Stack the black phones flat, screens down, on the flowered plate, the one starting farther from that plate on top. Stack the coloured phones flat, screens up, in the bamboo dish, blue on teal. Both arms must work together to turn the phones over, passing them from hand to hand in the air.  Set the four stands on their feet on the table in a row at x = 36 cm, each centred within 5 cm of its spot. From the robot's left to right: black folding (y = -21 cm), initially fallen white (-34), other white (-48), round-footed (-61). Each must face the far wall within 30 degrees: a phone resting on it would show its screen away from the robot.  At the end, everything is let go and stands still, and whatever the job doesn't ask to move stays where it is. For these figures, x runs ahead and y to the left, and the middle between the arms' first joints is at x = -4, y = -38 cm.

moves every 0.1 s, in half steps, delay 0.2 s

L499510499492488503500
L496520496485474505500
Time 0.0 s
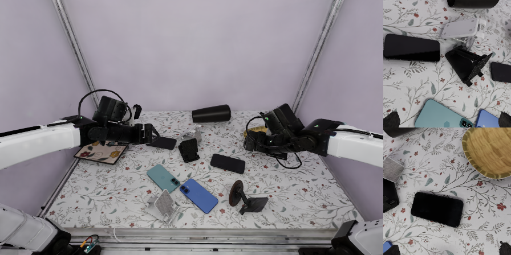C538 R558617372484574565596527492095 L458615384546567559589464471095

L497530489476462508500
L499532486472456510500
L502524483472450510500
L500520484472448510500
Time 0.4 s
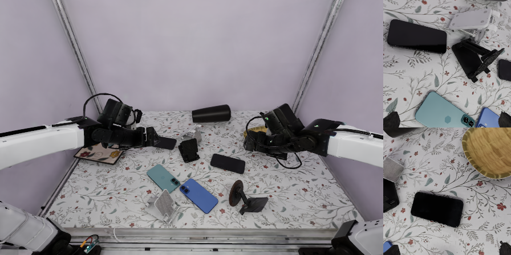C538 R558617372484574565596527492095 L458621381536575555593466485095

L502520480472446510500
L502524480471446512500
L501524477471446512500
L501524477471446512500
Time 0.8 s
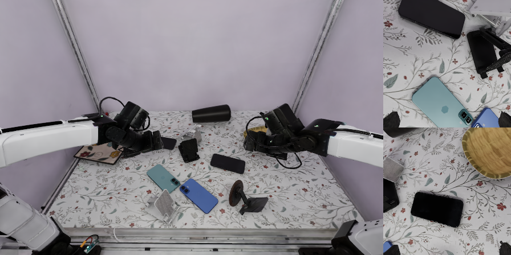C538 R558617372484574565596527492095 L460626377523584550595470507095

L503524476472448513500
L504524477472448513500
L507524477472452513500
L509524478474454511500
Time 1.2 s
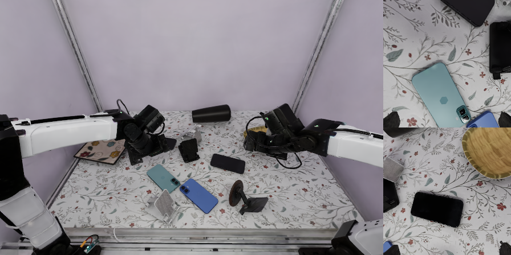C538 R558617372484574565596527492095 L463631374509592539592478532095

L512522481475456510500
L513522482475460510500
L508512485481470507500
L503512484483474507500
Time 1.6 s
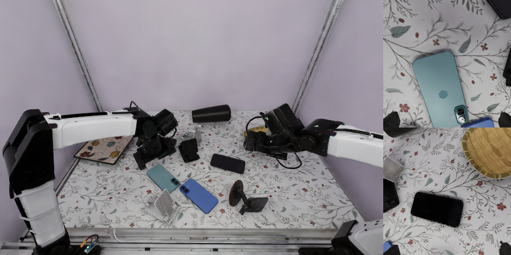C538 R558617372484574565596527492095 L466637372497596528584487552095

L499510483485480505500
L503510487488482505500
L506512490489486503500
L504510490490488505500
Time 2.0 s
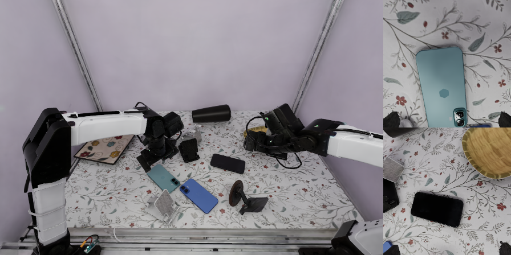C538 R558617372484574565596527492095 L467640371492598520578493563095

L504508490492490503500
L502508491492492503500
L504504493493494502500
L504500493495496503500
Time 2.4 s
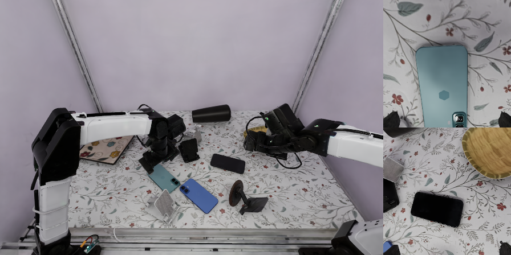C538 R558617372484574565596527492095 L467643370490598516574497568095

L502494494
L501492496
L501492496
L502492494
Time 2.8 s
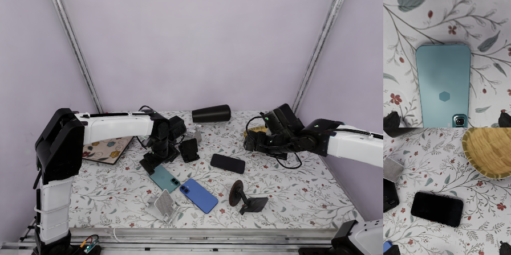C538 R558617372484574565596527492095 L468644370489598515572497569095

L502494494
L500496494
L497500495
hold
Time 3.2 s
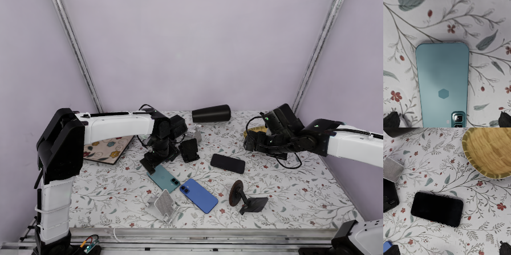C538 R558617372484574565596527492095 L468643370489598514572498569095

hold
hold
hold
L496520504
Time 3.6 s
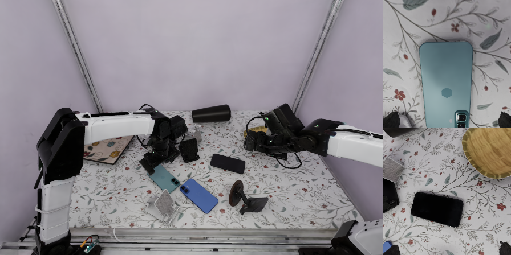C538 R558617372484574565596527492095 L468643369488598513572500569095

L493538507500498500500
L489554509
L486566504499496501500
L486554504
L488540508
L491530510
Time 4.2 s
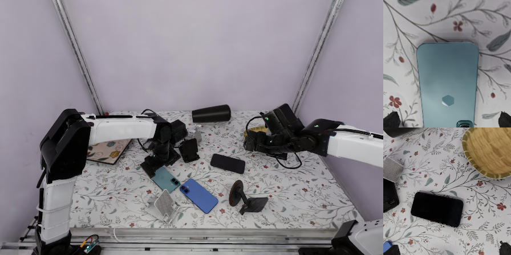C538 R558617372484574565596527492095 L467649369487598512572501569095

L489524509
L488522505
L487518502
L486516501
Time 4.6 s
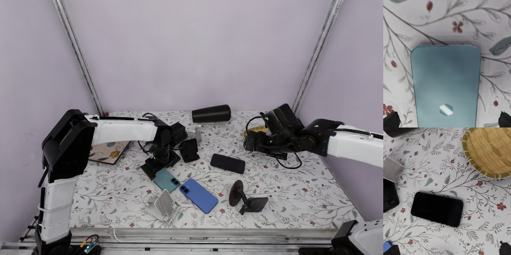C538 R558617372484574565596527492095 L467652370488598513572500569095

L486516501
L486516501
L487520502
L492522503
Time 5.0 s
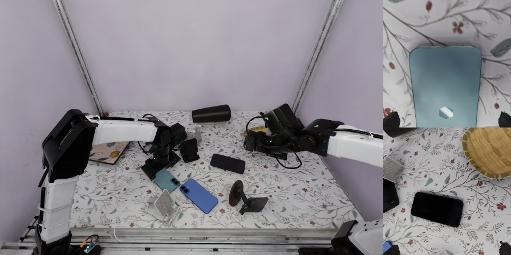C538 R558617372484574565596527492095 L467653370487598512571500570095

L496518504
L499518504
L499518504
L499518504
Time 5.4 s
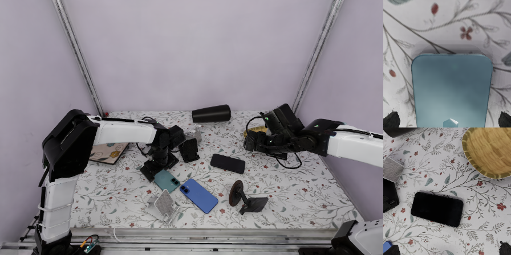C538 R558617372484574565596527492095 L466656370487598512571500571095

L497518503
L499516504
L499510501
L499506501
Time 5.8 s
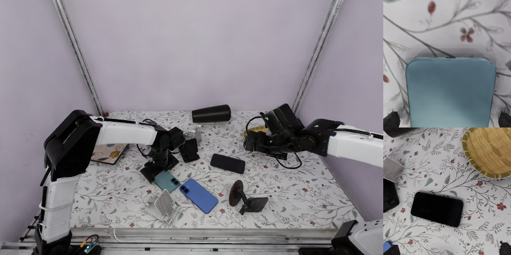C538 R558617372484574565596527492095 L465658370487598512570500571095

L499504501
L499504501
L499504501
L499504501
L499504501
L499504501
L499504501501502501463
L499504501501502501463
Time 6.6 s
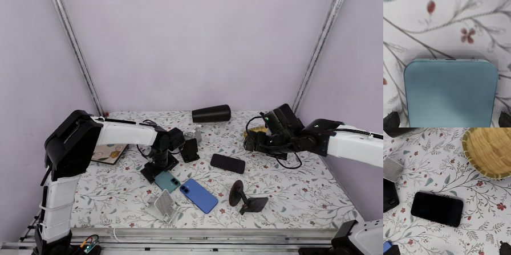C538 R558617372484574565596527492095 L465658370487598512570500571095

L499504501501502501475
L499504501500502500487
L499504501500502500487
L499504501500502500487
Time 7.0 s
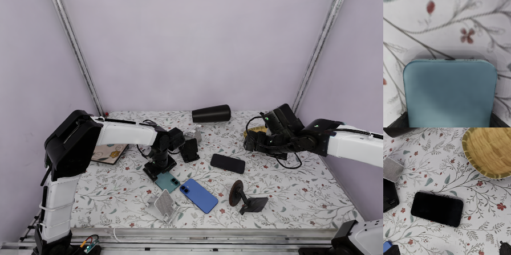C538 R558617372484574565596527492095 L465658370487598512570500571071

R509472478500502500500 L494466495499502501490
R516444455500506500500 L488428489496502504490
R503426457506506511500 L491406492499502501490
R487404470516508525500 L500386497500502497490
R467424489521512537500 L522370506506500481490
R453454499518516543500 L533358508511498470490
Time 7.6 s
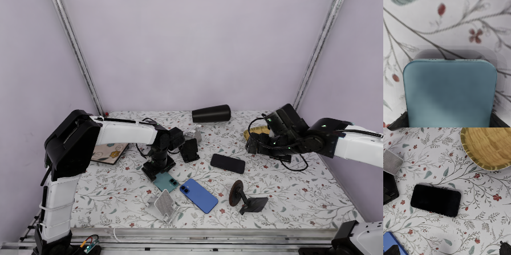C538 R558614366483575563596528493095 L464656369485598510571504571071

R458472505515514537500 L530378502511498470490
R450476509515514543500 L538380502513496461490
R443468511519514551500 L548384503516496452490
R427462504518510561500 L557384499518496441490
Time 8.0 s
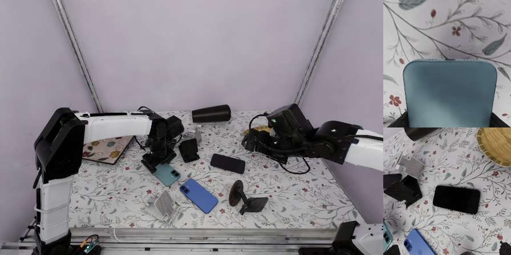C538 R552610364474569567590542492095 L467645370493599512570496571071

R419460501517510568500 L561384498520496432490
R418456496514508571500 L563386495523498429490
R416456489510504576500 L566388497521500428490
R421454483507502576500 L572388500523504426490
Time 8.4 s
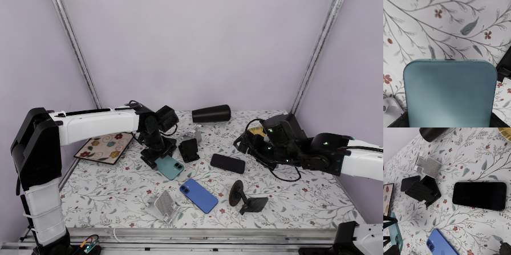C538 R541611362460559570577563491095 L472633369515597518567476571071

R424454480505502576500 L575386503524506425490
R429450474503500575500 L574384501527510425490
R432448471500498575500 L577378501528512423490
R440454468496496571500 L578376500529516422490
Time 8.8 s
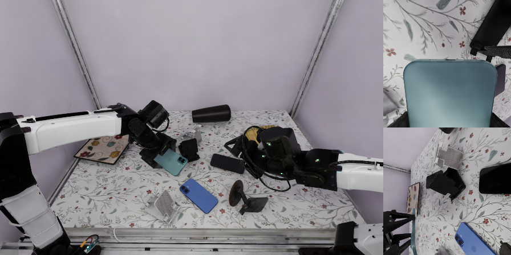C538 R533612359448548571560579491095 L477627367537590523560459569071

R446458468494494570500 L576372498531518420490
R452460463491494564500 L576370495533520420490
R459460459491492559500 L573366493533522420490
R463460457489492554500 L572360491536524420490
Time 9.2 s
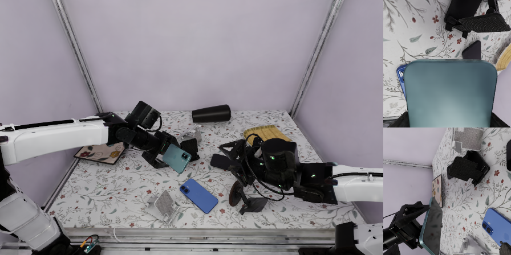C538 R525611354436534568538592489095 L484622365559576526550440562071

R468464455489492552500 L570356490539528420490
R469466462489492549500 L570370487539530423490
R470464468490492547500 L568384483539532425490
R471464482493494542500 L565396481540534428490
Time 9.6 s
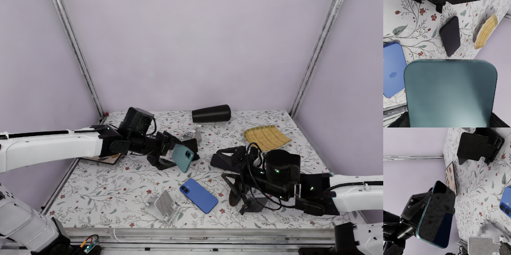C538 R521611347427525564520597484095 L490617363578557526537425554071

R470466489495494536500 L564404476538534433490
R477466493497496527500 L562416478537534437490
R486468495500498521500 L558424477535534443490
R491470495501498517500 L547420480533528451490
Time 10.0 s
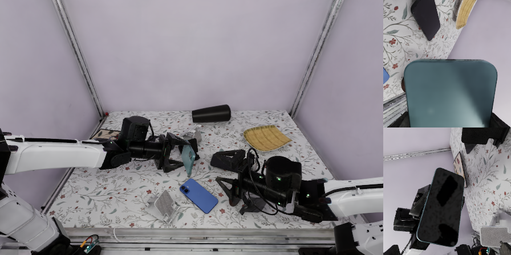C538 R517610344423518562507598480095 L496616362590537522524413544071

R493474496501498514500 L543416479531526456490
R493478496501498511500 L536416478532524458490
R494480495501498511500 L533424478529522461490
R496482496501498508500 L531438477526522464490
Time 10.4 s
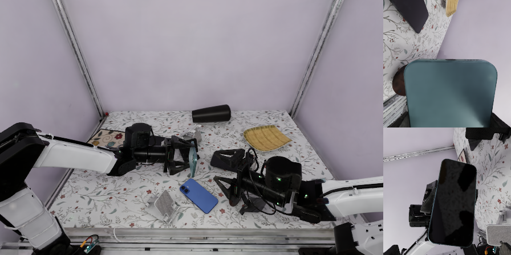C538 R516608344423515561503598480095 L501617362596523517516408536071

R496486496500498506500 L526438477521518470490
R499494499 L526436477524518470490
R499496499 L524436476524518470490
L523438477524518470490
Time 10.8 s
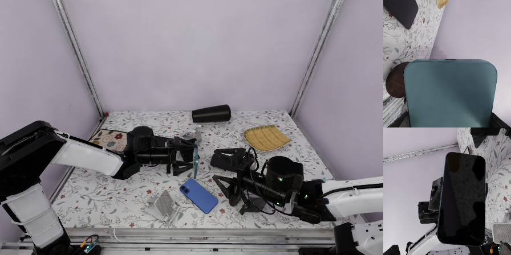C538 R516606344422512561500598480095 L503618361598516513511406532071

L519442479520516475490
L516438479517514478490
L513432479517512478490
L512434481516510479490
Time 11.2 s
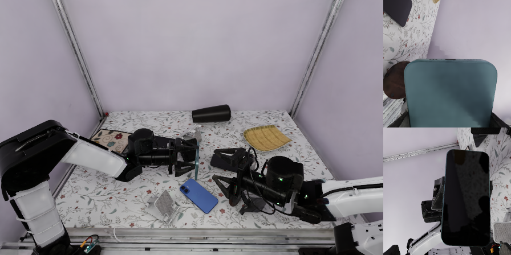C538 R516606344421512561499598480095 L505618361599511510508404529071

L512438481516510482490
L510444485515508484490
L506452490512506487490
L504456498511502488490
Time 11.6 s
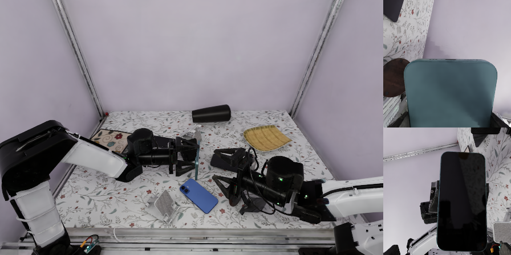C538 R516606344421512561499598480095 L506615359600507507505404526071

L501466501508500491490
L502472504505500494490
L502478504
L502482504
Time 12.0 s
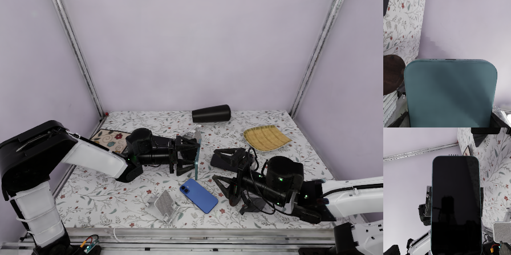C538 R516606344421512561499598480095 L506612358600503505502403523071

L502490504
hold
L500504503
L500506503
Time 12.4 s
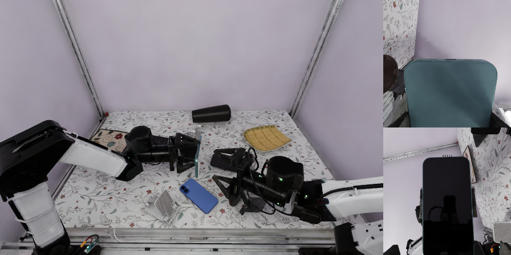C538 R516606344421512561499598480095 L506610358600501505500402521071

L500506503
L500506503
L500506503
L500506503
L500506503
L499506501
R499496501 L499506501
R499496501 L500506500
R499496501 L500504500
R500496500
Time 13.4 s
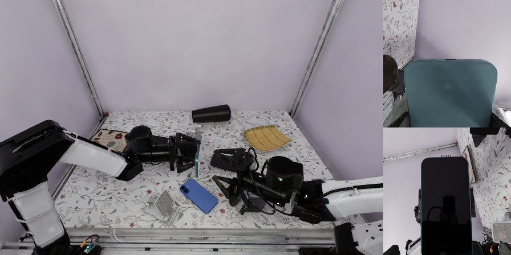C538 R516607343421513561500598480095 L506610358600501505500402521071

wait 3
R484500512
R467502522
R455506532500498500500
R454512534
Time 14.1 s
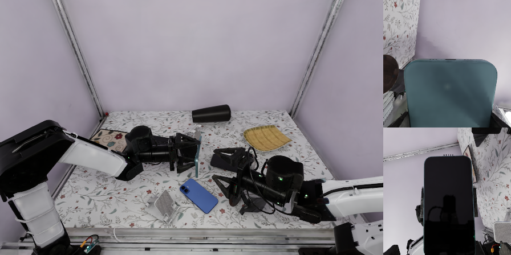C538 R514605344421512560499598480095 L506610358600501505500402522071

R470508527
R480498522
R484494518506500505500
R488494516504500504500
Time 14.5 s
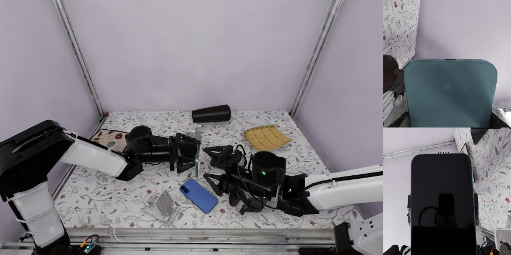C538 R508608347420515559502598478095 L506610358600501505500402522071

R494498513
R499498510
R499498510
R501498511
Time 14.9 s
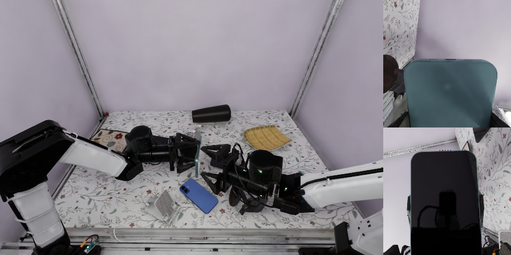C538 R506608348420514558501598478095 L506610358600501505500402522071

R501498511
R494500513
R488500513
R485502511
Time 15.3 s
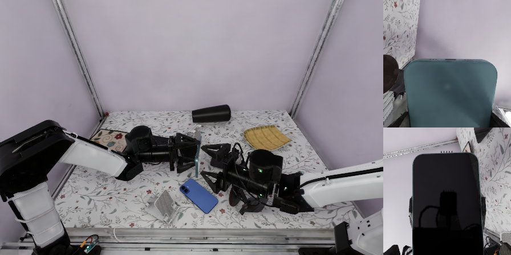C538 R507607349420513559500598479095 L506610358600501505500402522071

R485500511
R488500511
R488500511
R489502509
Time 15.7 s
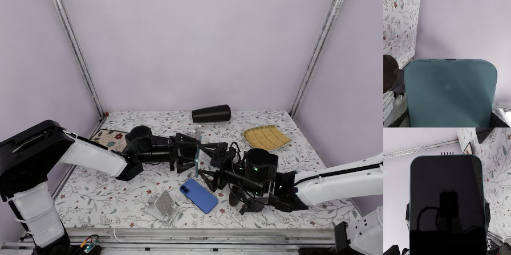C538 R504608350420512559500598479095 L506610358600501505500402522071

R489502509
R492502506
R496502504
hold
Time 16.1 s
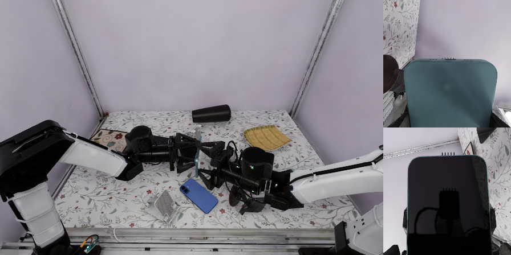C538 R503608352420512559500598479095 L506610358600501505500402522071

hold
hold
R500502500501500499463
R500502500501500499463
R500502500501500499475
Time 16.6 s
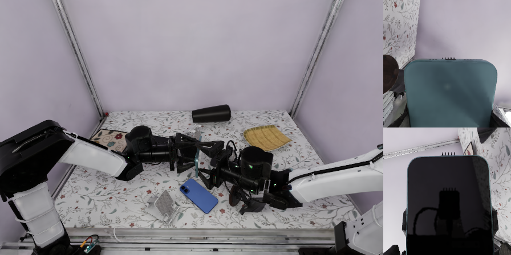C538 R502608352420512559500598480083 L506610358600501505500402522071

R500502500501500499487
R500502500501500499487
R500502500501500499487
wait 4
L500502500500500500524
L500502500500498500524
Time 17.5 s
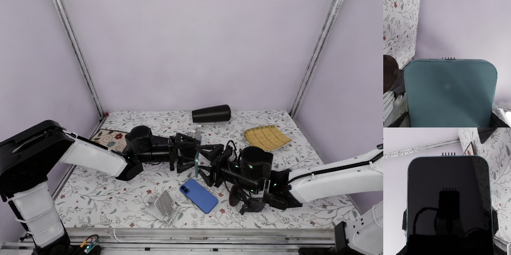C538 R502608352420512559500598480072 L506610358600501505500402521071

L500502500500498500521
R503494500 L500506500
R503488500 L500506500
R503488500499502507490 L500508500
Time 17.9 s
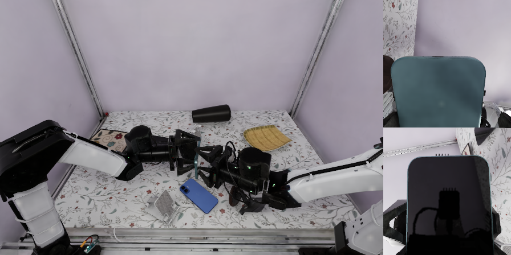C538 R502609352420514559503598481072 L506609358600500505499402520094

R503488500499502507490 L500508500
R501488499 L470508492497502503500
R501488499 L441508485500506503500
R501488499 L435506483500508503500
R501488499 L433502488500506503500
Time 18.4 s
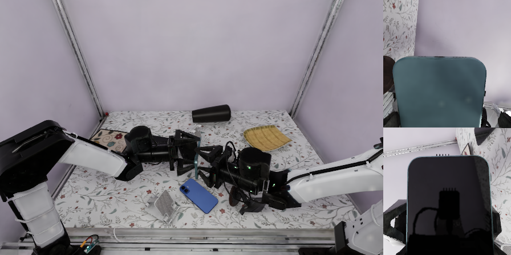C538 R502609352420514559502598480072 L504611357600502505501402522094

R501490499 L440506489499506504500
R515502508494500489490 L440528487490504515500
R529516518489500474490 L441540488482502524500
R554530529481504459490 L460524497481498531500
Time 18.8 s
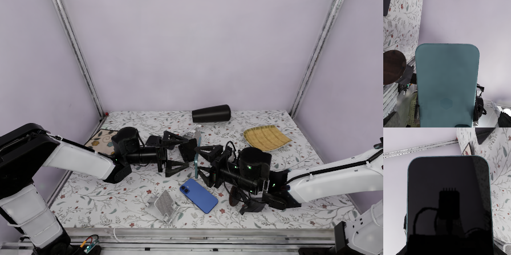C538 R502609352420513559501598480072 L495610357600503506501403523094

R569540540477506450490 L479508503481494534500
R555540528480502456490 L492506503485496529500
R560546526480502453490 L502504504486494531500
R562546526477502450490 L504514496486496533500
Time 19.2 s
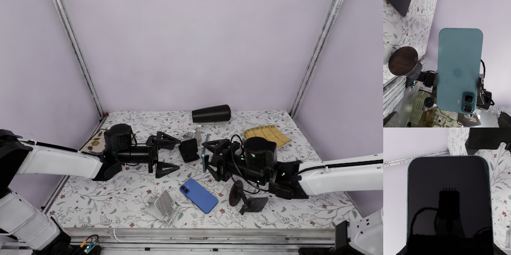C538 R511609359426527562511595472072 L490610357599514508511405529094

R567538530479502452490 L505518491485496535500
R573530538480506453490 L506512487487496536500
R576532538480504453490 L503508487485496538500
R567538533479504455490 L501508490487494536500
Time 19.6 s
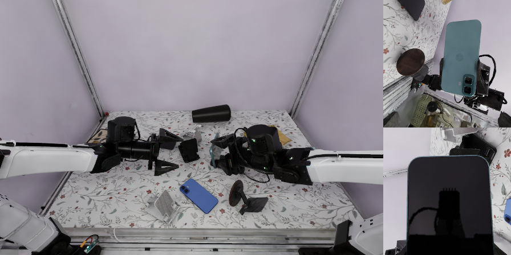C538 R520612365435544562525590463072 L491610357596527510522409534094

R569544534477504453490 L499518492484494539500
R570552535476504452490 L499528492481494542500
R566560534476502452490 L498532493483494541500
R573560538474506451490 L501534493481494542500
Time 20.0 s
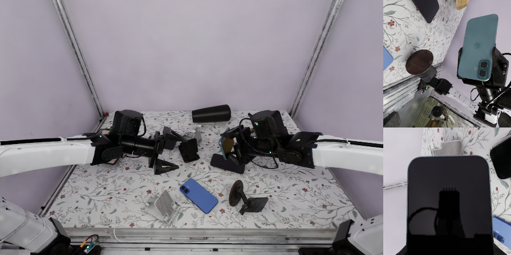C538 R529611372444554563533584457072 L492609356591540511532414539094

R577556536474506451490 L501542493479494545500
R574546534476506452490 L501542493480494544500
R582544538477508450490 L499538492480494544500
R587548537476510449490 L497538489480492544500
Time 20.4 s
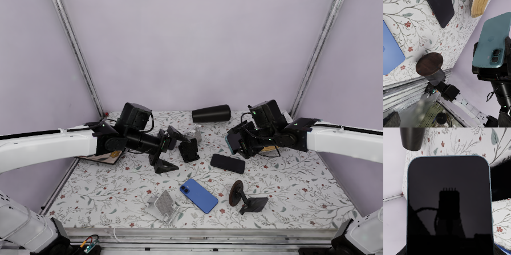C538 R538615380458567561543574449072 L494610355584554511544422545094

R584550535477510450490 L498536490480492541500
R590554534474510448490 L495538490478492542500
R593554534473510446490 L491542489474490544500
R587550529474510451490 L488540489477490541500
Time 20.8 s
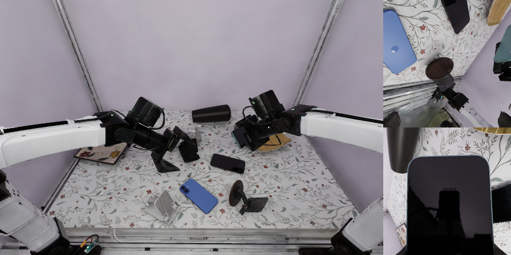C538 R548618389474577559551562441072 L496612354572568510555434551094

R593550531473510449490 L488544487476490543500
R597554527471512448490 L486548482477490544500
R591550524470510449490 L489546485477490541500
R595554525469512448490 L486550485477490544500
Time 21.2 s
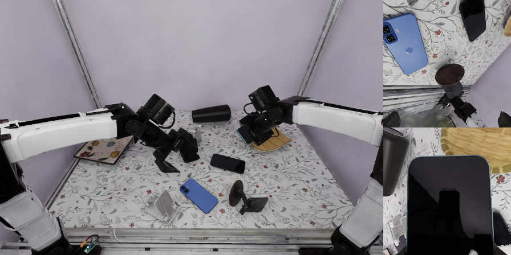C538 R557621396488583555555552435072 L496614354562578508562445557094

R599556521467512447490 L485554484476488545500
R595552517467510450490 L484550485478490542500
R599554515466510448490 L483556483477490544500
R601554515464512447490 L482560481477490544500
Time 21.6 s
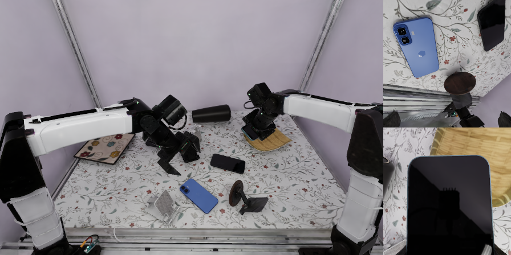C538 R567626406507587549558537427072 L498619354548588504567461563094

R596550513466510448490 L483554483478490542500
R592556517467512450490 L489560485480490541500
R587560516467510452490 L492562488480492538500
R580556515471510458490 L494560489482492535500
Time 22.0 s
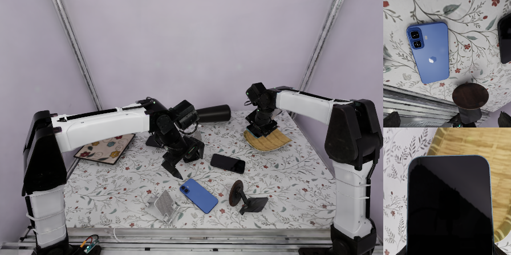C538 R576631414522588542557523421072 L499626353534594499570475567094

R568560507471508463490 L492562491482494532500
R558560492474506469490 L489560488483494528500
R547554486476504473490 L489552488484496524500
R540550482476502476490 L489546488486496522500
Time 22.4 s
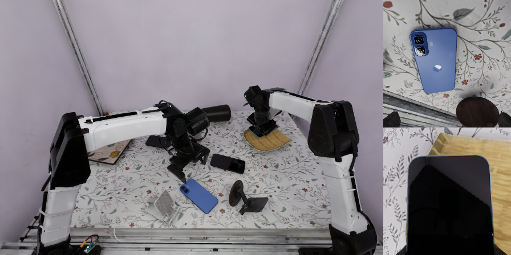C538 R582638421531587538555516418072 L502632353525597496571484569094

R537540485479502479490 L489536488488496519500
R536538484480502477490 L488532487490496518500
R537534479482502478490 L484532485490496518500
R536534478482502478490 L484532485490498518500
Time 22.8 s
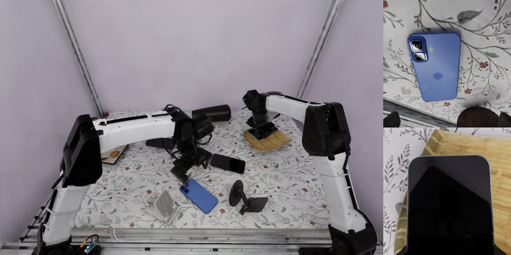C538 R583643423534587534554511417072 L503638354521598493570490570094

R534534477483502480490 L484534485490498518500
R534538477480502480490 L484536485490498518500
R535540475480502480490 L484532485488498516500
R535538472480502480490 L482526487490498515500
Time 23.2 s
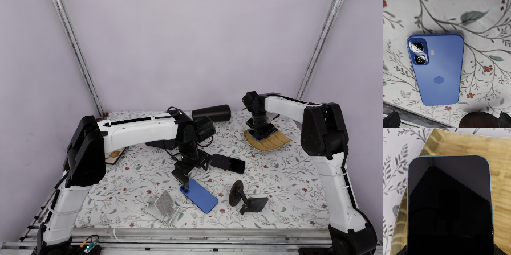C538 R583644423535587535554511417072 L503640353519598493570492571094

R535532472480502480490 L484520488491498513500
R535526470480502480490 L484516488491498513500
R536526468480502480490 L484514488491498513500
R535528470480502480490 L484514488491498513500
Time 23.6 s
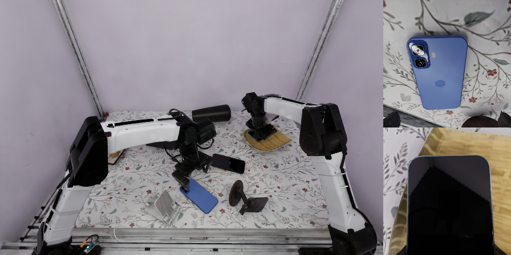C538 R583646424535587535554511417072 L503642353517598492571493571094

R535528470480502480490 L482514487492498512500
R534526468481500483490 L482510487494498510500
R525520469481500486490 L487504491495498506500
R517510472484498491490 L494502495
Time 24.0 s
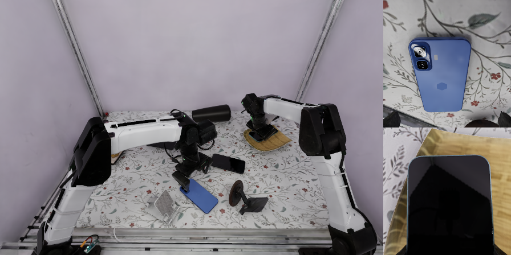C538 R586648423539586533554507416072 L502643353514598490570497571094

R510504477488498495490
R503504484491498498490
R499504492
R500502494
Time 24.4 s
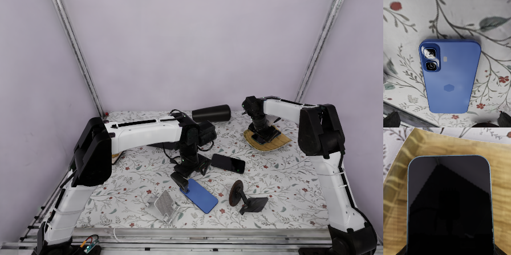C538 R588649421543586528554501416072 L501643352512599488570500572094

hold
hold
hold
hold
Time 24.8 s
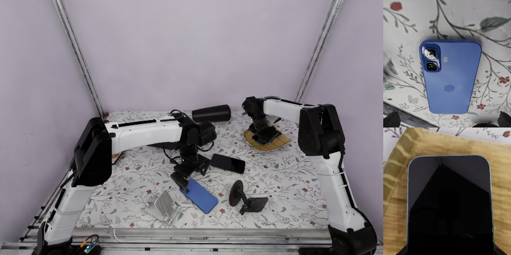C538 R588649420543586527555499416072 L501643352512599488570500572094

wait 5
R497498503
R497498503
R497498503
R497510503501506501490 L501518499
R496520502501510501490 L505538497
R496524502501512501490 L507554495
R495526503501514501490 L504566490
R496516504504510501490 L501558487
R496502507504508501490 L501544490
R495502506504506501490 L501532493
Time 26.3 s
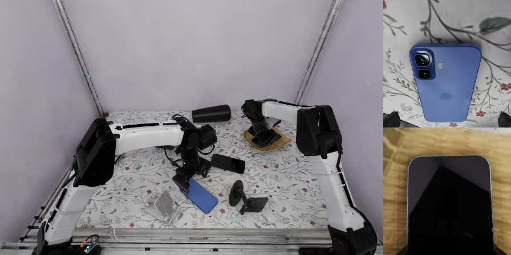C538 R588653419544586524551498414072 L502650352512599489570500572094

R495502506 L498524493
R495502506 L494522492
R496502507 L492520491
R498500506 L491520489
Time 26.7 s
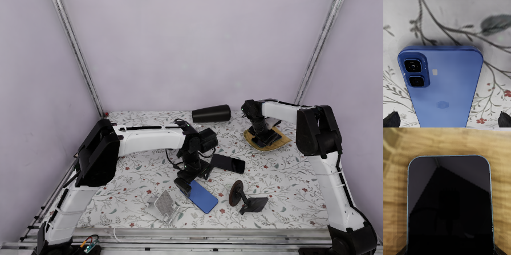C538 R588653419544586524550499413072 L504651352514598490570498572094

R498500506 L491516489
L495510493
L500512497
L501514499
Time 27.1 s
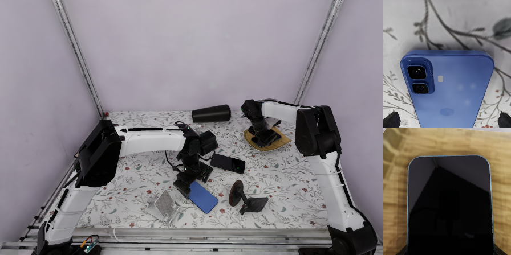C538 R588653420544586525549500413072 L502654351512599488570500572094

L501516499
L503518497
L504516498
L504516498
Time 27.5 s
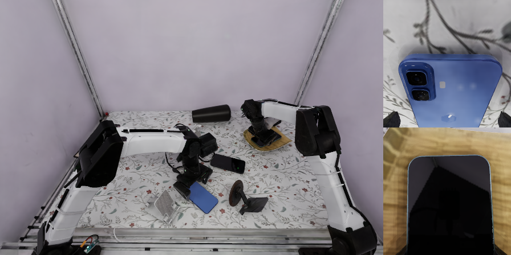C538 R588653420544586525548500412072 L503656350512599488570500572094

L503514500
L503514500
R501500499497498500524 L501508501
R501500499497498500524 L500504500
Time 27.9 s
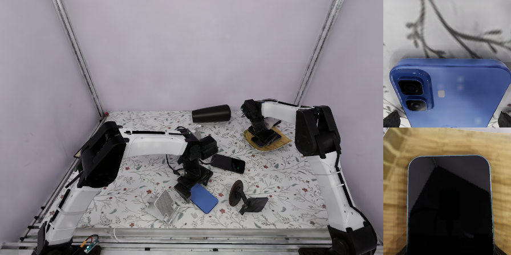C538 R588653420544586525548500412072 L503658350512599488570500572094

R501500499497498500521 L500504500
R498502496 L500504500
R498502496 L500504500
R500502497 L500504500
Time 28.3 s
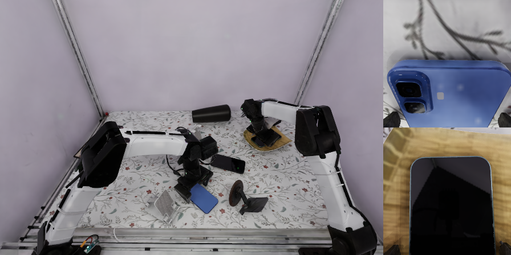C538 R588653420544586525548501412094 L503658350512599488570500572094

L500504500
L500504500
L500504500
L500504500
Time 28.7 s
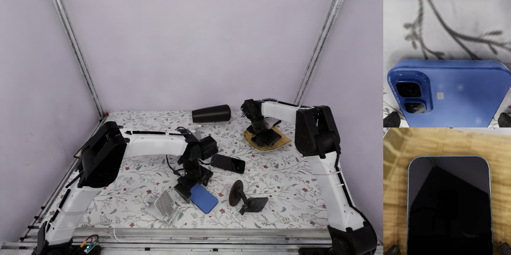C538 R588653420544586524549500413094 L503658350512599488570500572094

L500504500
L500504500
L500504500
L500504500
L500504500
L500504500501502499463
L500504500501502499463
L500504500500502500475
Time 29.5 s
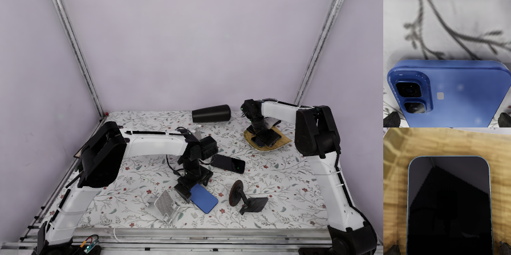C538 R588653420544586524549499413094 L503658350512599488570500572082

L497500500501502501487
L497500500501500501487
L497500500501500501487
R485466484500502500500 L491460495500502503490
R471430469499504499500 L484420491498502506490
R461414471503504503500 L490400496500502500490
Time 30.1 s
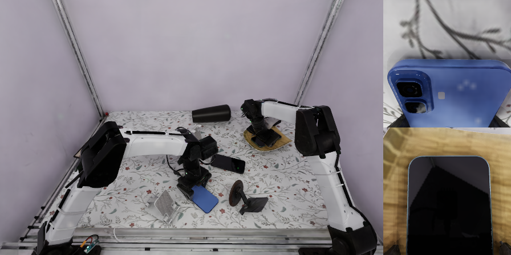C538 R588653420545586524549499413094 L503658350513598488570499572071

R453408477506502505500 L504382504502502494490
R449428470508498515500 L521378516509506478490
R445440465508496524500 L528370522514508467490
R437436463515490535500 L527376524519512455490
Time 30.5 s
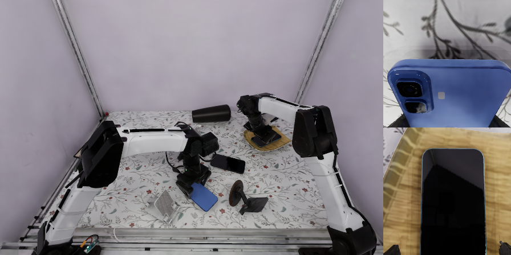C538 R582645418543587525550499414094 L503652350511599487570502572071

R427428465522482541500 L531374525524516443490
R421422462528478549500 L527374527526518435490
R417418461532474555500 L529376531527518430490
R418422454530474556500 L530378532528518429490
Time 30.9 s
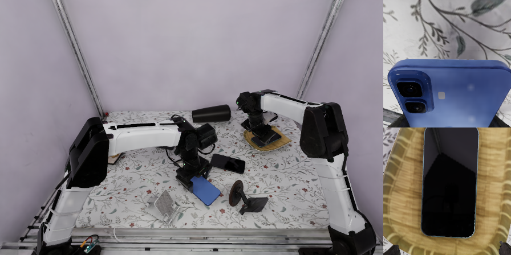C538 R575640411532591528554506416094 L504644350521597492572490569071

R421428451529472555500 L532380531528520429490
R433444462524476545500 L533388526525518439490
R432448459524476545500 L531384525526520438490
R432446456524476545500 L531378525529520435490
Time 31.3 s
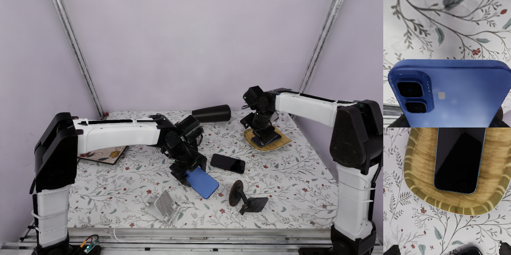C538 R566629401505592540558529424094 L503635352544590498571467563071

R444458464519480539500 L525392520524518443490
R440444460522480541500 L525380520526518440490
R435438459525482547500 L528370522529518435490
R448454462519484539500 L525384517528518442490
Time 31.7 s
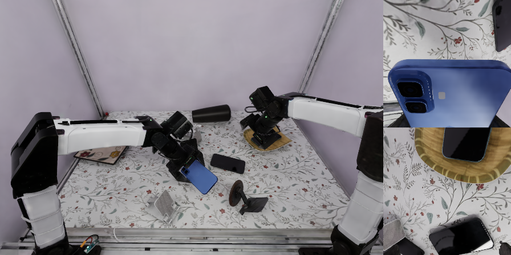C538 R559624395487588545558544431094 L504630354558581500566452558071

R443446455520484544500 L519376517529518440490
R439438457523484550500 L522364520534520434490
R449456461517488542500 L519376514531518442490
R442444451520484544500 L516366515533518439490
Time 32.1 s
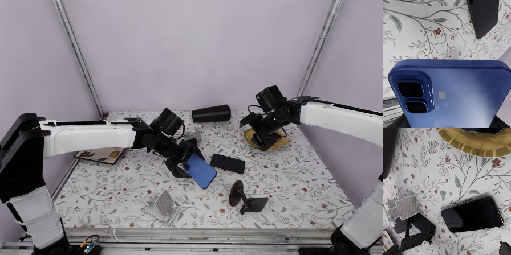C538 R554620388471582549555556439094 L504625355571570501559439552071

R433430452523482550500 L518352516536520433490
R428428436524478554500 L514344515538522427490
R425416431526476558500 L509334514539522423490
R441426455521482548500 L512348511534518434490
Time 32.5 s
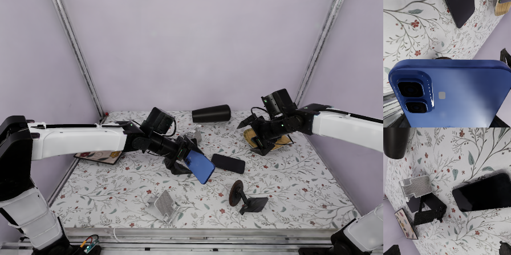C538 R547615379454573550549568446094 L504619356583556502549426547071

R444428458521484548500 L510354506533518439490
R443432455521484548500 L507360504532516443490
R449446455518484543500 L502374504530514449490
R447430448521482545500 L498378506530512449490
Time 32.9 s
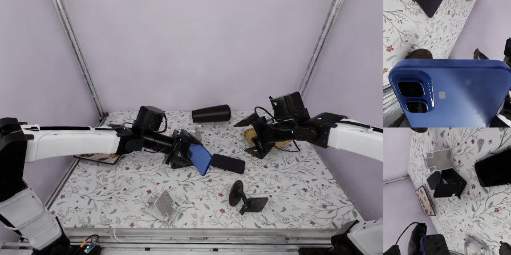C538 R540607372438559552539580455094 L505611358592539501535415540071

R446418449524482551500 L498378509530512449490
R453430453521484545500 L498384506530512454490
R451426446523482547500 L498384506531512453490
R453418445524480551500 L498386506531512453490
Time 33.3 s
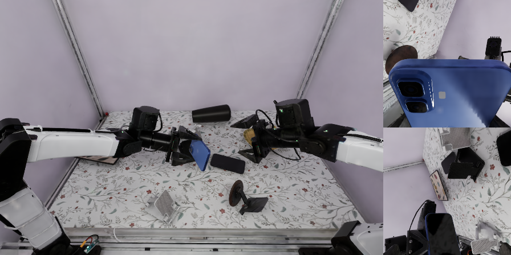C538 R534601364426545550529588463094 L505606360596527500525410537071

R459426450523482547500 L496398504527512457490
R460434446520482544500 L496404504527512460490
R463440448518484540500 L496412504526510464490
R469450451516486536500 L495422503525508469490
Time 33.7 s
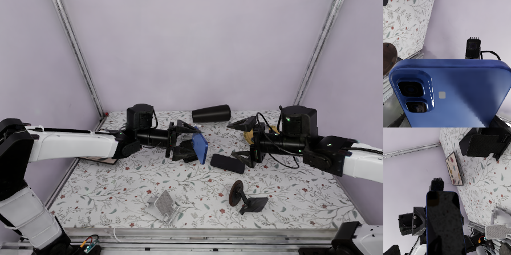C538 R528595358417529547517594471094 L505599361599514499514406532071

R471460458513488530500 L493432502523508475490
R476462470513490528500 L492438501521506479490
R477466474511492523500 L492444501520504480490
R480474480510494522500 L492446501519504482490
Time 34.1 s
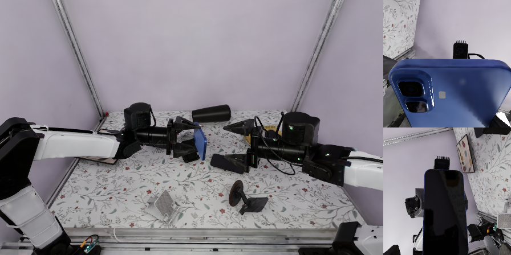C538 R522592352411520542509596475094 L506596361600508497508405529071

R485482484507496517500 L493450502519502485490
R485486490507496517500 L493452502518502486490
R487484491507498517500 L496460502515502489490
R485482492507498517500 L499466499511502491490
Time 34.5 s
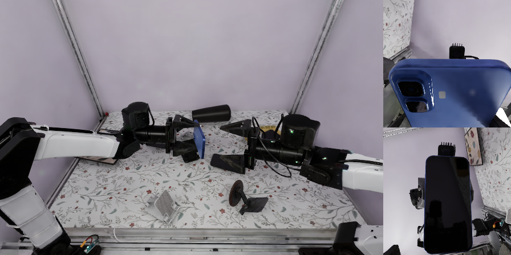C538 R520590350409515540506597477094 L505594361600504496505404526071

R485482490507498517500 L499472499509500492490
R491482492508498515500 L500478500507500495490
R497482495506500514500 L500482500
R501484496505500512500 L501486501
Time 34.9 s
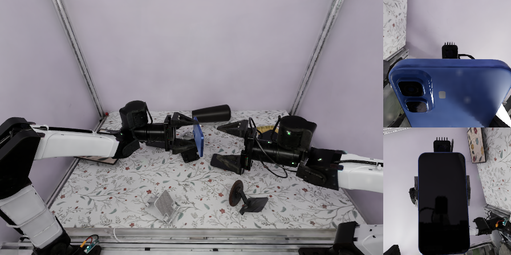C538 R517590349409513539504597478094 L505592361600501495503403523071

R502486494506500511500 L501486501
R502488494505500510500 L500488500
R502488494506500511500 L500494500
R502488494505500510500
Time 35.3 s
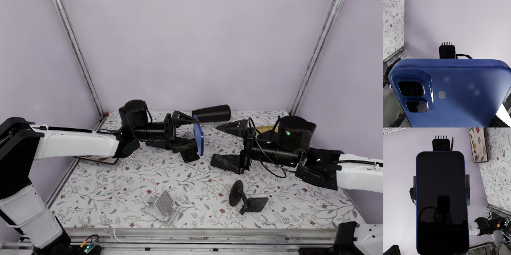C538 R517589349408511539503598478094 L505590361600500495501402521071

R501484496505500510500
R500480497505500510500
R501482499505500507500
R501490499
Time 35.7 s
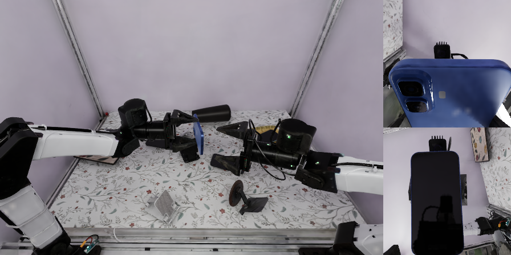C538 R517589349408508539500598479094 L505589361600500495501402521071

R501496499
hold
hold
hold
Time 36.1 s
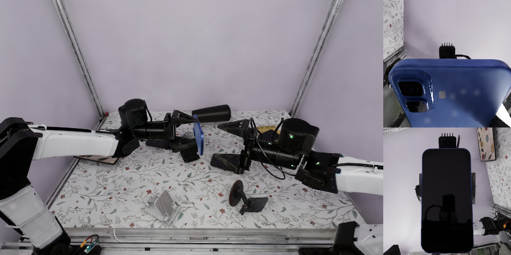C538 R517587349408505539498598481094 L505590361600501495502402521071

hold
R500504500
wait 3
R500504500
hold
hold
R485502508
R467502516
R453500523
R446490527
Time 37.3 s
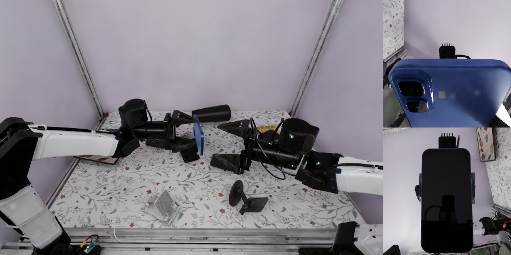C538 R516589349408507539499598480094 L505590361600501495502402521071

R462468522505500507500
R471456517508500509500
R477454517509500511500
R480458514509500511500
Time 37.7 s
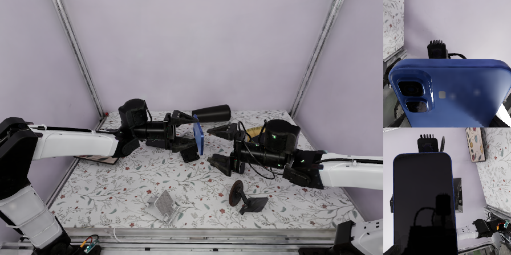C538 R511593351408513538504597476094 L505590361600501495502402521071

R484464512508500509500
R488466508508500509500
R488462508508500509500
R489462509508500509500
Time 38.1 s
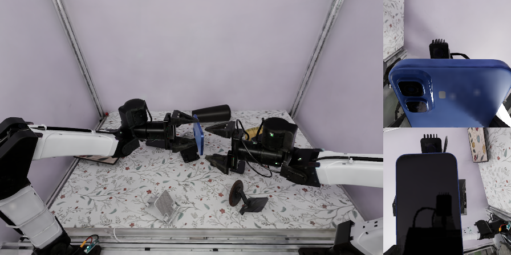C538 R509592352408512538503597477094 L505590361600501495502402521071

R491464508508500509500
R484468509506500508500
R481480510505500507500
R482492508
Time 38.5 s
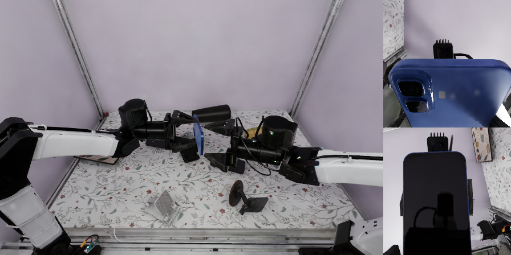C538 R508590352408509538501598478094 L505590361600501495502402521071

R483500507
R485500508
R485494508
R485494508
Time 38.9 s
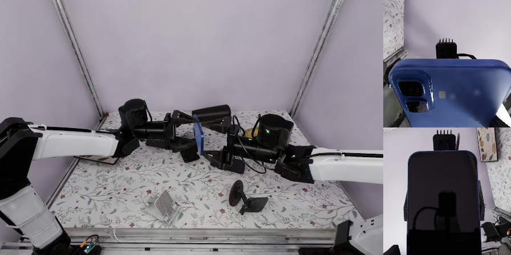C538 R506589353408507538499598480094 L505590361600501495502402521071

R486496506
R492498503
R495500503
hold
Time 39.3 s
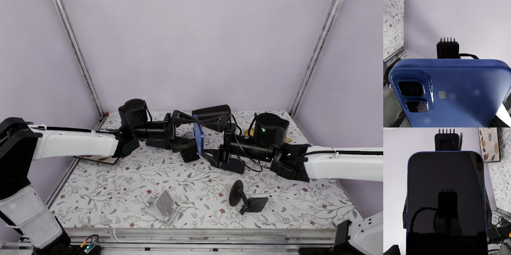C538 R503588355408507538499598480094 L505590361600501495502402521071

hold
R499500501500502500463
R497500500500500500463
R500500500500500500475
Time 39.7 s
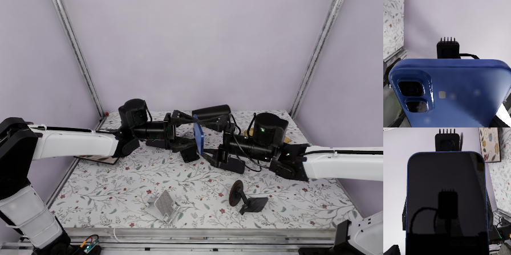C538 R503588355408506538499598480089 L505590361600501495502402521071

R499502499499500499487
R499502499499500499487
R500504500499500499487
R499502499
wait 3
L500498500500500500524
L500498500500500500524
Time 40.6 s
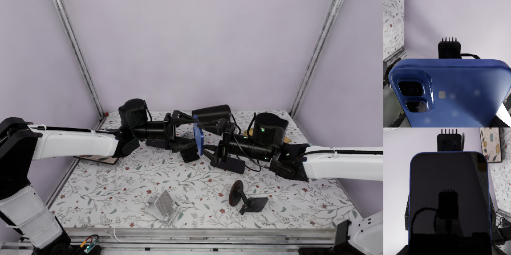C538 R503588355408506539498598481072 L505590361600501495502402521071

L500500500500500500521
R501494501 L500508500
R501494501 L500510500
R501494501 L500508500
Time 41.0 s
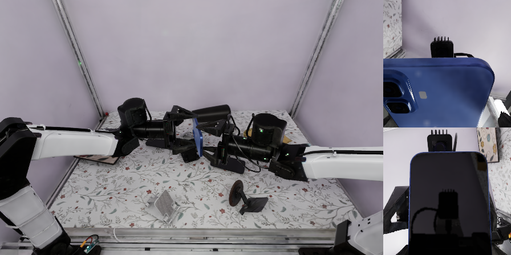C538 R503589355408508538500598480072 L505589361600500495501402520094

R501494501 L500508500
R501494501 L471512496497502503500
R501494501 L440514492497506503500
R503494500 L434514490497506503500
L426526493495504506500
L436542491491506510500
R517510507497502489490 L437572495487506521500
R534526516494506476490 L435588504487506526500
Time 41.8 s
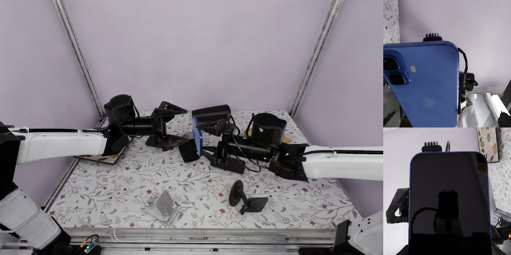C538 R503589355408508538500598480072 L496585361600498496498401517094

R554540529489510464490 L444588517491504532500
R572538537489512458490 L455584524495506536500
R561520528494508468490 L470572519495506530500
R562520526494508468490 L477568523499506531460
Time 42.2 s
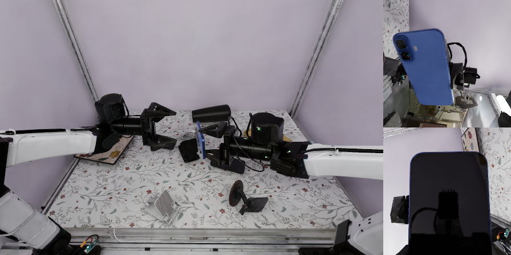C538 R507595358411521541510596473072 L487589364600505497505401515094

R565528526492508464490 L480590525496506534460
R562528526492508466490 L483598525491504535460
R566532531492510464490 L478602531494502537460
R563540534492512464490 L474602533497500540460
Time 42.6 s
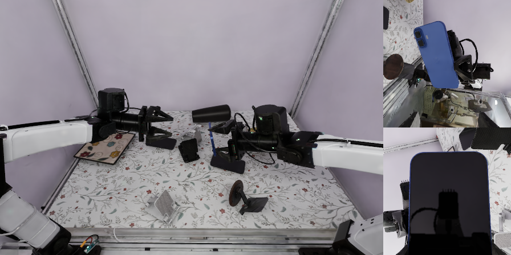C538 R517600365420539546524590465072 L484592370598517498517402507051

R557540532492512464490 L474588533499500537467
R562544539491514462490 L468588539502500540485
R569550545489516458490 L465592539503500542500
R569548543490514459490 L468590536501502541500
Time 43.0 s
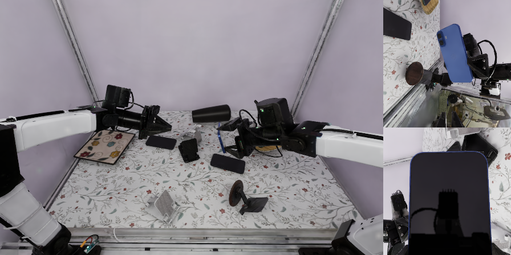C538 R525604370429552548534585459072 L481598376595530500530405501000

R576546546490516457490 L464592540504502544500
R581546545489516455490 L463592542507502544500
R573542541489514458490 L464588540504502541500
R578544542488514457490 L460590545505500542500
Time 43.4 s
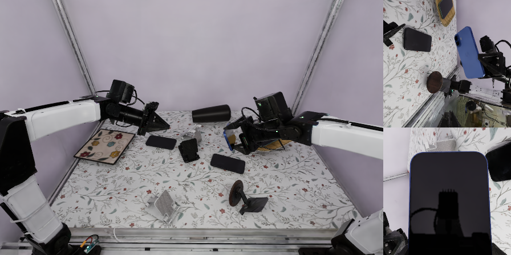C538 R533609377441563551542577452072 L479602383590542505543410493000

R582548540487516454490 L459592549507500544500
R574542534489514458490 L463586542505502539500
R580544536488514457490 L459588546505500542500
R586544536485516454490 L455590548507500544500
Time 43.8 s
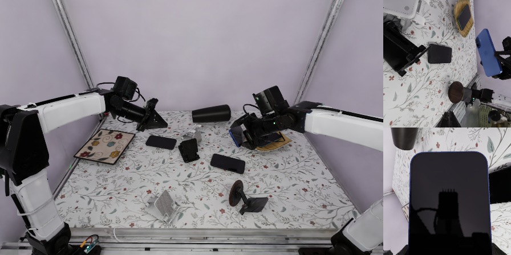C538 R543614386459575551550566444072 L475608393582556512558420482000

R576538532486514458490 L456584541502500540500
R583542533485516454490 L452586545504500541500
R588546530483516453490 L449588548504500544500
R579540525485514457490 L454584540502500540500
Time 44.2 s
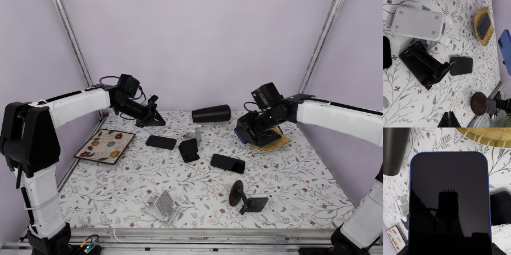C538 R551618392473582550555556438072 L472612400573565519568431475000

R588542527482516454490 L452588543504500541500
R592544526480516450490 L447590544504498544500
R583536521483514456490 L453582541502498540500
R592540523482516452490 L450584547507498541500
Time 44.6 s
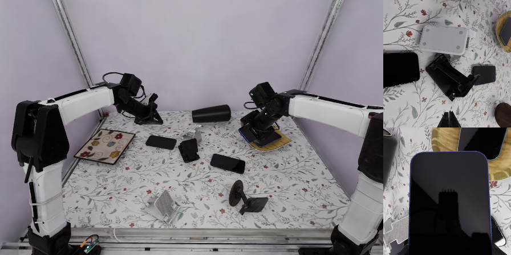C538 R559623398489588547557544431072 L467617409562573527578445470000

R599542518479518449490 L448588550507498544500
R587534516480516453490 L453580544504498538500
R593536519477516450490 L452580554508498539500
R600540514474518448490 L450582557511496542500
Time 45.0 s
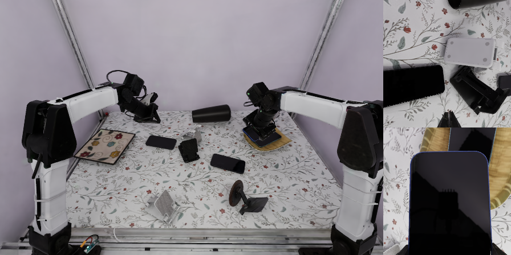C538 R567627406507590543558531424072 L463621417550579535586461466000

R590530507476514452490 L453576550509498538500
R587536516479516455490 L458580548508498536500
R582538514479516457490 L463580542505498534500
R569530516484514461490 L469576534502498528500
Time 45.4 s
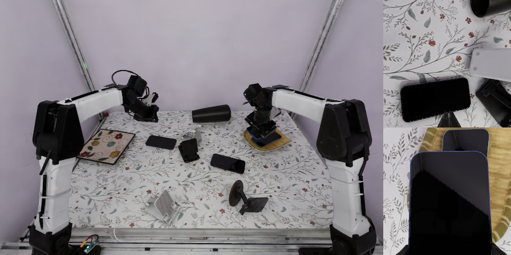C538 R576633413523590536555519419072 L458627425537582543591478465000

R561536509484512467490 L473578527499500526500
R553538494484510473490 L478578518496500523500
R547532489486510474490 L482574514494500519500
R543528490489508477490 L485572511493500517500
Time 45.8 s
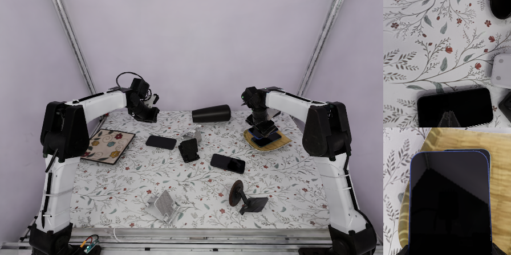C538 R580639419533589532553511416072 L455631431528583548593489465000

R541520490489508479490 L488566505492500515500
R539516486490508481490 L489562503492502512500
R539514484490506481490 L489560503492502512500
R539516481490506481490 L490562502491502510500
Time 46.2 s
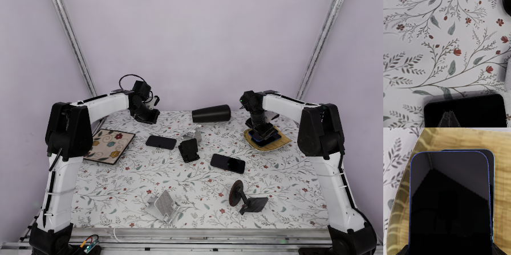C538 R582644421536588530552507415072 L454635434523583550594495465000

R537520479490506481490 L490568502489500512500
R536526481490506481490 L490568502489500512500
R537528479489506482490 L490564499489500512500
R537526477489506482490 L491556498489500509500
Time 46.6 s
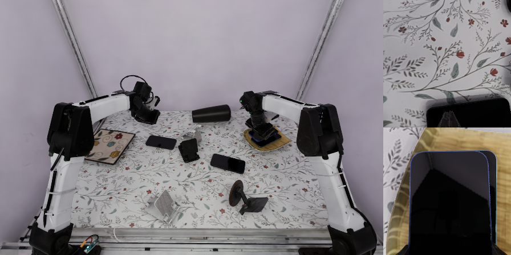C538 R582644421537588530551508415072 L454637435522583551594497465000

R537522474488506481490 L491552495489502509500
R537520474488506481490 L493550493489502506500
R538520472488506481490 L492552491489502506500
R537520471488506481490 L494554489488500508500
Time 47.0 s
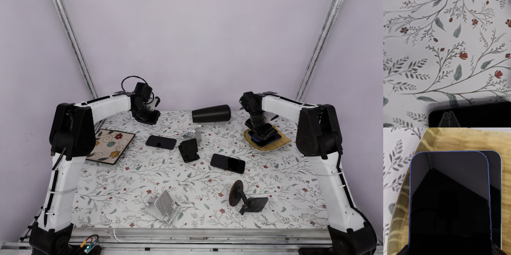C538 R582645422537588531551508415072 L453637436521583552594498465000

R534518471488506484490 L494552489489500506500
R527512476488504487490 L494540489490500505500
R517506483491502492490 L494520489495500503500
R509500490496500496490 L495506490
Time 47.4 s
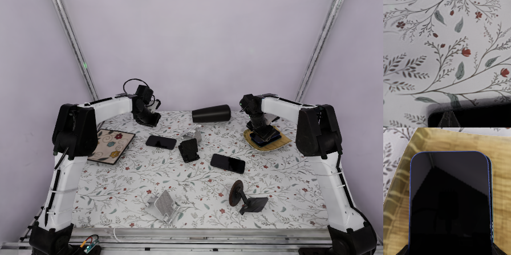C538 R586647420543586527550502413072 L453643436519585549594499465000

R501498496 L498504490
R499496499 L497504492
R497494500 L498500493
R496494502 L498496496
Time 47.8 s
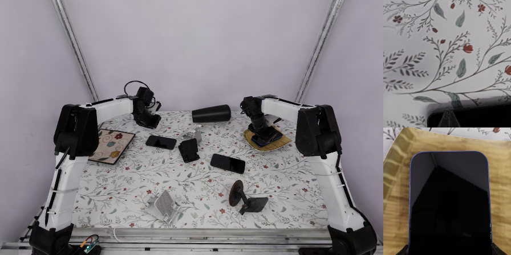C538 R587648419545586524549499413072 L453644435518586548594500465000

R496494502 L501492499
R496494502 L500490500
R496494502 L500490500
R496494502 L500490500
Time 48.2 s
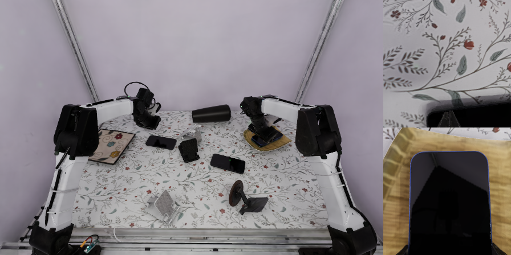C538 R587648418545586524549498413072 L452645435518586547594500465000

R496494502 L500490500
R496492502 L500490500
R497492503 L500490500
R497492503 L500492500
R497492503 L500492500
R497492503 L500492500
R497492503 L500492500
R497492503 L500492500
R497494503 L500494500
R497494503
R497494503
R497496503
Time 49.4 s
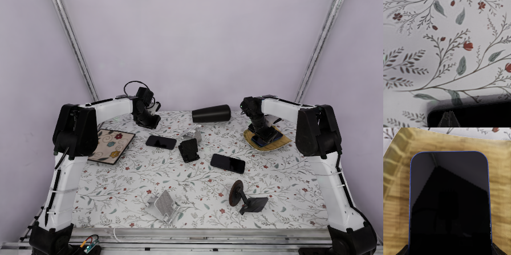C538 R587648418545586524549498413072 L452643435518586548594500465000

hold
hold
hold
R497506503497500503490
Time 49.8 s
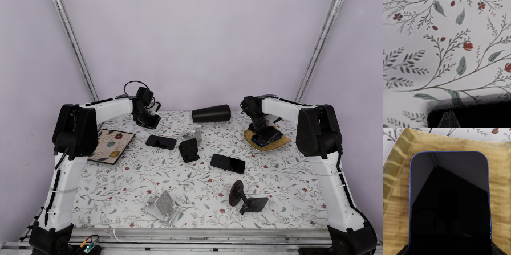C538 R587647418545586525549499413072 L452644435518586548594500465000

R497512503
R496512504496502504490
R499514504496502504490
R500512506
R503516503
R503516503
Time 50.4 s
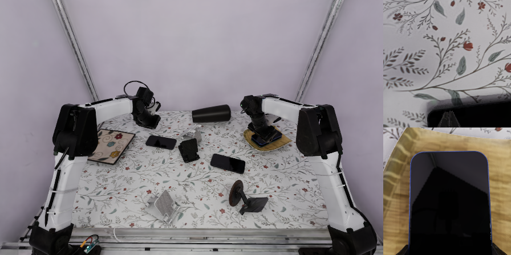C538 R586647419543587525550500413072 L452644435518586548594500465000

R503516503
R504516501494502500524
R504520498493502499524
R505526494491500498521
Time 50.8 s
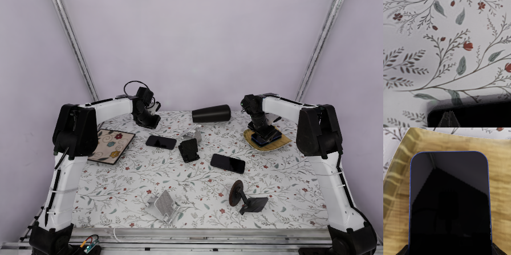C538 R586646420542587526549502413074 L452644435518586548594500465000

R504530490491500498500
R502526489491500498500
R501516490
R499510492
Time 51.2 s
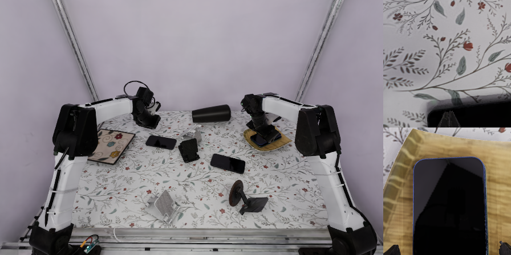C538 R587647420542587525549501413094 L452644435518586548594500465000

R495496490
R488484489
R479462484
R469440483
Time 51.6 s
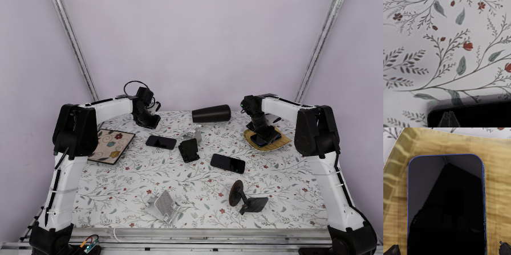C538 R587648420543587523549499413094 L452644435518586548594500465000

R461418484
R452410482
R460426478
R472442478
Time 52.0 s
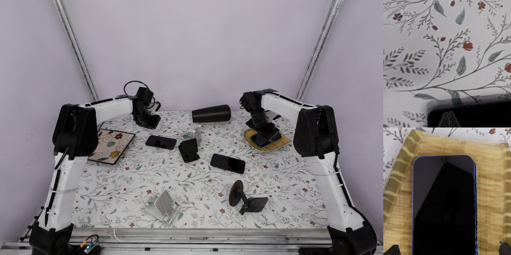C538 R584641418543587523549499413094 L452644435518586548594500465000

R485470481
R494488486
R495494490
R493492496
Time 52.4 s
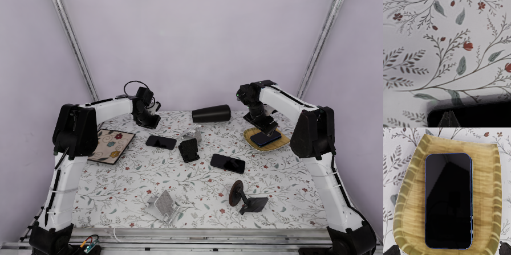C538 R580633416543588523549498413094 L452644435518586548594500465000

R492490501
R492490503
R493492502
R497494503
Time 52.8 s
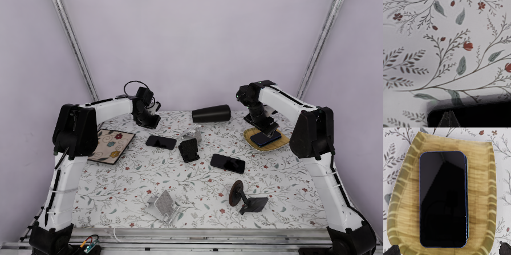C538 R580633415543588522549498413094 L452644435518586548594500465000

hold
hold
hold
hold
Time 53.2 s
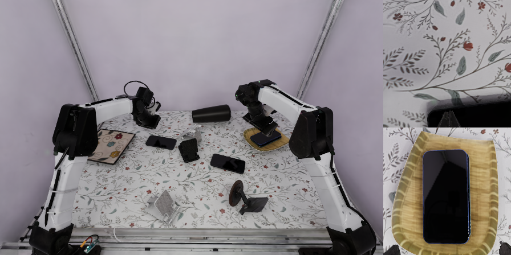C538 R579632415542588523549499413094 L452644435518586548594500465000

hold
L503516505
L506530511
L508542518500498500500
L510552522
L508552524
L508540524501496499500
L508516524504496498500
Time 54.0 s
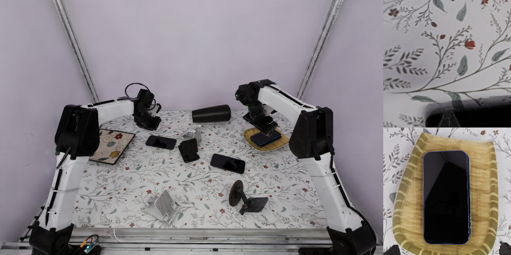C538 R579632415543587523548499413094 L452649435517587545594499465000

L508502524507496498500
L508496524508498497500
L510498522507498498500
L508500521507498498500
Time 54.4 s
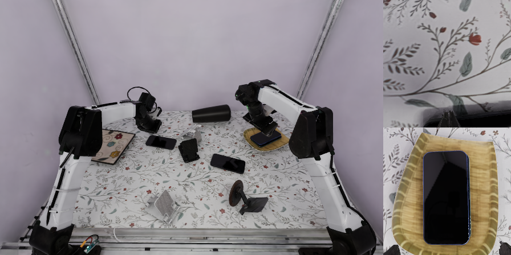C538 R579632415543587523548499413094 L452652435517588545594499466000

L510500519507498498500
L510512522
L510522522
L511528521
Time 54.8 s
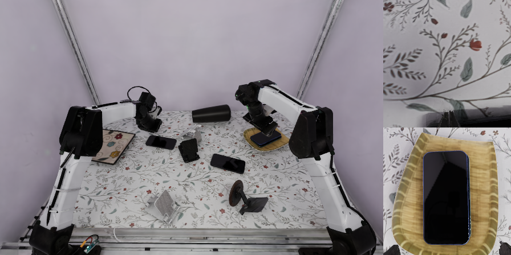C538 R579632415543587523548499413094 L453651437517587547594500466000

L508530518
L508522515
L508516512
L506506508
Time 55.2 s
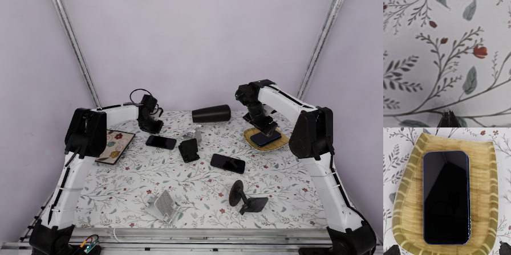C538 R579632415543587523548499413094 L454656440517587547594500467000

L506502505
L501500490
L497500473
L489502453
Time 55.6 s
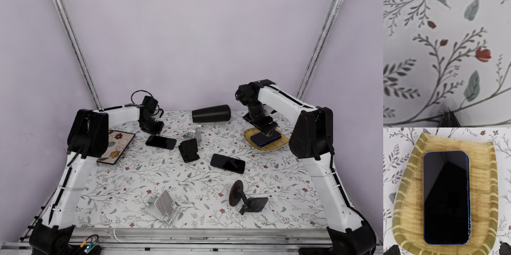C538 R579632415543587523548499413094 L454657441517586548594500467000

L481500435
L477500421493500502500
L478500419493500502500
L481500419493500502500
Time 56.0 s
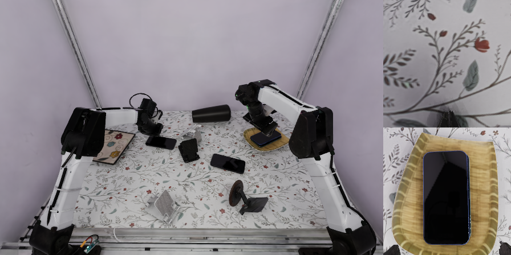C538 R579632415543587523548499413094 L452658436518585550594500467000

L484500416493502502500
L489500434
L493500454
L495466472
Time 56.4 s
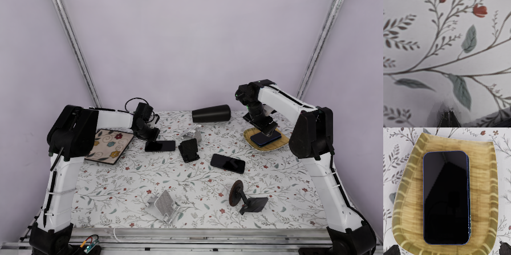C538 R579632415543587523548499413094 L450658427517585549594500467000

L497434476
L494400468
L492370466
L495366469
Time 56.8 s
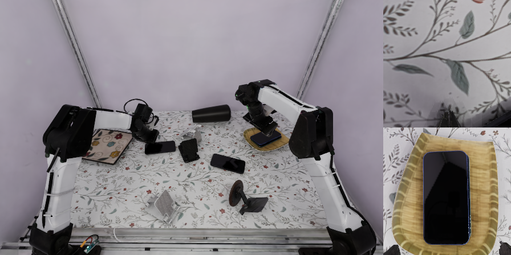C538 R579632415543587523548499413094 L450657424517587547594500467000

L494382471
L494424471
L495462472
L497478476
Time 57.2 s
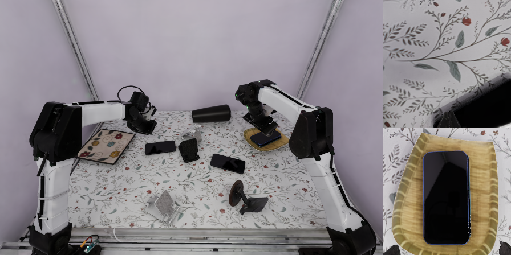C538 R579632415543587523548499413094 L449640423517585549594500467000

L497478482
L500476484
L501474487
L501474490
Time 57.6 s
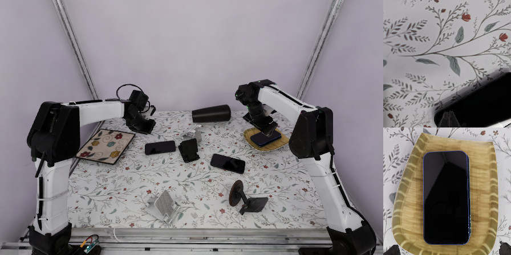C538 R579632415543587523548499413094 L449641421516587547594500467000

L501474493
L500482497
L500494500
L500504500
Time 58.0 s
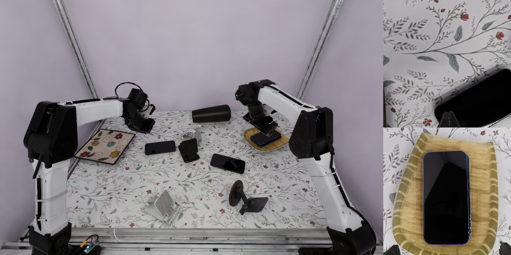C538 R579632415543587523548499413094 L448638420517587547594500467000

L500510500
L500508500
L500508500
L500508500
L500508500
L501508501
L501508501
L500508500
L500508500
L500508500
L501506501
L500506500
L500506500
L501506501
L501508496499510501540
L502510491496520502540
L506508490496534504540
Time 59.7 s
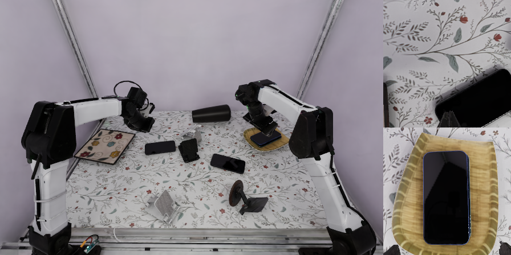C538 R579632415543587523548499413094 L448636420517586548594500467008

L508508488495544506540
L507512483493550507540
L502512480491552508537
L496508480491554508516
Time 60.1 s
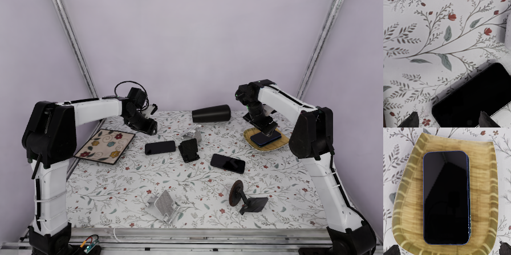C538 R579632415543587523548499413094 L451638418523587543588501452078

L496504480491554508509
L497504479492556506500
L498504475491556508500
L498506472491556508500
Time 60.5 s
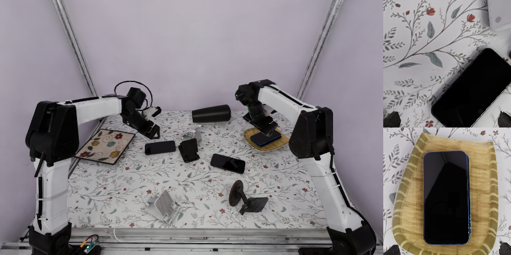C538 R579632415543587523548499413094 L451638417528589535574503433094

L498506472491556508500
L498506472489556506500
L497506470489556506500
L497506470489556506500
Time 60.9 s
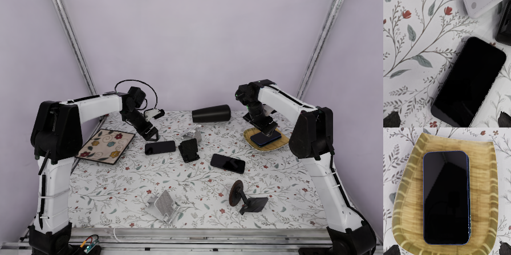C538 R579632415543587523548499413094 L452639415532591527558504419094

L495506469488556505500
L497508470488550505500
L498512472489544503500
L495514469487534502500
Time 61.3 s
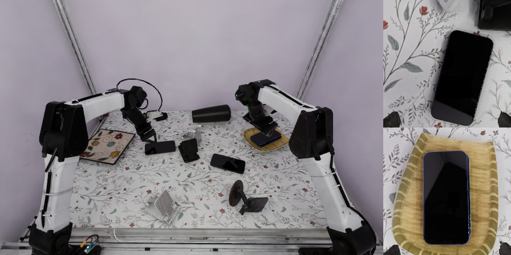C538 R579632415543587523548499413094 L454639414534593516534504406094

L495514472489526501500
L499512477490520499500
L500510482491516498500
L500506484493512496500
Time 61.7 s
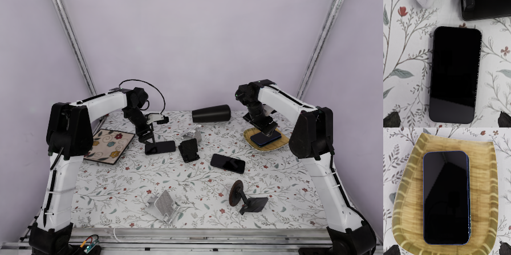C538 R579632415543587523548499413094 L454642412533594510523503403094

L501502487493508496500
L499500486493506496500
L499498486493504496500
L499498486493504496500
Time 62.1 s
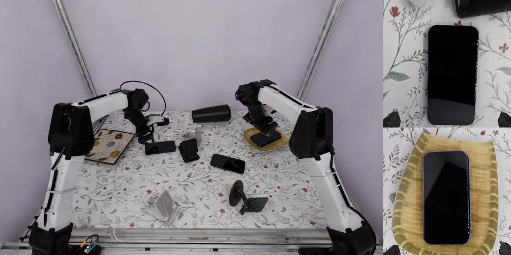C538 R579632415543587523548499413094 L454643412533594509519502402094

L499498486493504496500
L499498489494504498500
L498500493
L496500496
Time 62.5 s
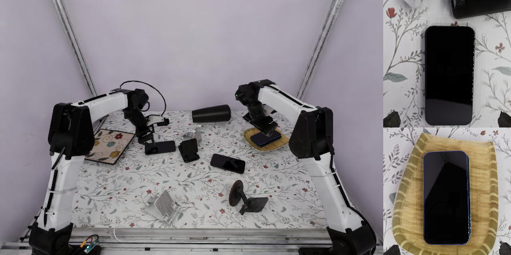C538 R579632415543587523548499413094 L454643411534594507518501402094

L496502499
L496502502
hold
hold
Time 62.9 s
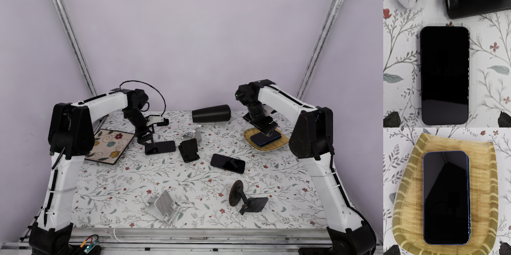C538 R579632415543587523549499413094 L454642410535594505517499401094

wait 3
L504518504
L510536506
L516552509
L519562509
L516552503
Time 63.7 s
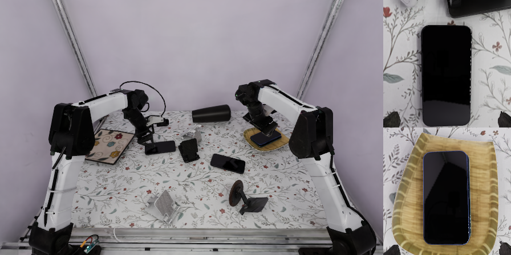C538 R579632415543587523549499413094 L454645411535594506517500401094

L513542501
L514532499
L512524495
L511522494
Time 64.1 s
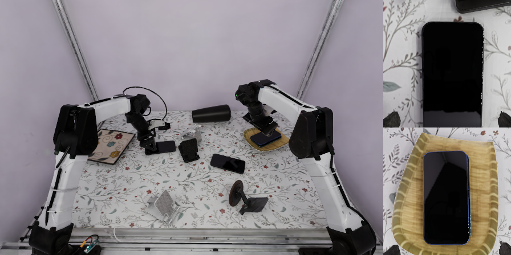C538 R579632415543587523549499413094 L455650413535593506517500401094

L509520490
L508518491
L508518491
L509518490
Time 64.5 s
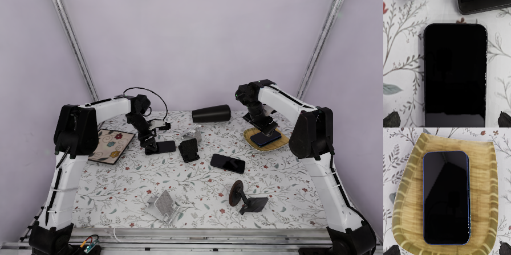C538 R579632415543587523549499413094 L455651413535593506516501401094

L511524491
L510526495
L506520500
L502518504
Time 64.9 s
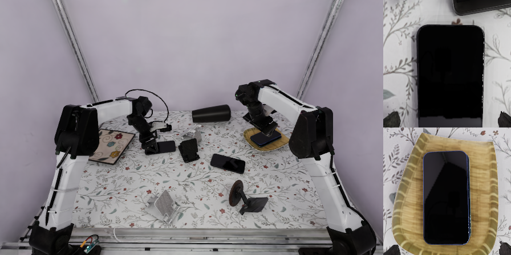C538 R579632415543587523549499413094 L457653412535594505516499401094

L502516504
L502514504
L503516503
L503516503
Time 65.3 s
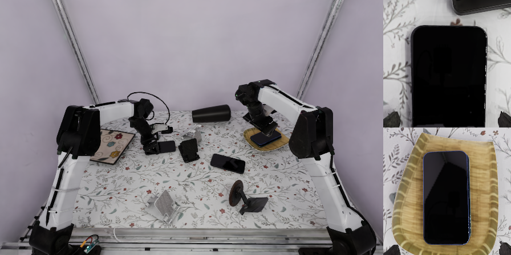C538 R579632415543587523549499413094 L458656412535593505517499401094

L500510503
L499506504
L497502503
hold
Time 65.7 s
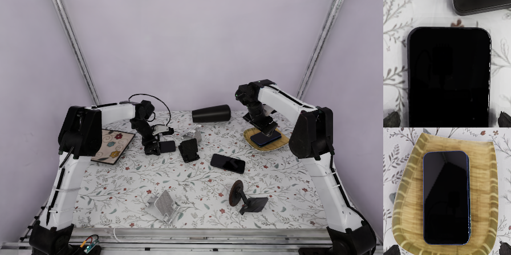C538 R579632415543587523549499413094 L458657412535593505517499401094

hold
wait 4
L497500503501498501463
L499500501501500501463
L499500501500500500475
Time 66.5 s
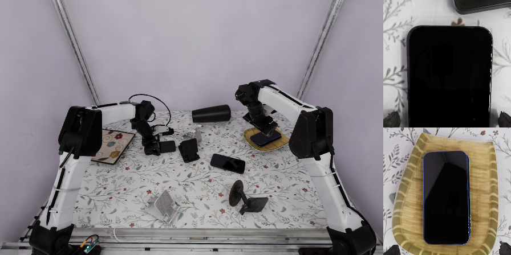C538 R579632415543587523549499413094 L458658412535594505517499401088

L500500500500500500486
L500500500500500500486
L500500500500500500486
R482500487496498510500 L497470495
R467498474494498519500 L495440488496500502490
R458496466492498525500 L493422483
R440484450489496536500 L494404486
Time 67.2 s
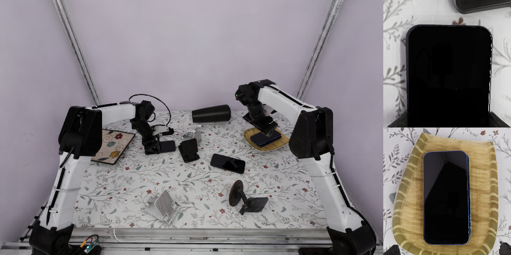C538 R579633415542588523549499413094 L458658412534594505517499402072

R427462438490496545500 L498396493
R434454444495498541500 L500406494
R430442443496498544500 L501400493503500497490
R428446436491498546500 L499396492
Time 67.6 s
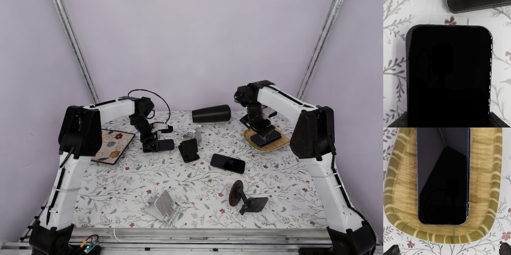C538 R573634410531593518551500414094 L457652410532595501517495402072

R436458440490498542500 L501396493
R429456432487496545500 L510388498508498491490
R425450428487496548500 L518384497511496488490
R435452434488496543500 L521390500513496488490
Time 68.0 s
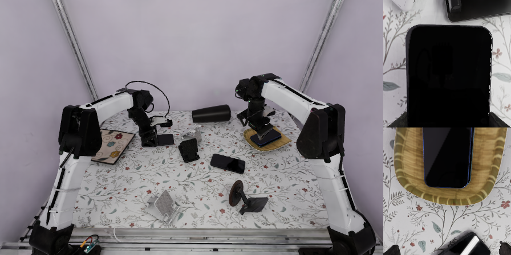C538 R564627405514598517552507415094 L457644411532595502518496402072

R429448432487496545500 L535390496519496482490
R426444429486496546500 L547390489521494476490
R435454437485496541500 L546394487523494475490
R437454436485496541500 L554376481531494468490
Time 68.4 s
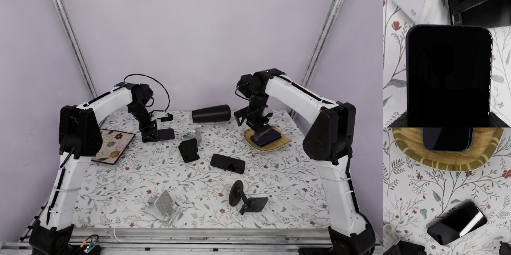C538 R556622398497599513553512416094 L459637412533594505520498402072

R437452436485494541500 L561366479536492462490
R436450433484494542500 L565360475539490459490
R431444433486494543500 L572354470543490458490
R431444430484492545500 L575356467544488456490
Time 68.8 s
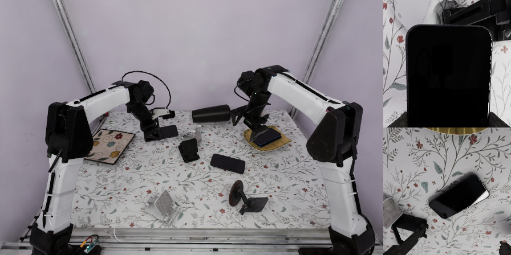C538 R549617392482598508553516417094 L463630407538592513524503403072

R429444432483492544500 L571364462544488456490
R428442433483492546500 L567372458543486455490
R425438436483490546500 L564376458545484455490
R430438438484490545500 L557380465546482458490
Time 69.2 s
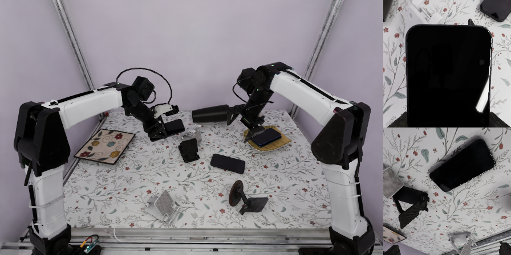C538 R540611385465594501553521418094 L473618397549583527530513406072

R428434436484490548500 L556384464547480456490
R427430435484490548500 L557386463548480452490
R430432438484490548500 L552394463545480452490
R436436446487490542500 L550402459544482453490
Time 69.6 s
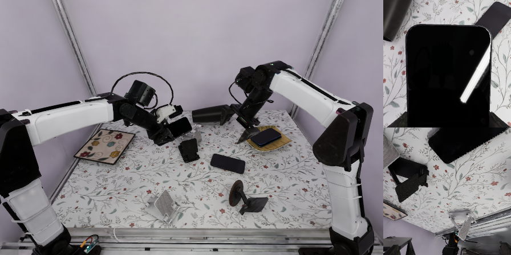C538 R532607378451587493553523419094 L481612386556572540538520410072

R440442453487490539500 L550406459542482452490
R445446457489490536500 L547414450541482454490
R452450463491492532500 L538416464537484458490
R455454466492492530500 L532430470532488464490
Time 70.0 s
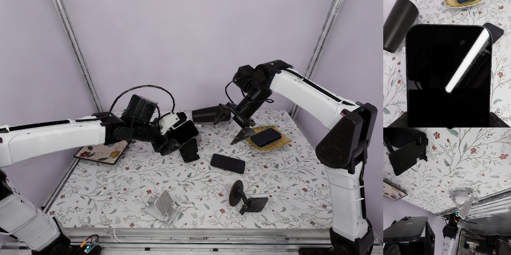C538 R525602373441580486554526420094 L487612374561562550544525414072

R460458467492492527500 L526438480526490467490
R461462468493494526500 L520452480522492472490
R466464469493494523500 L517456481520494475490
R469468472494494522500 L520450483520496475490
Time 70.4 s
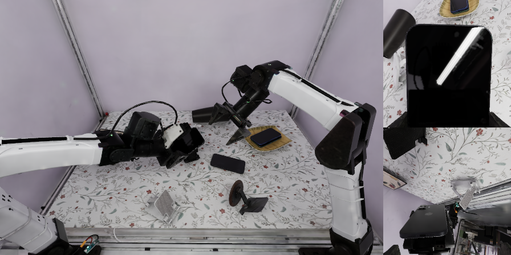C538 R521600371437576483554527420094 L491614367563556553547527416072

R474466475496496520500 L517438493520496475490
R476468476496496520500 L517434499521496473490
R476470473494496519500 L516432500521494473490
R476468473494496519500 L516434500521494473490
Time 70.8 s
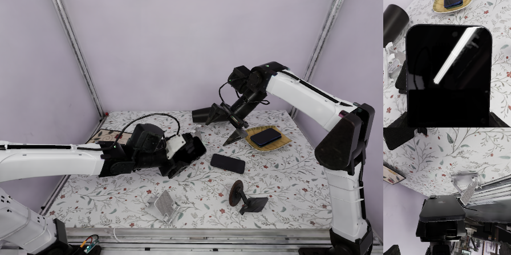C538 R518600370435574481554528421094 L492619362563556553546528416072

R476466473496496520500 L516436500520496475490
R476466473496496520500 L517434502518496473490
R477468474494496519500 L516436503518494473490
R479466476494496519500 L516436503518494473490
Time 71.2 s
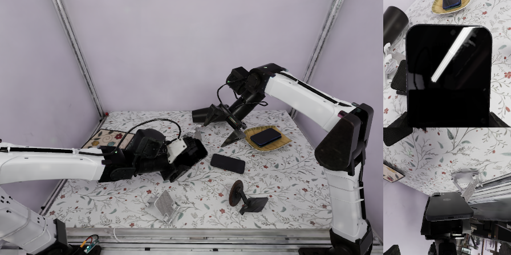C538 R517600369434573480554528421094 L493621360564554555547529416072

R482466476495496517500 L513436506517496475490
R485468478495496517500 L510432509516496476490
R486468480497496516500 L509432514516496476490
R486468480497496516500 L508432512516496476490
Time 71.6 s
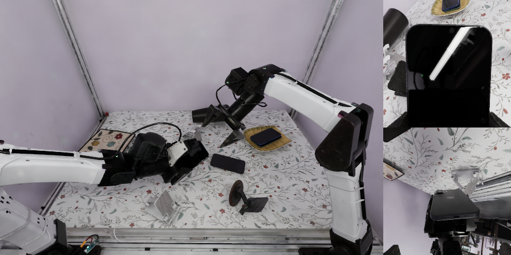C538 R515600368433572480554528421094 L494621359564553555547530417072

R486468480497496516500 L508432512516496476490
R489472482498498514500 L509436511514496478490
R492476485498498511500 L508446509510498482490
R495486493499498507500 L507464507508498488490
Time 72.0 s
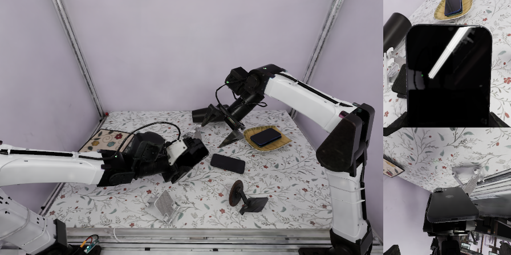C538 R515598367431570479554529421094 L494618360566549557549530418072

R496496499 L506486502502500494490
R497504503 L503496503
R499506504
R499506504
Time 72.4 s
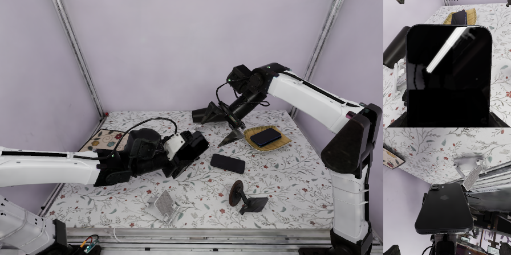C538 R514595365428566478553531421094 L495612361568542560552530420072

R499506504
R499506504
R499506504
R499506504
R499506504
R500506503 L501504499
R501504501
hold
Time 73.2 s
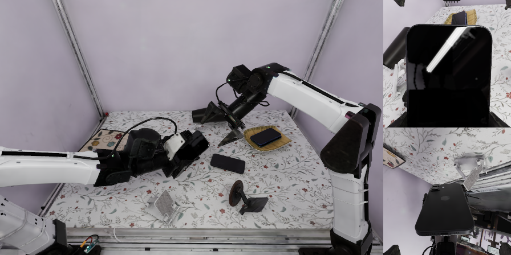C538 R514595365428566478553531421094 L495612361568542560552530420072

hold
hold
hold
hold
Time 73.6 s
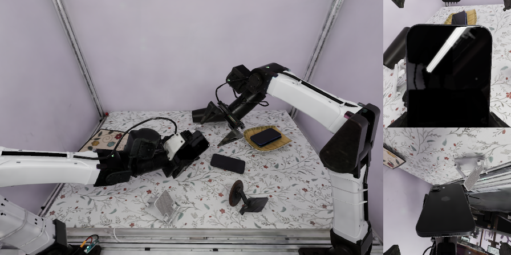C538 R513595365428566478553531421094 L495612361568542560552530420072

R493508499
R483510498504498498500
R476514497506498500500
R472516499507498501500
R479512505507500501500
R489512509
R496514510
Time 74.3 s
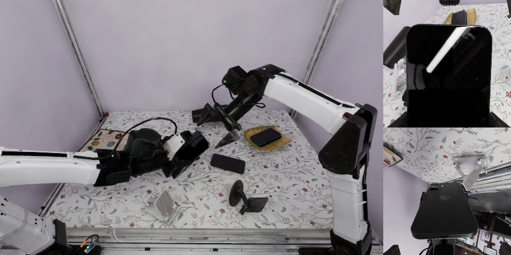C538 R510596364429566477556533424094 L495613361568542560552530420072

R499514510
R498514509
R498514509
R499514507
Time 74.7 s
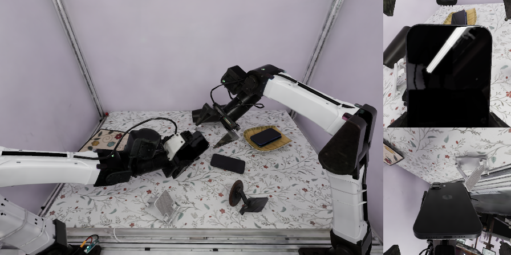C538 R510596364429566478556535425094 L495613361568542560552530420072

R500512503
R493514499
R483518495
R477520493
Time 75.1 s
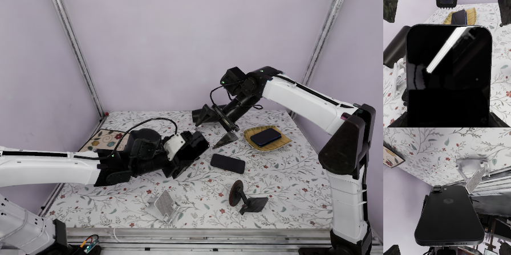C538 R509598365429567479555534424094 L495613361568542560552530420072

R474516490
R477508493
R481504497
R486502498
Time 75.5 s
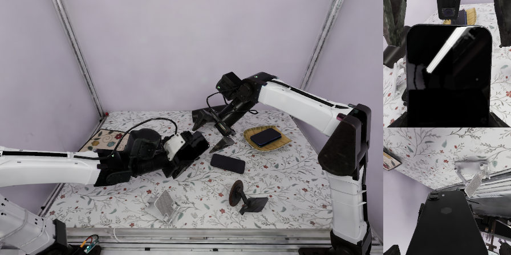C538 R506602364430567478555532423094 L495613361568542560552530420072

R486506498
R486508495
R484506494
R488504495
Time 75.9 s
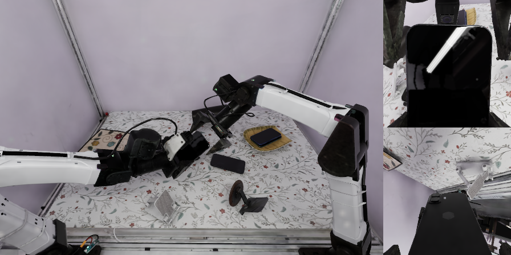C538 R504604363429567479555533423094 L495613361568542560552530420072

R493500496
hold
hold
R500496497
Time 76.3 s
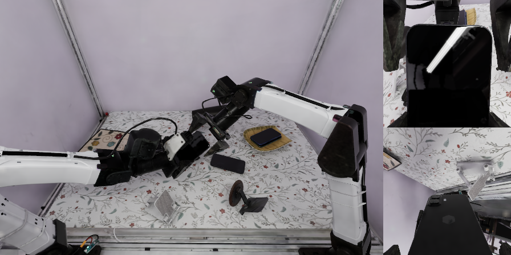C538 R503604363429567479555534423094 L495613361568542560552530420072

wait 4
R500498497501498501463
R499498499501498501463
R500498500501498501475
R501498499500498500487
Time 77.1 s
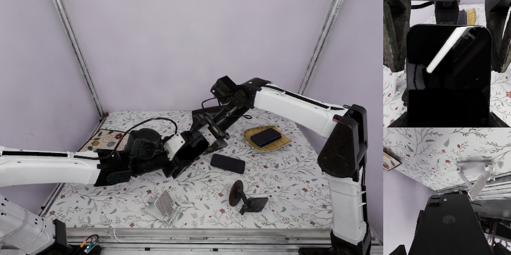C538 R502604363429567479555534423077 L495613361568542560552530420072

R501498499499500501487
R500498500499500501487
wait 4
L500500500500500500524
L500498500500500500524
L500500500500500500521
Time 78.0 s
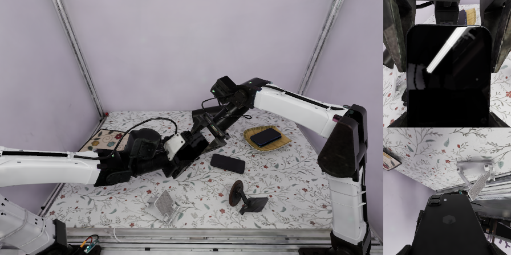C538 R502604363429567479555534423072 L495613361568542560552530420073

R499496499 L497508497
R499496499 L496514496
R499496499 L496514496
R500496500 L494514498
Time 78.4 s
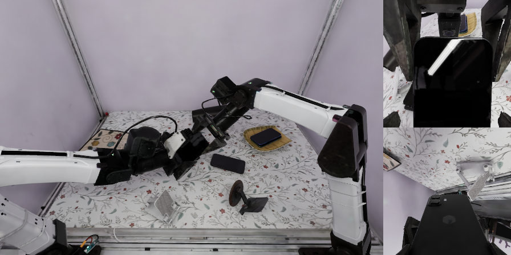C538 R503605363429567478555533423072 L496611361569540560553530420094

R499494499 L470518479495498509500
R499494499 L450518463492496512500
R499494499 L444520458492496512500
R499496499 L448500456496498507500
R499496499 L457492467499498504500
R499496499 L465500477
R500496500514488505490 L466506478500498503500
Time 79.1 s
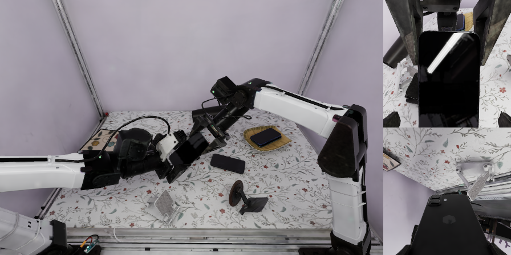C538 R503605363429567478555533423072 L491607356569540560552529420094

R500496500523478507490 L466512478501498501500
R499496499530472511490 L466516478501498501500
R499496499529474510490 L472508483503500500500
R499496499542462513490 L484510494507500495500
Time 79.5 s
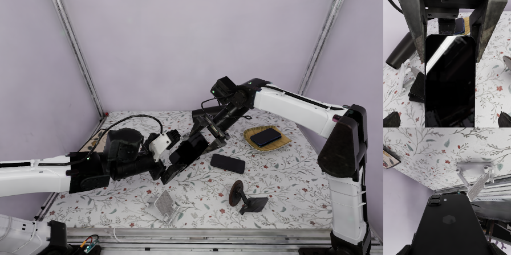C538 R503605363429567478557537427072 L488605353570538560552530420094

R499496499555450517490 L492520501511500494500
R500496500568438520490 L498530506512500492500
R500496500556448518490 L500520506512502492500
R500496500574434523490 L499510504514502491500
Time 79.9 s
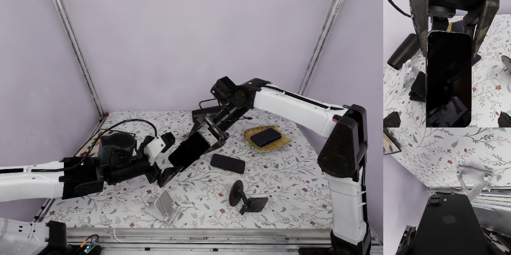C538 R503605363429567478567554449072 L485607352572535560553530420094

R500496500588420527490 L496506502515502489500
R499496499605404532490 L493510502512502492500
R499496499615394536490 L493508502508500497500
R499496499620390537490 L497502503505500497500
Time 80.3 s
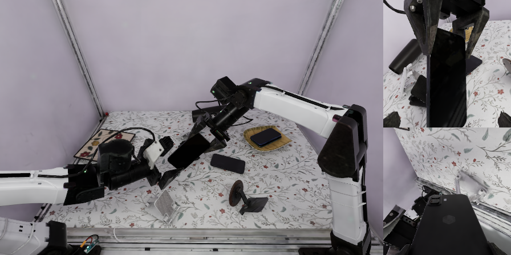C538 R503605362429567478570572494072 L486608352574528561554531422094

R500496500624388538490 L497504503
R499496499624386538490 L495508503
R499496499625386536490 L493512502
R499496499627386538490 L494514500
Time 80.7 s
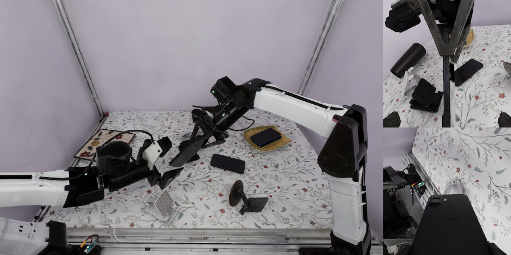C538 R503605362429567478543566562072 L486606352575524562554532422094

R499496499627386538490 L497508500
R500496500627386538490
R499494501627386538490
R499492501611398534490
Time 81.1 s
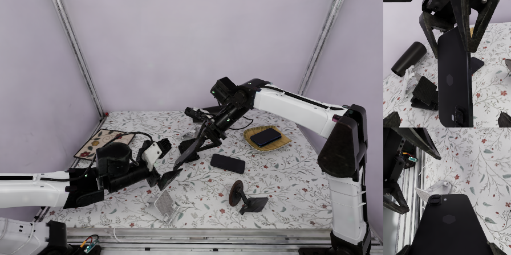C538 R503605362429567478499530595072 L485608352574525562554532422094

R499492501598412531490
R499492501566440522490
R497492500542462513490
R497492500525480508490
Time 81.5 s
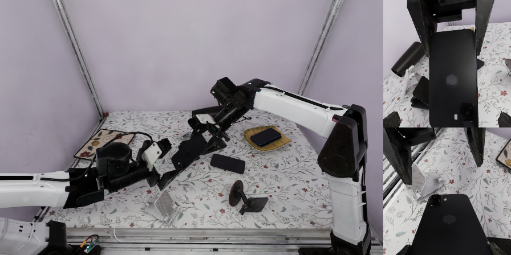C538 R503606363429567478451477584072 L485608352574525562554532422094

R497492500513488506490
R499492501509494505490
R499492501506496502490
R497492500
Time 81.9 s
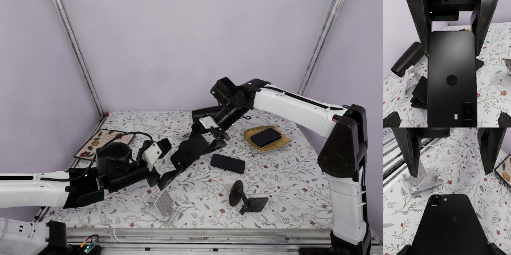C538 R503606363430567478446469578072 L485608352574525562554532422094

R499492499
R499492501
R499492501
R499492501
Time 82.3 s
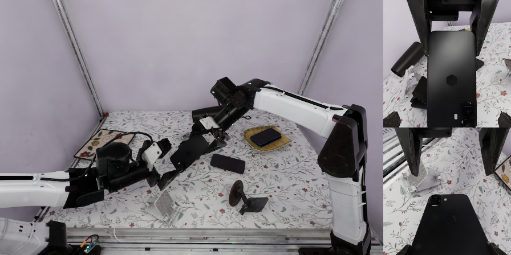C538 R503606363429567478445467577072 L485608352574525562554532422094

R500494500
R500496500
hold
hold
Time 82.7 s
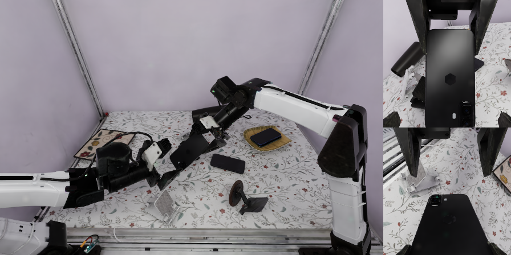C538 R503605363429567478445466576072 L485608352574525562554532422094

L515506510
L528512522501500499500
L540514533
L545500534504500493500
L544474531509500487500
L535456523512502484500
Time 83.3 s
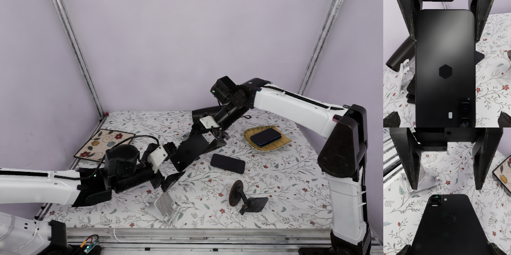C538 R503605363429567478445466576072 L487615355572531562553533422094

L532456521512502484500
L528460520509502487500
L531466519508500488500
L531468519508500488500
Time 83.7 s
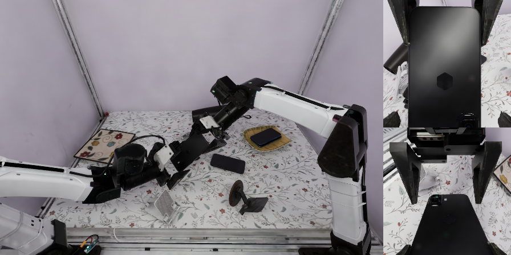C538 R503605363429567478445466576072 L491616358573528562554532422094

L526470515506500490500
L525470517506500490500
L525470517506500490500
L524468516506500490500
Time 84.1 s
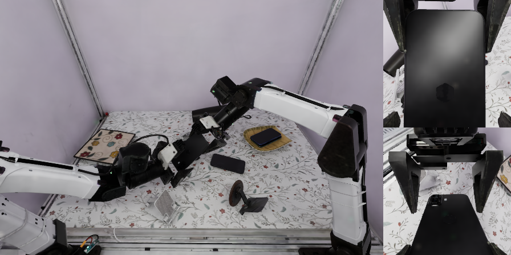C538 R503605363429567478445467576072 L494616359573528562554532422094

L519470512508500491500
L515468508508502491500
L512468508508502491500
L512470508507502493500
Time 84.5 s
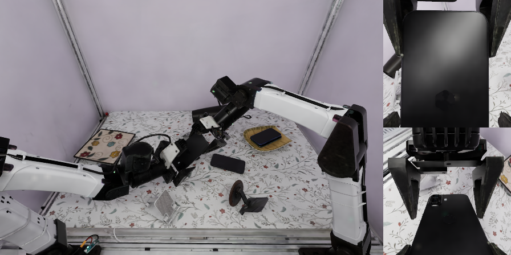C538 R503605363429567478445467576072 L495616361574526562554532422094

L510472506507500493500
L512476505505500494500
L509482502
L504492501
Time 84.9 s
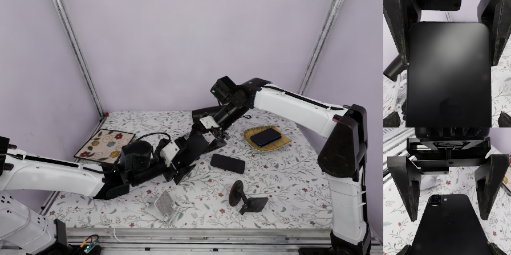C538 R503605363429567478445467576072 L496614361574524563555532423094

hold
hold
hold
L500502497499500501463
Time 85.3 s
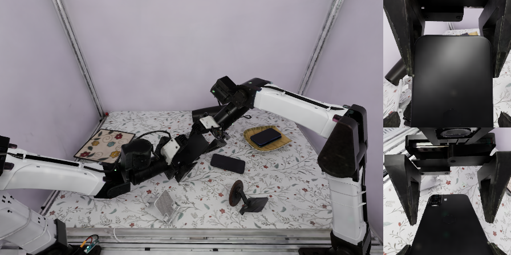C538 R503605363429567478445467577072 L496612362575522563555532423094

L500502500499500501463
L500502500499500501475
L499502501500498500487
L500502500500500500487
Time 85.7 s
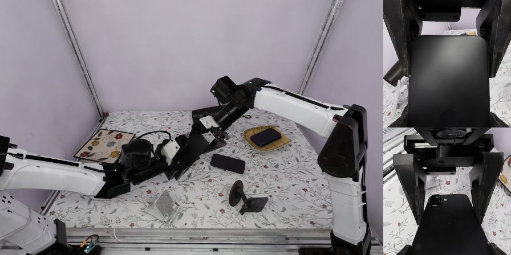C538 R503605363429567478445467577072 L497612361575522562555532423072

L499502501500498500487
L497502503
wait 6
R500500500500500500524
R500500500500500500524
R500500500500500500521
L501494496
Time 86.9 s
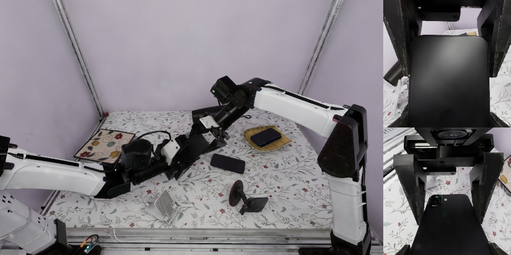C538 R503605363429567478445467577084 L496613362575522563555532423072

L502488494
L502488494
L502488494
R525484498499498499500 L502488494
R548466497494496498500 L501488496
R555460495494494498500 L501488496
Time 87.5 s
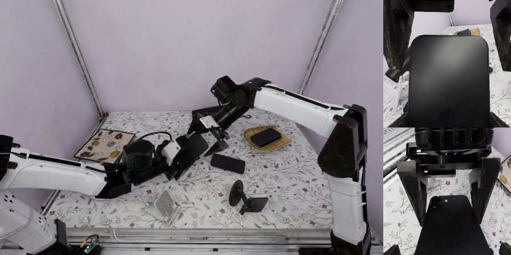C538 R503604363429567478445467577094 L496614362573524564556533424072

R557462505497496497500 L500488497
R553476512497498497500 L501488496
R554484521501508493500 L476504503490500502490
R557486532505518491500 L453524511479496508490
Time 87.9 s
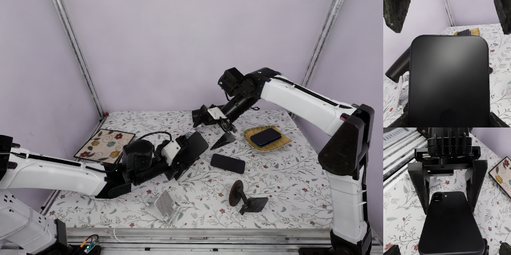C538 R509597364428566478445466577094 L496614362573523564556533424072

R553516539501528487500 L429538520470490513490
R552536541499536483500 L408554531463484518490
R545554540495538482500 L414568525461484519490
R538570544493540478500 L414568525460484518490
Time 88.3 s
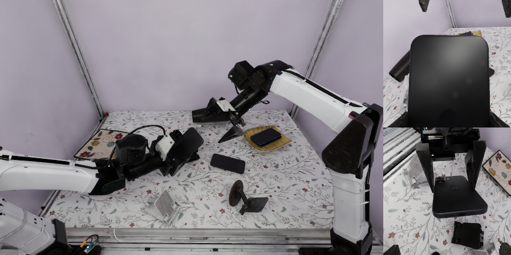C538 R515594368427567484451466580094 L491610364573524564558529424072

R536574550493542478500 L414562525463484515490
R538576547495542479500 L414552528464484513490
R542574543495542479500 L414538533467484510490
R545568540495542479500 L418528535469484508490
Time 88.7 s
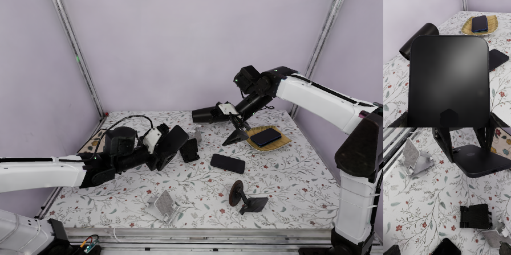C538 R520601371431571491462474589094 L478613370565535567564522426072

R543564538496540480500 L426518536472486505490
R545568540495540479500 L427516537473486506490
R548572537493540478500 L429516538473486506490
R548572537494542476500 L426524538472486507490
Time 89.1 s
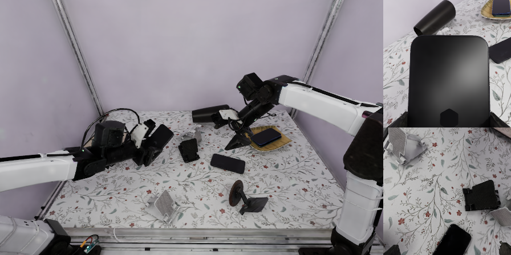C538 R525608374435576498475481595094 L464616377557545569571516431072

R549572535494542476500 L423534539471486509490
R550570534496540478500 L424546537469488510490
R550568534496540478500 L426556536468490512490
R543554530497532482500 L450552523472496510490
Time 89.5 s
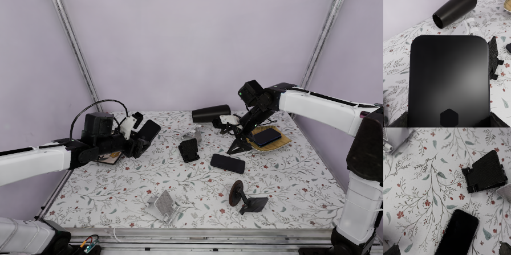C538 R530616376442581504490488599094 L451616384549551571578511438072

R541560529496532480500 L449546521474494509490
R544568529495534479500 L446540524475492507490
R551584527492536476500 L430538534472488507490
R553588525490536475500 L417544539471484509490
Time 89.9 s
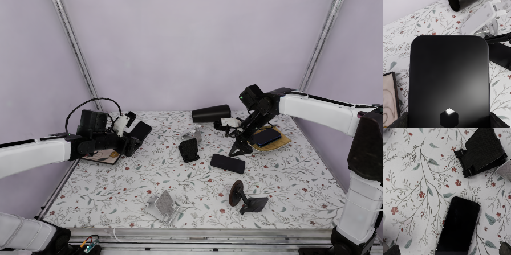C538 R534622379448585509504492600094 L441622389542559568582507443072

R551586524489534477500 L418550535469486508490
R548586524489532477500 L422554530469488508490
R544586523487528478500 L424556529468488506490
R541586520487524478500 L424556529466488505490
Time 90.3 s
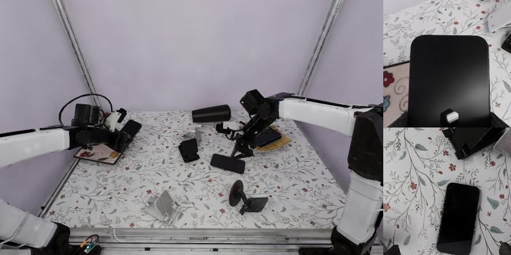C538 R539628381455588512517496598094 L427625397533566568588505453072

R538584518489522479500 L424556529466486505490
R535578515493520481500 L424558526466486505490
R531574514493516481500 L423560523466486505490
R529574512493514483500 L420562520466484508490
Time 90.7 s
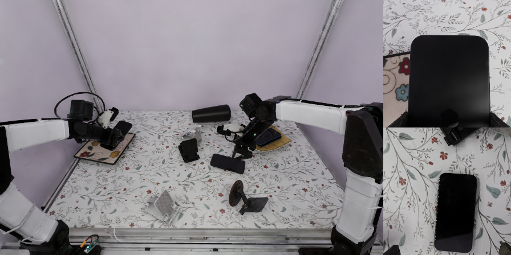C538 R541633383459590512525499597094 L416629403525572564592504460072

R526566513495512485500 L440554511471488506490
R526558510496510486500 L440556514473488506490
R526552507496508486500 L440558516473488506490
R524550506496506486500 L433560524476486506490
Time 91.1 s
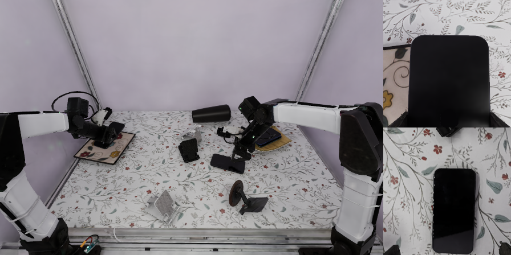C538 R542636383461591512529499596094 L406634408519578560594502467072

R524550503496506486500 L444554515478488504490
R524550503496506486500 L459560504479492503490
R521546503495506488500 L473560497480494501490
R516530503497504492500 L479562500480496501490
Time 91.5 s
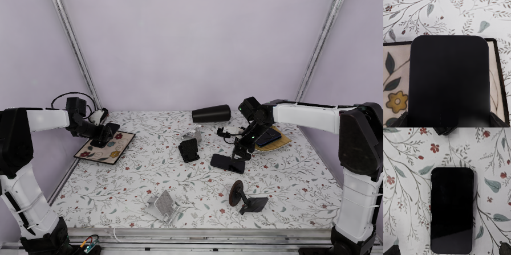C538 R543638384463592513530499595094 L398638414514581557596502473072

R507510504 L476560500482496500490
L477548501486496501490
R499494499 L480540501489496501490
R497494497 L486536498490498502490
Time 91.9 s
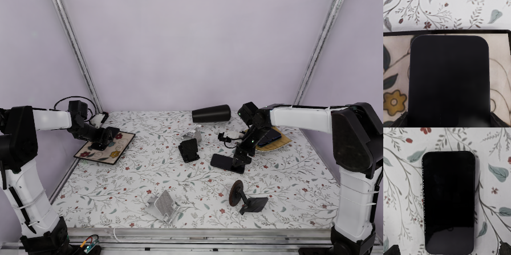C538 R545643384468594512532499595094 L396644414514583553597501475072

R497494497 L489538498489498501490
R497494497 L488544495489498501490
R497494497 L488548492487498499490
R497494497 L488546492489498501490
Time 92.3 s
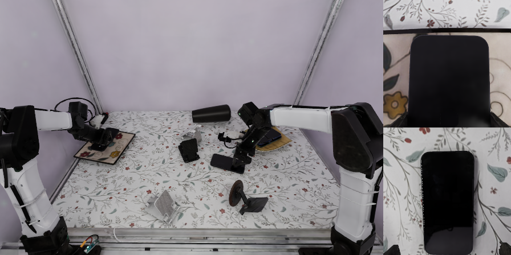C538 R545644384468594512532499595094 L395646415513583554597501475072

R497494497 L488542489487498499490
R497494497 L489538488486498501490
R497494497 L491538484486498501490
R499494499 L491538484486498501490
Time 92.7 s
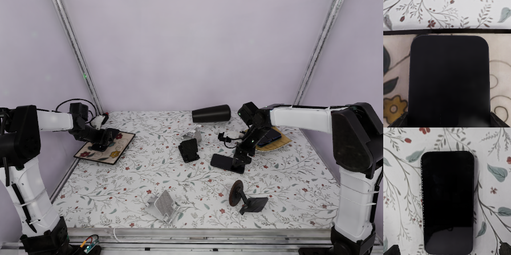C538 R545644384468594512532499595094 L395647416513583554597501475072

R499494499 L491536484486498501490
R499494499 L492534485487498499490
R499496499 L494524486489498501490
R499496499 L498510490493500499490
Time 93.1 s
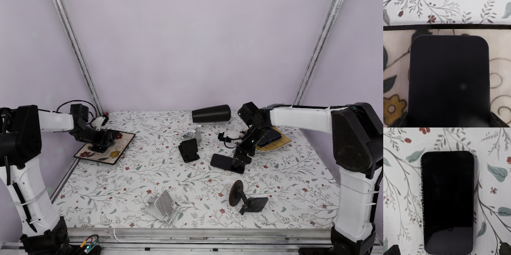C538 R545644384468594512532499595094 L394651415512585552597500476072

R499496499 L501500493
R499496499 L501496499
R499496499 L501494501
R499496499 L502494504
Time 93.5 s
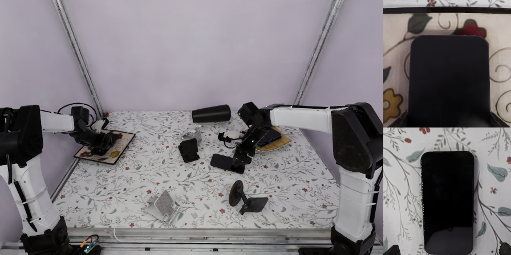C538 R545644384468594512532499595094 L393653414512586549597499477072

R499496499 L502494504
L502496504
L501496501
L501496501
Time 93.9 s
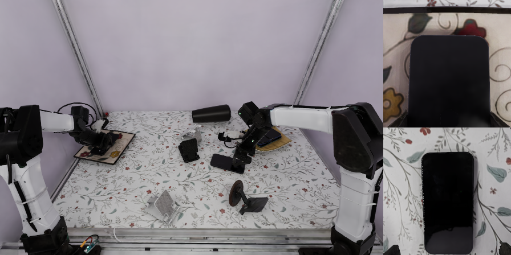C538 R545643384468594512532499595094 L393653414512587548597499477072

hold
hold
hold
L503498503
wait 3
R495518503 L501504501
R489536506 L501512501
R484550509 L501514501
R482564511 L501516501
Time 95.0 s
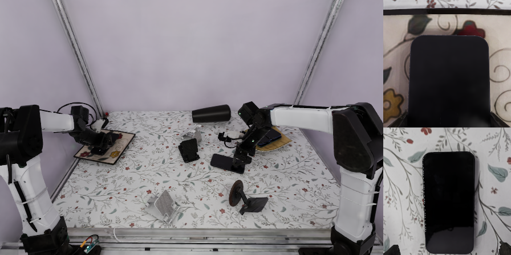C538 R545643384468594512532499595094 L393652414513586549597499476072

R486566506 L501516501
R489566501 L501516501
R490558502 L501516499
R493548502 L501516499
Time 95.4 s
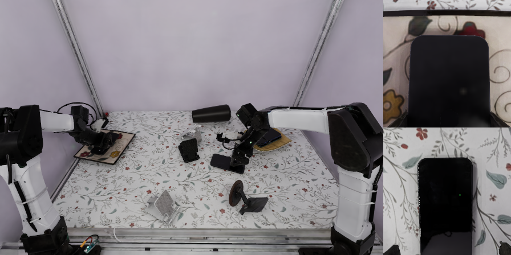C538 R544646386466593513532498595094 L393652414513586549597499476072

R494546500 L501516499
R499544499 L501516499
R500542497 L502514494
R500542494 L501512493
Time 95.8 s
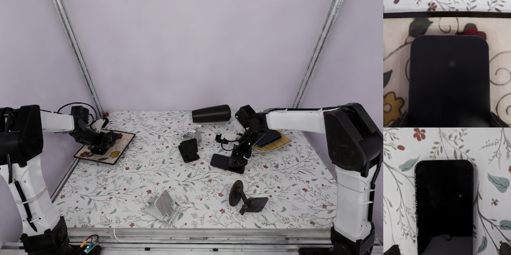C538 R543647387466593514532497595094 L393653415513586550597500476072

R500542494496502496500 L502508491
R498546496 L502506491
R496538499 L501504496
R495522506
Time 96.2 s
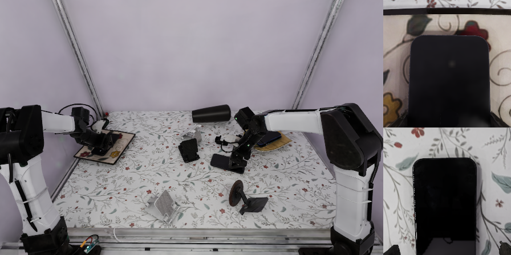C538 R543652385467594512532500595094 L393654414513586549597499476072

R495512509
R495512509
R496514507
R498516506
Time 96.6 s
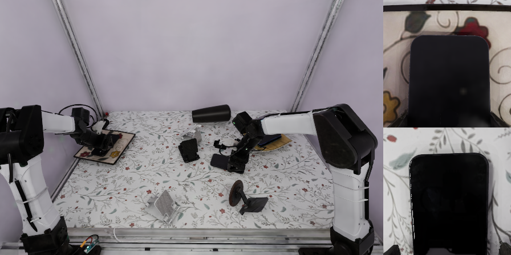C538 R541655386467594512533500594094 L393654414513586549597499476072

R499516504
R500510506 L501498499499500501524
R502506504 L500498500499500501524
R503502503 L501500499499500501520
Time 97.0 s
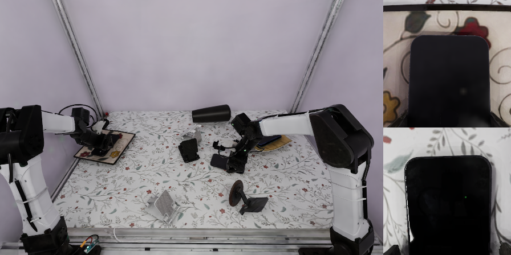C538 R541657386467594512533500594094 L393654414513586549597499476073

R503500503
hold
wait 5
R503500503501500499463
R501500501500500500463
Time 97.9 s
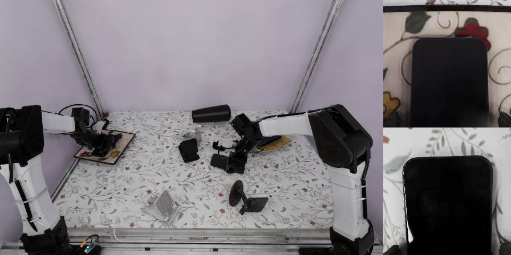C538 R541657386467594512533500594094 L393654414513586549597499476094

R501500501500500500475
R501500501500500500487
R501500501500500500487
R501500501500500500487
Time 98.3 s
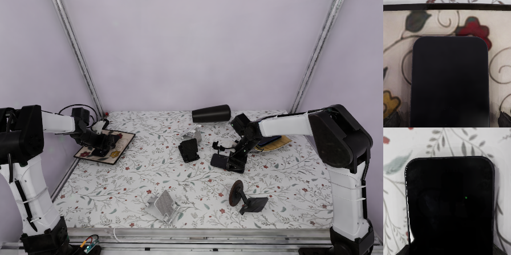C538 R540657386467594512533499594072 L393654414512586549597499477094

R504470496 L497484479496500499500
R508442491497500497490 L496468456491502498500
R509428487 L495460448491502498500
R508408488 L498446445493502496500
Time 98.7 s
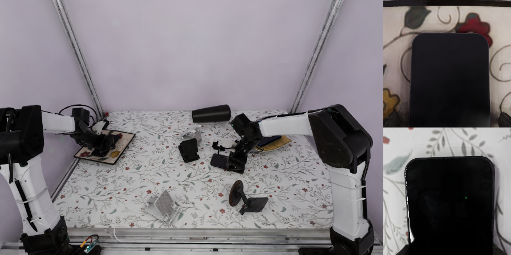C538 R540657386467594512533500594072 L393655413512587547597499477094

R502392494 L499446443494502495500
R496372504506500505490 L519438442488498487500
R492360509509498508490 L538428442485496481500
R484360512515498513490 L562428440479494473500
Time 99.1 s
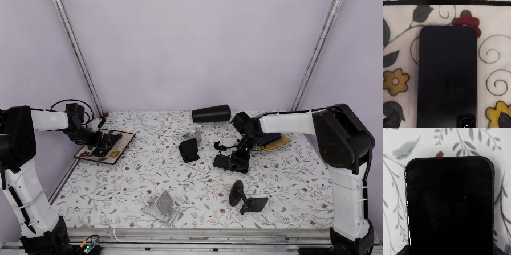C538 R543652384472596507533503594072 L392645407512588545597499477094

R478366513518496516490 L573426445477492469500
R475382510518496516490 L576436450477494469500
R467398510525496520490 L585446447473494468500
R458410508531494525490 L587450447470492465500
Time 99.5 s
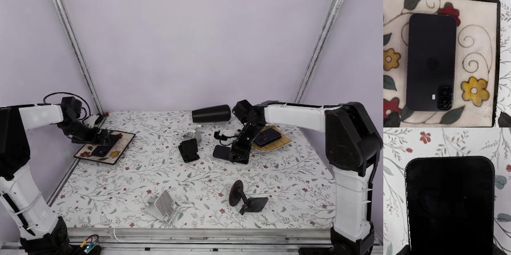C538 R542640386470595511533499594072 L399636400519591537597488481094

R455418506533494526490 L583452451471492466500
R451416504540494530490 L591452452470492465500
R445414508546494536490 L592452451468490464500
R450416509545494534490 L582460455471492466500
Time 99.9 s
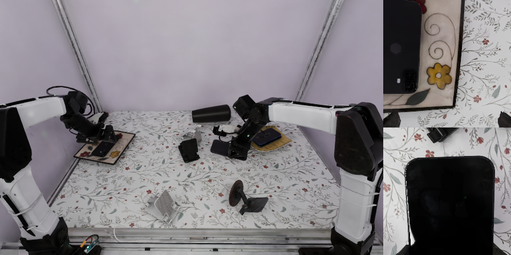C538 R539635385466592518532493595072 L408632395527592527596476485094

R445406505550494537490 L587464457467492465500
R441398506555494538490 L589466454462490464500
R448404505550494537490 L580472461465492467500
R448400502552494538490 L586472461464492465500
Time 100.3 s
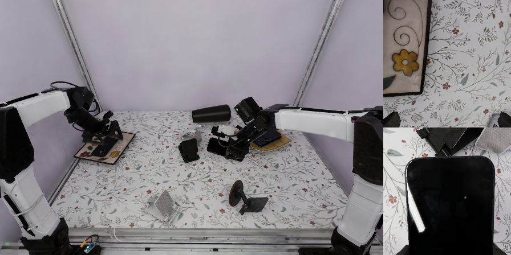C538 R534632382456584531530481594072 L420624390539590517592462492094

R446396503553494539490 L587472457462492464500
R451400502550494537490 L580470461465492467500
R447394496552492541490 L587462459465492467500
R446388495555492543490 L590458459464492465500
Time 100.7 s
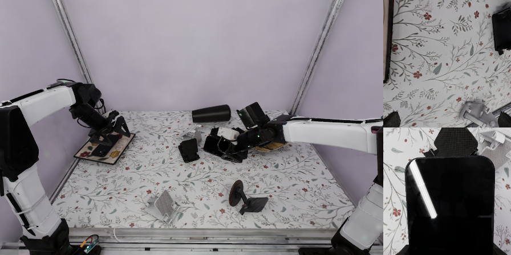C538 R530628379449576540529471591072 L429621386548587508588452499094

R453392496552494541490 L583462464465492467500
R451386494554494542490 L586460461464492465500
R450378493556492542490 L584456460462492464500
R454380494554494542490 L580456461464492465500
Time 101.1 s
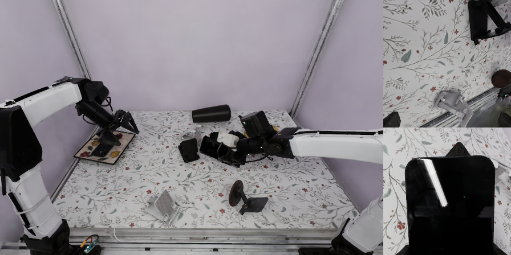C538 R525625374439562549528459587072 L442615381559581499581441508094

R455374490555492541490 L583448461465494464500
R458370490558492540490 L584444460465494464500
R461370490558492540490 L581442463467494465500
R462370485558492540490 L584436462471494463500
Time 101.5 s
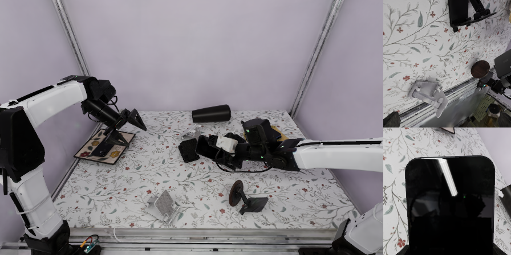C538 R520621371432549555529450581072 L452609377569572492572433518094

R464370484558492543490 L583432461472494462500
R465370482558492543490 L580428464475494462500
R463380478556490542490 L585428458472494459500
R460392478553490539490 L588432452468494458500
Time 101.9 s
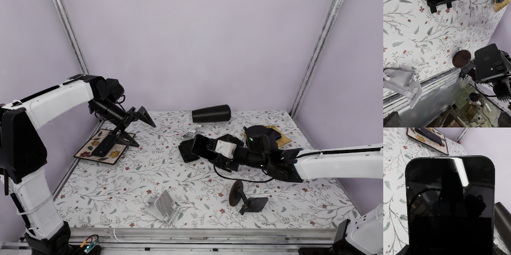C538 R516617368426536558530441575072 L461604373576564486565429527094

R466404484546492536490 L575446454468496464500
R466414481543492533490 L570452458470498468500
R471418482540494530490 L560454465476500470500
R472416480539494532490 L553458467479500473500
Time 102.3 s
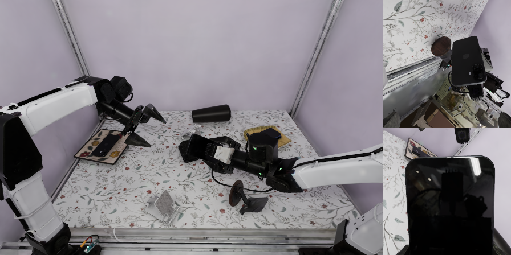C538 R511612364420519557532433567072 L474597367584550481554425538094

R473414482539494532490 L547462465482502476500
R479416484536494532490 L540466466485502481500
R482416487534494531490 L534472468486502482500
R485418487531496528490 L528476471486502485500
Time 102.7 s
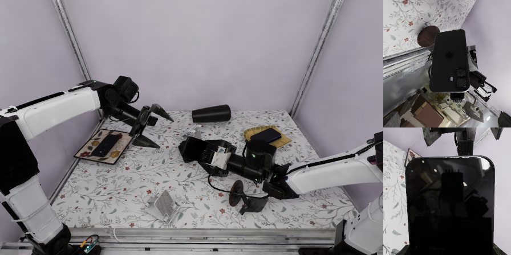C538 R507611361418509556533428561072 L481594363588543479548425545094

R488422487528496525490 L520480475488504487500
R489422488528496525490 L520480478492504488500
R491426489526496525490 L520482478492504488500
R491428489526498525490 L521484476492504488500
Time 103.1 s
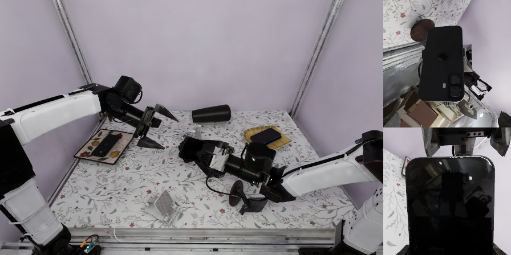C538 R505609360416503555535426558072 L484593362589541478546426548094

R491428486526496525490 L520484478495504488500
R494428486524498524490 L514484481497506489500
R498430490521498521490 L507484483497506489500
R501432493520500520490 L505486483498506490500
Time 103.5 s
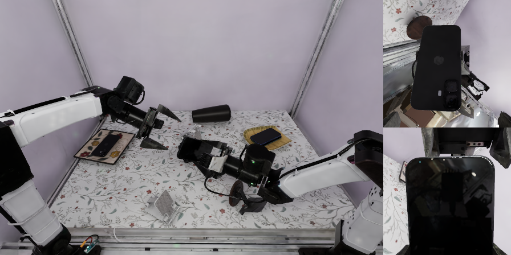C538 R503608359416498554536425555072 L486593361589539478545426550094

R502436494518500519490 L503486484498506490500
R502436494517500520490 L503488481498506490500
R502438494515498519490 L503488481497506492500
R501442496514500518490 L502488483497506492500
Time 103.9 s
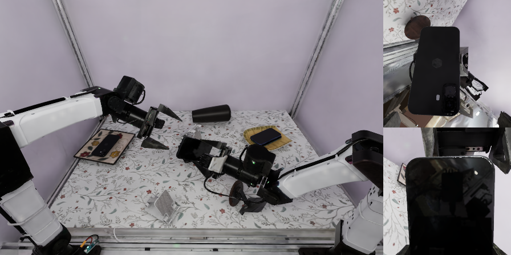C538 R503607359416496553537424553072 L487592361590538478544426550094

R501450496512500516490 L502488489498504493500
R501458496511500512490 L500494494
R501466499508500509490 L500500497
R501478501503500505490
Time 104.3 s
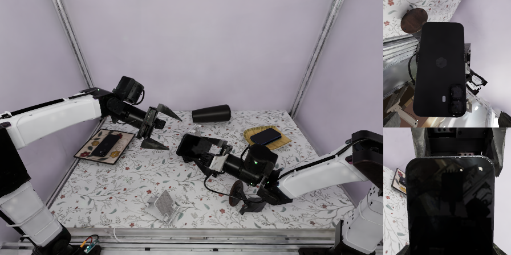C538 R503602359416489553541424550072 L487591358591534475542424550094

R500486503
R500490503
R500490503 L500504503
R499490501
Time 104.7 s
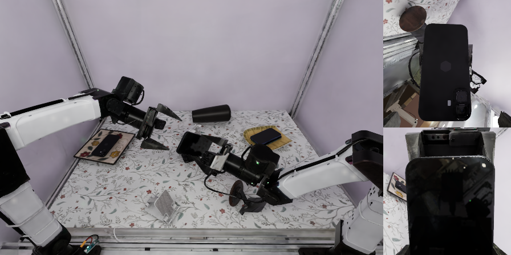C538 R503601358416487553542424549072 L487591358591534475542424550094

R499490501
R499494501
hold
R499506501
R497508500
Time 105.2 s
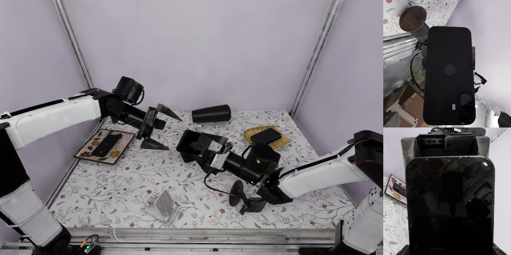C538 R503599358416485552544424548072 L487591358591534475542424550094

R499508499
R499508501
R499508501
R500506500
R499504499
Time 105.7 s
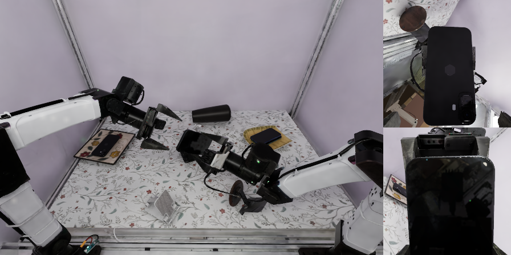C538 R503599358416485552543424548072 L487591358591534475542424550094

hold
hold
hold
hold
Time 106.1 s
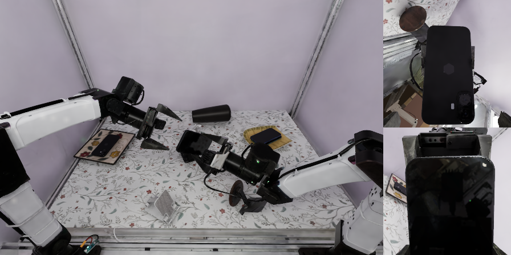C538 R503599358416486552543424548072 L487591358591534475542424550094

L517506496503502503500
L532510491506504505500
L543512490507504507500
L546512493509504505500
L532506507507500504500
L519498514507496501500
L510492519506496500500
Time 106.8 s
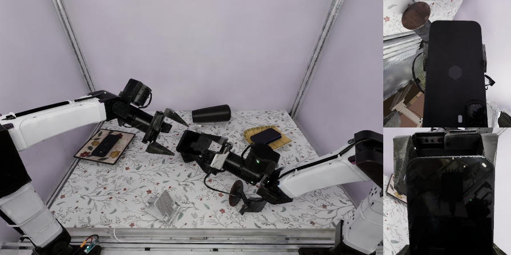C538 R503599358416486552543424549072 L493593354588537472547425547094

L508490518505496497500
L508488515505498497500
L506488514505498497500
L505490512
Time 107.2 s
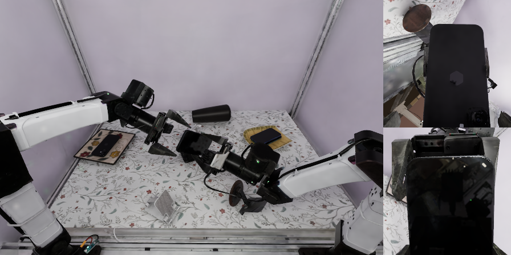C538 R503599358416486552543424549072 L493594355588538473547425547094

L503494508
L511502502
L520508496
L525512493
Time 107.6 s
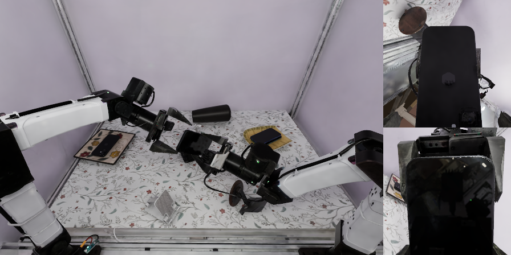C538 R503599358416486552543424549072 L494592356589537474545423545094

L526514489
L521516492
L517520493
L514524494
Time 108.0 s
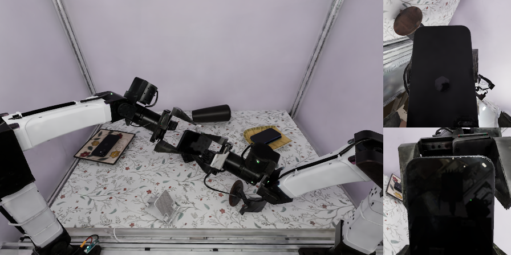C538 R503599358416486552543424549072 L498592355589537475545422544094

L512526492495498503500
L512526489
L512526489
L509524490
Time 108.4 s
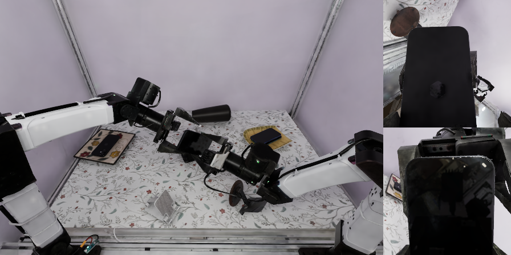C538 R503599359416486553543424549072 L500592355590537475544422545094

L505524491
L501522493
L501522493
L498522493
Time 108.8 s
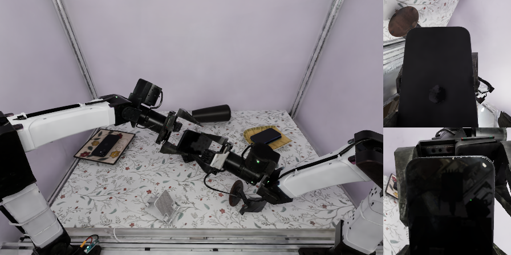C538 R503599359416486553543424548072 L501593355590537476544423545094

L498522493
L498520493
L500514494
L500506497
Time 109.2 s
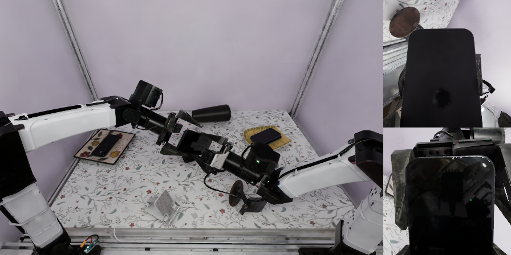C538 R503599359416486553543424548072 L502595355590537475545423546094

hold
hold
hold
L499502499499500501463
L499502499499500501463
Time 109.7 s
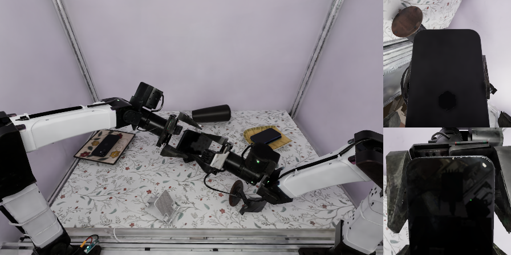C538 R503599359416486553543424548072 L502595354589537475545423546094

L499502499499500501476
L500500500500500500487
L500500500500502500487
L500500500500500500487
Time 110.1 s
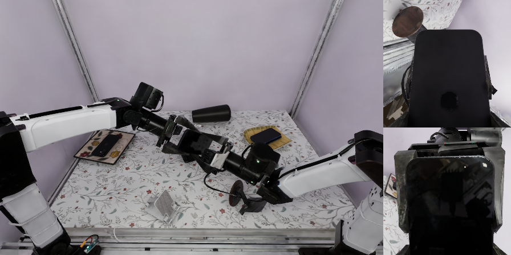C538 R503599359416486553544424548072 L502596354589537475545424546072

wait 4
R500502500500500500524
R500502500500500500524
R500502500500500500521
R500504500 L499494499
R500506500 L498488496
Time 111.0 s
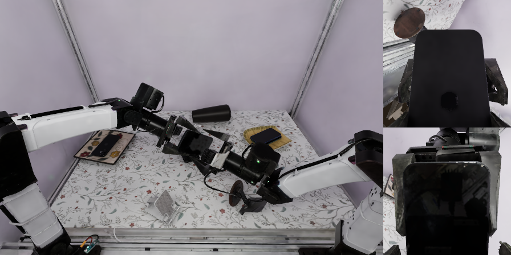C538 R503599359417485553544424548094 L502597354589538475546425547072

R500506500 L500488497
R500506500 L500488497
R525508484 L500486497
R551510470500500500500 L500488497
R552512469 L500488497
R556522467497500497500 L500488497
R551530473496500496500 L500488497
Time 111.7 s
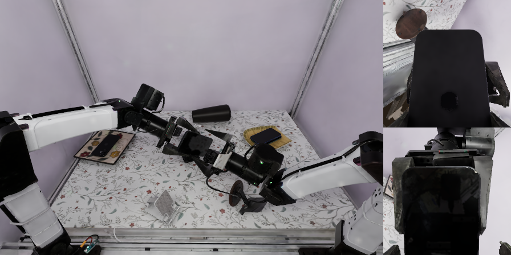C538 R506598357417484553545424548094 L502597354589539475546425547072

R552554477483504493500 L476502506510504506490
R551562484471508493500 L451516513518504516490
R536546502466514499500 L429530523524506524490
R519538517462516501500 L414536536527504527490
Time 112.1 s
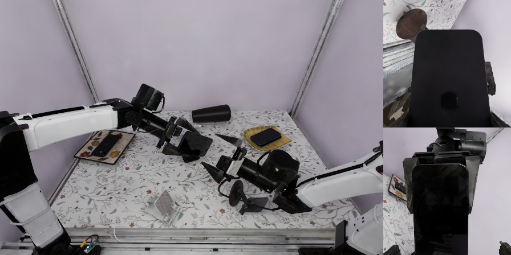C538 R513599352416484553545425548094 L501598354588540474547425546072

R509538526462518501500 L417538539529504528490
R496548534459520501500 L416542540530506529490
R487544539458522503500 L415542542530508529490
R481548545458522503500 L415540548533508529490
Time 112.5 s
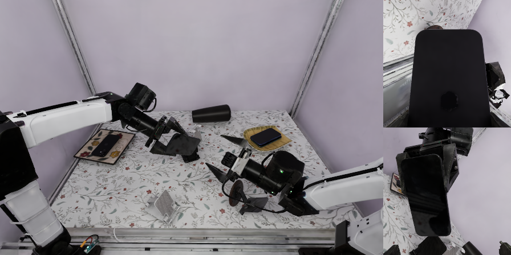C538 R516600353420488558550433555094 L490602358583551478555425536072

R482560548457522500500 L411546555533506529490
R486566546459524501500 L413550556532504531490
R488562540460524502500 L414550555532504531490
R490558539462524504500 L414550555529504531490
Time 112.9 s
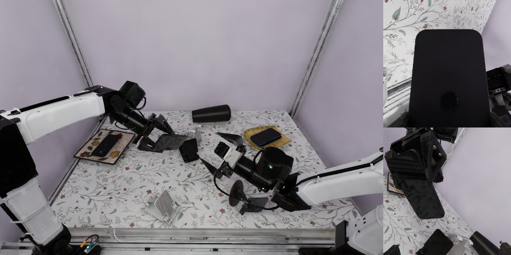C538 R513602359425495566558446561094 L477606366577563487564426521072

R491556537463524505500 L411554552529504531490
R492556539465526506500 L408556549526504531490
R496554529472520502500 L428550535517504526490
R496558529472522502500 L427554531516504527490
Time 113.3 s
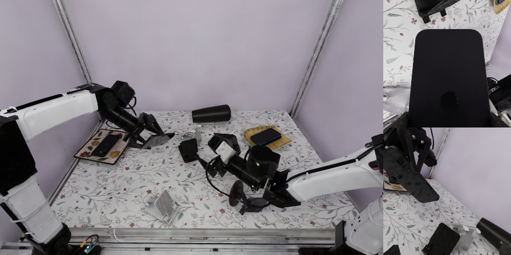C538 R510606364432501573566458562094 L466610374570571499571430508072

R495558530470522503500 L424558529517504529490
R489560536469526505500 L413562535520502531490
R490568539468528506500 L401554546527500532490
R491574540468530506500 L401542554534500531490
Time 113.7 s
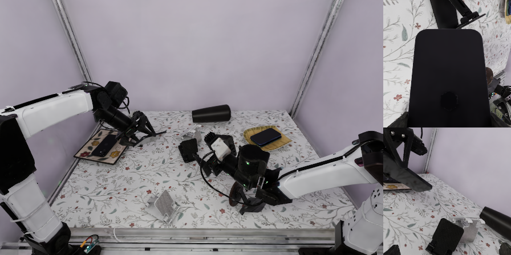C538 R508609367436505577572467561094 L458615378564577505577436501072

R495574536469530508500 L410528554536502529490
R498576536472530507500 L411524552537502528490
R501576533474530509500 L411520555539504529490
R501576533474532509500 L408524555537502530490
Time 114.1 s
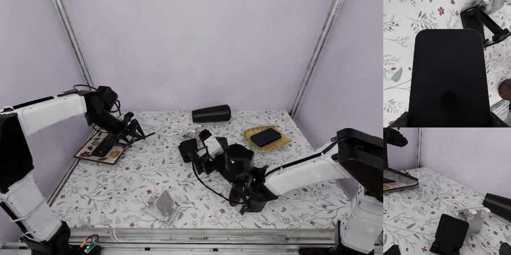C538 R505616373445511583581481556094 L444622385554583517584447493072

R499580531475530507500 L403524558537502530490
R498582530476530506500 L403524558539502532490
R499586528479528505500 L403524558539502532490
R500586530480524501500 L403522558539500532490
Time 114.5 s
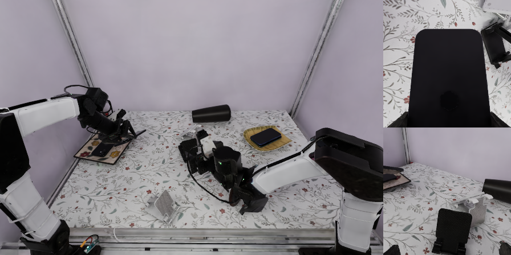C538 R503623378454516587588492548094 L432626392545584529589457485072

R502582528484522500500 L403520561539500532490
R502578528487520497500 L402520563537500533490
R507562522490516496500 L424512553531500528490
R510556519491514495500 L425518551529500528490
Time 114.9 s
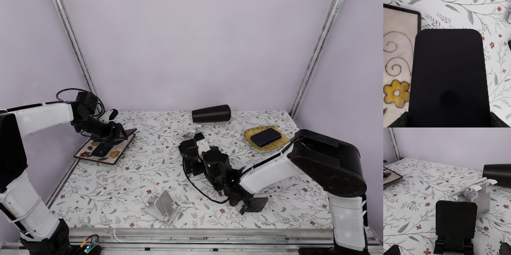C538 R500631382460520589591499541094 L420630399536583542593470479072

R511548518491514495500 L424530550527500527490
R508546524493514493500 L411542552527498530490
R511546521493512493500 L420540544521496524490
R518546516492512491500 L416546546520496526490
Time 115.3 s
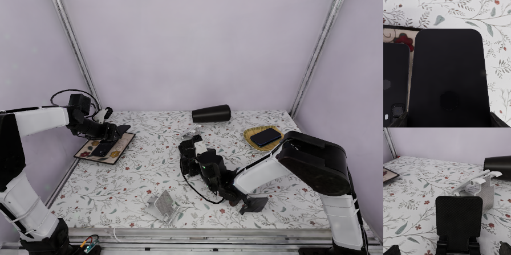C538 R498634384461521590592502539094 L411632404529580552595482475072

R523542510494510489500 L420546544520496523490
R522536509494510489500 L422544540520496523490
R520534507495510488500 L431552530512494519490
R520534507495510488500 L446550522508494515490
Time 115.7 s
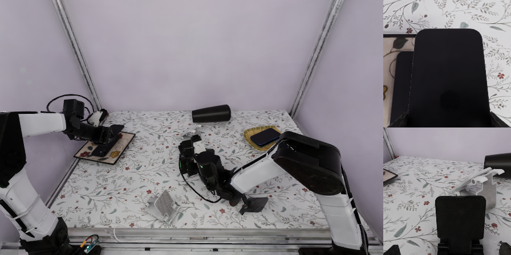C538 R498636384462521590592503538094 L401637409523577560596492474072

R517532507495508490500 L460548515503496511490
R514524505497506492500 L465546512502496510490
R509512502 L468540509502494507490
L471536509502494507490
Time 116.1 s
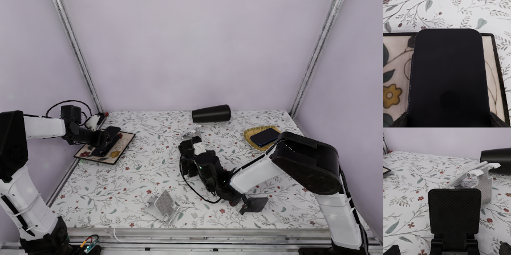C538 R500639385466524591594500535094 L397642410520576562596496474072

L474536509500494506490
R499496499 L476536508500494506490
R497496497 L476538508499494504490
R497498497 L476540506498494506490
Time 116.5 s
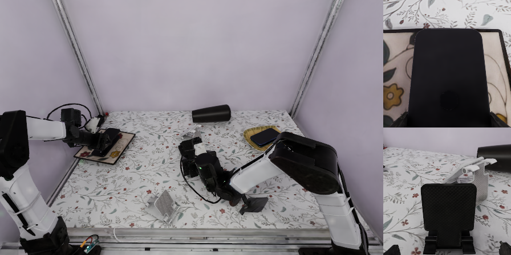C538 R501641386468525591594498534094 L396645411519575563596498474072

R497498497 L476534506498494506490
R497498497 L478530504499494504490
R499498499 L478524504499494504490
R497498497 L478522504499494504490
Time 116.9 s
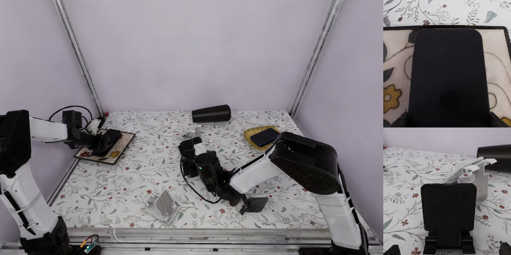C538 R501641386468525591594498534094 L396647411519575563596498474072

R499498499 L478522504499494504490
L480522504498494506490
L483520501496494504490
L487514499
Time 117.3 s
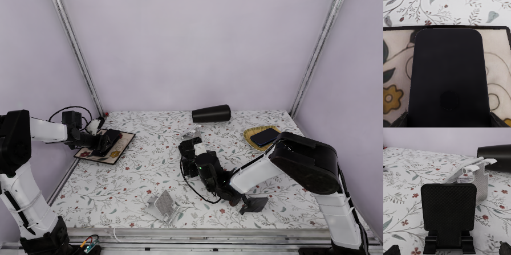C538 R501641386468525591594498534094 L395648411518575564597498474072

L492504501
L496500502
hold
hold
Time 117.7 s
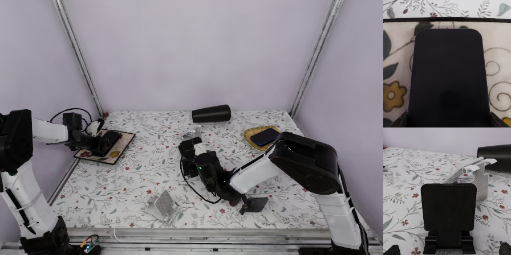C538 R501641386468525591594498534094 L393650411515576563597499477072

hold
hold
hold
hold
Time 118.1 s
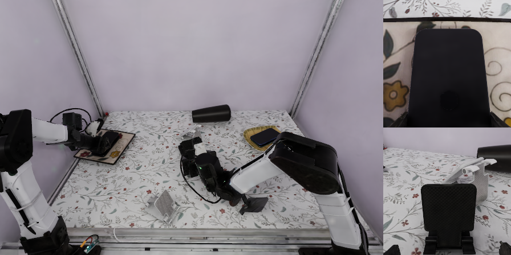C538 R501640386468525591594498534094 L393650411515576563597500477072

hold
R494504516 L503504500501502499490
R488508532 L501512499
R482510548 L501514499504502498490
R481514555 L501514496
R485516551 L502512494
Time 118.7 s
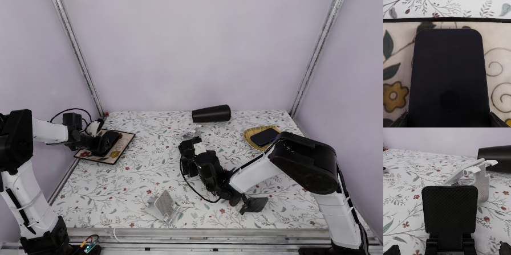C538 R500640387467525591594499534094 L393651411515576563597500477072

R488514532 L501504499
R487512526
R489512522
R490514526 L503504497
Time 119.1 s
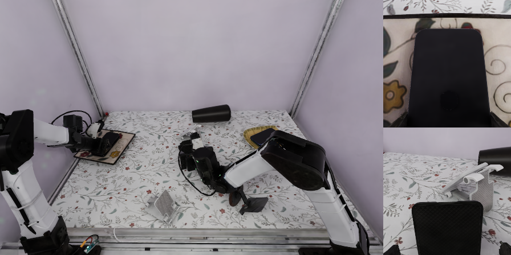C538 R498641394467523592594501533094 L392652411515576564597501477072

R493518526498498493500 L502504494
R494520524498498493500 L504504496
R494518522498498493500 L504502498
R493516523498498493500 L504500498
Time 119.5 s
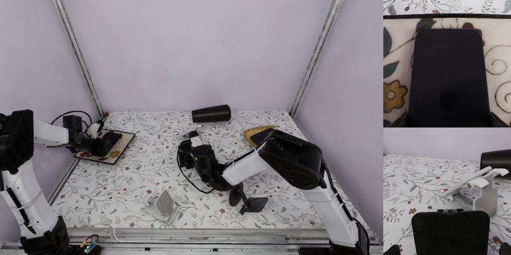C538 R497641397467523592594501534094 L392652411515575564597500477072

R493512517497498495500
R495512514497500495500 L501500499500502500524
R498514509497500495500 L501500499500502500524
R498514509497500495500 L501500499500502500521
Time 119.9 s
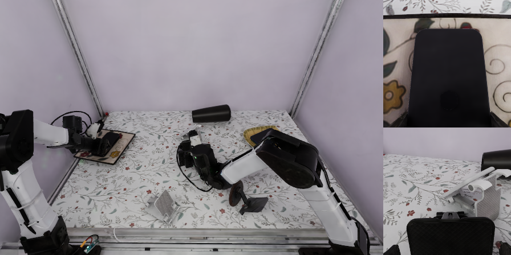C538 R496642398467522592594501534094 L393652411516575564597500476073

R499514507497500495500 L500504494
R499514507497500495500 L498506493
R499512507497500495500 L498506493
R500510506 L498506493
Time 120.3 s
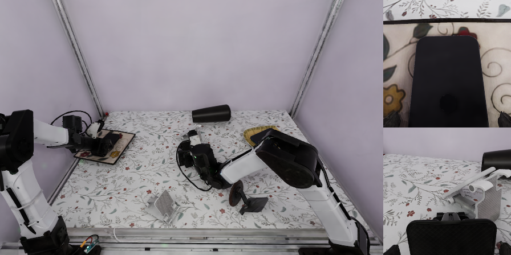C538 R496642399467523591594501534094 L393652412517574565597500475094

R500506503 L498506493
L500506494
L500506494
L500506494
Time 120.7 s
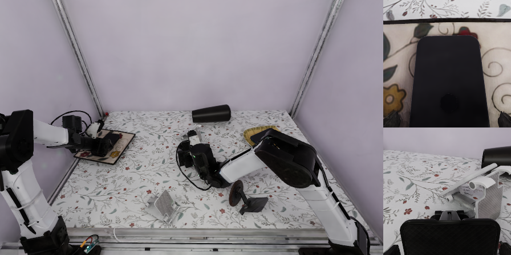C538 R496644400467525591594499534094 L393652412517574565597500475094

L500504494
L500504497
hold
hold
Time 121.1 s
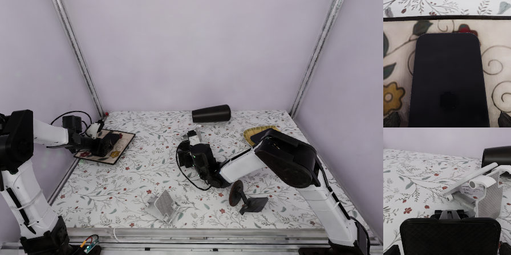C538 R496644400467525591594499534094 L393652411517575564597499475094

hold
R500498500501500501461
R500498500501500501461
R500498500501500501473
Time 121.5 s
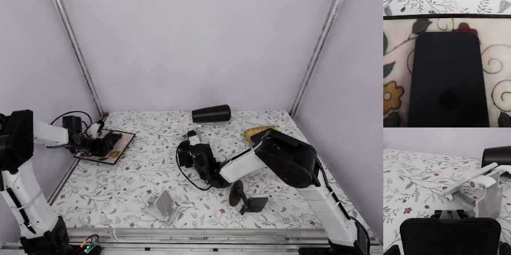C538 R496644400467525591594499534083 L393652411517575564597499475094

R500498500500500500488
R500498500500500500487
R500498500500500500487
R488474487 L498492472493500499500
R477450474500504500490 L497482444489502498500
R474442472 L496478435487502497500
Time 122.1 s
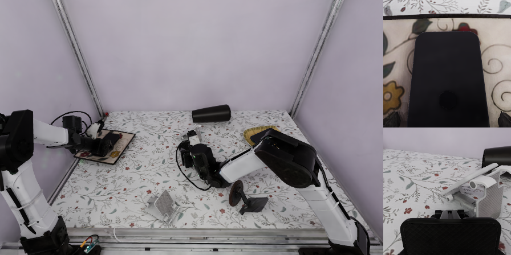C538 R496644400467525591594499534069 L393652411517575564597499475094

R470426465 L497452444496504499500
R466412460500500506490 L502436459503506497500
R462392456503494511490 L520432456507512495500
R459374456505490518490 L537430450508518491500
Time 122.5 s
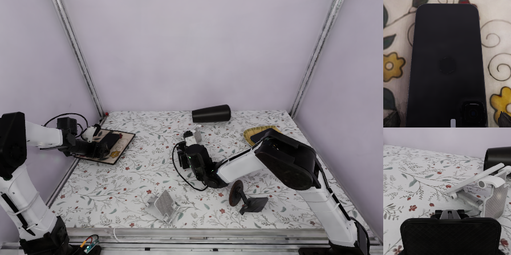C538 R492643397469528591594495534069 L391651402517579559597498476094

R471382458508482518490 L561434450509526490500
R479396460507472517490 L581438454511532488500
R488416460506466511490 L590448459509534487500
R503436457506462508490 L599456457510536485462
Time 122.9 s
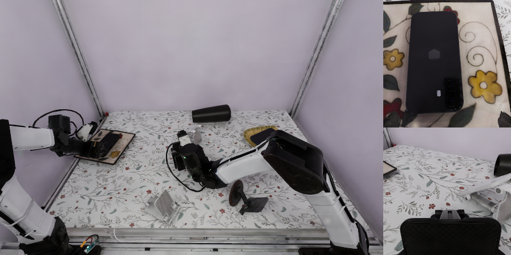C538 R486634390461528588591496542069 L395641395522576561595497470094

R507442458506458508490 L602458457510538485462
R512436465508458509490 L597458457510536485475
R515424468508458512490 L598454459512536487500
R515416465511456515490 L598454456512536487500
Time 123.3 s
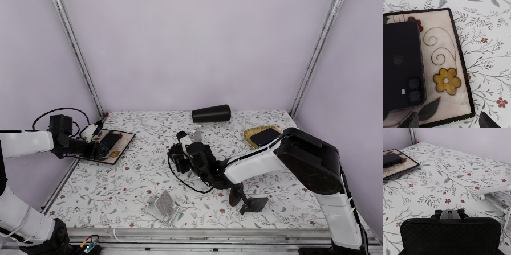C538 R487635384448532579583495556069 L406638390532574559590495457057

R512418460509456516490 L594460455510534485500
R511424454509454514490 L595460453510534485500
R513432452508454512490 L594458455509534484500
R514436454508456512490 L591460455508534485500
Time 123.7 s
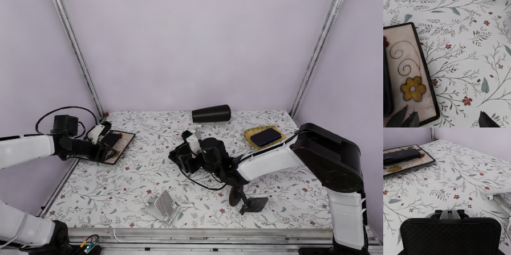C538 R491631380434533567570496571069 L419632384545569557582494443057

R516438452506456511490 L594458455508532485500
R517442451505454510490 L593460452506532484500
R518448449503456508490 L591462452505530483500
R521452446502454507490 L589458454506530481500
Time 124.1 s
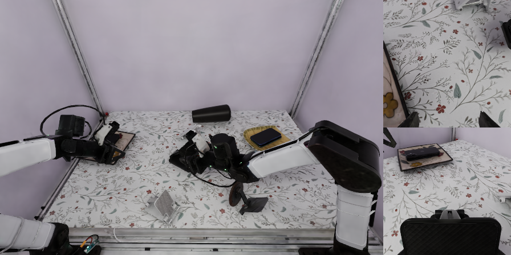C538 R493629376423534555557497582069 L430628379554565553573494432057

R522458442502454504490 L589456454507530483500
R522464442500456503490 L587456457509530484500
R522462442500456503490 L588448458510530482500
R521458444500456506490 L586440461513530482500
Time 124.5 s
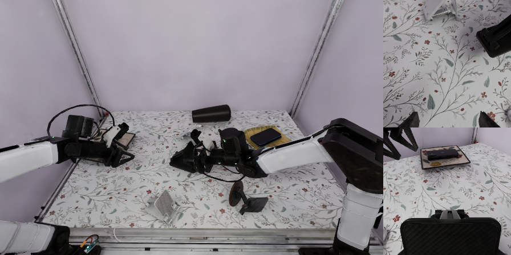C538 R496626371415534539542499591069 L442625373564562546563493422057

R521456441500456506490 L588432461514530481500
R518450447502458507490 L588420464517530481500
R516442452505462507490 L587410468520530478500
R512434460506464508490 L588398474523528477500
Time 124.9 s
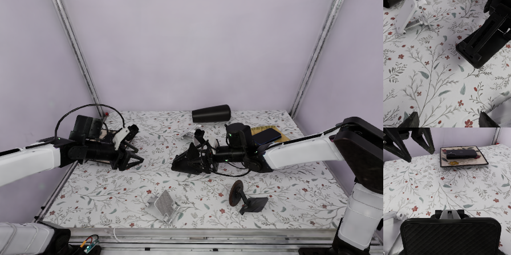C538 R498623367409534524526501597069 L454621366572558537551493414057

R507432468508470509490 L574400483523524477500
R507426468508470512490 L579412477519524479500
R508428467508468512490 L581428473514526481500
R511432464506468511490 L585438468512528484500
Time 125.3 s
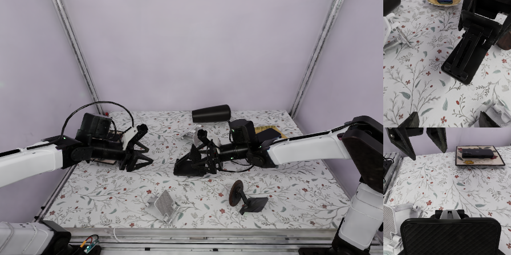C538 R500622363407535511513502599069 L464615361579553531539495408057

R508438470506474511490 L565446481510520485500
R508440470508474509490 L556452488509516487500
R509442468506474508490 L549456487508514488500
R509442468506474508490 L553456486508516488500
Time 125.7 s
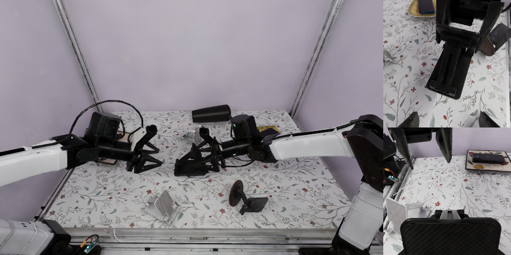C538 R501619361406534501502502600069 L474613356583550523528496404057

R510442471505476510490 L549456487508514488500
R510448471505478510490 L541456493508510488500
R508448473505480510490 L537456498508508488500
R507448474505480510490 L535456499508508488500
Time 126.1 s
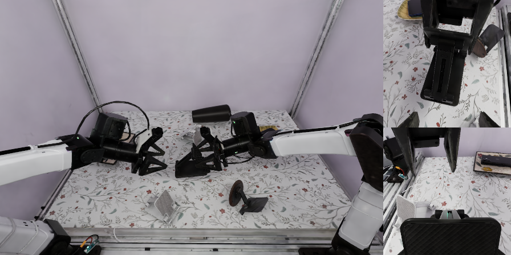C538 R502617359406534494494501600069 L478613353585550518523496403057

R507448474505482510490 L537456501508506488500
R507450474503482508490 L537458501508506488500
R508452475503482508490 L537456501509506487500
R509454478503486508490 L533456505511504488500
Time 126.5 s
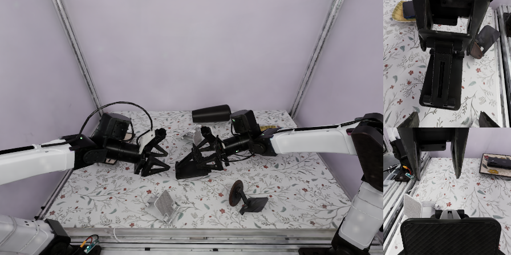C538 R502616358406534489489501599069 L481613352585550515520496402057

R507456480502488510490 L526456507509502490500
R507460483501490508490 L522456509509502490500
R507460483501490508490 L520456510508502488500
R506460484502492510490 L519460509506502490500
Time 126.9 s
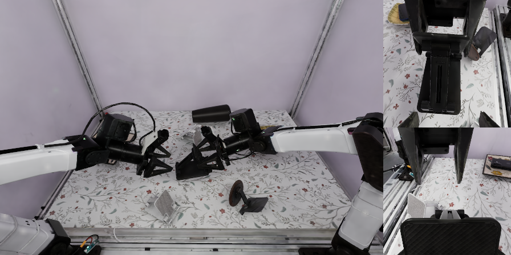C538 R503615357407534486486500599069 L483612351586549514518497402057

R506458484502492510490 L519460509506502490500
R505460486503492508490 L516462506506502490500
R502468489502494507490 L511474502504502493500
R500482494 L505490497
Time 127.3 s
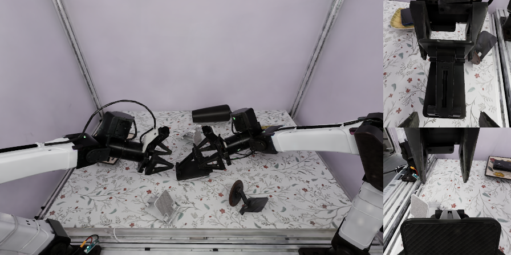C538 R503613356407532485484500599069 L484609352587547515518498402057

L503498497
R499508501
R500508503
R500508503
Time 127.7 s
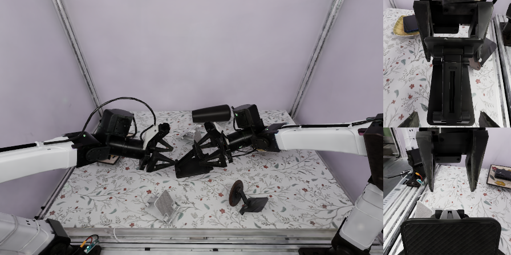C538 R503609355406529482481498598069 L485607353588545516518499402057

R500508503
R500508503
R500508503
R500508503
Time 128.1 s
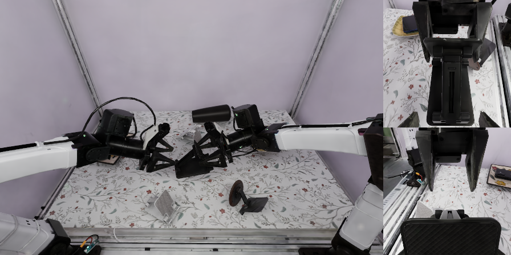C538 R503609355406529482481499598069 L485607352588545515517499402057

R500506503
R500508503
R500506503
R500506503
R499506501
R499506501
R499506501
R499506501
R499506501 L510506501501500501500
R499506501 L524512503
R499504501 L534514504503498503500
L537514506506496502500
L529506512507494501500
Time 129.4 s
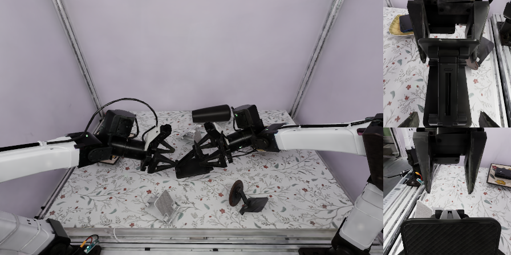C538 R503609355406530483481499598069 L488609351588546512515498401057

L519498517508492499500
L511494518507492498500
L505494515507492498500
L502494513504492498500
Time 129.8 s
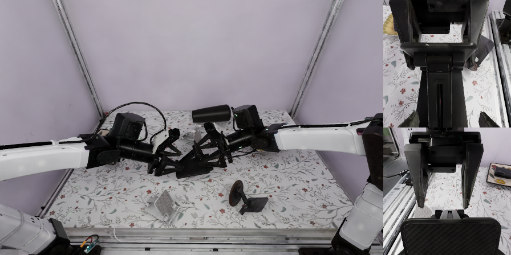C538 R503610355406530483482499598069 L491611351588547512514499401057

L501496511504494498500
L501496511503494500500
L501498508503494500500
L509504511503494500500
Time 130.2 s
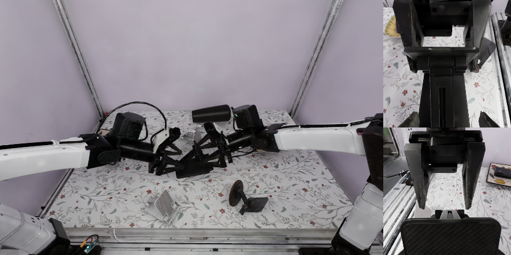C538 R503610355406530483482499598069 L492610352588546514515500401057

L518508510
L520510507
L519508506
L516502506
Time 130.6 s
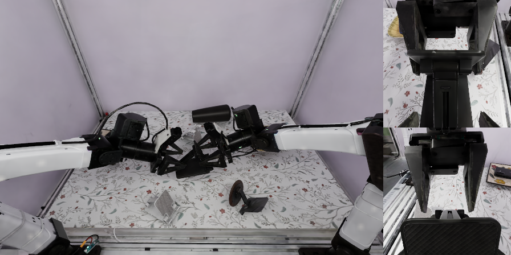C538 R503610355406530483482499598069 L494612353587546515517501401057

L517498507
L515498508
L514502505
L514502505
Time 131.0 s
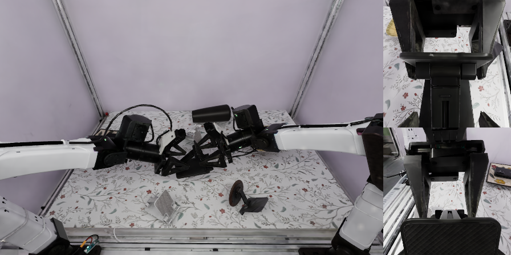C538 R503610355406530483482499598069 L496613353587546516517501402057

L510500504
L507498504
L503496503
L501494501
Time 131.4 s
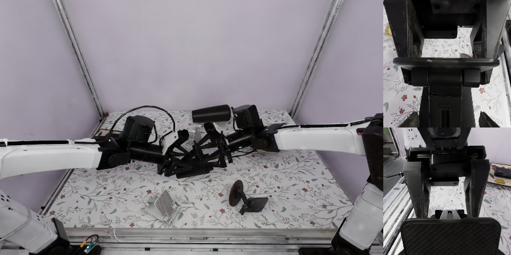C538 R503610355406530483482499598069 L498614354587546516517501402057

L501496501
L501496501
L501496501
hold
hold
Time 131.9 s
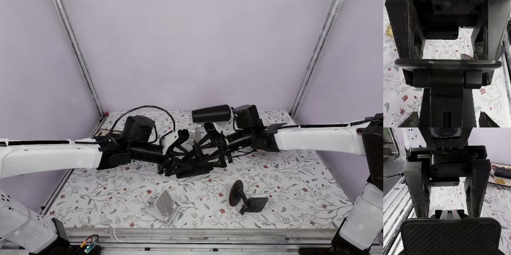C538 R503610355406530483482499598069 L498614354587546516518501402057

hold
hold
hold
L500502500500500500460
L500500500500500500460
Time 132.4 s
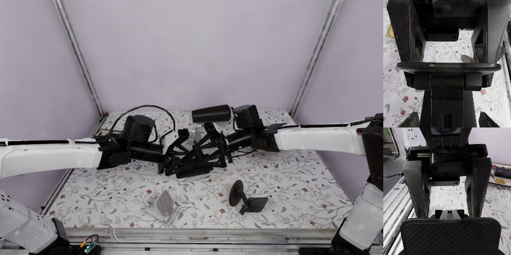C538 R503610355406530483482499598069 L498613354588545516518501402057

L500502500500500500465
L500502497500502500484
L500502497500502500485
L500502497500502500485
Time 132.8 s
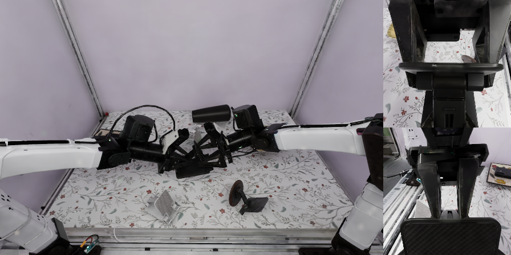C538 R503610355406530483482499598069 L498613354587545517518502402024

hold
hold
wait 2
R500500500501500499527
R500500500501500499527
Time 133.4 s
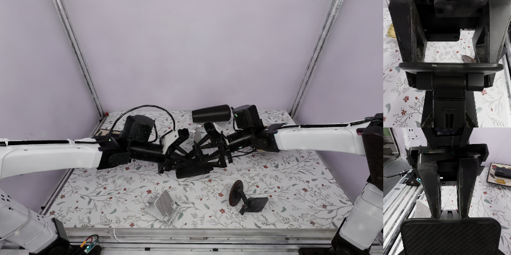C538 R503610355406530483482499598069 L498613354587545517518502402024

R501500501501500499523
hold
L500496497
L499496499
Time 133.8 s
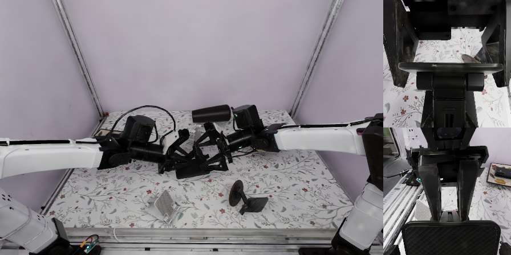C538 R503609355406530483482499598095 L498614354587546517518501402024

hold
R531498495499498499500
R560496492496496496500
R567494490494494498500
R570482490496494499500
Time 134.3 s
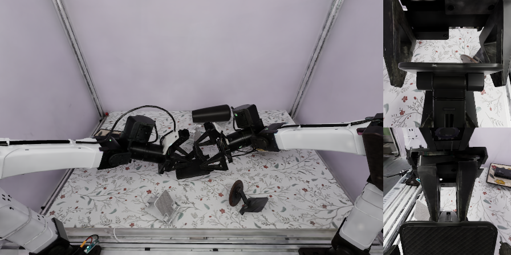C538 R505610356406531483482499598095 L498614354588546516517501402024

R563478486496494502500
R553478510499502501500 L485500516501484499490
R545470537504510501500 L472502534501470496490
R529474531504508504500 L472504534501470496490
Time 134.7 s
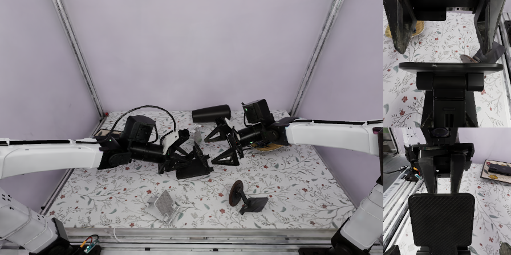C538 R513607358406532486484498599095 L498614354588546516517501401024

R514488544503514500500 L467502543501464496490
R505512555498520496500 L465496555504460493490
R500526578495530493500 L460496560504454493490
R500524569494526495500 L465494552504462493490
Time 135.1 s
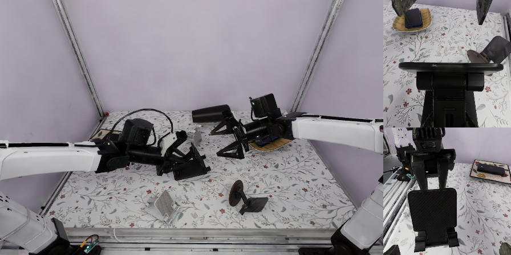C538 R518604365406532493491495599095 L495616356585547524527500404024

R498530578494530495500 L462496552504460493490
R494528583495534493500 L458498554504458493490
R490526598497538495500 L451504558504452493490
R489534605495542493500 L446508561502448494490
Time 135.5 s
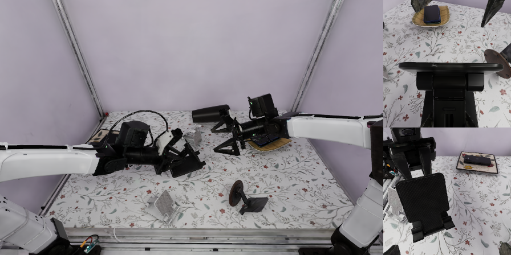C538 R517609373407536502501497600095 L491618361582547534539500408024

R488540604494542492500 L446510561502448494490
R488542604494542492500 L444510563502448494490
R485540601494542492500 L440518564502446494490
R483540600495544490500 L439528566503444497490
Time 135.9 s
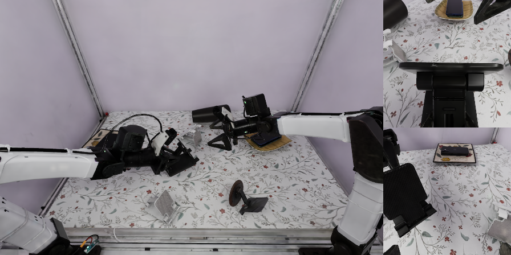C538 R515614387411541517518499598095 L485622366574548548554500416024

R485536589494540492500 L443534562501448499490
R485538586494538492500 L440536562500446500490
R484542585494536492500 L436536563499444499490
R486540576494532492500 L438528558501448499490
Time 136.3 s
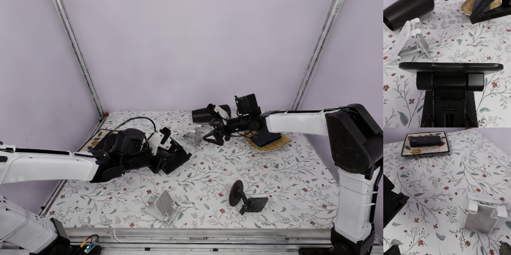C538 R514621400418548532536499593095 L479626372563548560569500427024

R480542573494528495500 L431528559503442497490
R474542568494524495500 L426532563503438497490
R472536561494520498500 L422528573504432496490
R476536551494518498500 L418522580505428494490
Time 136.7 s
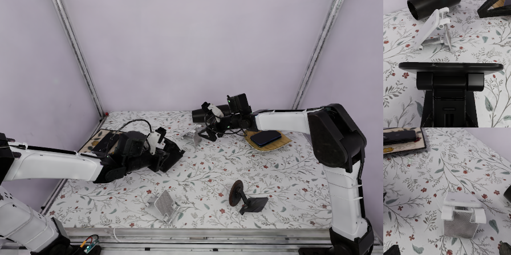C538 R511626412425551542548497588095 L473631378550550570581500442024

R487530526494512498500 L430514579508432494490
R494520513496510499500 L444500578511438491490
R497512503494506500500 L459498568514452491490
R494508500496504502500 L468500554512462492490
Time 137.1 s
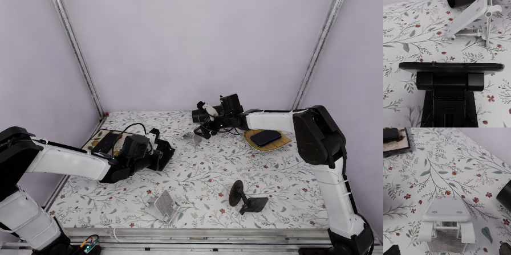C538 R508630420429553547554497584095 L464639387528553580594501466024

R496506499 L470508540511470494490
R494506500 L472510531508474497490
R494506500 L478502528508478497490
R496506499 L477498525508480497490
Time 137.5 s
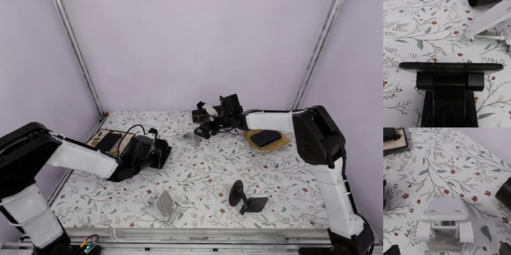C538 R508630420430553548554497584095 L462643390521553582597500475024

R497506500 L479498524510480495490
L479502524508482497490
L479506521510482498490
L477508520508482499490
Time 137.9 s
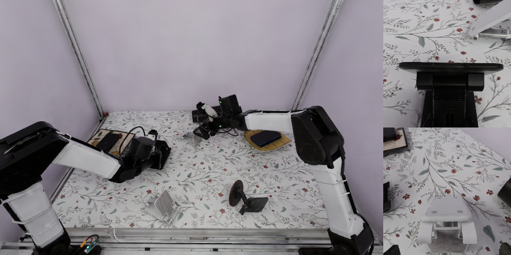C538 R508631420430553547555499583095 L461644391520552583597500477024

L477506517508482499490
L475504516507482498490
L477500514507484498490
L475498513507484498490
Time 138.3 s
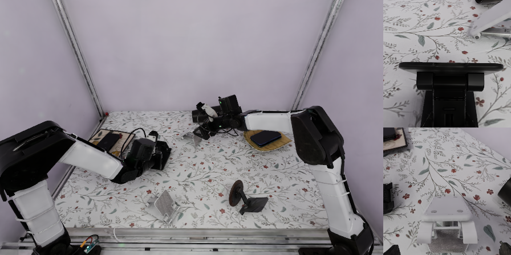C538 R508631420430553547555499583095 L462646392519552583598500478024

L475498513506484500490
L474500511506484500490
L475502510504484501490
L475502510504486501490
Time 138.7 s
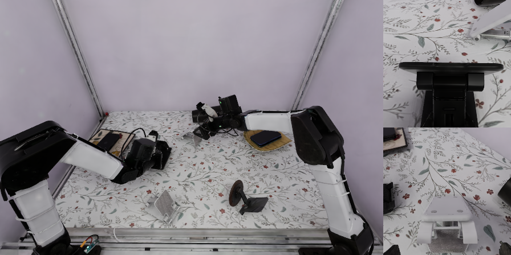C538 R508631420430553547555499583095 L462646392519551584598499478024

L481502507504490501490
L489500503501494501490
L494502500
L500504497
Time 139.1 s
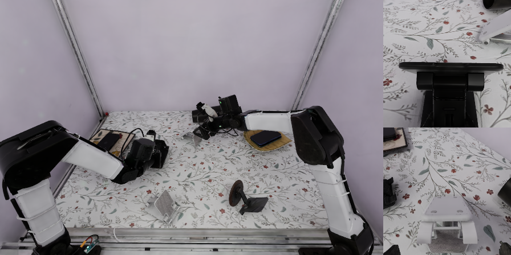C538 R508631420430553547555499583095 L459646394514549586599500484024

L501504496
L501504496
L501504496
L501504496
L501504496
L503504497
L503502497
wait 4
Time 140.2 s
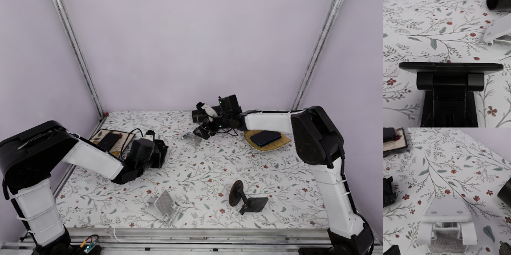C538 R507631420430553547555499583095 L458646394513549586599500485024

hold
hold
hold
hold
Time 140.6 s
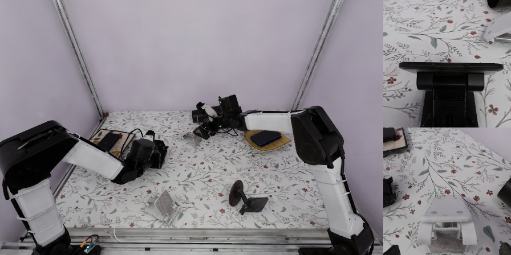C538 R507631420430553547555499583095 L458646394512550586599500485024

R488510508 L501500501
R475518516 L500504500501498499490
R463526523 L500506500
R458524524500502500500 L500506500
R460518518 L499506501
R472504510 L499506501
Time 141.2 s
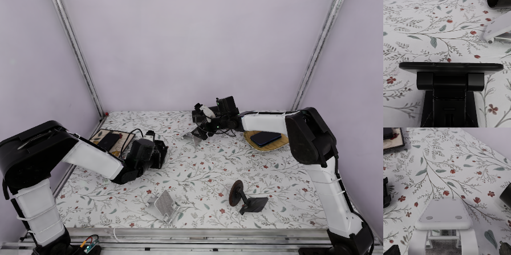C538 R504635423430553547555498584095 L458647394513550586599500485024

R481500510 L499504501
R485500511 L499502501
R484502512
R482510508496504502500
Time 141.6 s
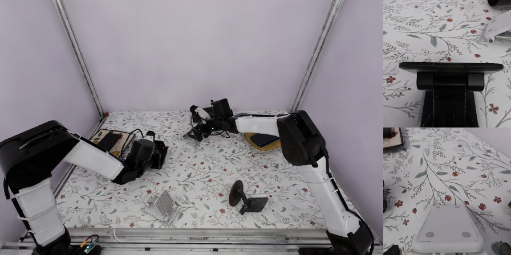C538 R500636425429552548555497584095 L458647394513550586599500485024

R485514502494504500500
R486512501493504499500
R483508504494504500500
R488502505494504500500
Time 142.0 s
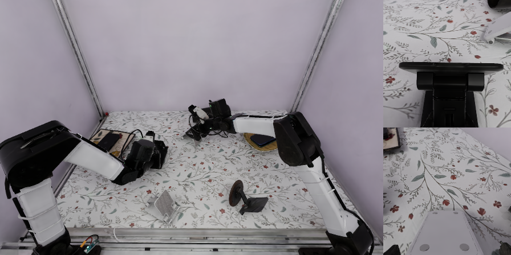C538 R498639426430552548555497584095 L458647394513549586599499486024

R492502501494504500500 L497502500500498503533
R496504496493504499500 L497502500500498503533
R497504495493502499500 L499502499500500503528
R497504495493502499500 L500504497
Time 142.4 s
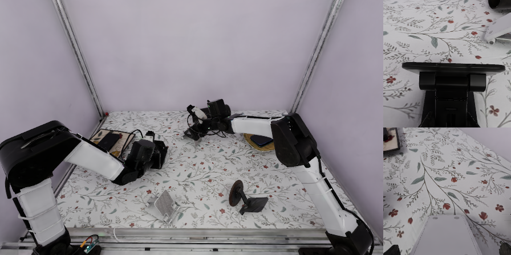C538 R497638427429551549555497583095 L458647394512549587599500487041

R497502495494502500500 L500506497
R498502496 L500506497
R498504496 L500506497
L500506497
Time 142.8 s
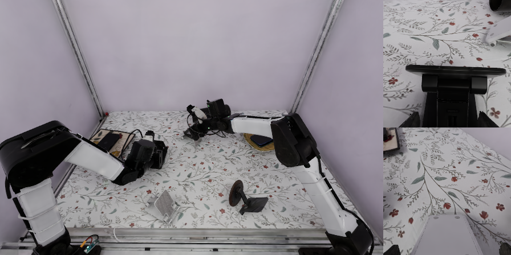C538 R497638427430552548556498583095 L458646394511548587599500487055

L500506497
L500506497
L500506497
L501506499
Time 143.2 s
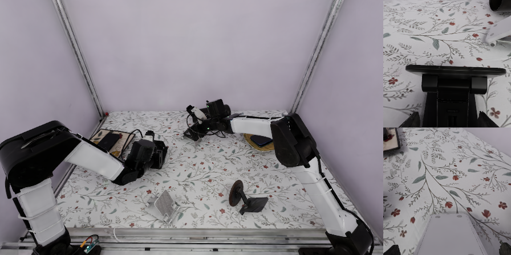C538 R496639427430553548556499583095 L458647394511548587599500487055

L501506499
L501504499
hold
hold
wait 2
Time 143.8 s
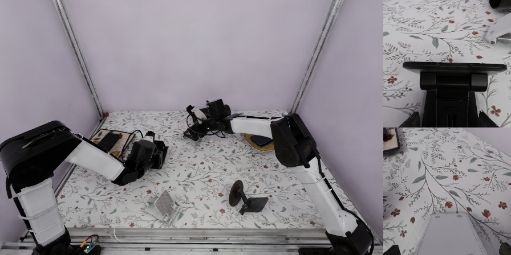C538 R496639427430553548556499583095 L458647394511549587599501487055

hold
hold
hold
R501500501501500499460
R501500501501500499460
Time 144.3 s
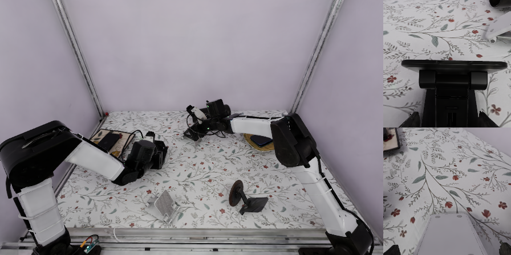C538 R496639427430553548556499583095 L458648394512549586599501486055

R501500501501500499470
R501500501501500499487
R501500501500500500487
R501500501500500500487
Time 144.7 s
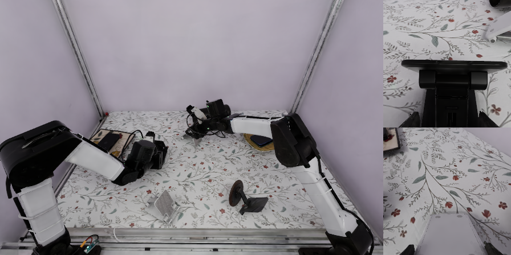C538 R496639427430553548556499583066 L458648394512549586599501486055

R503470497499500499490
R505440494497500497490
R507428493
R507412493497500500490
R505398491500500503490
R500388484496504504490 L490496472497496503500
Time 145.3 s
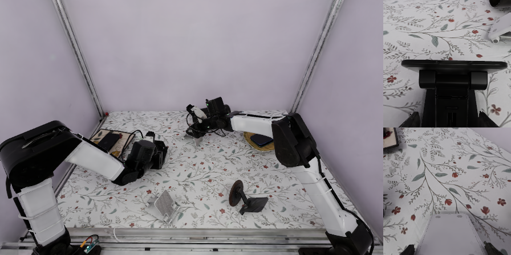C538 R497638426432557547557500582066 L458648394512549586599501486055

R496380475492506509490 L480494445493494505500
R497384473492506512490 L473492434492492506500
R496390456484510512490 L472476435496492504500
R498390445475514513490 L474468445500490503500
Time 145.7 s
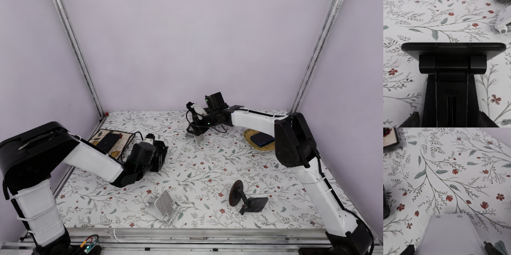C538 R498634424435562544559505581066 L457649388511553584599503485055

R499400429464516513490 L468472437500490506500
R501406418457518515490 L467472428498490509500
R503414412454518515490 L473456431502492510500
R503420409451518516490 L479442436505494512500
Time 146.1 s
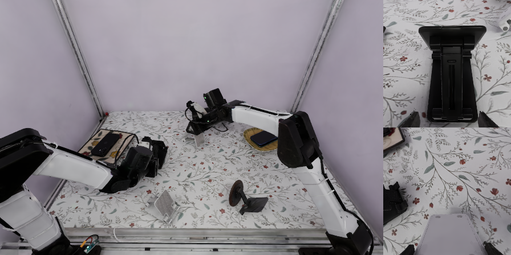C538 R499631417438569537564518575066 L455643379510553584599504485055

R501428429464512513490 L480456456503492511500
R499436435467510513490 L490454469508494512539
R499440441471508514490 L500446482509496514539
R498434439471510514490 L517422483515500510526
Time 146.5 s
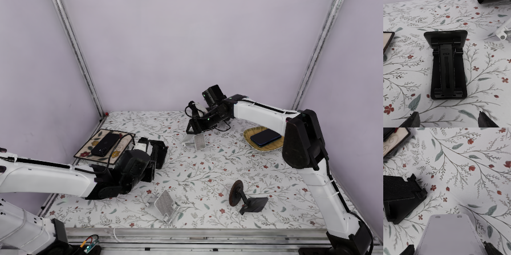C538 R499628409440574530570530565066 L456636371511551585598507483062

R495426448478508515490 L525412490517500505500
R495426442475506516490 L528404487522502506500
R495430439475506516490 L526412480522502511500
R496434435471508514490 L531410471521506516500
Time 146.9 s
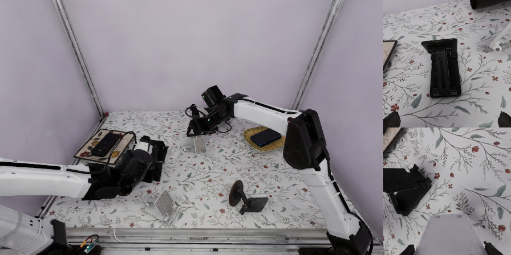C538 R500628403442578523574539555066 L460627367512547587597511481094

R495434442475506516490 L523418477519504512500
R498440436472506513490 L523416477522502511500
R500446433468508512490 L524420473522504511500
R504452426464508511490 L538414464523506513500
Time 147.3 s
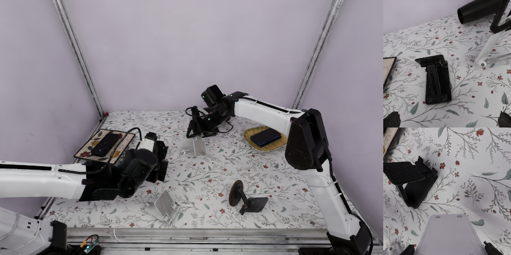C538 R500627398442579517576546547066 L465618363515541590595518475094

R502454435469506510490 L528428474520504510500
R502450432468506512490 L531434474522502511500
R501450429465508512490 L537444471521504516500
R504450423461508511490 L550444462522506520500
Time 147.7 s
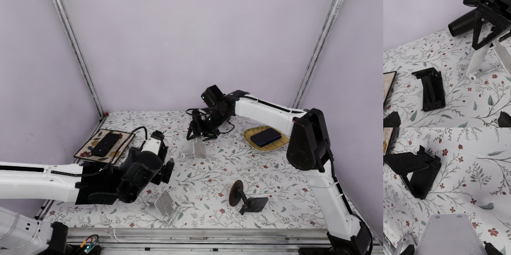C538 R501627393442581511578551538066 L472610357520536591593524470094

R505452419459510510490 L561442452525510517500
R506456417458508508490 L558444453526508515500
R506458417458510508490 L555444453526508513500
R506458427465506509490 L543446466523504504500
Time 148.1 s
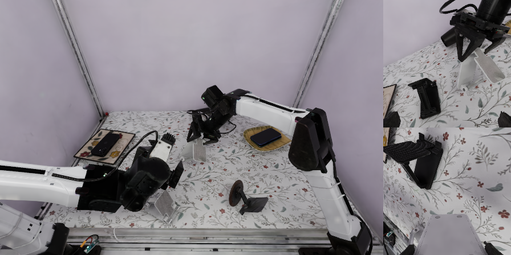C538 R501626387442581503579556526066 L481604350525529592588533465094

R506456427462508509490 L547454462521506503500
R504450426461508511490 L550464456520508504500
R502448422461510511490 L559470445519510506500
R503444412453512511490 L563488444518512510500
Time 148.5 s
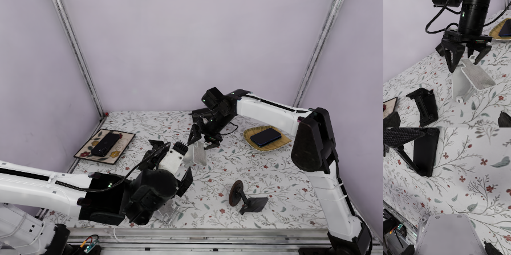C538 R502625380442581494580559512066 L489600342532522592582543462094

R503442403448514513490 L558504453518512513500
R502444419457510512490 L538502472515506508500
R504446418455510511490 L530500487513502503500
R502446419455510511490 L525496496511500499500
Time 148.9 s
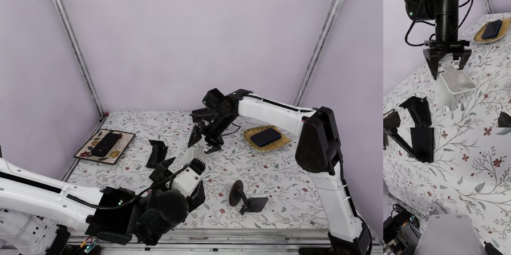C538 R502623373440579486580560498066 L497602334539520590574552457094

R506450415451512510490 L518496500508498499500
R508450413451512510490 L511500499506498500500
R506450427461508511490 L503496500504496498500
R505452435464508511490 L500494500503496497500
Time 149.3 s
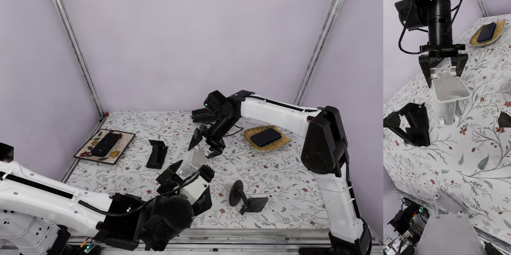C538 R503622367438575478579560484066 L501603333541517590572555457094

R505452440469506510490 L500494500503496497500
R505456443469504510490 L499496501
R504456445474504511490
R501456453478502513490
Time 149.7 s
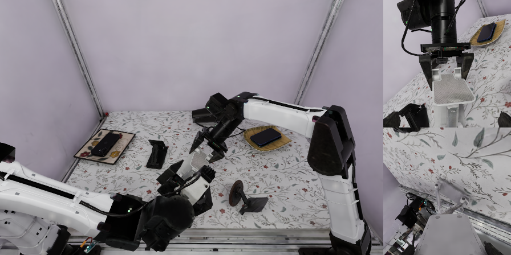C538 R504621361437573472578557472066 L502603333541517590572555457094

R501456453478502513490
R497452455478502513490
R497454452478502513490
R499456456481500512490
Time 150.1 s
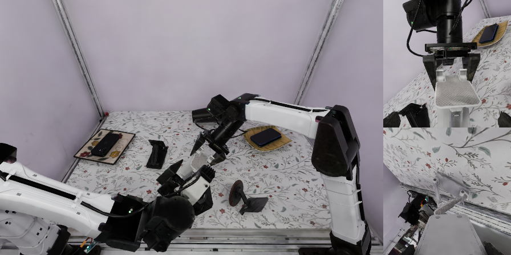C538 R504620359436571469577555466066 L501602333539515591573555459094

R498456460484498512490
R499456467487498512490
R500458470488498513490
R500458470488498513490
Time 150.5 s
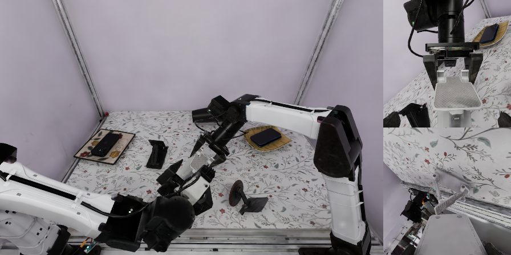C538 R504620357436569467576553463066 L501602333539515591573555459094

R500460470489498512490
R500462473491498510490
R499470480492498509490
R499486486493498505490
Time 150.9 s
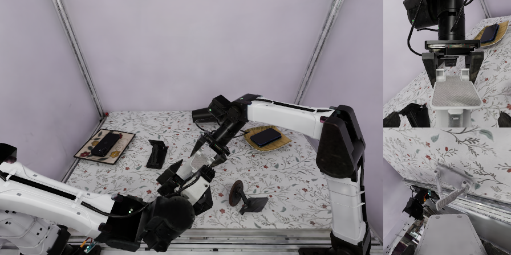C538 R504616355433567466574555462066 L501602333539515591573555459094

R499502492494498500490
R501512496
R501512499
R501512499
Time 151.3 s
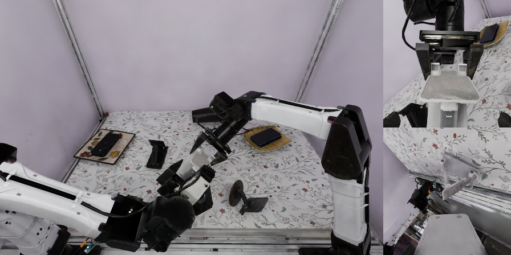C538 R504613353431563465572557461066 L501602333539515591573555459094

R501510501
R501510501
R501510501
R500508503
R500508503
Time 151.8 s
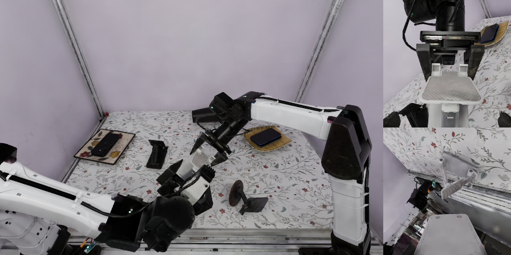C538 R504613353432563464573556461066 L501602333539515591573555459094

R500508503
R500508503
R500508503
R500508503
R500506503
R500504503
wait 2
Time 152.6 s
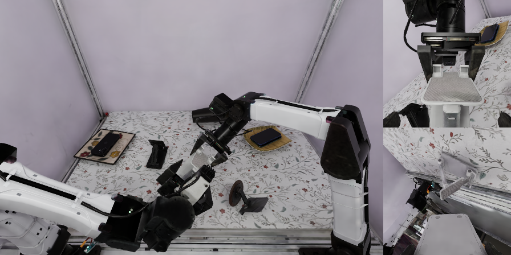C538 R504614353432564463573555461066 L501602333539515591573555459094

hold
L509502514
L516504530
L524506542
L526504549
L527496545
L524488527500502494500
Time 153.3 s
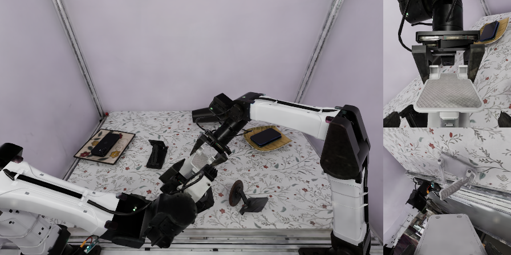C538 R504614353432564463573555461066 L503605337538517591571557459094

L524482521499502492500
L521482519499502492500
L517486523499500492500
L517490526501500493500
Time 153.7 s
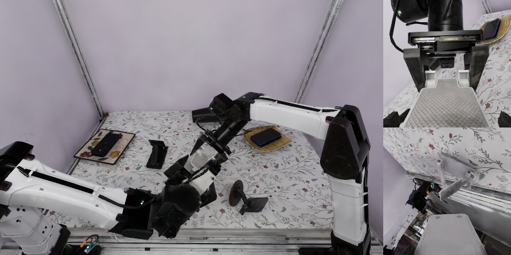C538 R504614353432564464573555461066 L505606340539517590571557459094

L515490522501500493500
L515488522501500493500
L515484522499500492500
L514482518499500492500
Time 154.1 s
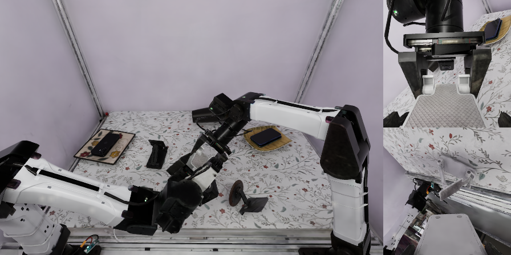C538 R504614353432564464574555461066 L506607343539517591570558459094

L512484513499500492500
L508486509501500493500
L507488507501500493500
L506486508501500493500
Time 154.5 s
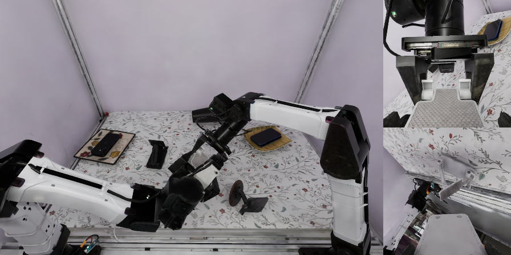C538 R504614353432564464574555461066 L507606344539517591571558459094

L506488508501500493500
L505488507500500494500
L503490505
L503492503
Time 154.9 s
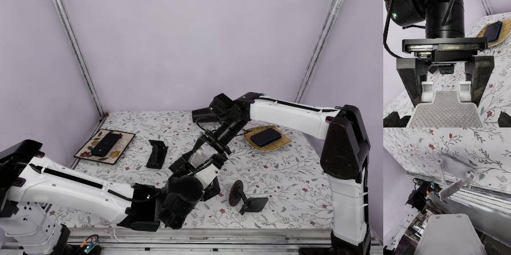C538 R504614353432564464574555461066 L508606345539517591571557459094

hold
hold
hold
hold
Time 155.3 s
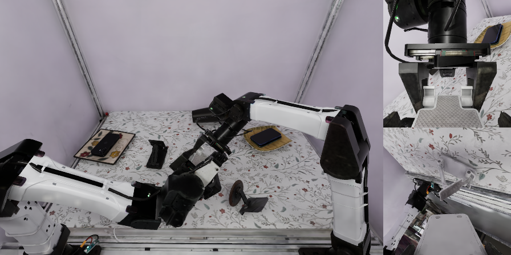C538 R504614353432564464574555461066 L508605345539516590572556459094

L499500499500500500460
L499500499500500500460
L500500500500500500469
L500502500500500500486
L500500500500500500486
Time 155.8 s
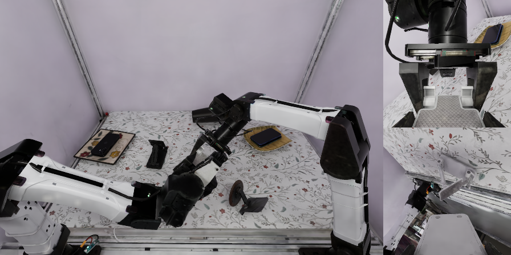C538 R504614353432564464574555461066 L508605345539516591572556459065

L500500500500500500486
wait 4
R500500500500500500530
R500500500500500500530
R499500501500500500525
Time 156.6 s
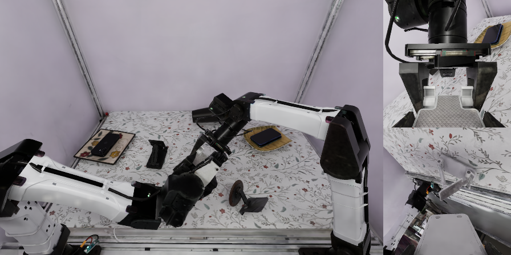C538 R504614353432564464574555461069 L508605345539516591572556459065

hold
R500500500
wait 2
R523482504496498499500
R547464507494496498500
R551462505491496498500
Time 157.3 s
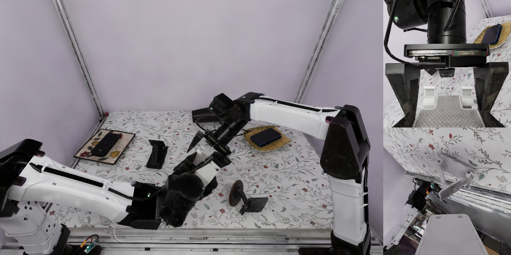C538 R504614353433564463574555461094 L508605345540516590572556458065

R555466514493498499500
R551478515493498496500
R558476506499500499500
R569472500504504501500
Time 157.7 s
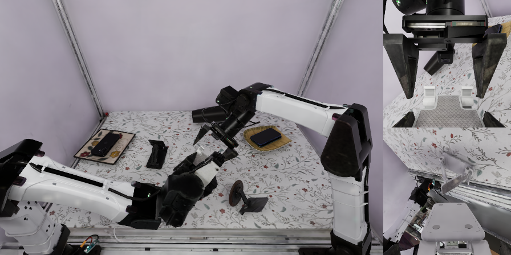C538 R511608356432564464574556461094 L508605345540516590572556458065

R587486486510510501500 L498514517493494496490
R600486474517514502500 L496530534483490493490
R577484477519510503500 L496530534483490493490
R567498479521510503460 L491534540478488491490
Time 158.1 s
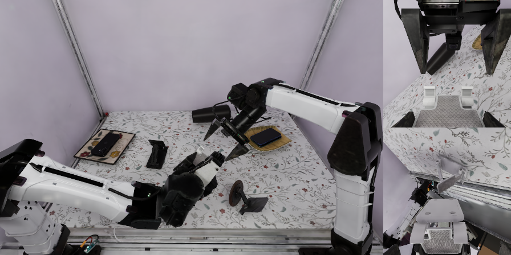C538 R522606356431564467572556458094 L508606347538517591573554459065

R564520479518510500460 L488536540477488490490
R576544469511512497460 L486540546475486489490
R580542467512514495479 L483544555474484487490
R579536468515512498484 L482546556471484488490
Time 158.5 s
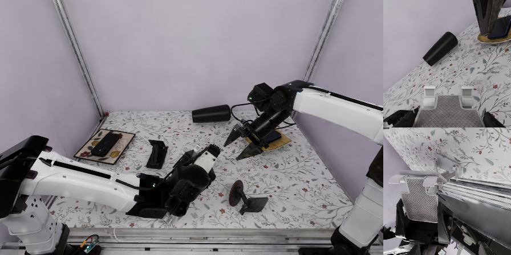C538 R533605350428565475568560458051 L506610354531524592579547461065

R577540464514510496495 L483544555472484486490
R561538474511508497500 L490534539477488487490
R559544472510508495500 L490534539477486487490
R562550469510506495500 L490536539477486487490
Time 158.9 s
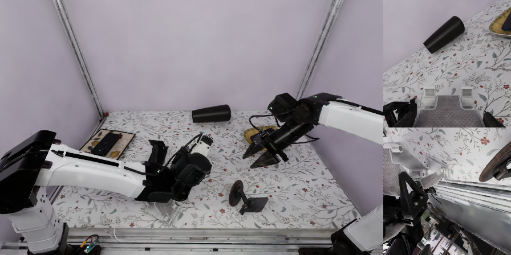C538 R543608345426565482565562457035 L503615363524532592585539464065

R571560462508508494500 L487536550475484486490
R559550470508506494500 L485530541478486489490
R556552467505506494500 L486532543477484490490
R557558463502506494500 L487534545475484489490
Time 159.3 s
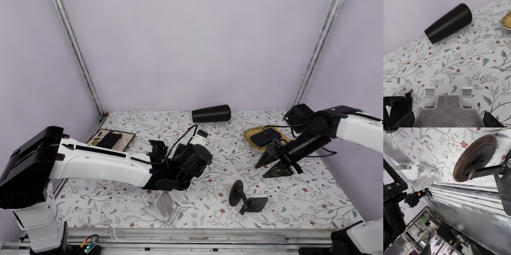C538 R553614339425566489563564455035 L500620372518541590590530469065

R564570455500510494500 L487538550474482487490
R558572455498510496500 L478546561471478485490
R547570456498508496500 L473552564468476485490
R533560463496506496500 L479544551471480485490
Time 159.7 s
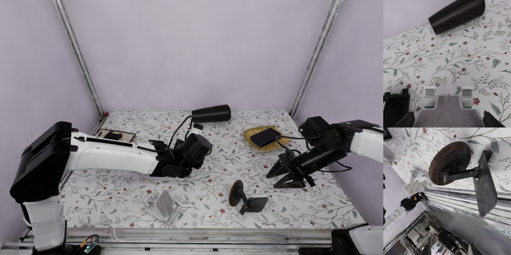C538 R560619335425566494561565454035 L498623379513548587594523474065

R521552470 L480544552469480486490
R513544479 L480544552468478485490
R509540487499502499500 L486538546472480486490
R508532491 L485538553474480485490
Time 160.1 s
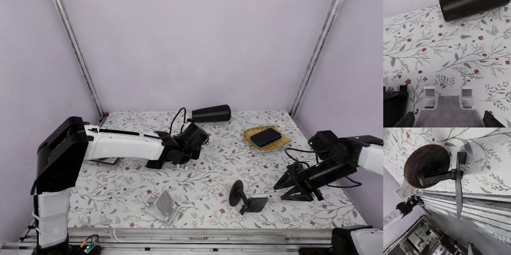C538 R565626330425567497559564451035 L495629390506558582598513484065

R505522494 L485538551478482486490
R504516496 L493530547481484486490
R504516493 L494532537485488490490
R504518493 L496532526488492492490
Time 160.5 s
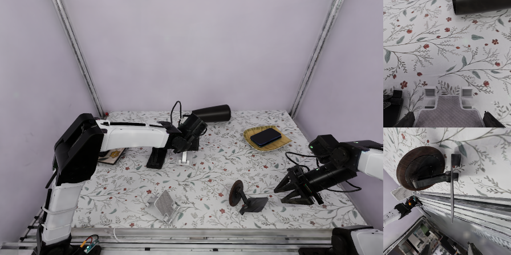C538 R565628330425567498559564451035 L492635402501566575600504495065

R505518491 L500532516491494495490
R504516493 L502528513493496496490
R504508496 L502518510496496496490
R501504499 L502514504
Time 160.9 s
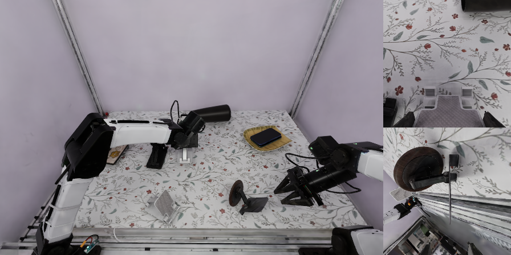C538 R565630329425567497559564450035 L491639406500568573600501499065

L499512501
L501514501
L501518501
L500524503
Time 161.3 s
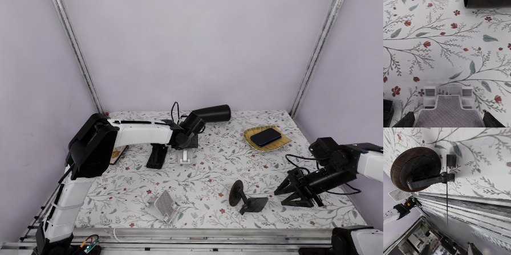C538 R566630329426567497559564450035 L491641407499569572600501500065

L500524500
L499520499
L498516496
L497516495
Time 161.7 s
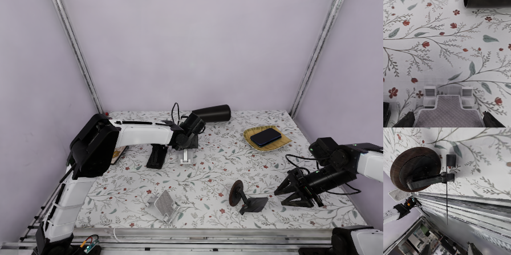C538 R566630329426567497559564450035 L492642408500569573600500500065

L497518495
L497516495
L496514496
L499508499
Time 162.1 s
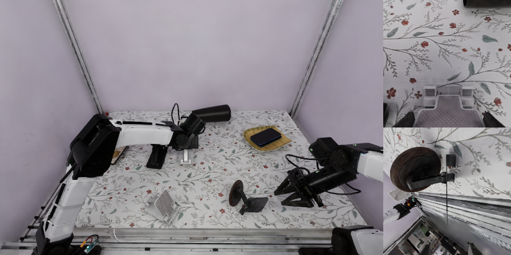C538 R566630329426567497559564450035 L491643407500569572600500500065

L499504499
hold
hold
hold
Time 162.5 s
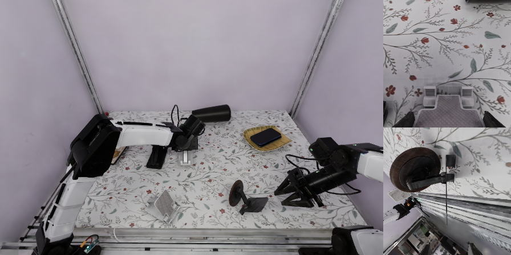C538 R566631329426567497559563450035 L491644407500569572600500500065

R487510499 L499504501499500501490
R476520500 L497508500
R469524502 L497510500
R466522508501506501500 L499508501497500503490
R478510515503508500500 L499506501
R487502518503510500500
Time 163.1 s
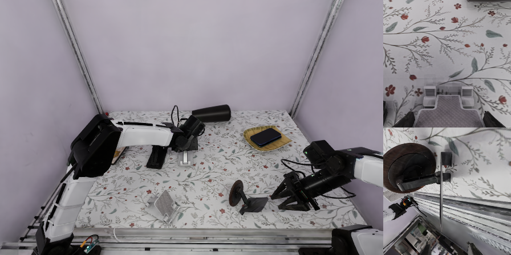C538 R562635327426567494561563451035 L491645407500570572600500501065

R493496517501508501500
R495496512501506501500
R496496507
R496496504
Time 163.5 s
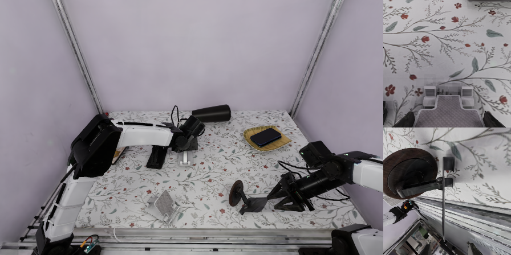C538 R561635329426567497559563450035 L491645407500570572600500501065

R497496503
hold
R492504501
R484512500
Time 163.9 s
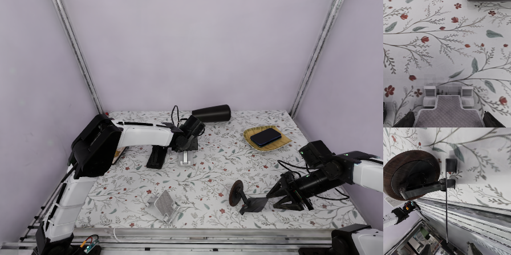C538 R561635329426567498559563449035 L491645408500570572600500501065

R479518500 L497502497
R479518503 L498502496
R482514508
R485512511 L498502496
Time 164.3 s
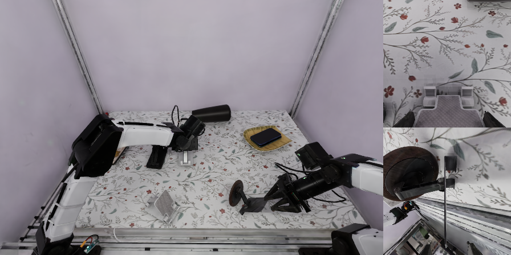C538 R558637328426567497559563450035 L491645408500570571600500501065

R486512509 L497502497
R488512508
R489512506 L498502496
R489514506
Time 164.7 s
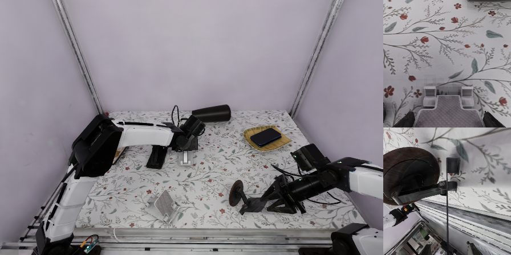C538 R556639328426567498559564450035 L491645408500570571600500501065

R492510506 L497502497499500501531
R496508504 L497502497499500501531
R498504506 L499502499500500500526
R500504503 L506494502
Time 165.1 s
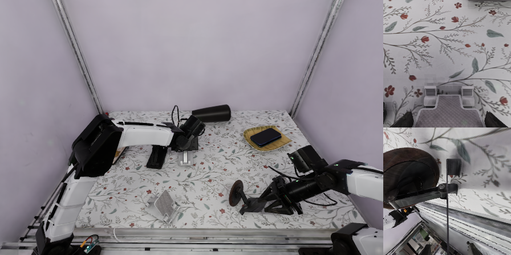C538 R555640329426567498559563450035 L491646407499571571600501501081

R500504503 L506490505504500496500
R501504501 L506490505504500496500
R501504501 L506490505504500496500
L506490505504500496500
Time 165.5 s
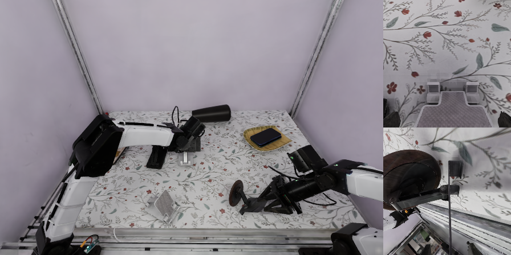C538 R554640329426567499558564449035 L490647407498572570600503501094

L506490505504500496500
L504492504
L503494503
L501496499
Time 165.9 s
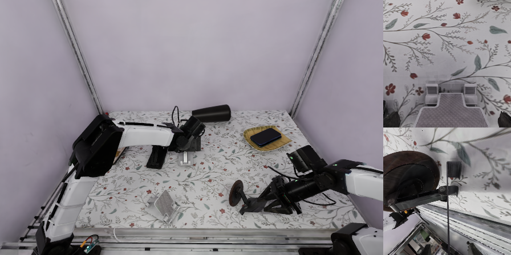C538 R554640329426567498559563449035 L491646407499571571600501501094

L500496497
hold
hold
hold
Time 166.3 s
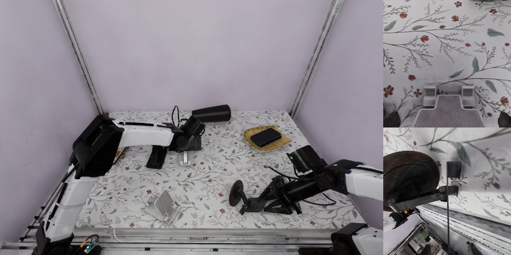C538 R554640329426567498559563449035 L491646408499570571600501501094

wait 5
L500496500
L500496500
L500494500
L500494500
L500494500
L500496500
L500494500
L500496500
hold
hold
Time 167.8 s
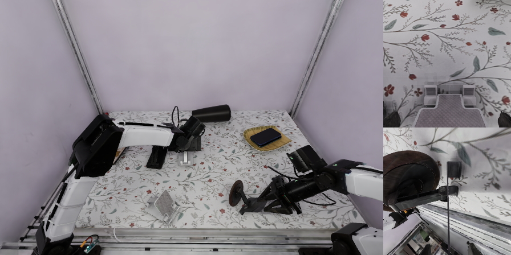C538 R554640329426567498559563450035 L491646407499570571600501501094

hold
hold
hold
R499500499500500500465
R499500499500500500465
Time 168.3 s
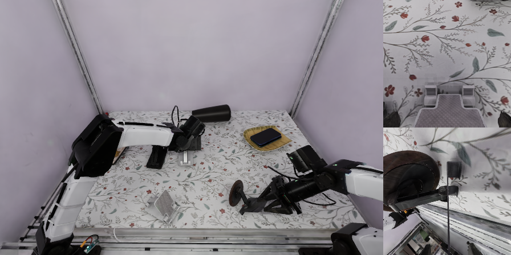C538 R554640329426567498559563450035 L491646407499570571600500501094

R500500500500500500481
hold
hold
hold
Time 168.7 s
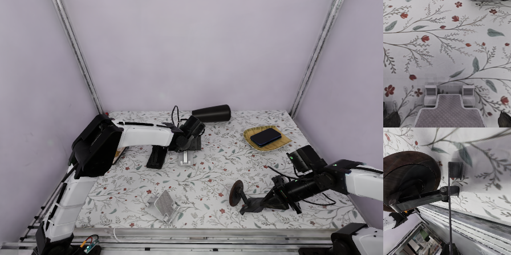C538 R554640329426567498559564450002 L491646407499570571600500501094

R505474491494500498499 L491488474497498503500
R507446483491500498499 L486474447495496506500
R510440480490500496499 L483472444495494506500
R505426488497498497499 L490458445499496504500
R497416503507496501499 L491458450
R495414517515492498499 L488462450500496506500
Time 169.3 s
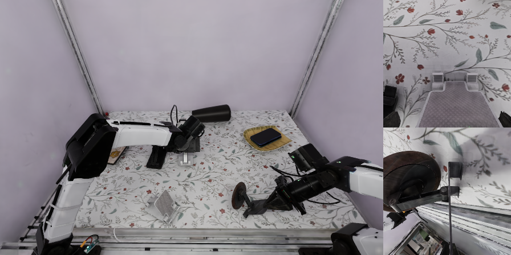C538 R556638326429570495561558446002 L490642402498572570600502501094

R495418527522486493499 L491456447500498506500
R495428541532480485499 L505448449501510501500
R496438550539474481499 L515444449501522499500
R495450557544470475499 L513440461504534493500
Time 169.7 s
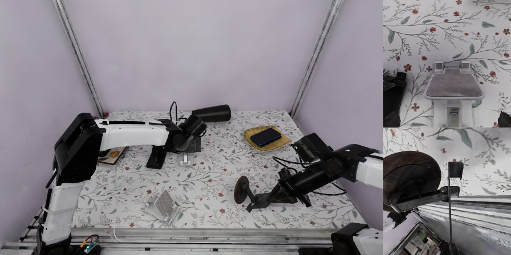C538 R557629328432573497564557449002 L490635395499572570600501500094

R497454561548468473499 L517440469508546488500
R495460563546466472499 L510452471509556487500
R497462564544464472499 L510458471509562487500
R497464564542464471499 L505466473509564487500
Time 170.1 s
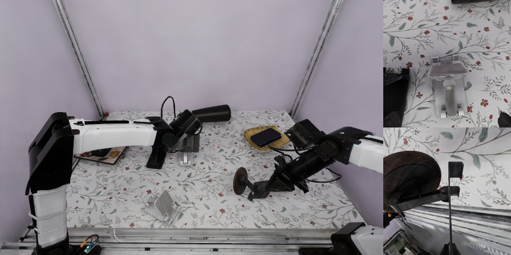C538 R557626335444583500578553466002 L490625387511570570599499486094

R495466563542462471499 L504472471509564490500
R495466563541460472499 L505480464509566490500
R497466561539460471499 L506484460509568490500
R497468564538460469499 L506488457508568488500
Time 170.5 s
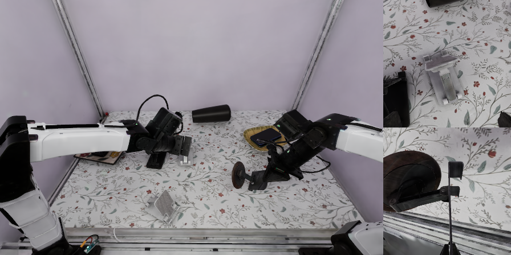C538 R557625342458590504590543488002 L486621381531568566592495461094

R497468561536460468499 L505488459508568488500
R498466560534460468499 L504490453508568488500
R498464560532460467499 L505490446508570488500
R499462561529460467499 L504492442509570487500
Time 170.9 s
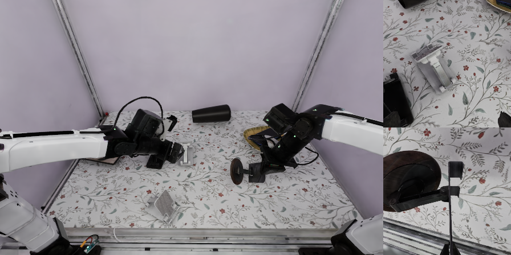C538 R557625350472596509596527510002 L482620374550566556578494438094

R498462562529458467499 L502492440509570487500
R498462560528458466499 L501498439508570485500
R501464559526458464499 L498504436506570487500
R499464558526458464499 L496508432506570487500
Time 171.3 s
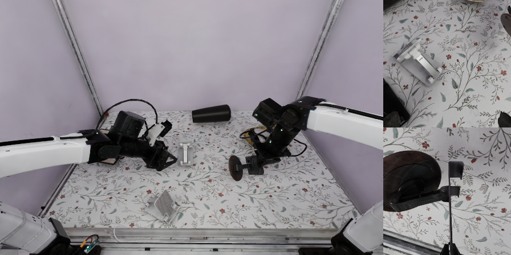C538 R557624358487598514594508532002 L478619366567563540556492418094

R501464559525458463499 L493510430505570486500
R501466559523458462499 L490514427503570487500
R499466561523460462499 L487518424502570486500
R499466561522460460499 L485532423498570487500
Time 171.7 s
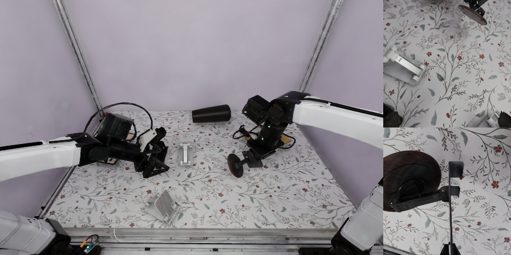C538 R557623363499598519587491548002 L475620359577559525535493407094

R502466561522460460499 L481544422494570489500
R504466559520460459499 L481540425495570488500
R505466561519460458499 L480540426494568486500
R504466559517462456499 L485526436498566485500
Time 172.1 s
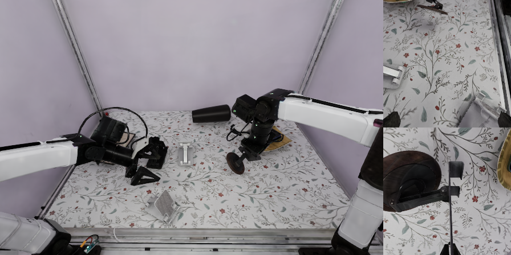C538 R556623371514596526571472565002 L471623351583556502505495400094

R502468561517462456499 L490510448503562481500
R504468559517462456499 L495510458504558480500
R505468558516462455499 L494518465503552479500
R505466561516462455499 L498532460497544482500
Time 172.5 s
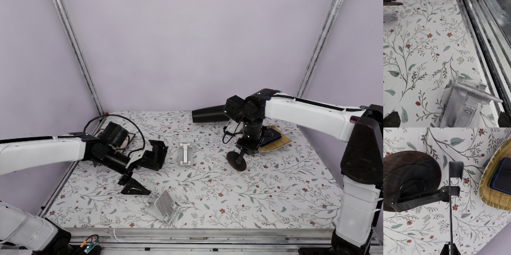C538 R556624378525592531553461575002 L468629344581556483482496402094

R504464562516464452499 L500538457495538485500
R501468562516466455499 L509528465495530485500
R498470562517468456499 L515522468492524485500
R499476558515470459499 L515512474488516487500
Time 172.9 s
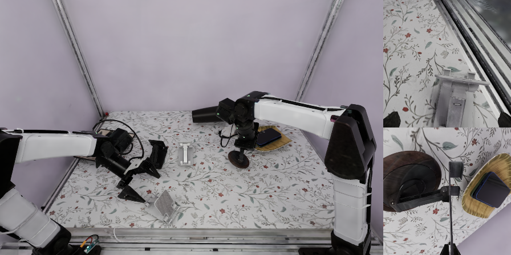C538 R556625384535586537531452582002 L466635340577556470463501407094

R498480560516472464499 L514504478487512488500
R497488551515478471499 L512498481484508488500
R500490543516484476499 L509498484484506488500
R502492531516490482499 L510498485482504490500
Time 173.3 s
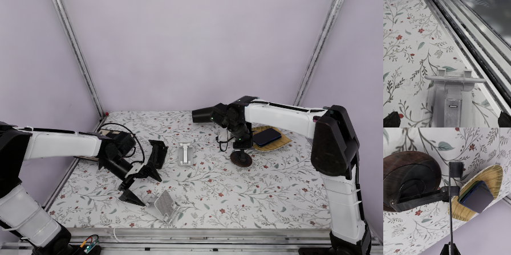C538 R556629390544579542507450586002 L467637338576555466456504410094

R506494524513494485499 L510498485482504490500
R508494518512496487499 L509496487484502491500
R505494515511498488499 L506492490488502492500
R505496515512498489499 L505488494495500493500
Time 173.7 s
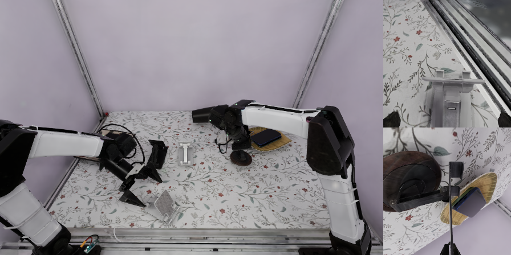C538 R555631392545577545502449586002 L467638337576552462455501411094

R506496514512498489499 L504492498
R506500514512498489499 L503496500
R506496514512500489499
R505488515514500491499
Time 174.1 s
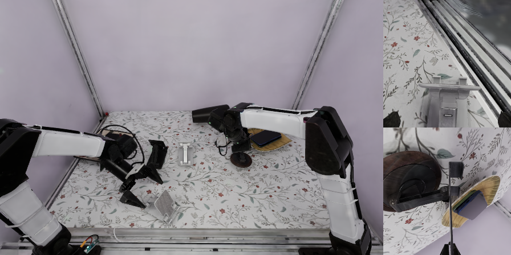C538 R556634392546576545500449586002 L468637336578549460455500411094

R504484514512500492499
R505484515512500492499
R506484514512500492499
R505484512511500491499
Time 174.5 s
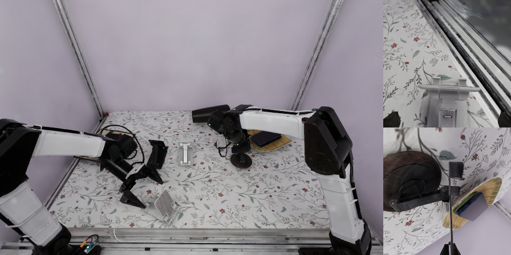C538 R556635393546576546500448586002 L468636336578549460455499411094

R505484512511500491499
R506484511509500492499
R505484510508500494499
R502486507505500497499
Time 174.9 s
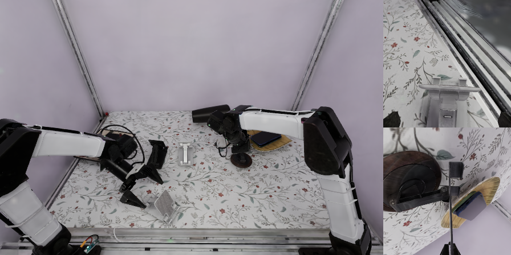C538 R556634393548574548498447585002 L468636336578549460455499411094

R500490503
R499492501 L499504499
R497494500 L499504499
R497494500
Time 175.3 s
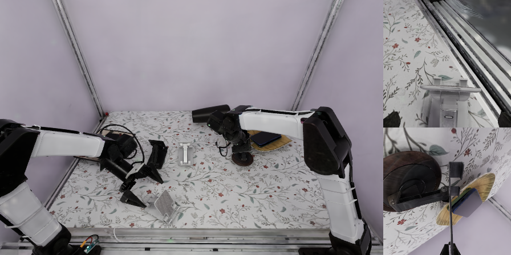C538 R557633394549572549497445583002 L468636336578549461455500411094

R497494500
R497494500
R497494500
R499494501
R499496501
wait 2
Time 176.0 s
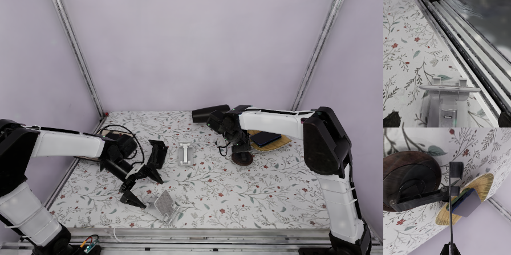C538 R556633394549572550497444583002 L468636336578549461455500411094

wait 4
R499506499 L508506497500504500500
R497512497499504501499 L518512492500506500500
R497514497 L523516489499508501500
R496516496 L525522490497506500500
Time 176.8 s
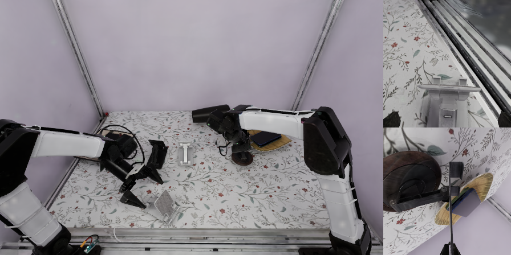C538 R556633394549572550497444583002 L469637336578549460455500411094

R497518495 L517520496
R497518495 L510518501
R498516496 L503512503
R498516496 L500510503
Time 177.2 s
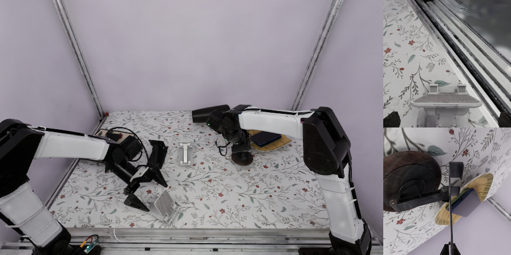C538 R556633394549572549497445583002 L472638334576549458451501413094

R498516496 L500510500
R498516496 L500510500
R498512496 L500510500
R500508497 L500506500
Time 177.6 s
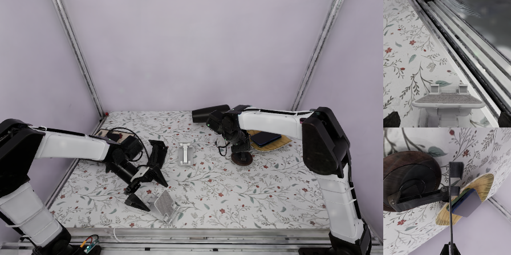C538 R556633394549572549498444583002 L472638334576549458451501413094

R500506497 L510508495
R501504499 L519510490
R501504499 L526514486
R501504499 L529514488
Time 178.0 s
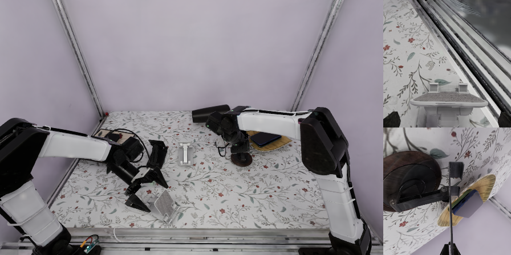C538 R556634394550572549499444583002 L472640334576549457452499412094

R501504499 L525510496
R501504499 L521508500
L520508502
L518508500
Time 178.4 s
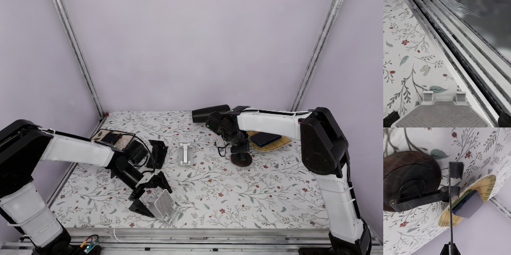C538 R556634394549572549499445583002 L476642331576549456451498413094

L520510499
L518510497
R500500500500500500533 L514508502
R500500500500500500533 L509504505
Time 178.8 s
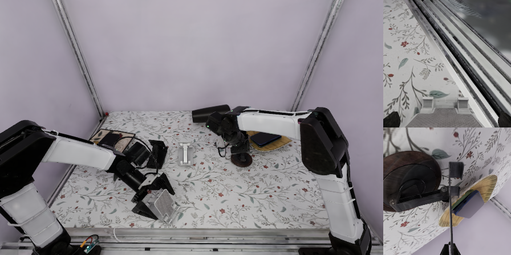C538 R556635394549572548499445583002 L478644330576548456451498413094

R500500500500500500526 L505502507
L503500505
L502500504
L502500504
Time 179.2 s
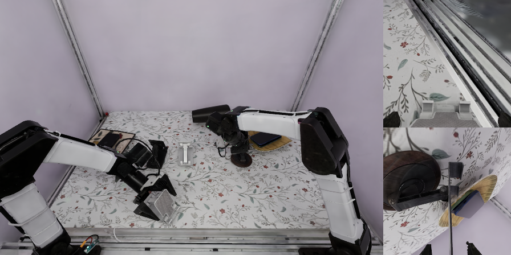C538 R556635394549572548499445583034 L479644330576548457451498413094

L502500504
hold
hold
hold
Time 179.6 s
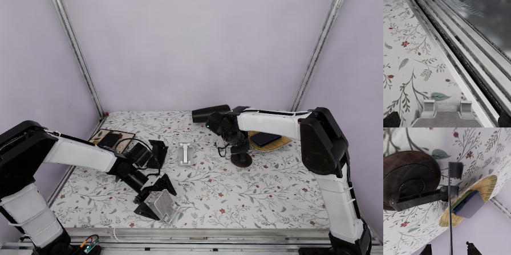C538 R556635394549572548499445583034 L479644330576549457452499412094

hold
L500498500500502500460
L500498500500502500460
L500498500500502500469
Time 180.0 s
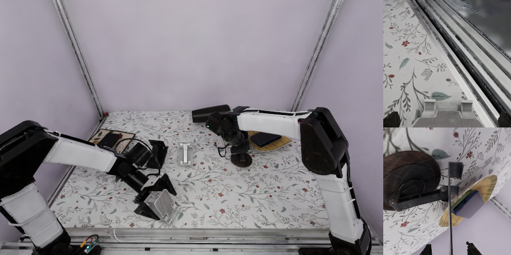C538 R556635394549572548499445583034 L479644330576549458452499412082

L500498500500500500487
L500498500500500500487
L500498500500500500487
R492478476497502497500 L498464496497500503490
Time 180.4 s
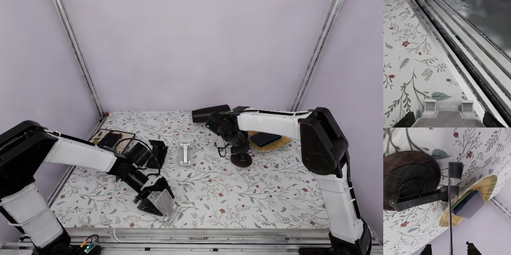C538 R556635394549572548499445583034 L479644330576549458452499412065

R483454453496504496500 L494430492495500506490
R469446448494504498500 L499408499496498504490
R459442453499502501500 L506394508501494499490
R461438463502506515500 L521396527505484494490
R467438468503508527500 L529402539505476497490
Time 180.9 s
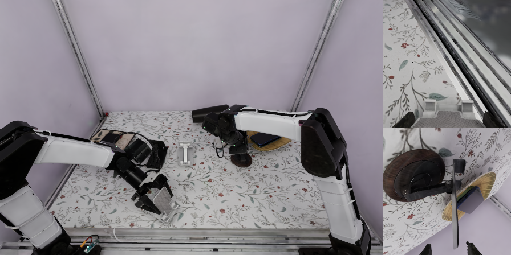C538 R552630390549572548498445584034 L479638330575551457452496412065

R482454476501512535500 L540408554507466493490
R490466481503514542500 L549406565511460488490
R498472485503512542500 L549414568513460485490
R500470484504512549500 L553422576512454484490
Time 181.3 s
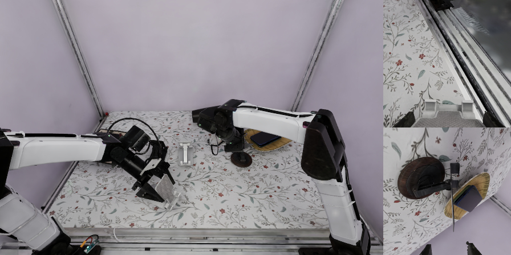C538 R547625386545575548505444583034 L482627334578552465461497408065

R502468491506514556500 L555428583512446484490
R504466493507516562500 L556434590510440482490
R502462491508516566500 L557436593510436482490
R498460490508516566500 L557442599509434484490
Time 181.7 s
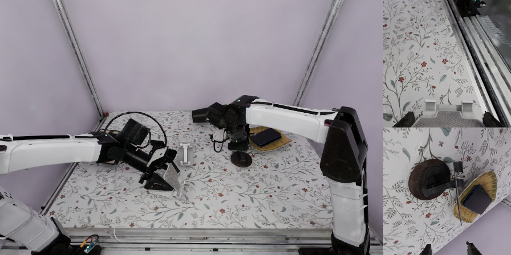C538 R550622383531583546522447582034 L488622343584553484483498401065

R495462490508516566500 L557450601508430485490
R494462492508514566500 L556456603508430485490
R494464492508514566500 L557456607509428484490
R497462492508514563500 L556450611510428482490
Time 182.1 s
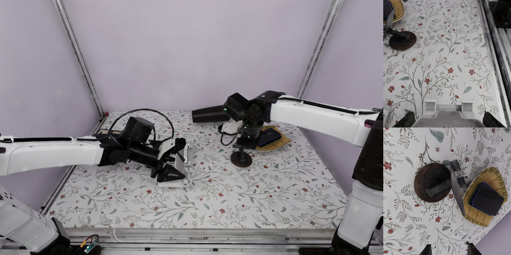C538 R553619380513587547542452578034 L495622352584554508511497401065

R497460492508514563500 L556442611514426481490
R495458490508512560500 L555440610516428479490
R495458488508512560500 L552442607516428479490
R494454486509512559500 L550444606516428479490
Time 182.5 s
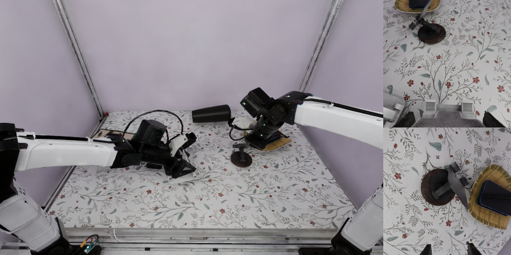C538 R556616378498588548556461573034 L500624361577557528535498406065

R492452488509512559500 L547444606517428478490
R492452488509510559500 L544448601516428479490
R494452489509510559500 L538456598516428482490
R492454491511510557500 L537462597515428484490
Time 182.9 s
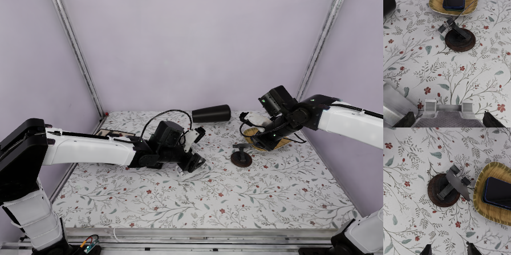C538 R559612374484585551569473567034 L507627371565559549560501420065

R490454491511510557500 L532470593515430486490
R483456495510506549500 L529482588513430488490
R482458500510504543500 L525488584512430489490
R479464505508500534500 L523494579514430491490
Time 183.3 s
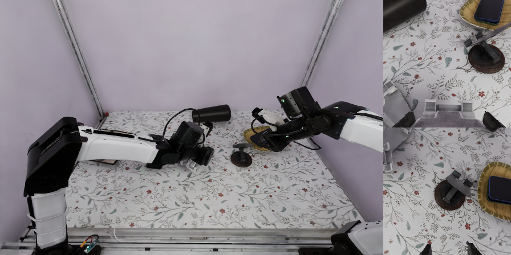C538 R562609371470578555579487561034 L514629382549557566579503439065

R481472507507498525500 L522496578514430491490
R481476507505496518500 L526496576516438488490
R482476508506496514500 L528494571516446485490
R483476507506496514500 L517484556516458485490
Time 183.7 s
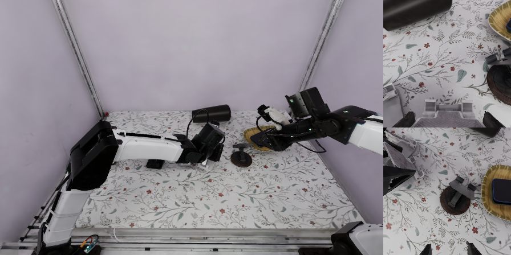C538 R561607370464574556581496558034 L522635393526557578593505465065

R485476508508496512500 L512484543516468485490
R486478506506498511500 L509482535515476486490
R492484503506498508500 L512480532516480485490
R496490502 L515480532515482484490
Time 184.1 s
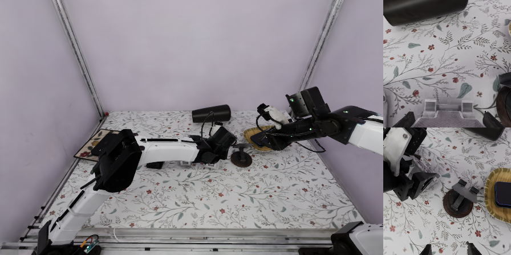C538 R560606371460572557581498559034 L525641398516556581597505477065

R499496501 L509476526515484486490
L506470524515486486490
R503506500 L503468521515486486490
R503508500 L501472520515486486490
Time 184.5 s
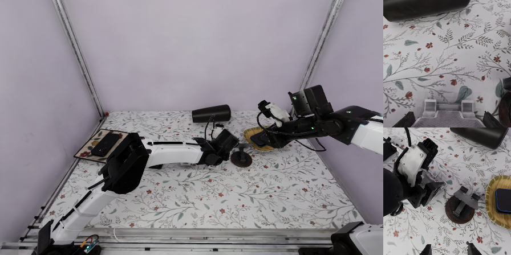C538 R559603372458569559580499560034 L527644400515555582598504479065

R501506499 L503478521513486488490
R501506499 L503484521515488489490
R501504499 L503486521515488489490
R501504499 L498486520512490489490
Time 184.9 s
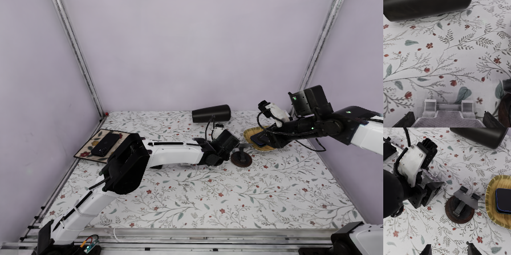C538 R559604371458569559580499559034 L527644400514555583598503481065

L498484520512490489490
L498484520511490491490
L501486517511490491490
L500484516511490491490
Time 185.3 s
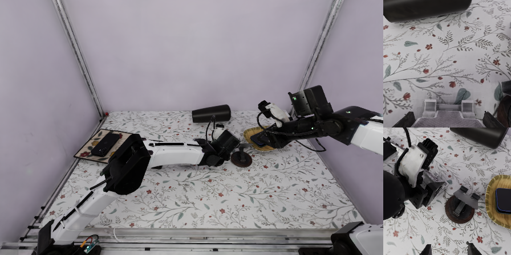C538 R559604371458569559580499559034 L527644400514554583598503481065

L500484516511492491490
L501484511508494494490
L499484510507496495490
L499484507504496496490
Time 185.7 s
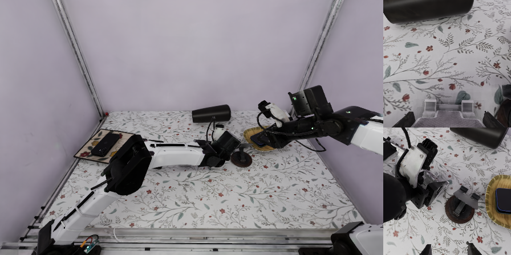C538 R559604371458569559580499559034 L528644401514552585599502483065

L500484506
L500486506
L502488504
L502488504
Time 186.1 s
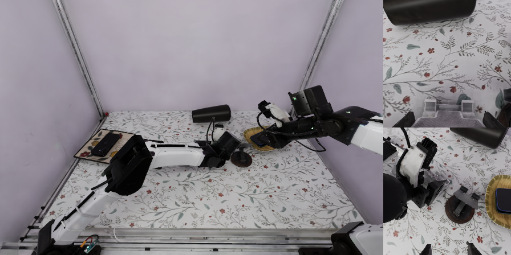C538 R559604371458569559580499559034 L527644401513550586599501485065

L500490503
L500492503
L500494503
L499494501
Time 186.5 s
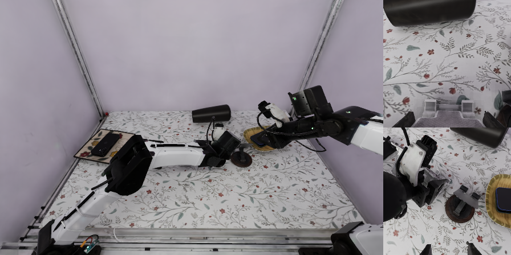C538 R559604371458570558580499559034 L528643402513549586599500485065

L499496501
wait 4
L499504499
L499510499
L499512499
L499514499
L496516499
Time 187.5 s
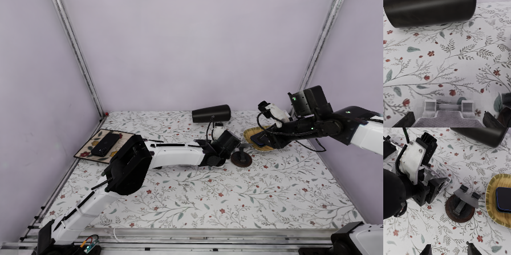C538 R559604371458570558580499559034 L528643402513549586599499485065

L496516499
L494518498
L494518498
L496518496496500504531
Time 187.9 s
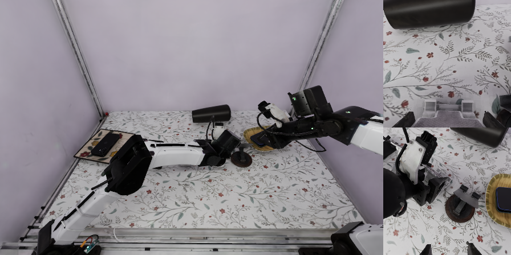C538 R559604371458570558580499559034 L528642402514548586599498485065

L496518496496500504531
L496518496496500504526
L496518496
L496518496
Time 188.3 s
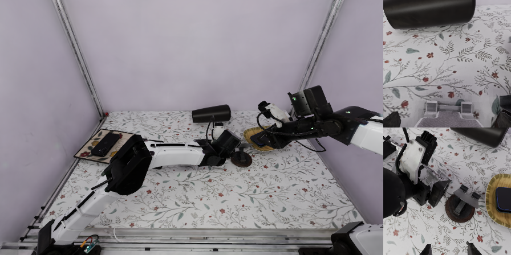C538 R559604371458570558580499559034 L528642402514548587599498486094

L496516496
L496518496
L487504470498498506500
L481492443498496506500
L484486443499496504500
L495446442
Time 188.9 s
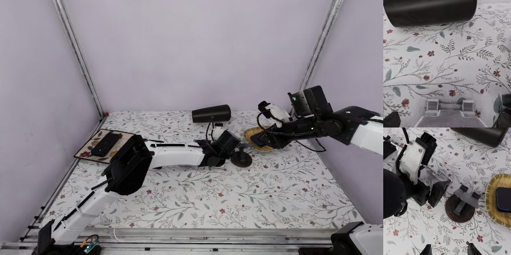C538 R559604371458570558580499559034 L525647401510551585599501487094

L508408446508500491500
L502396443508498491500
L495400439508498494500
L495402439505500494500
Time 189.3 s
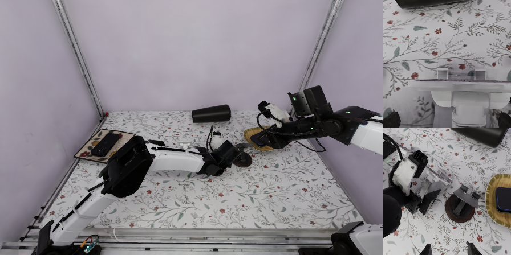C538 R559604371458570558580499559034 L524647393509553584599504487094

L496404438505502494500
L503400454507502493500
L505396470507500493500
L503402476507500493500
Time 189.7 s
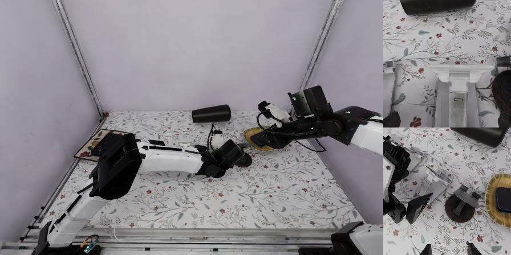C538 R559604371458570558580499559034 L523640386510552585599503487094

L501408474505500494500
L504414477507500493500
L507416480506500490500
L510420485508500488500
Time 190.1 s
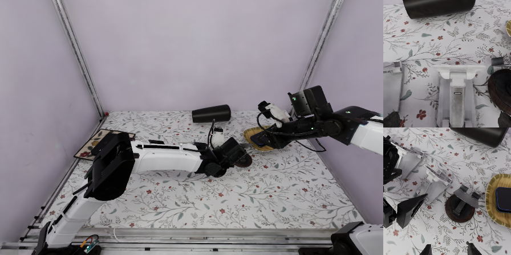C538 R559604371458570558580499559034 L523635383509553584599505487094

L509426490508500488500
L509428492508500488500
L512426492508500488500
L511430494508500488500
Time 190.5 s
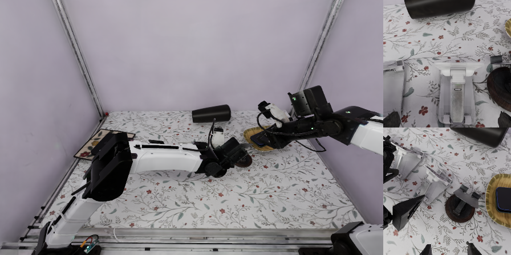C538 R559604371458570558580499559034 L522634382509553584599505487094

L508448494506500490500
L501480496
L499510501
L499526501
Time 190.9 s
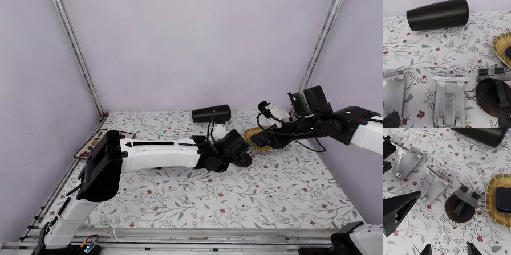C538 R559604371458570558580499559034 L524622381512549587599498487094

L500526503
L500526503
L500526503
L500526500
L500524500
L500524500
L500524500
L501520499
L501512499
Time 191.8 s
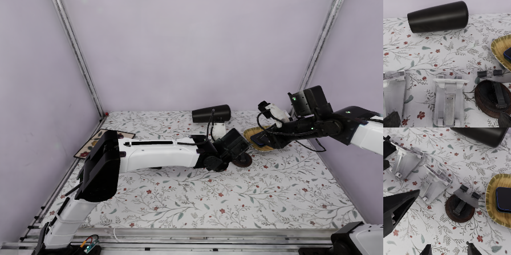C538 R559604371458570558580499559034 L524623381512549587599499487094

hold
L501496501
L501496499
L501496499
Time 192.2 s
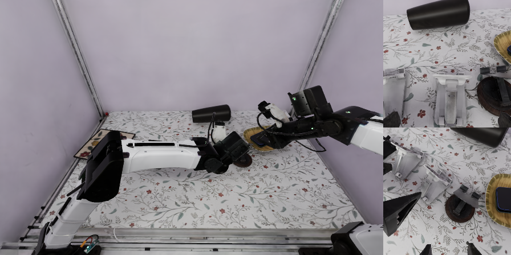C538 R559604371458570558580499559034 L524625381511549586599500487094

L501496499
L500496500
L500496500
L501496499
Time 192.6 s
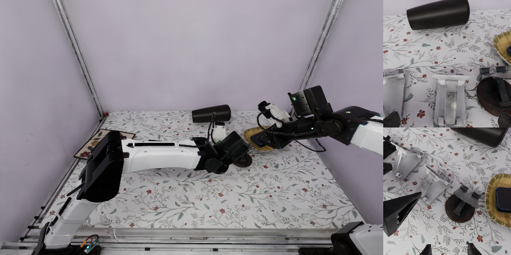C538 R559604371458570558580499559034 L524625381511549586599500487094

hold
hold
hold
hold
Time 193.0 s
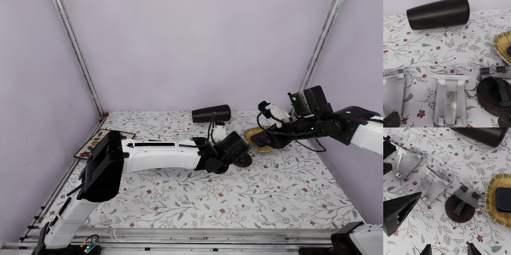C538 R559604371458570558580499559034 L524625381511549586599500487094

hold
hold
hold
hold
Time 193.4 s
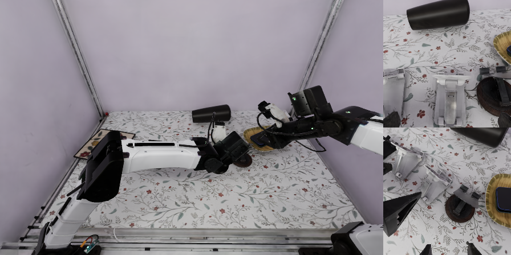C538 R559604371458570558580499559034 L524625381511549586599500487094

done
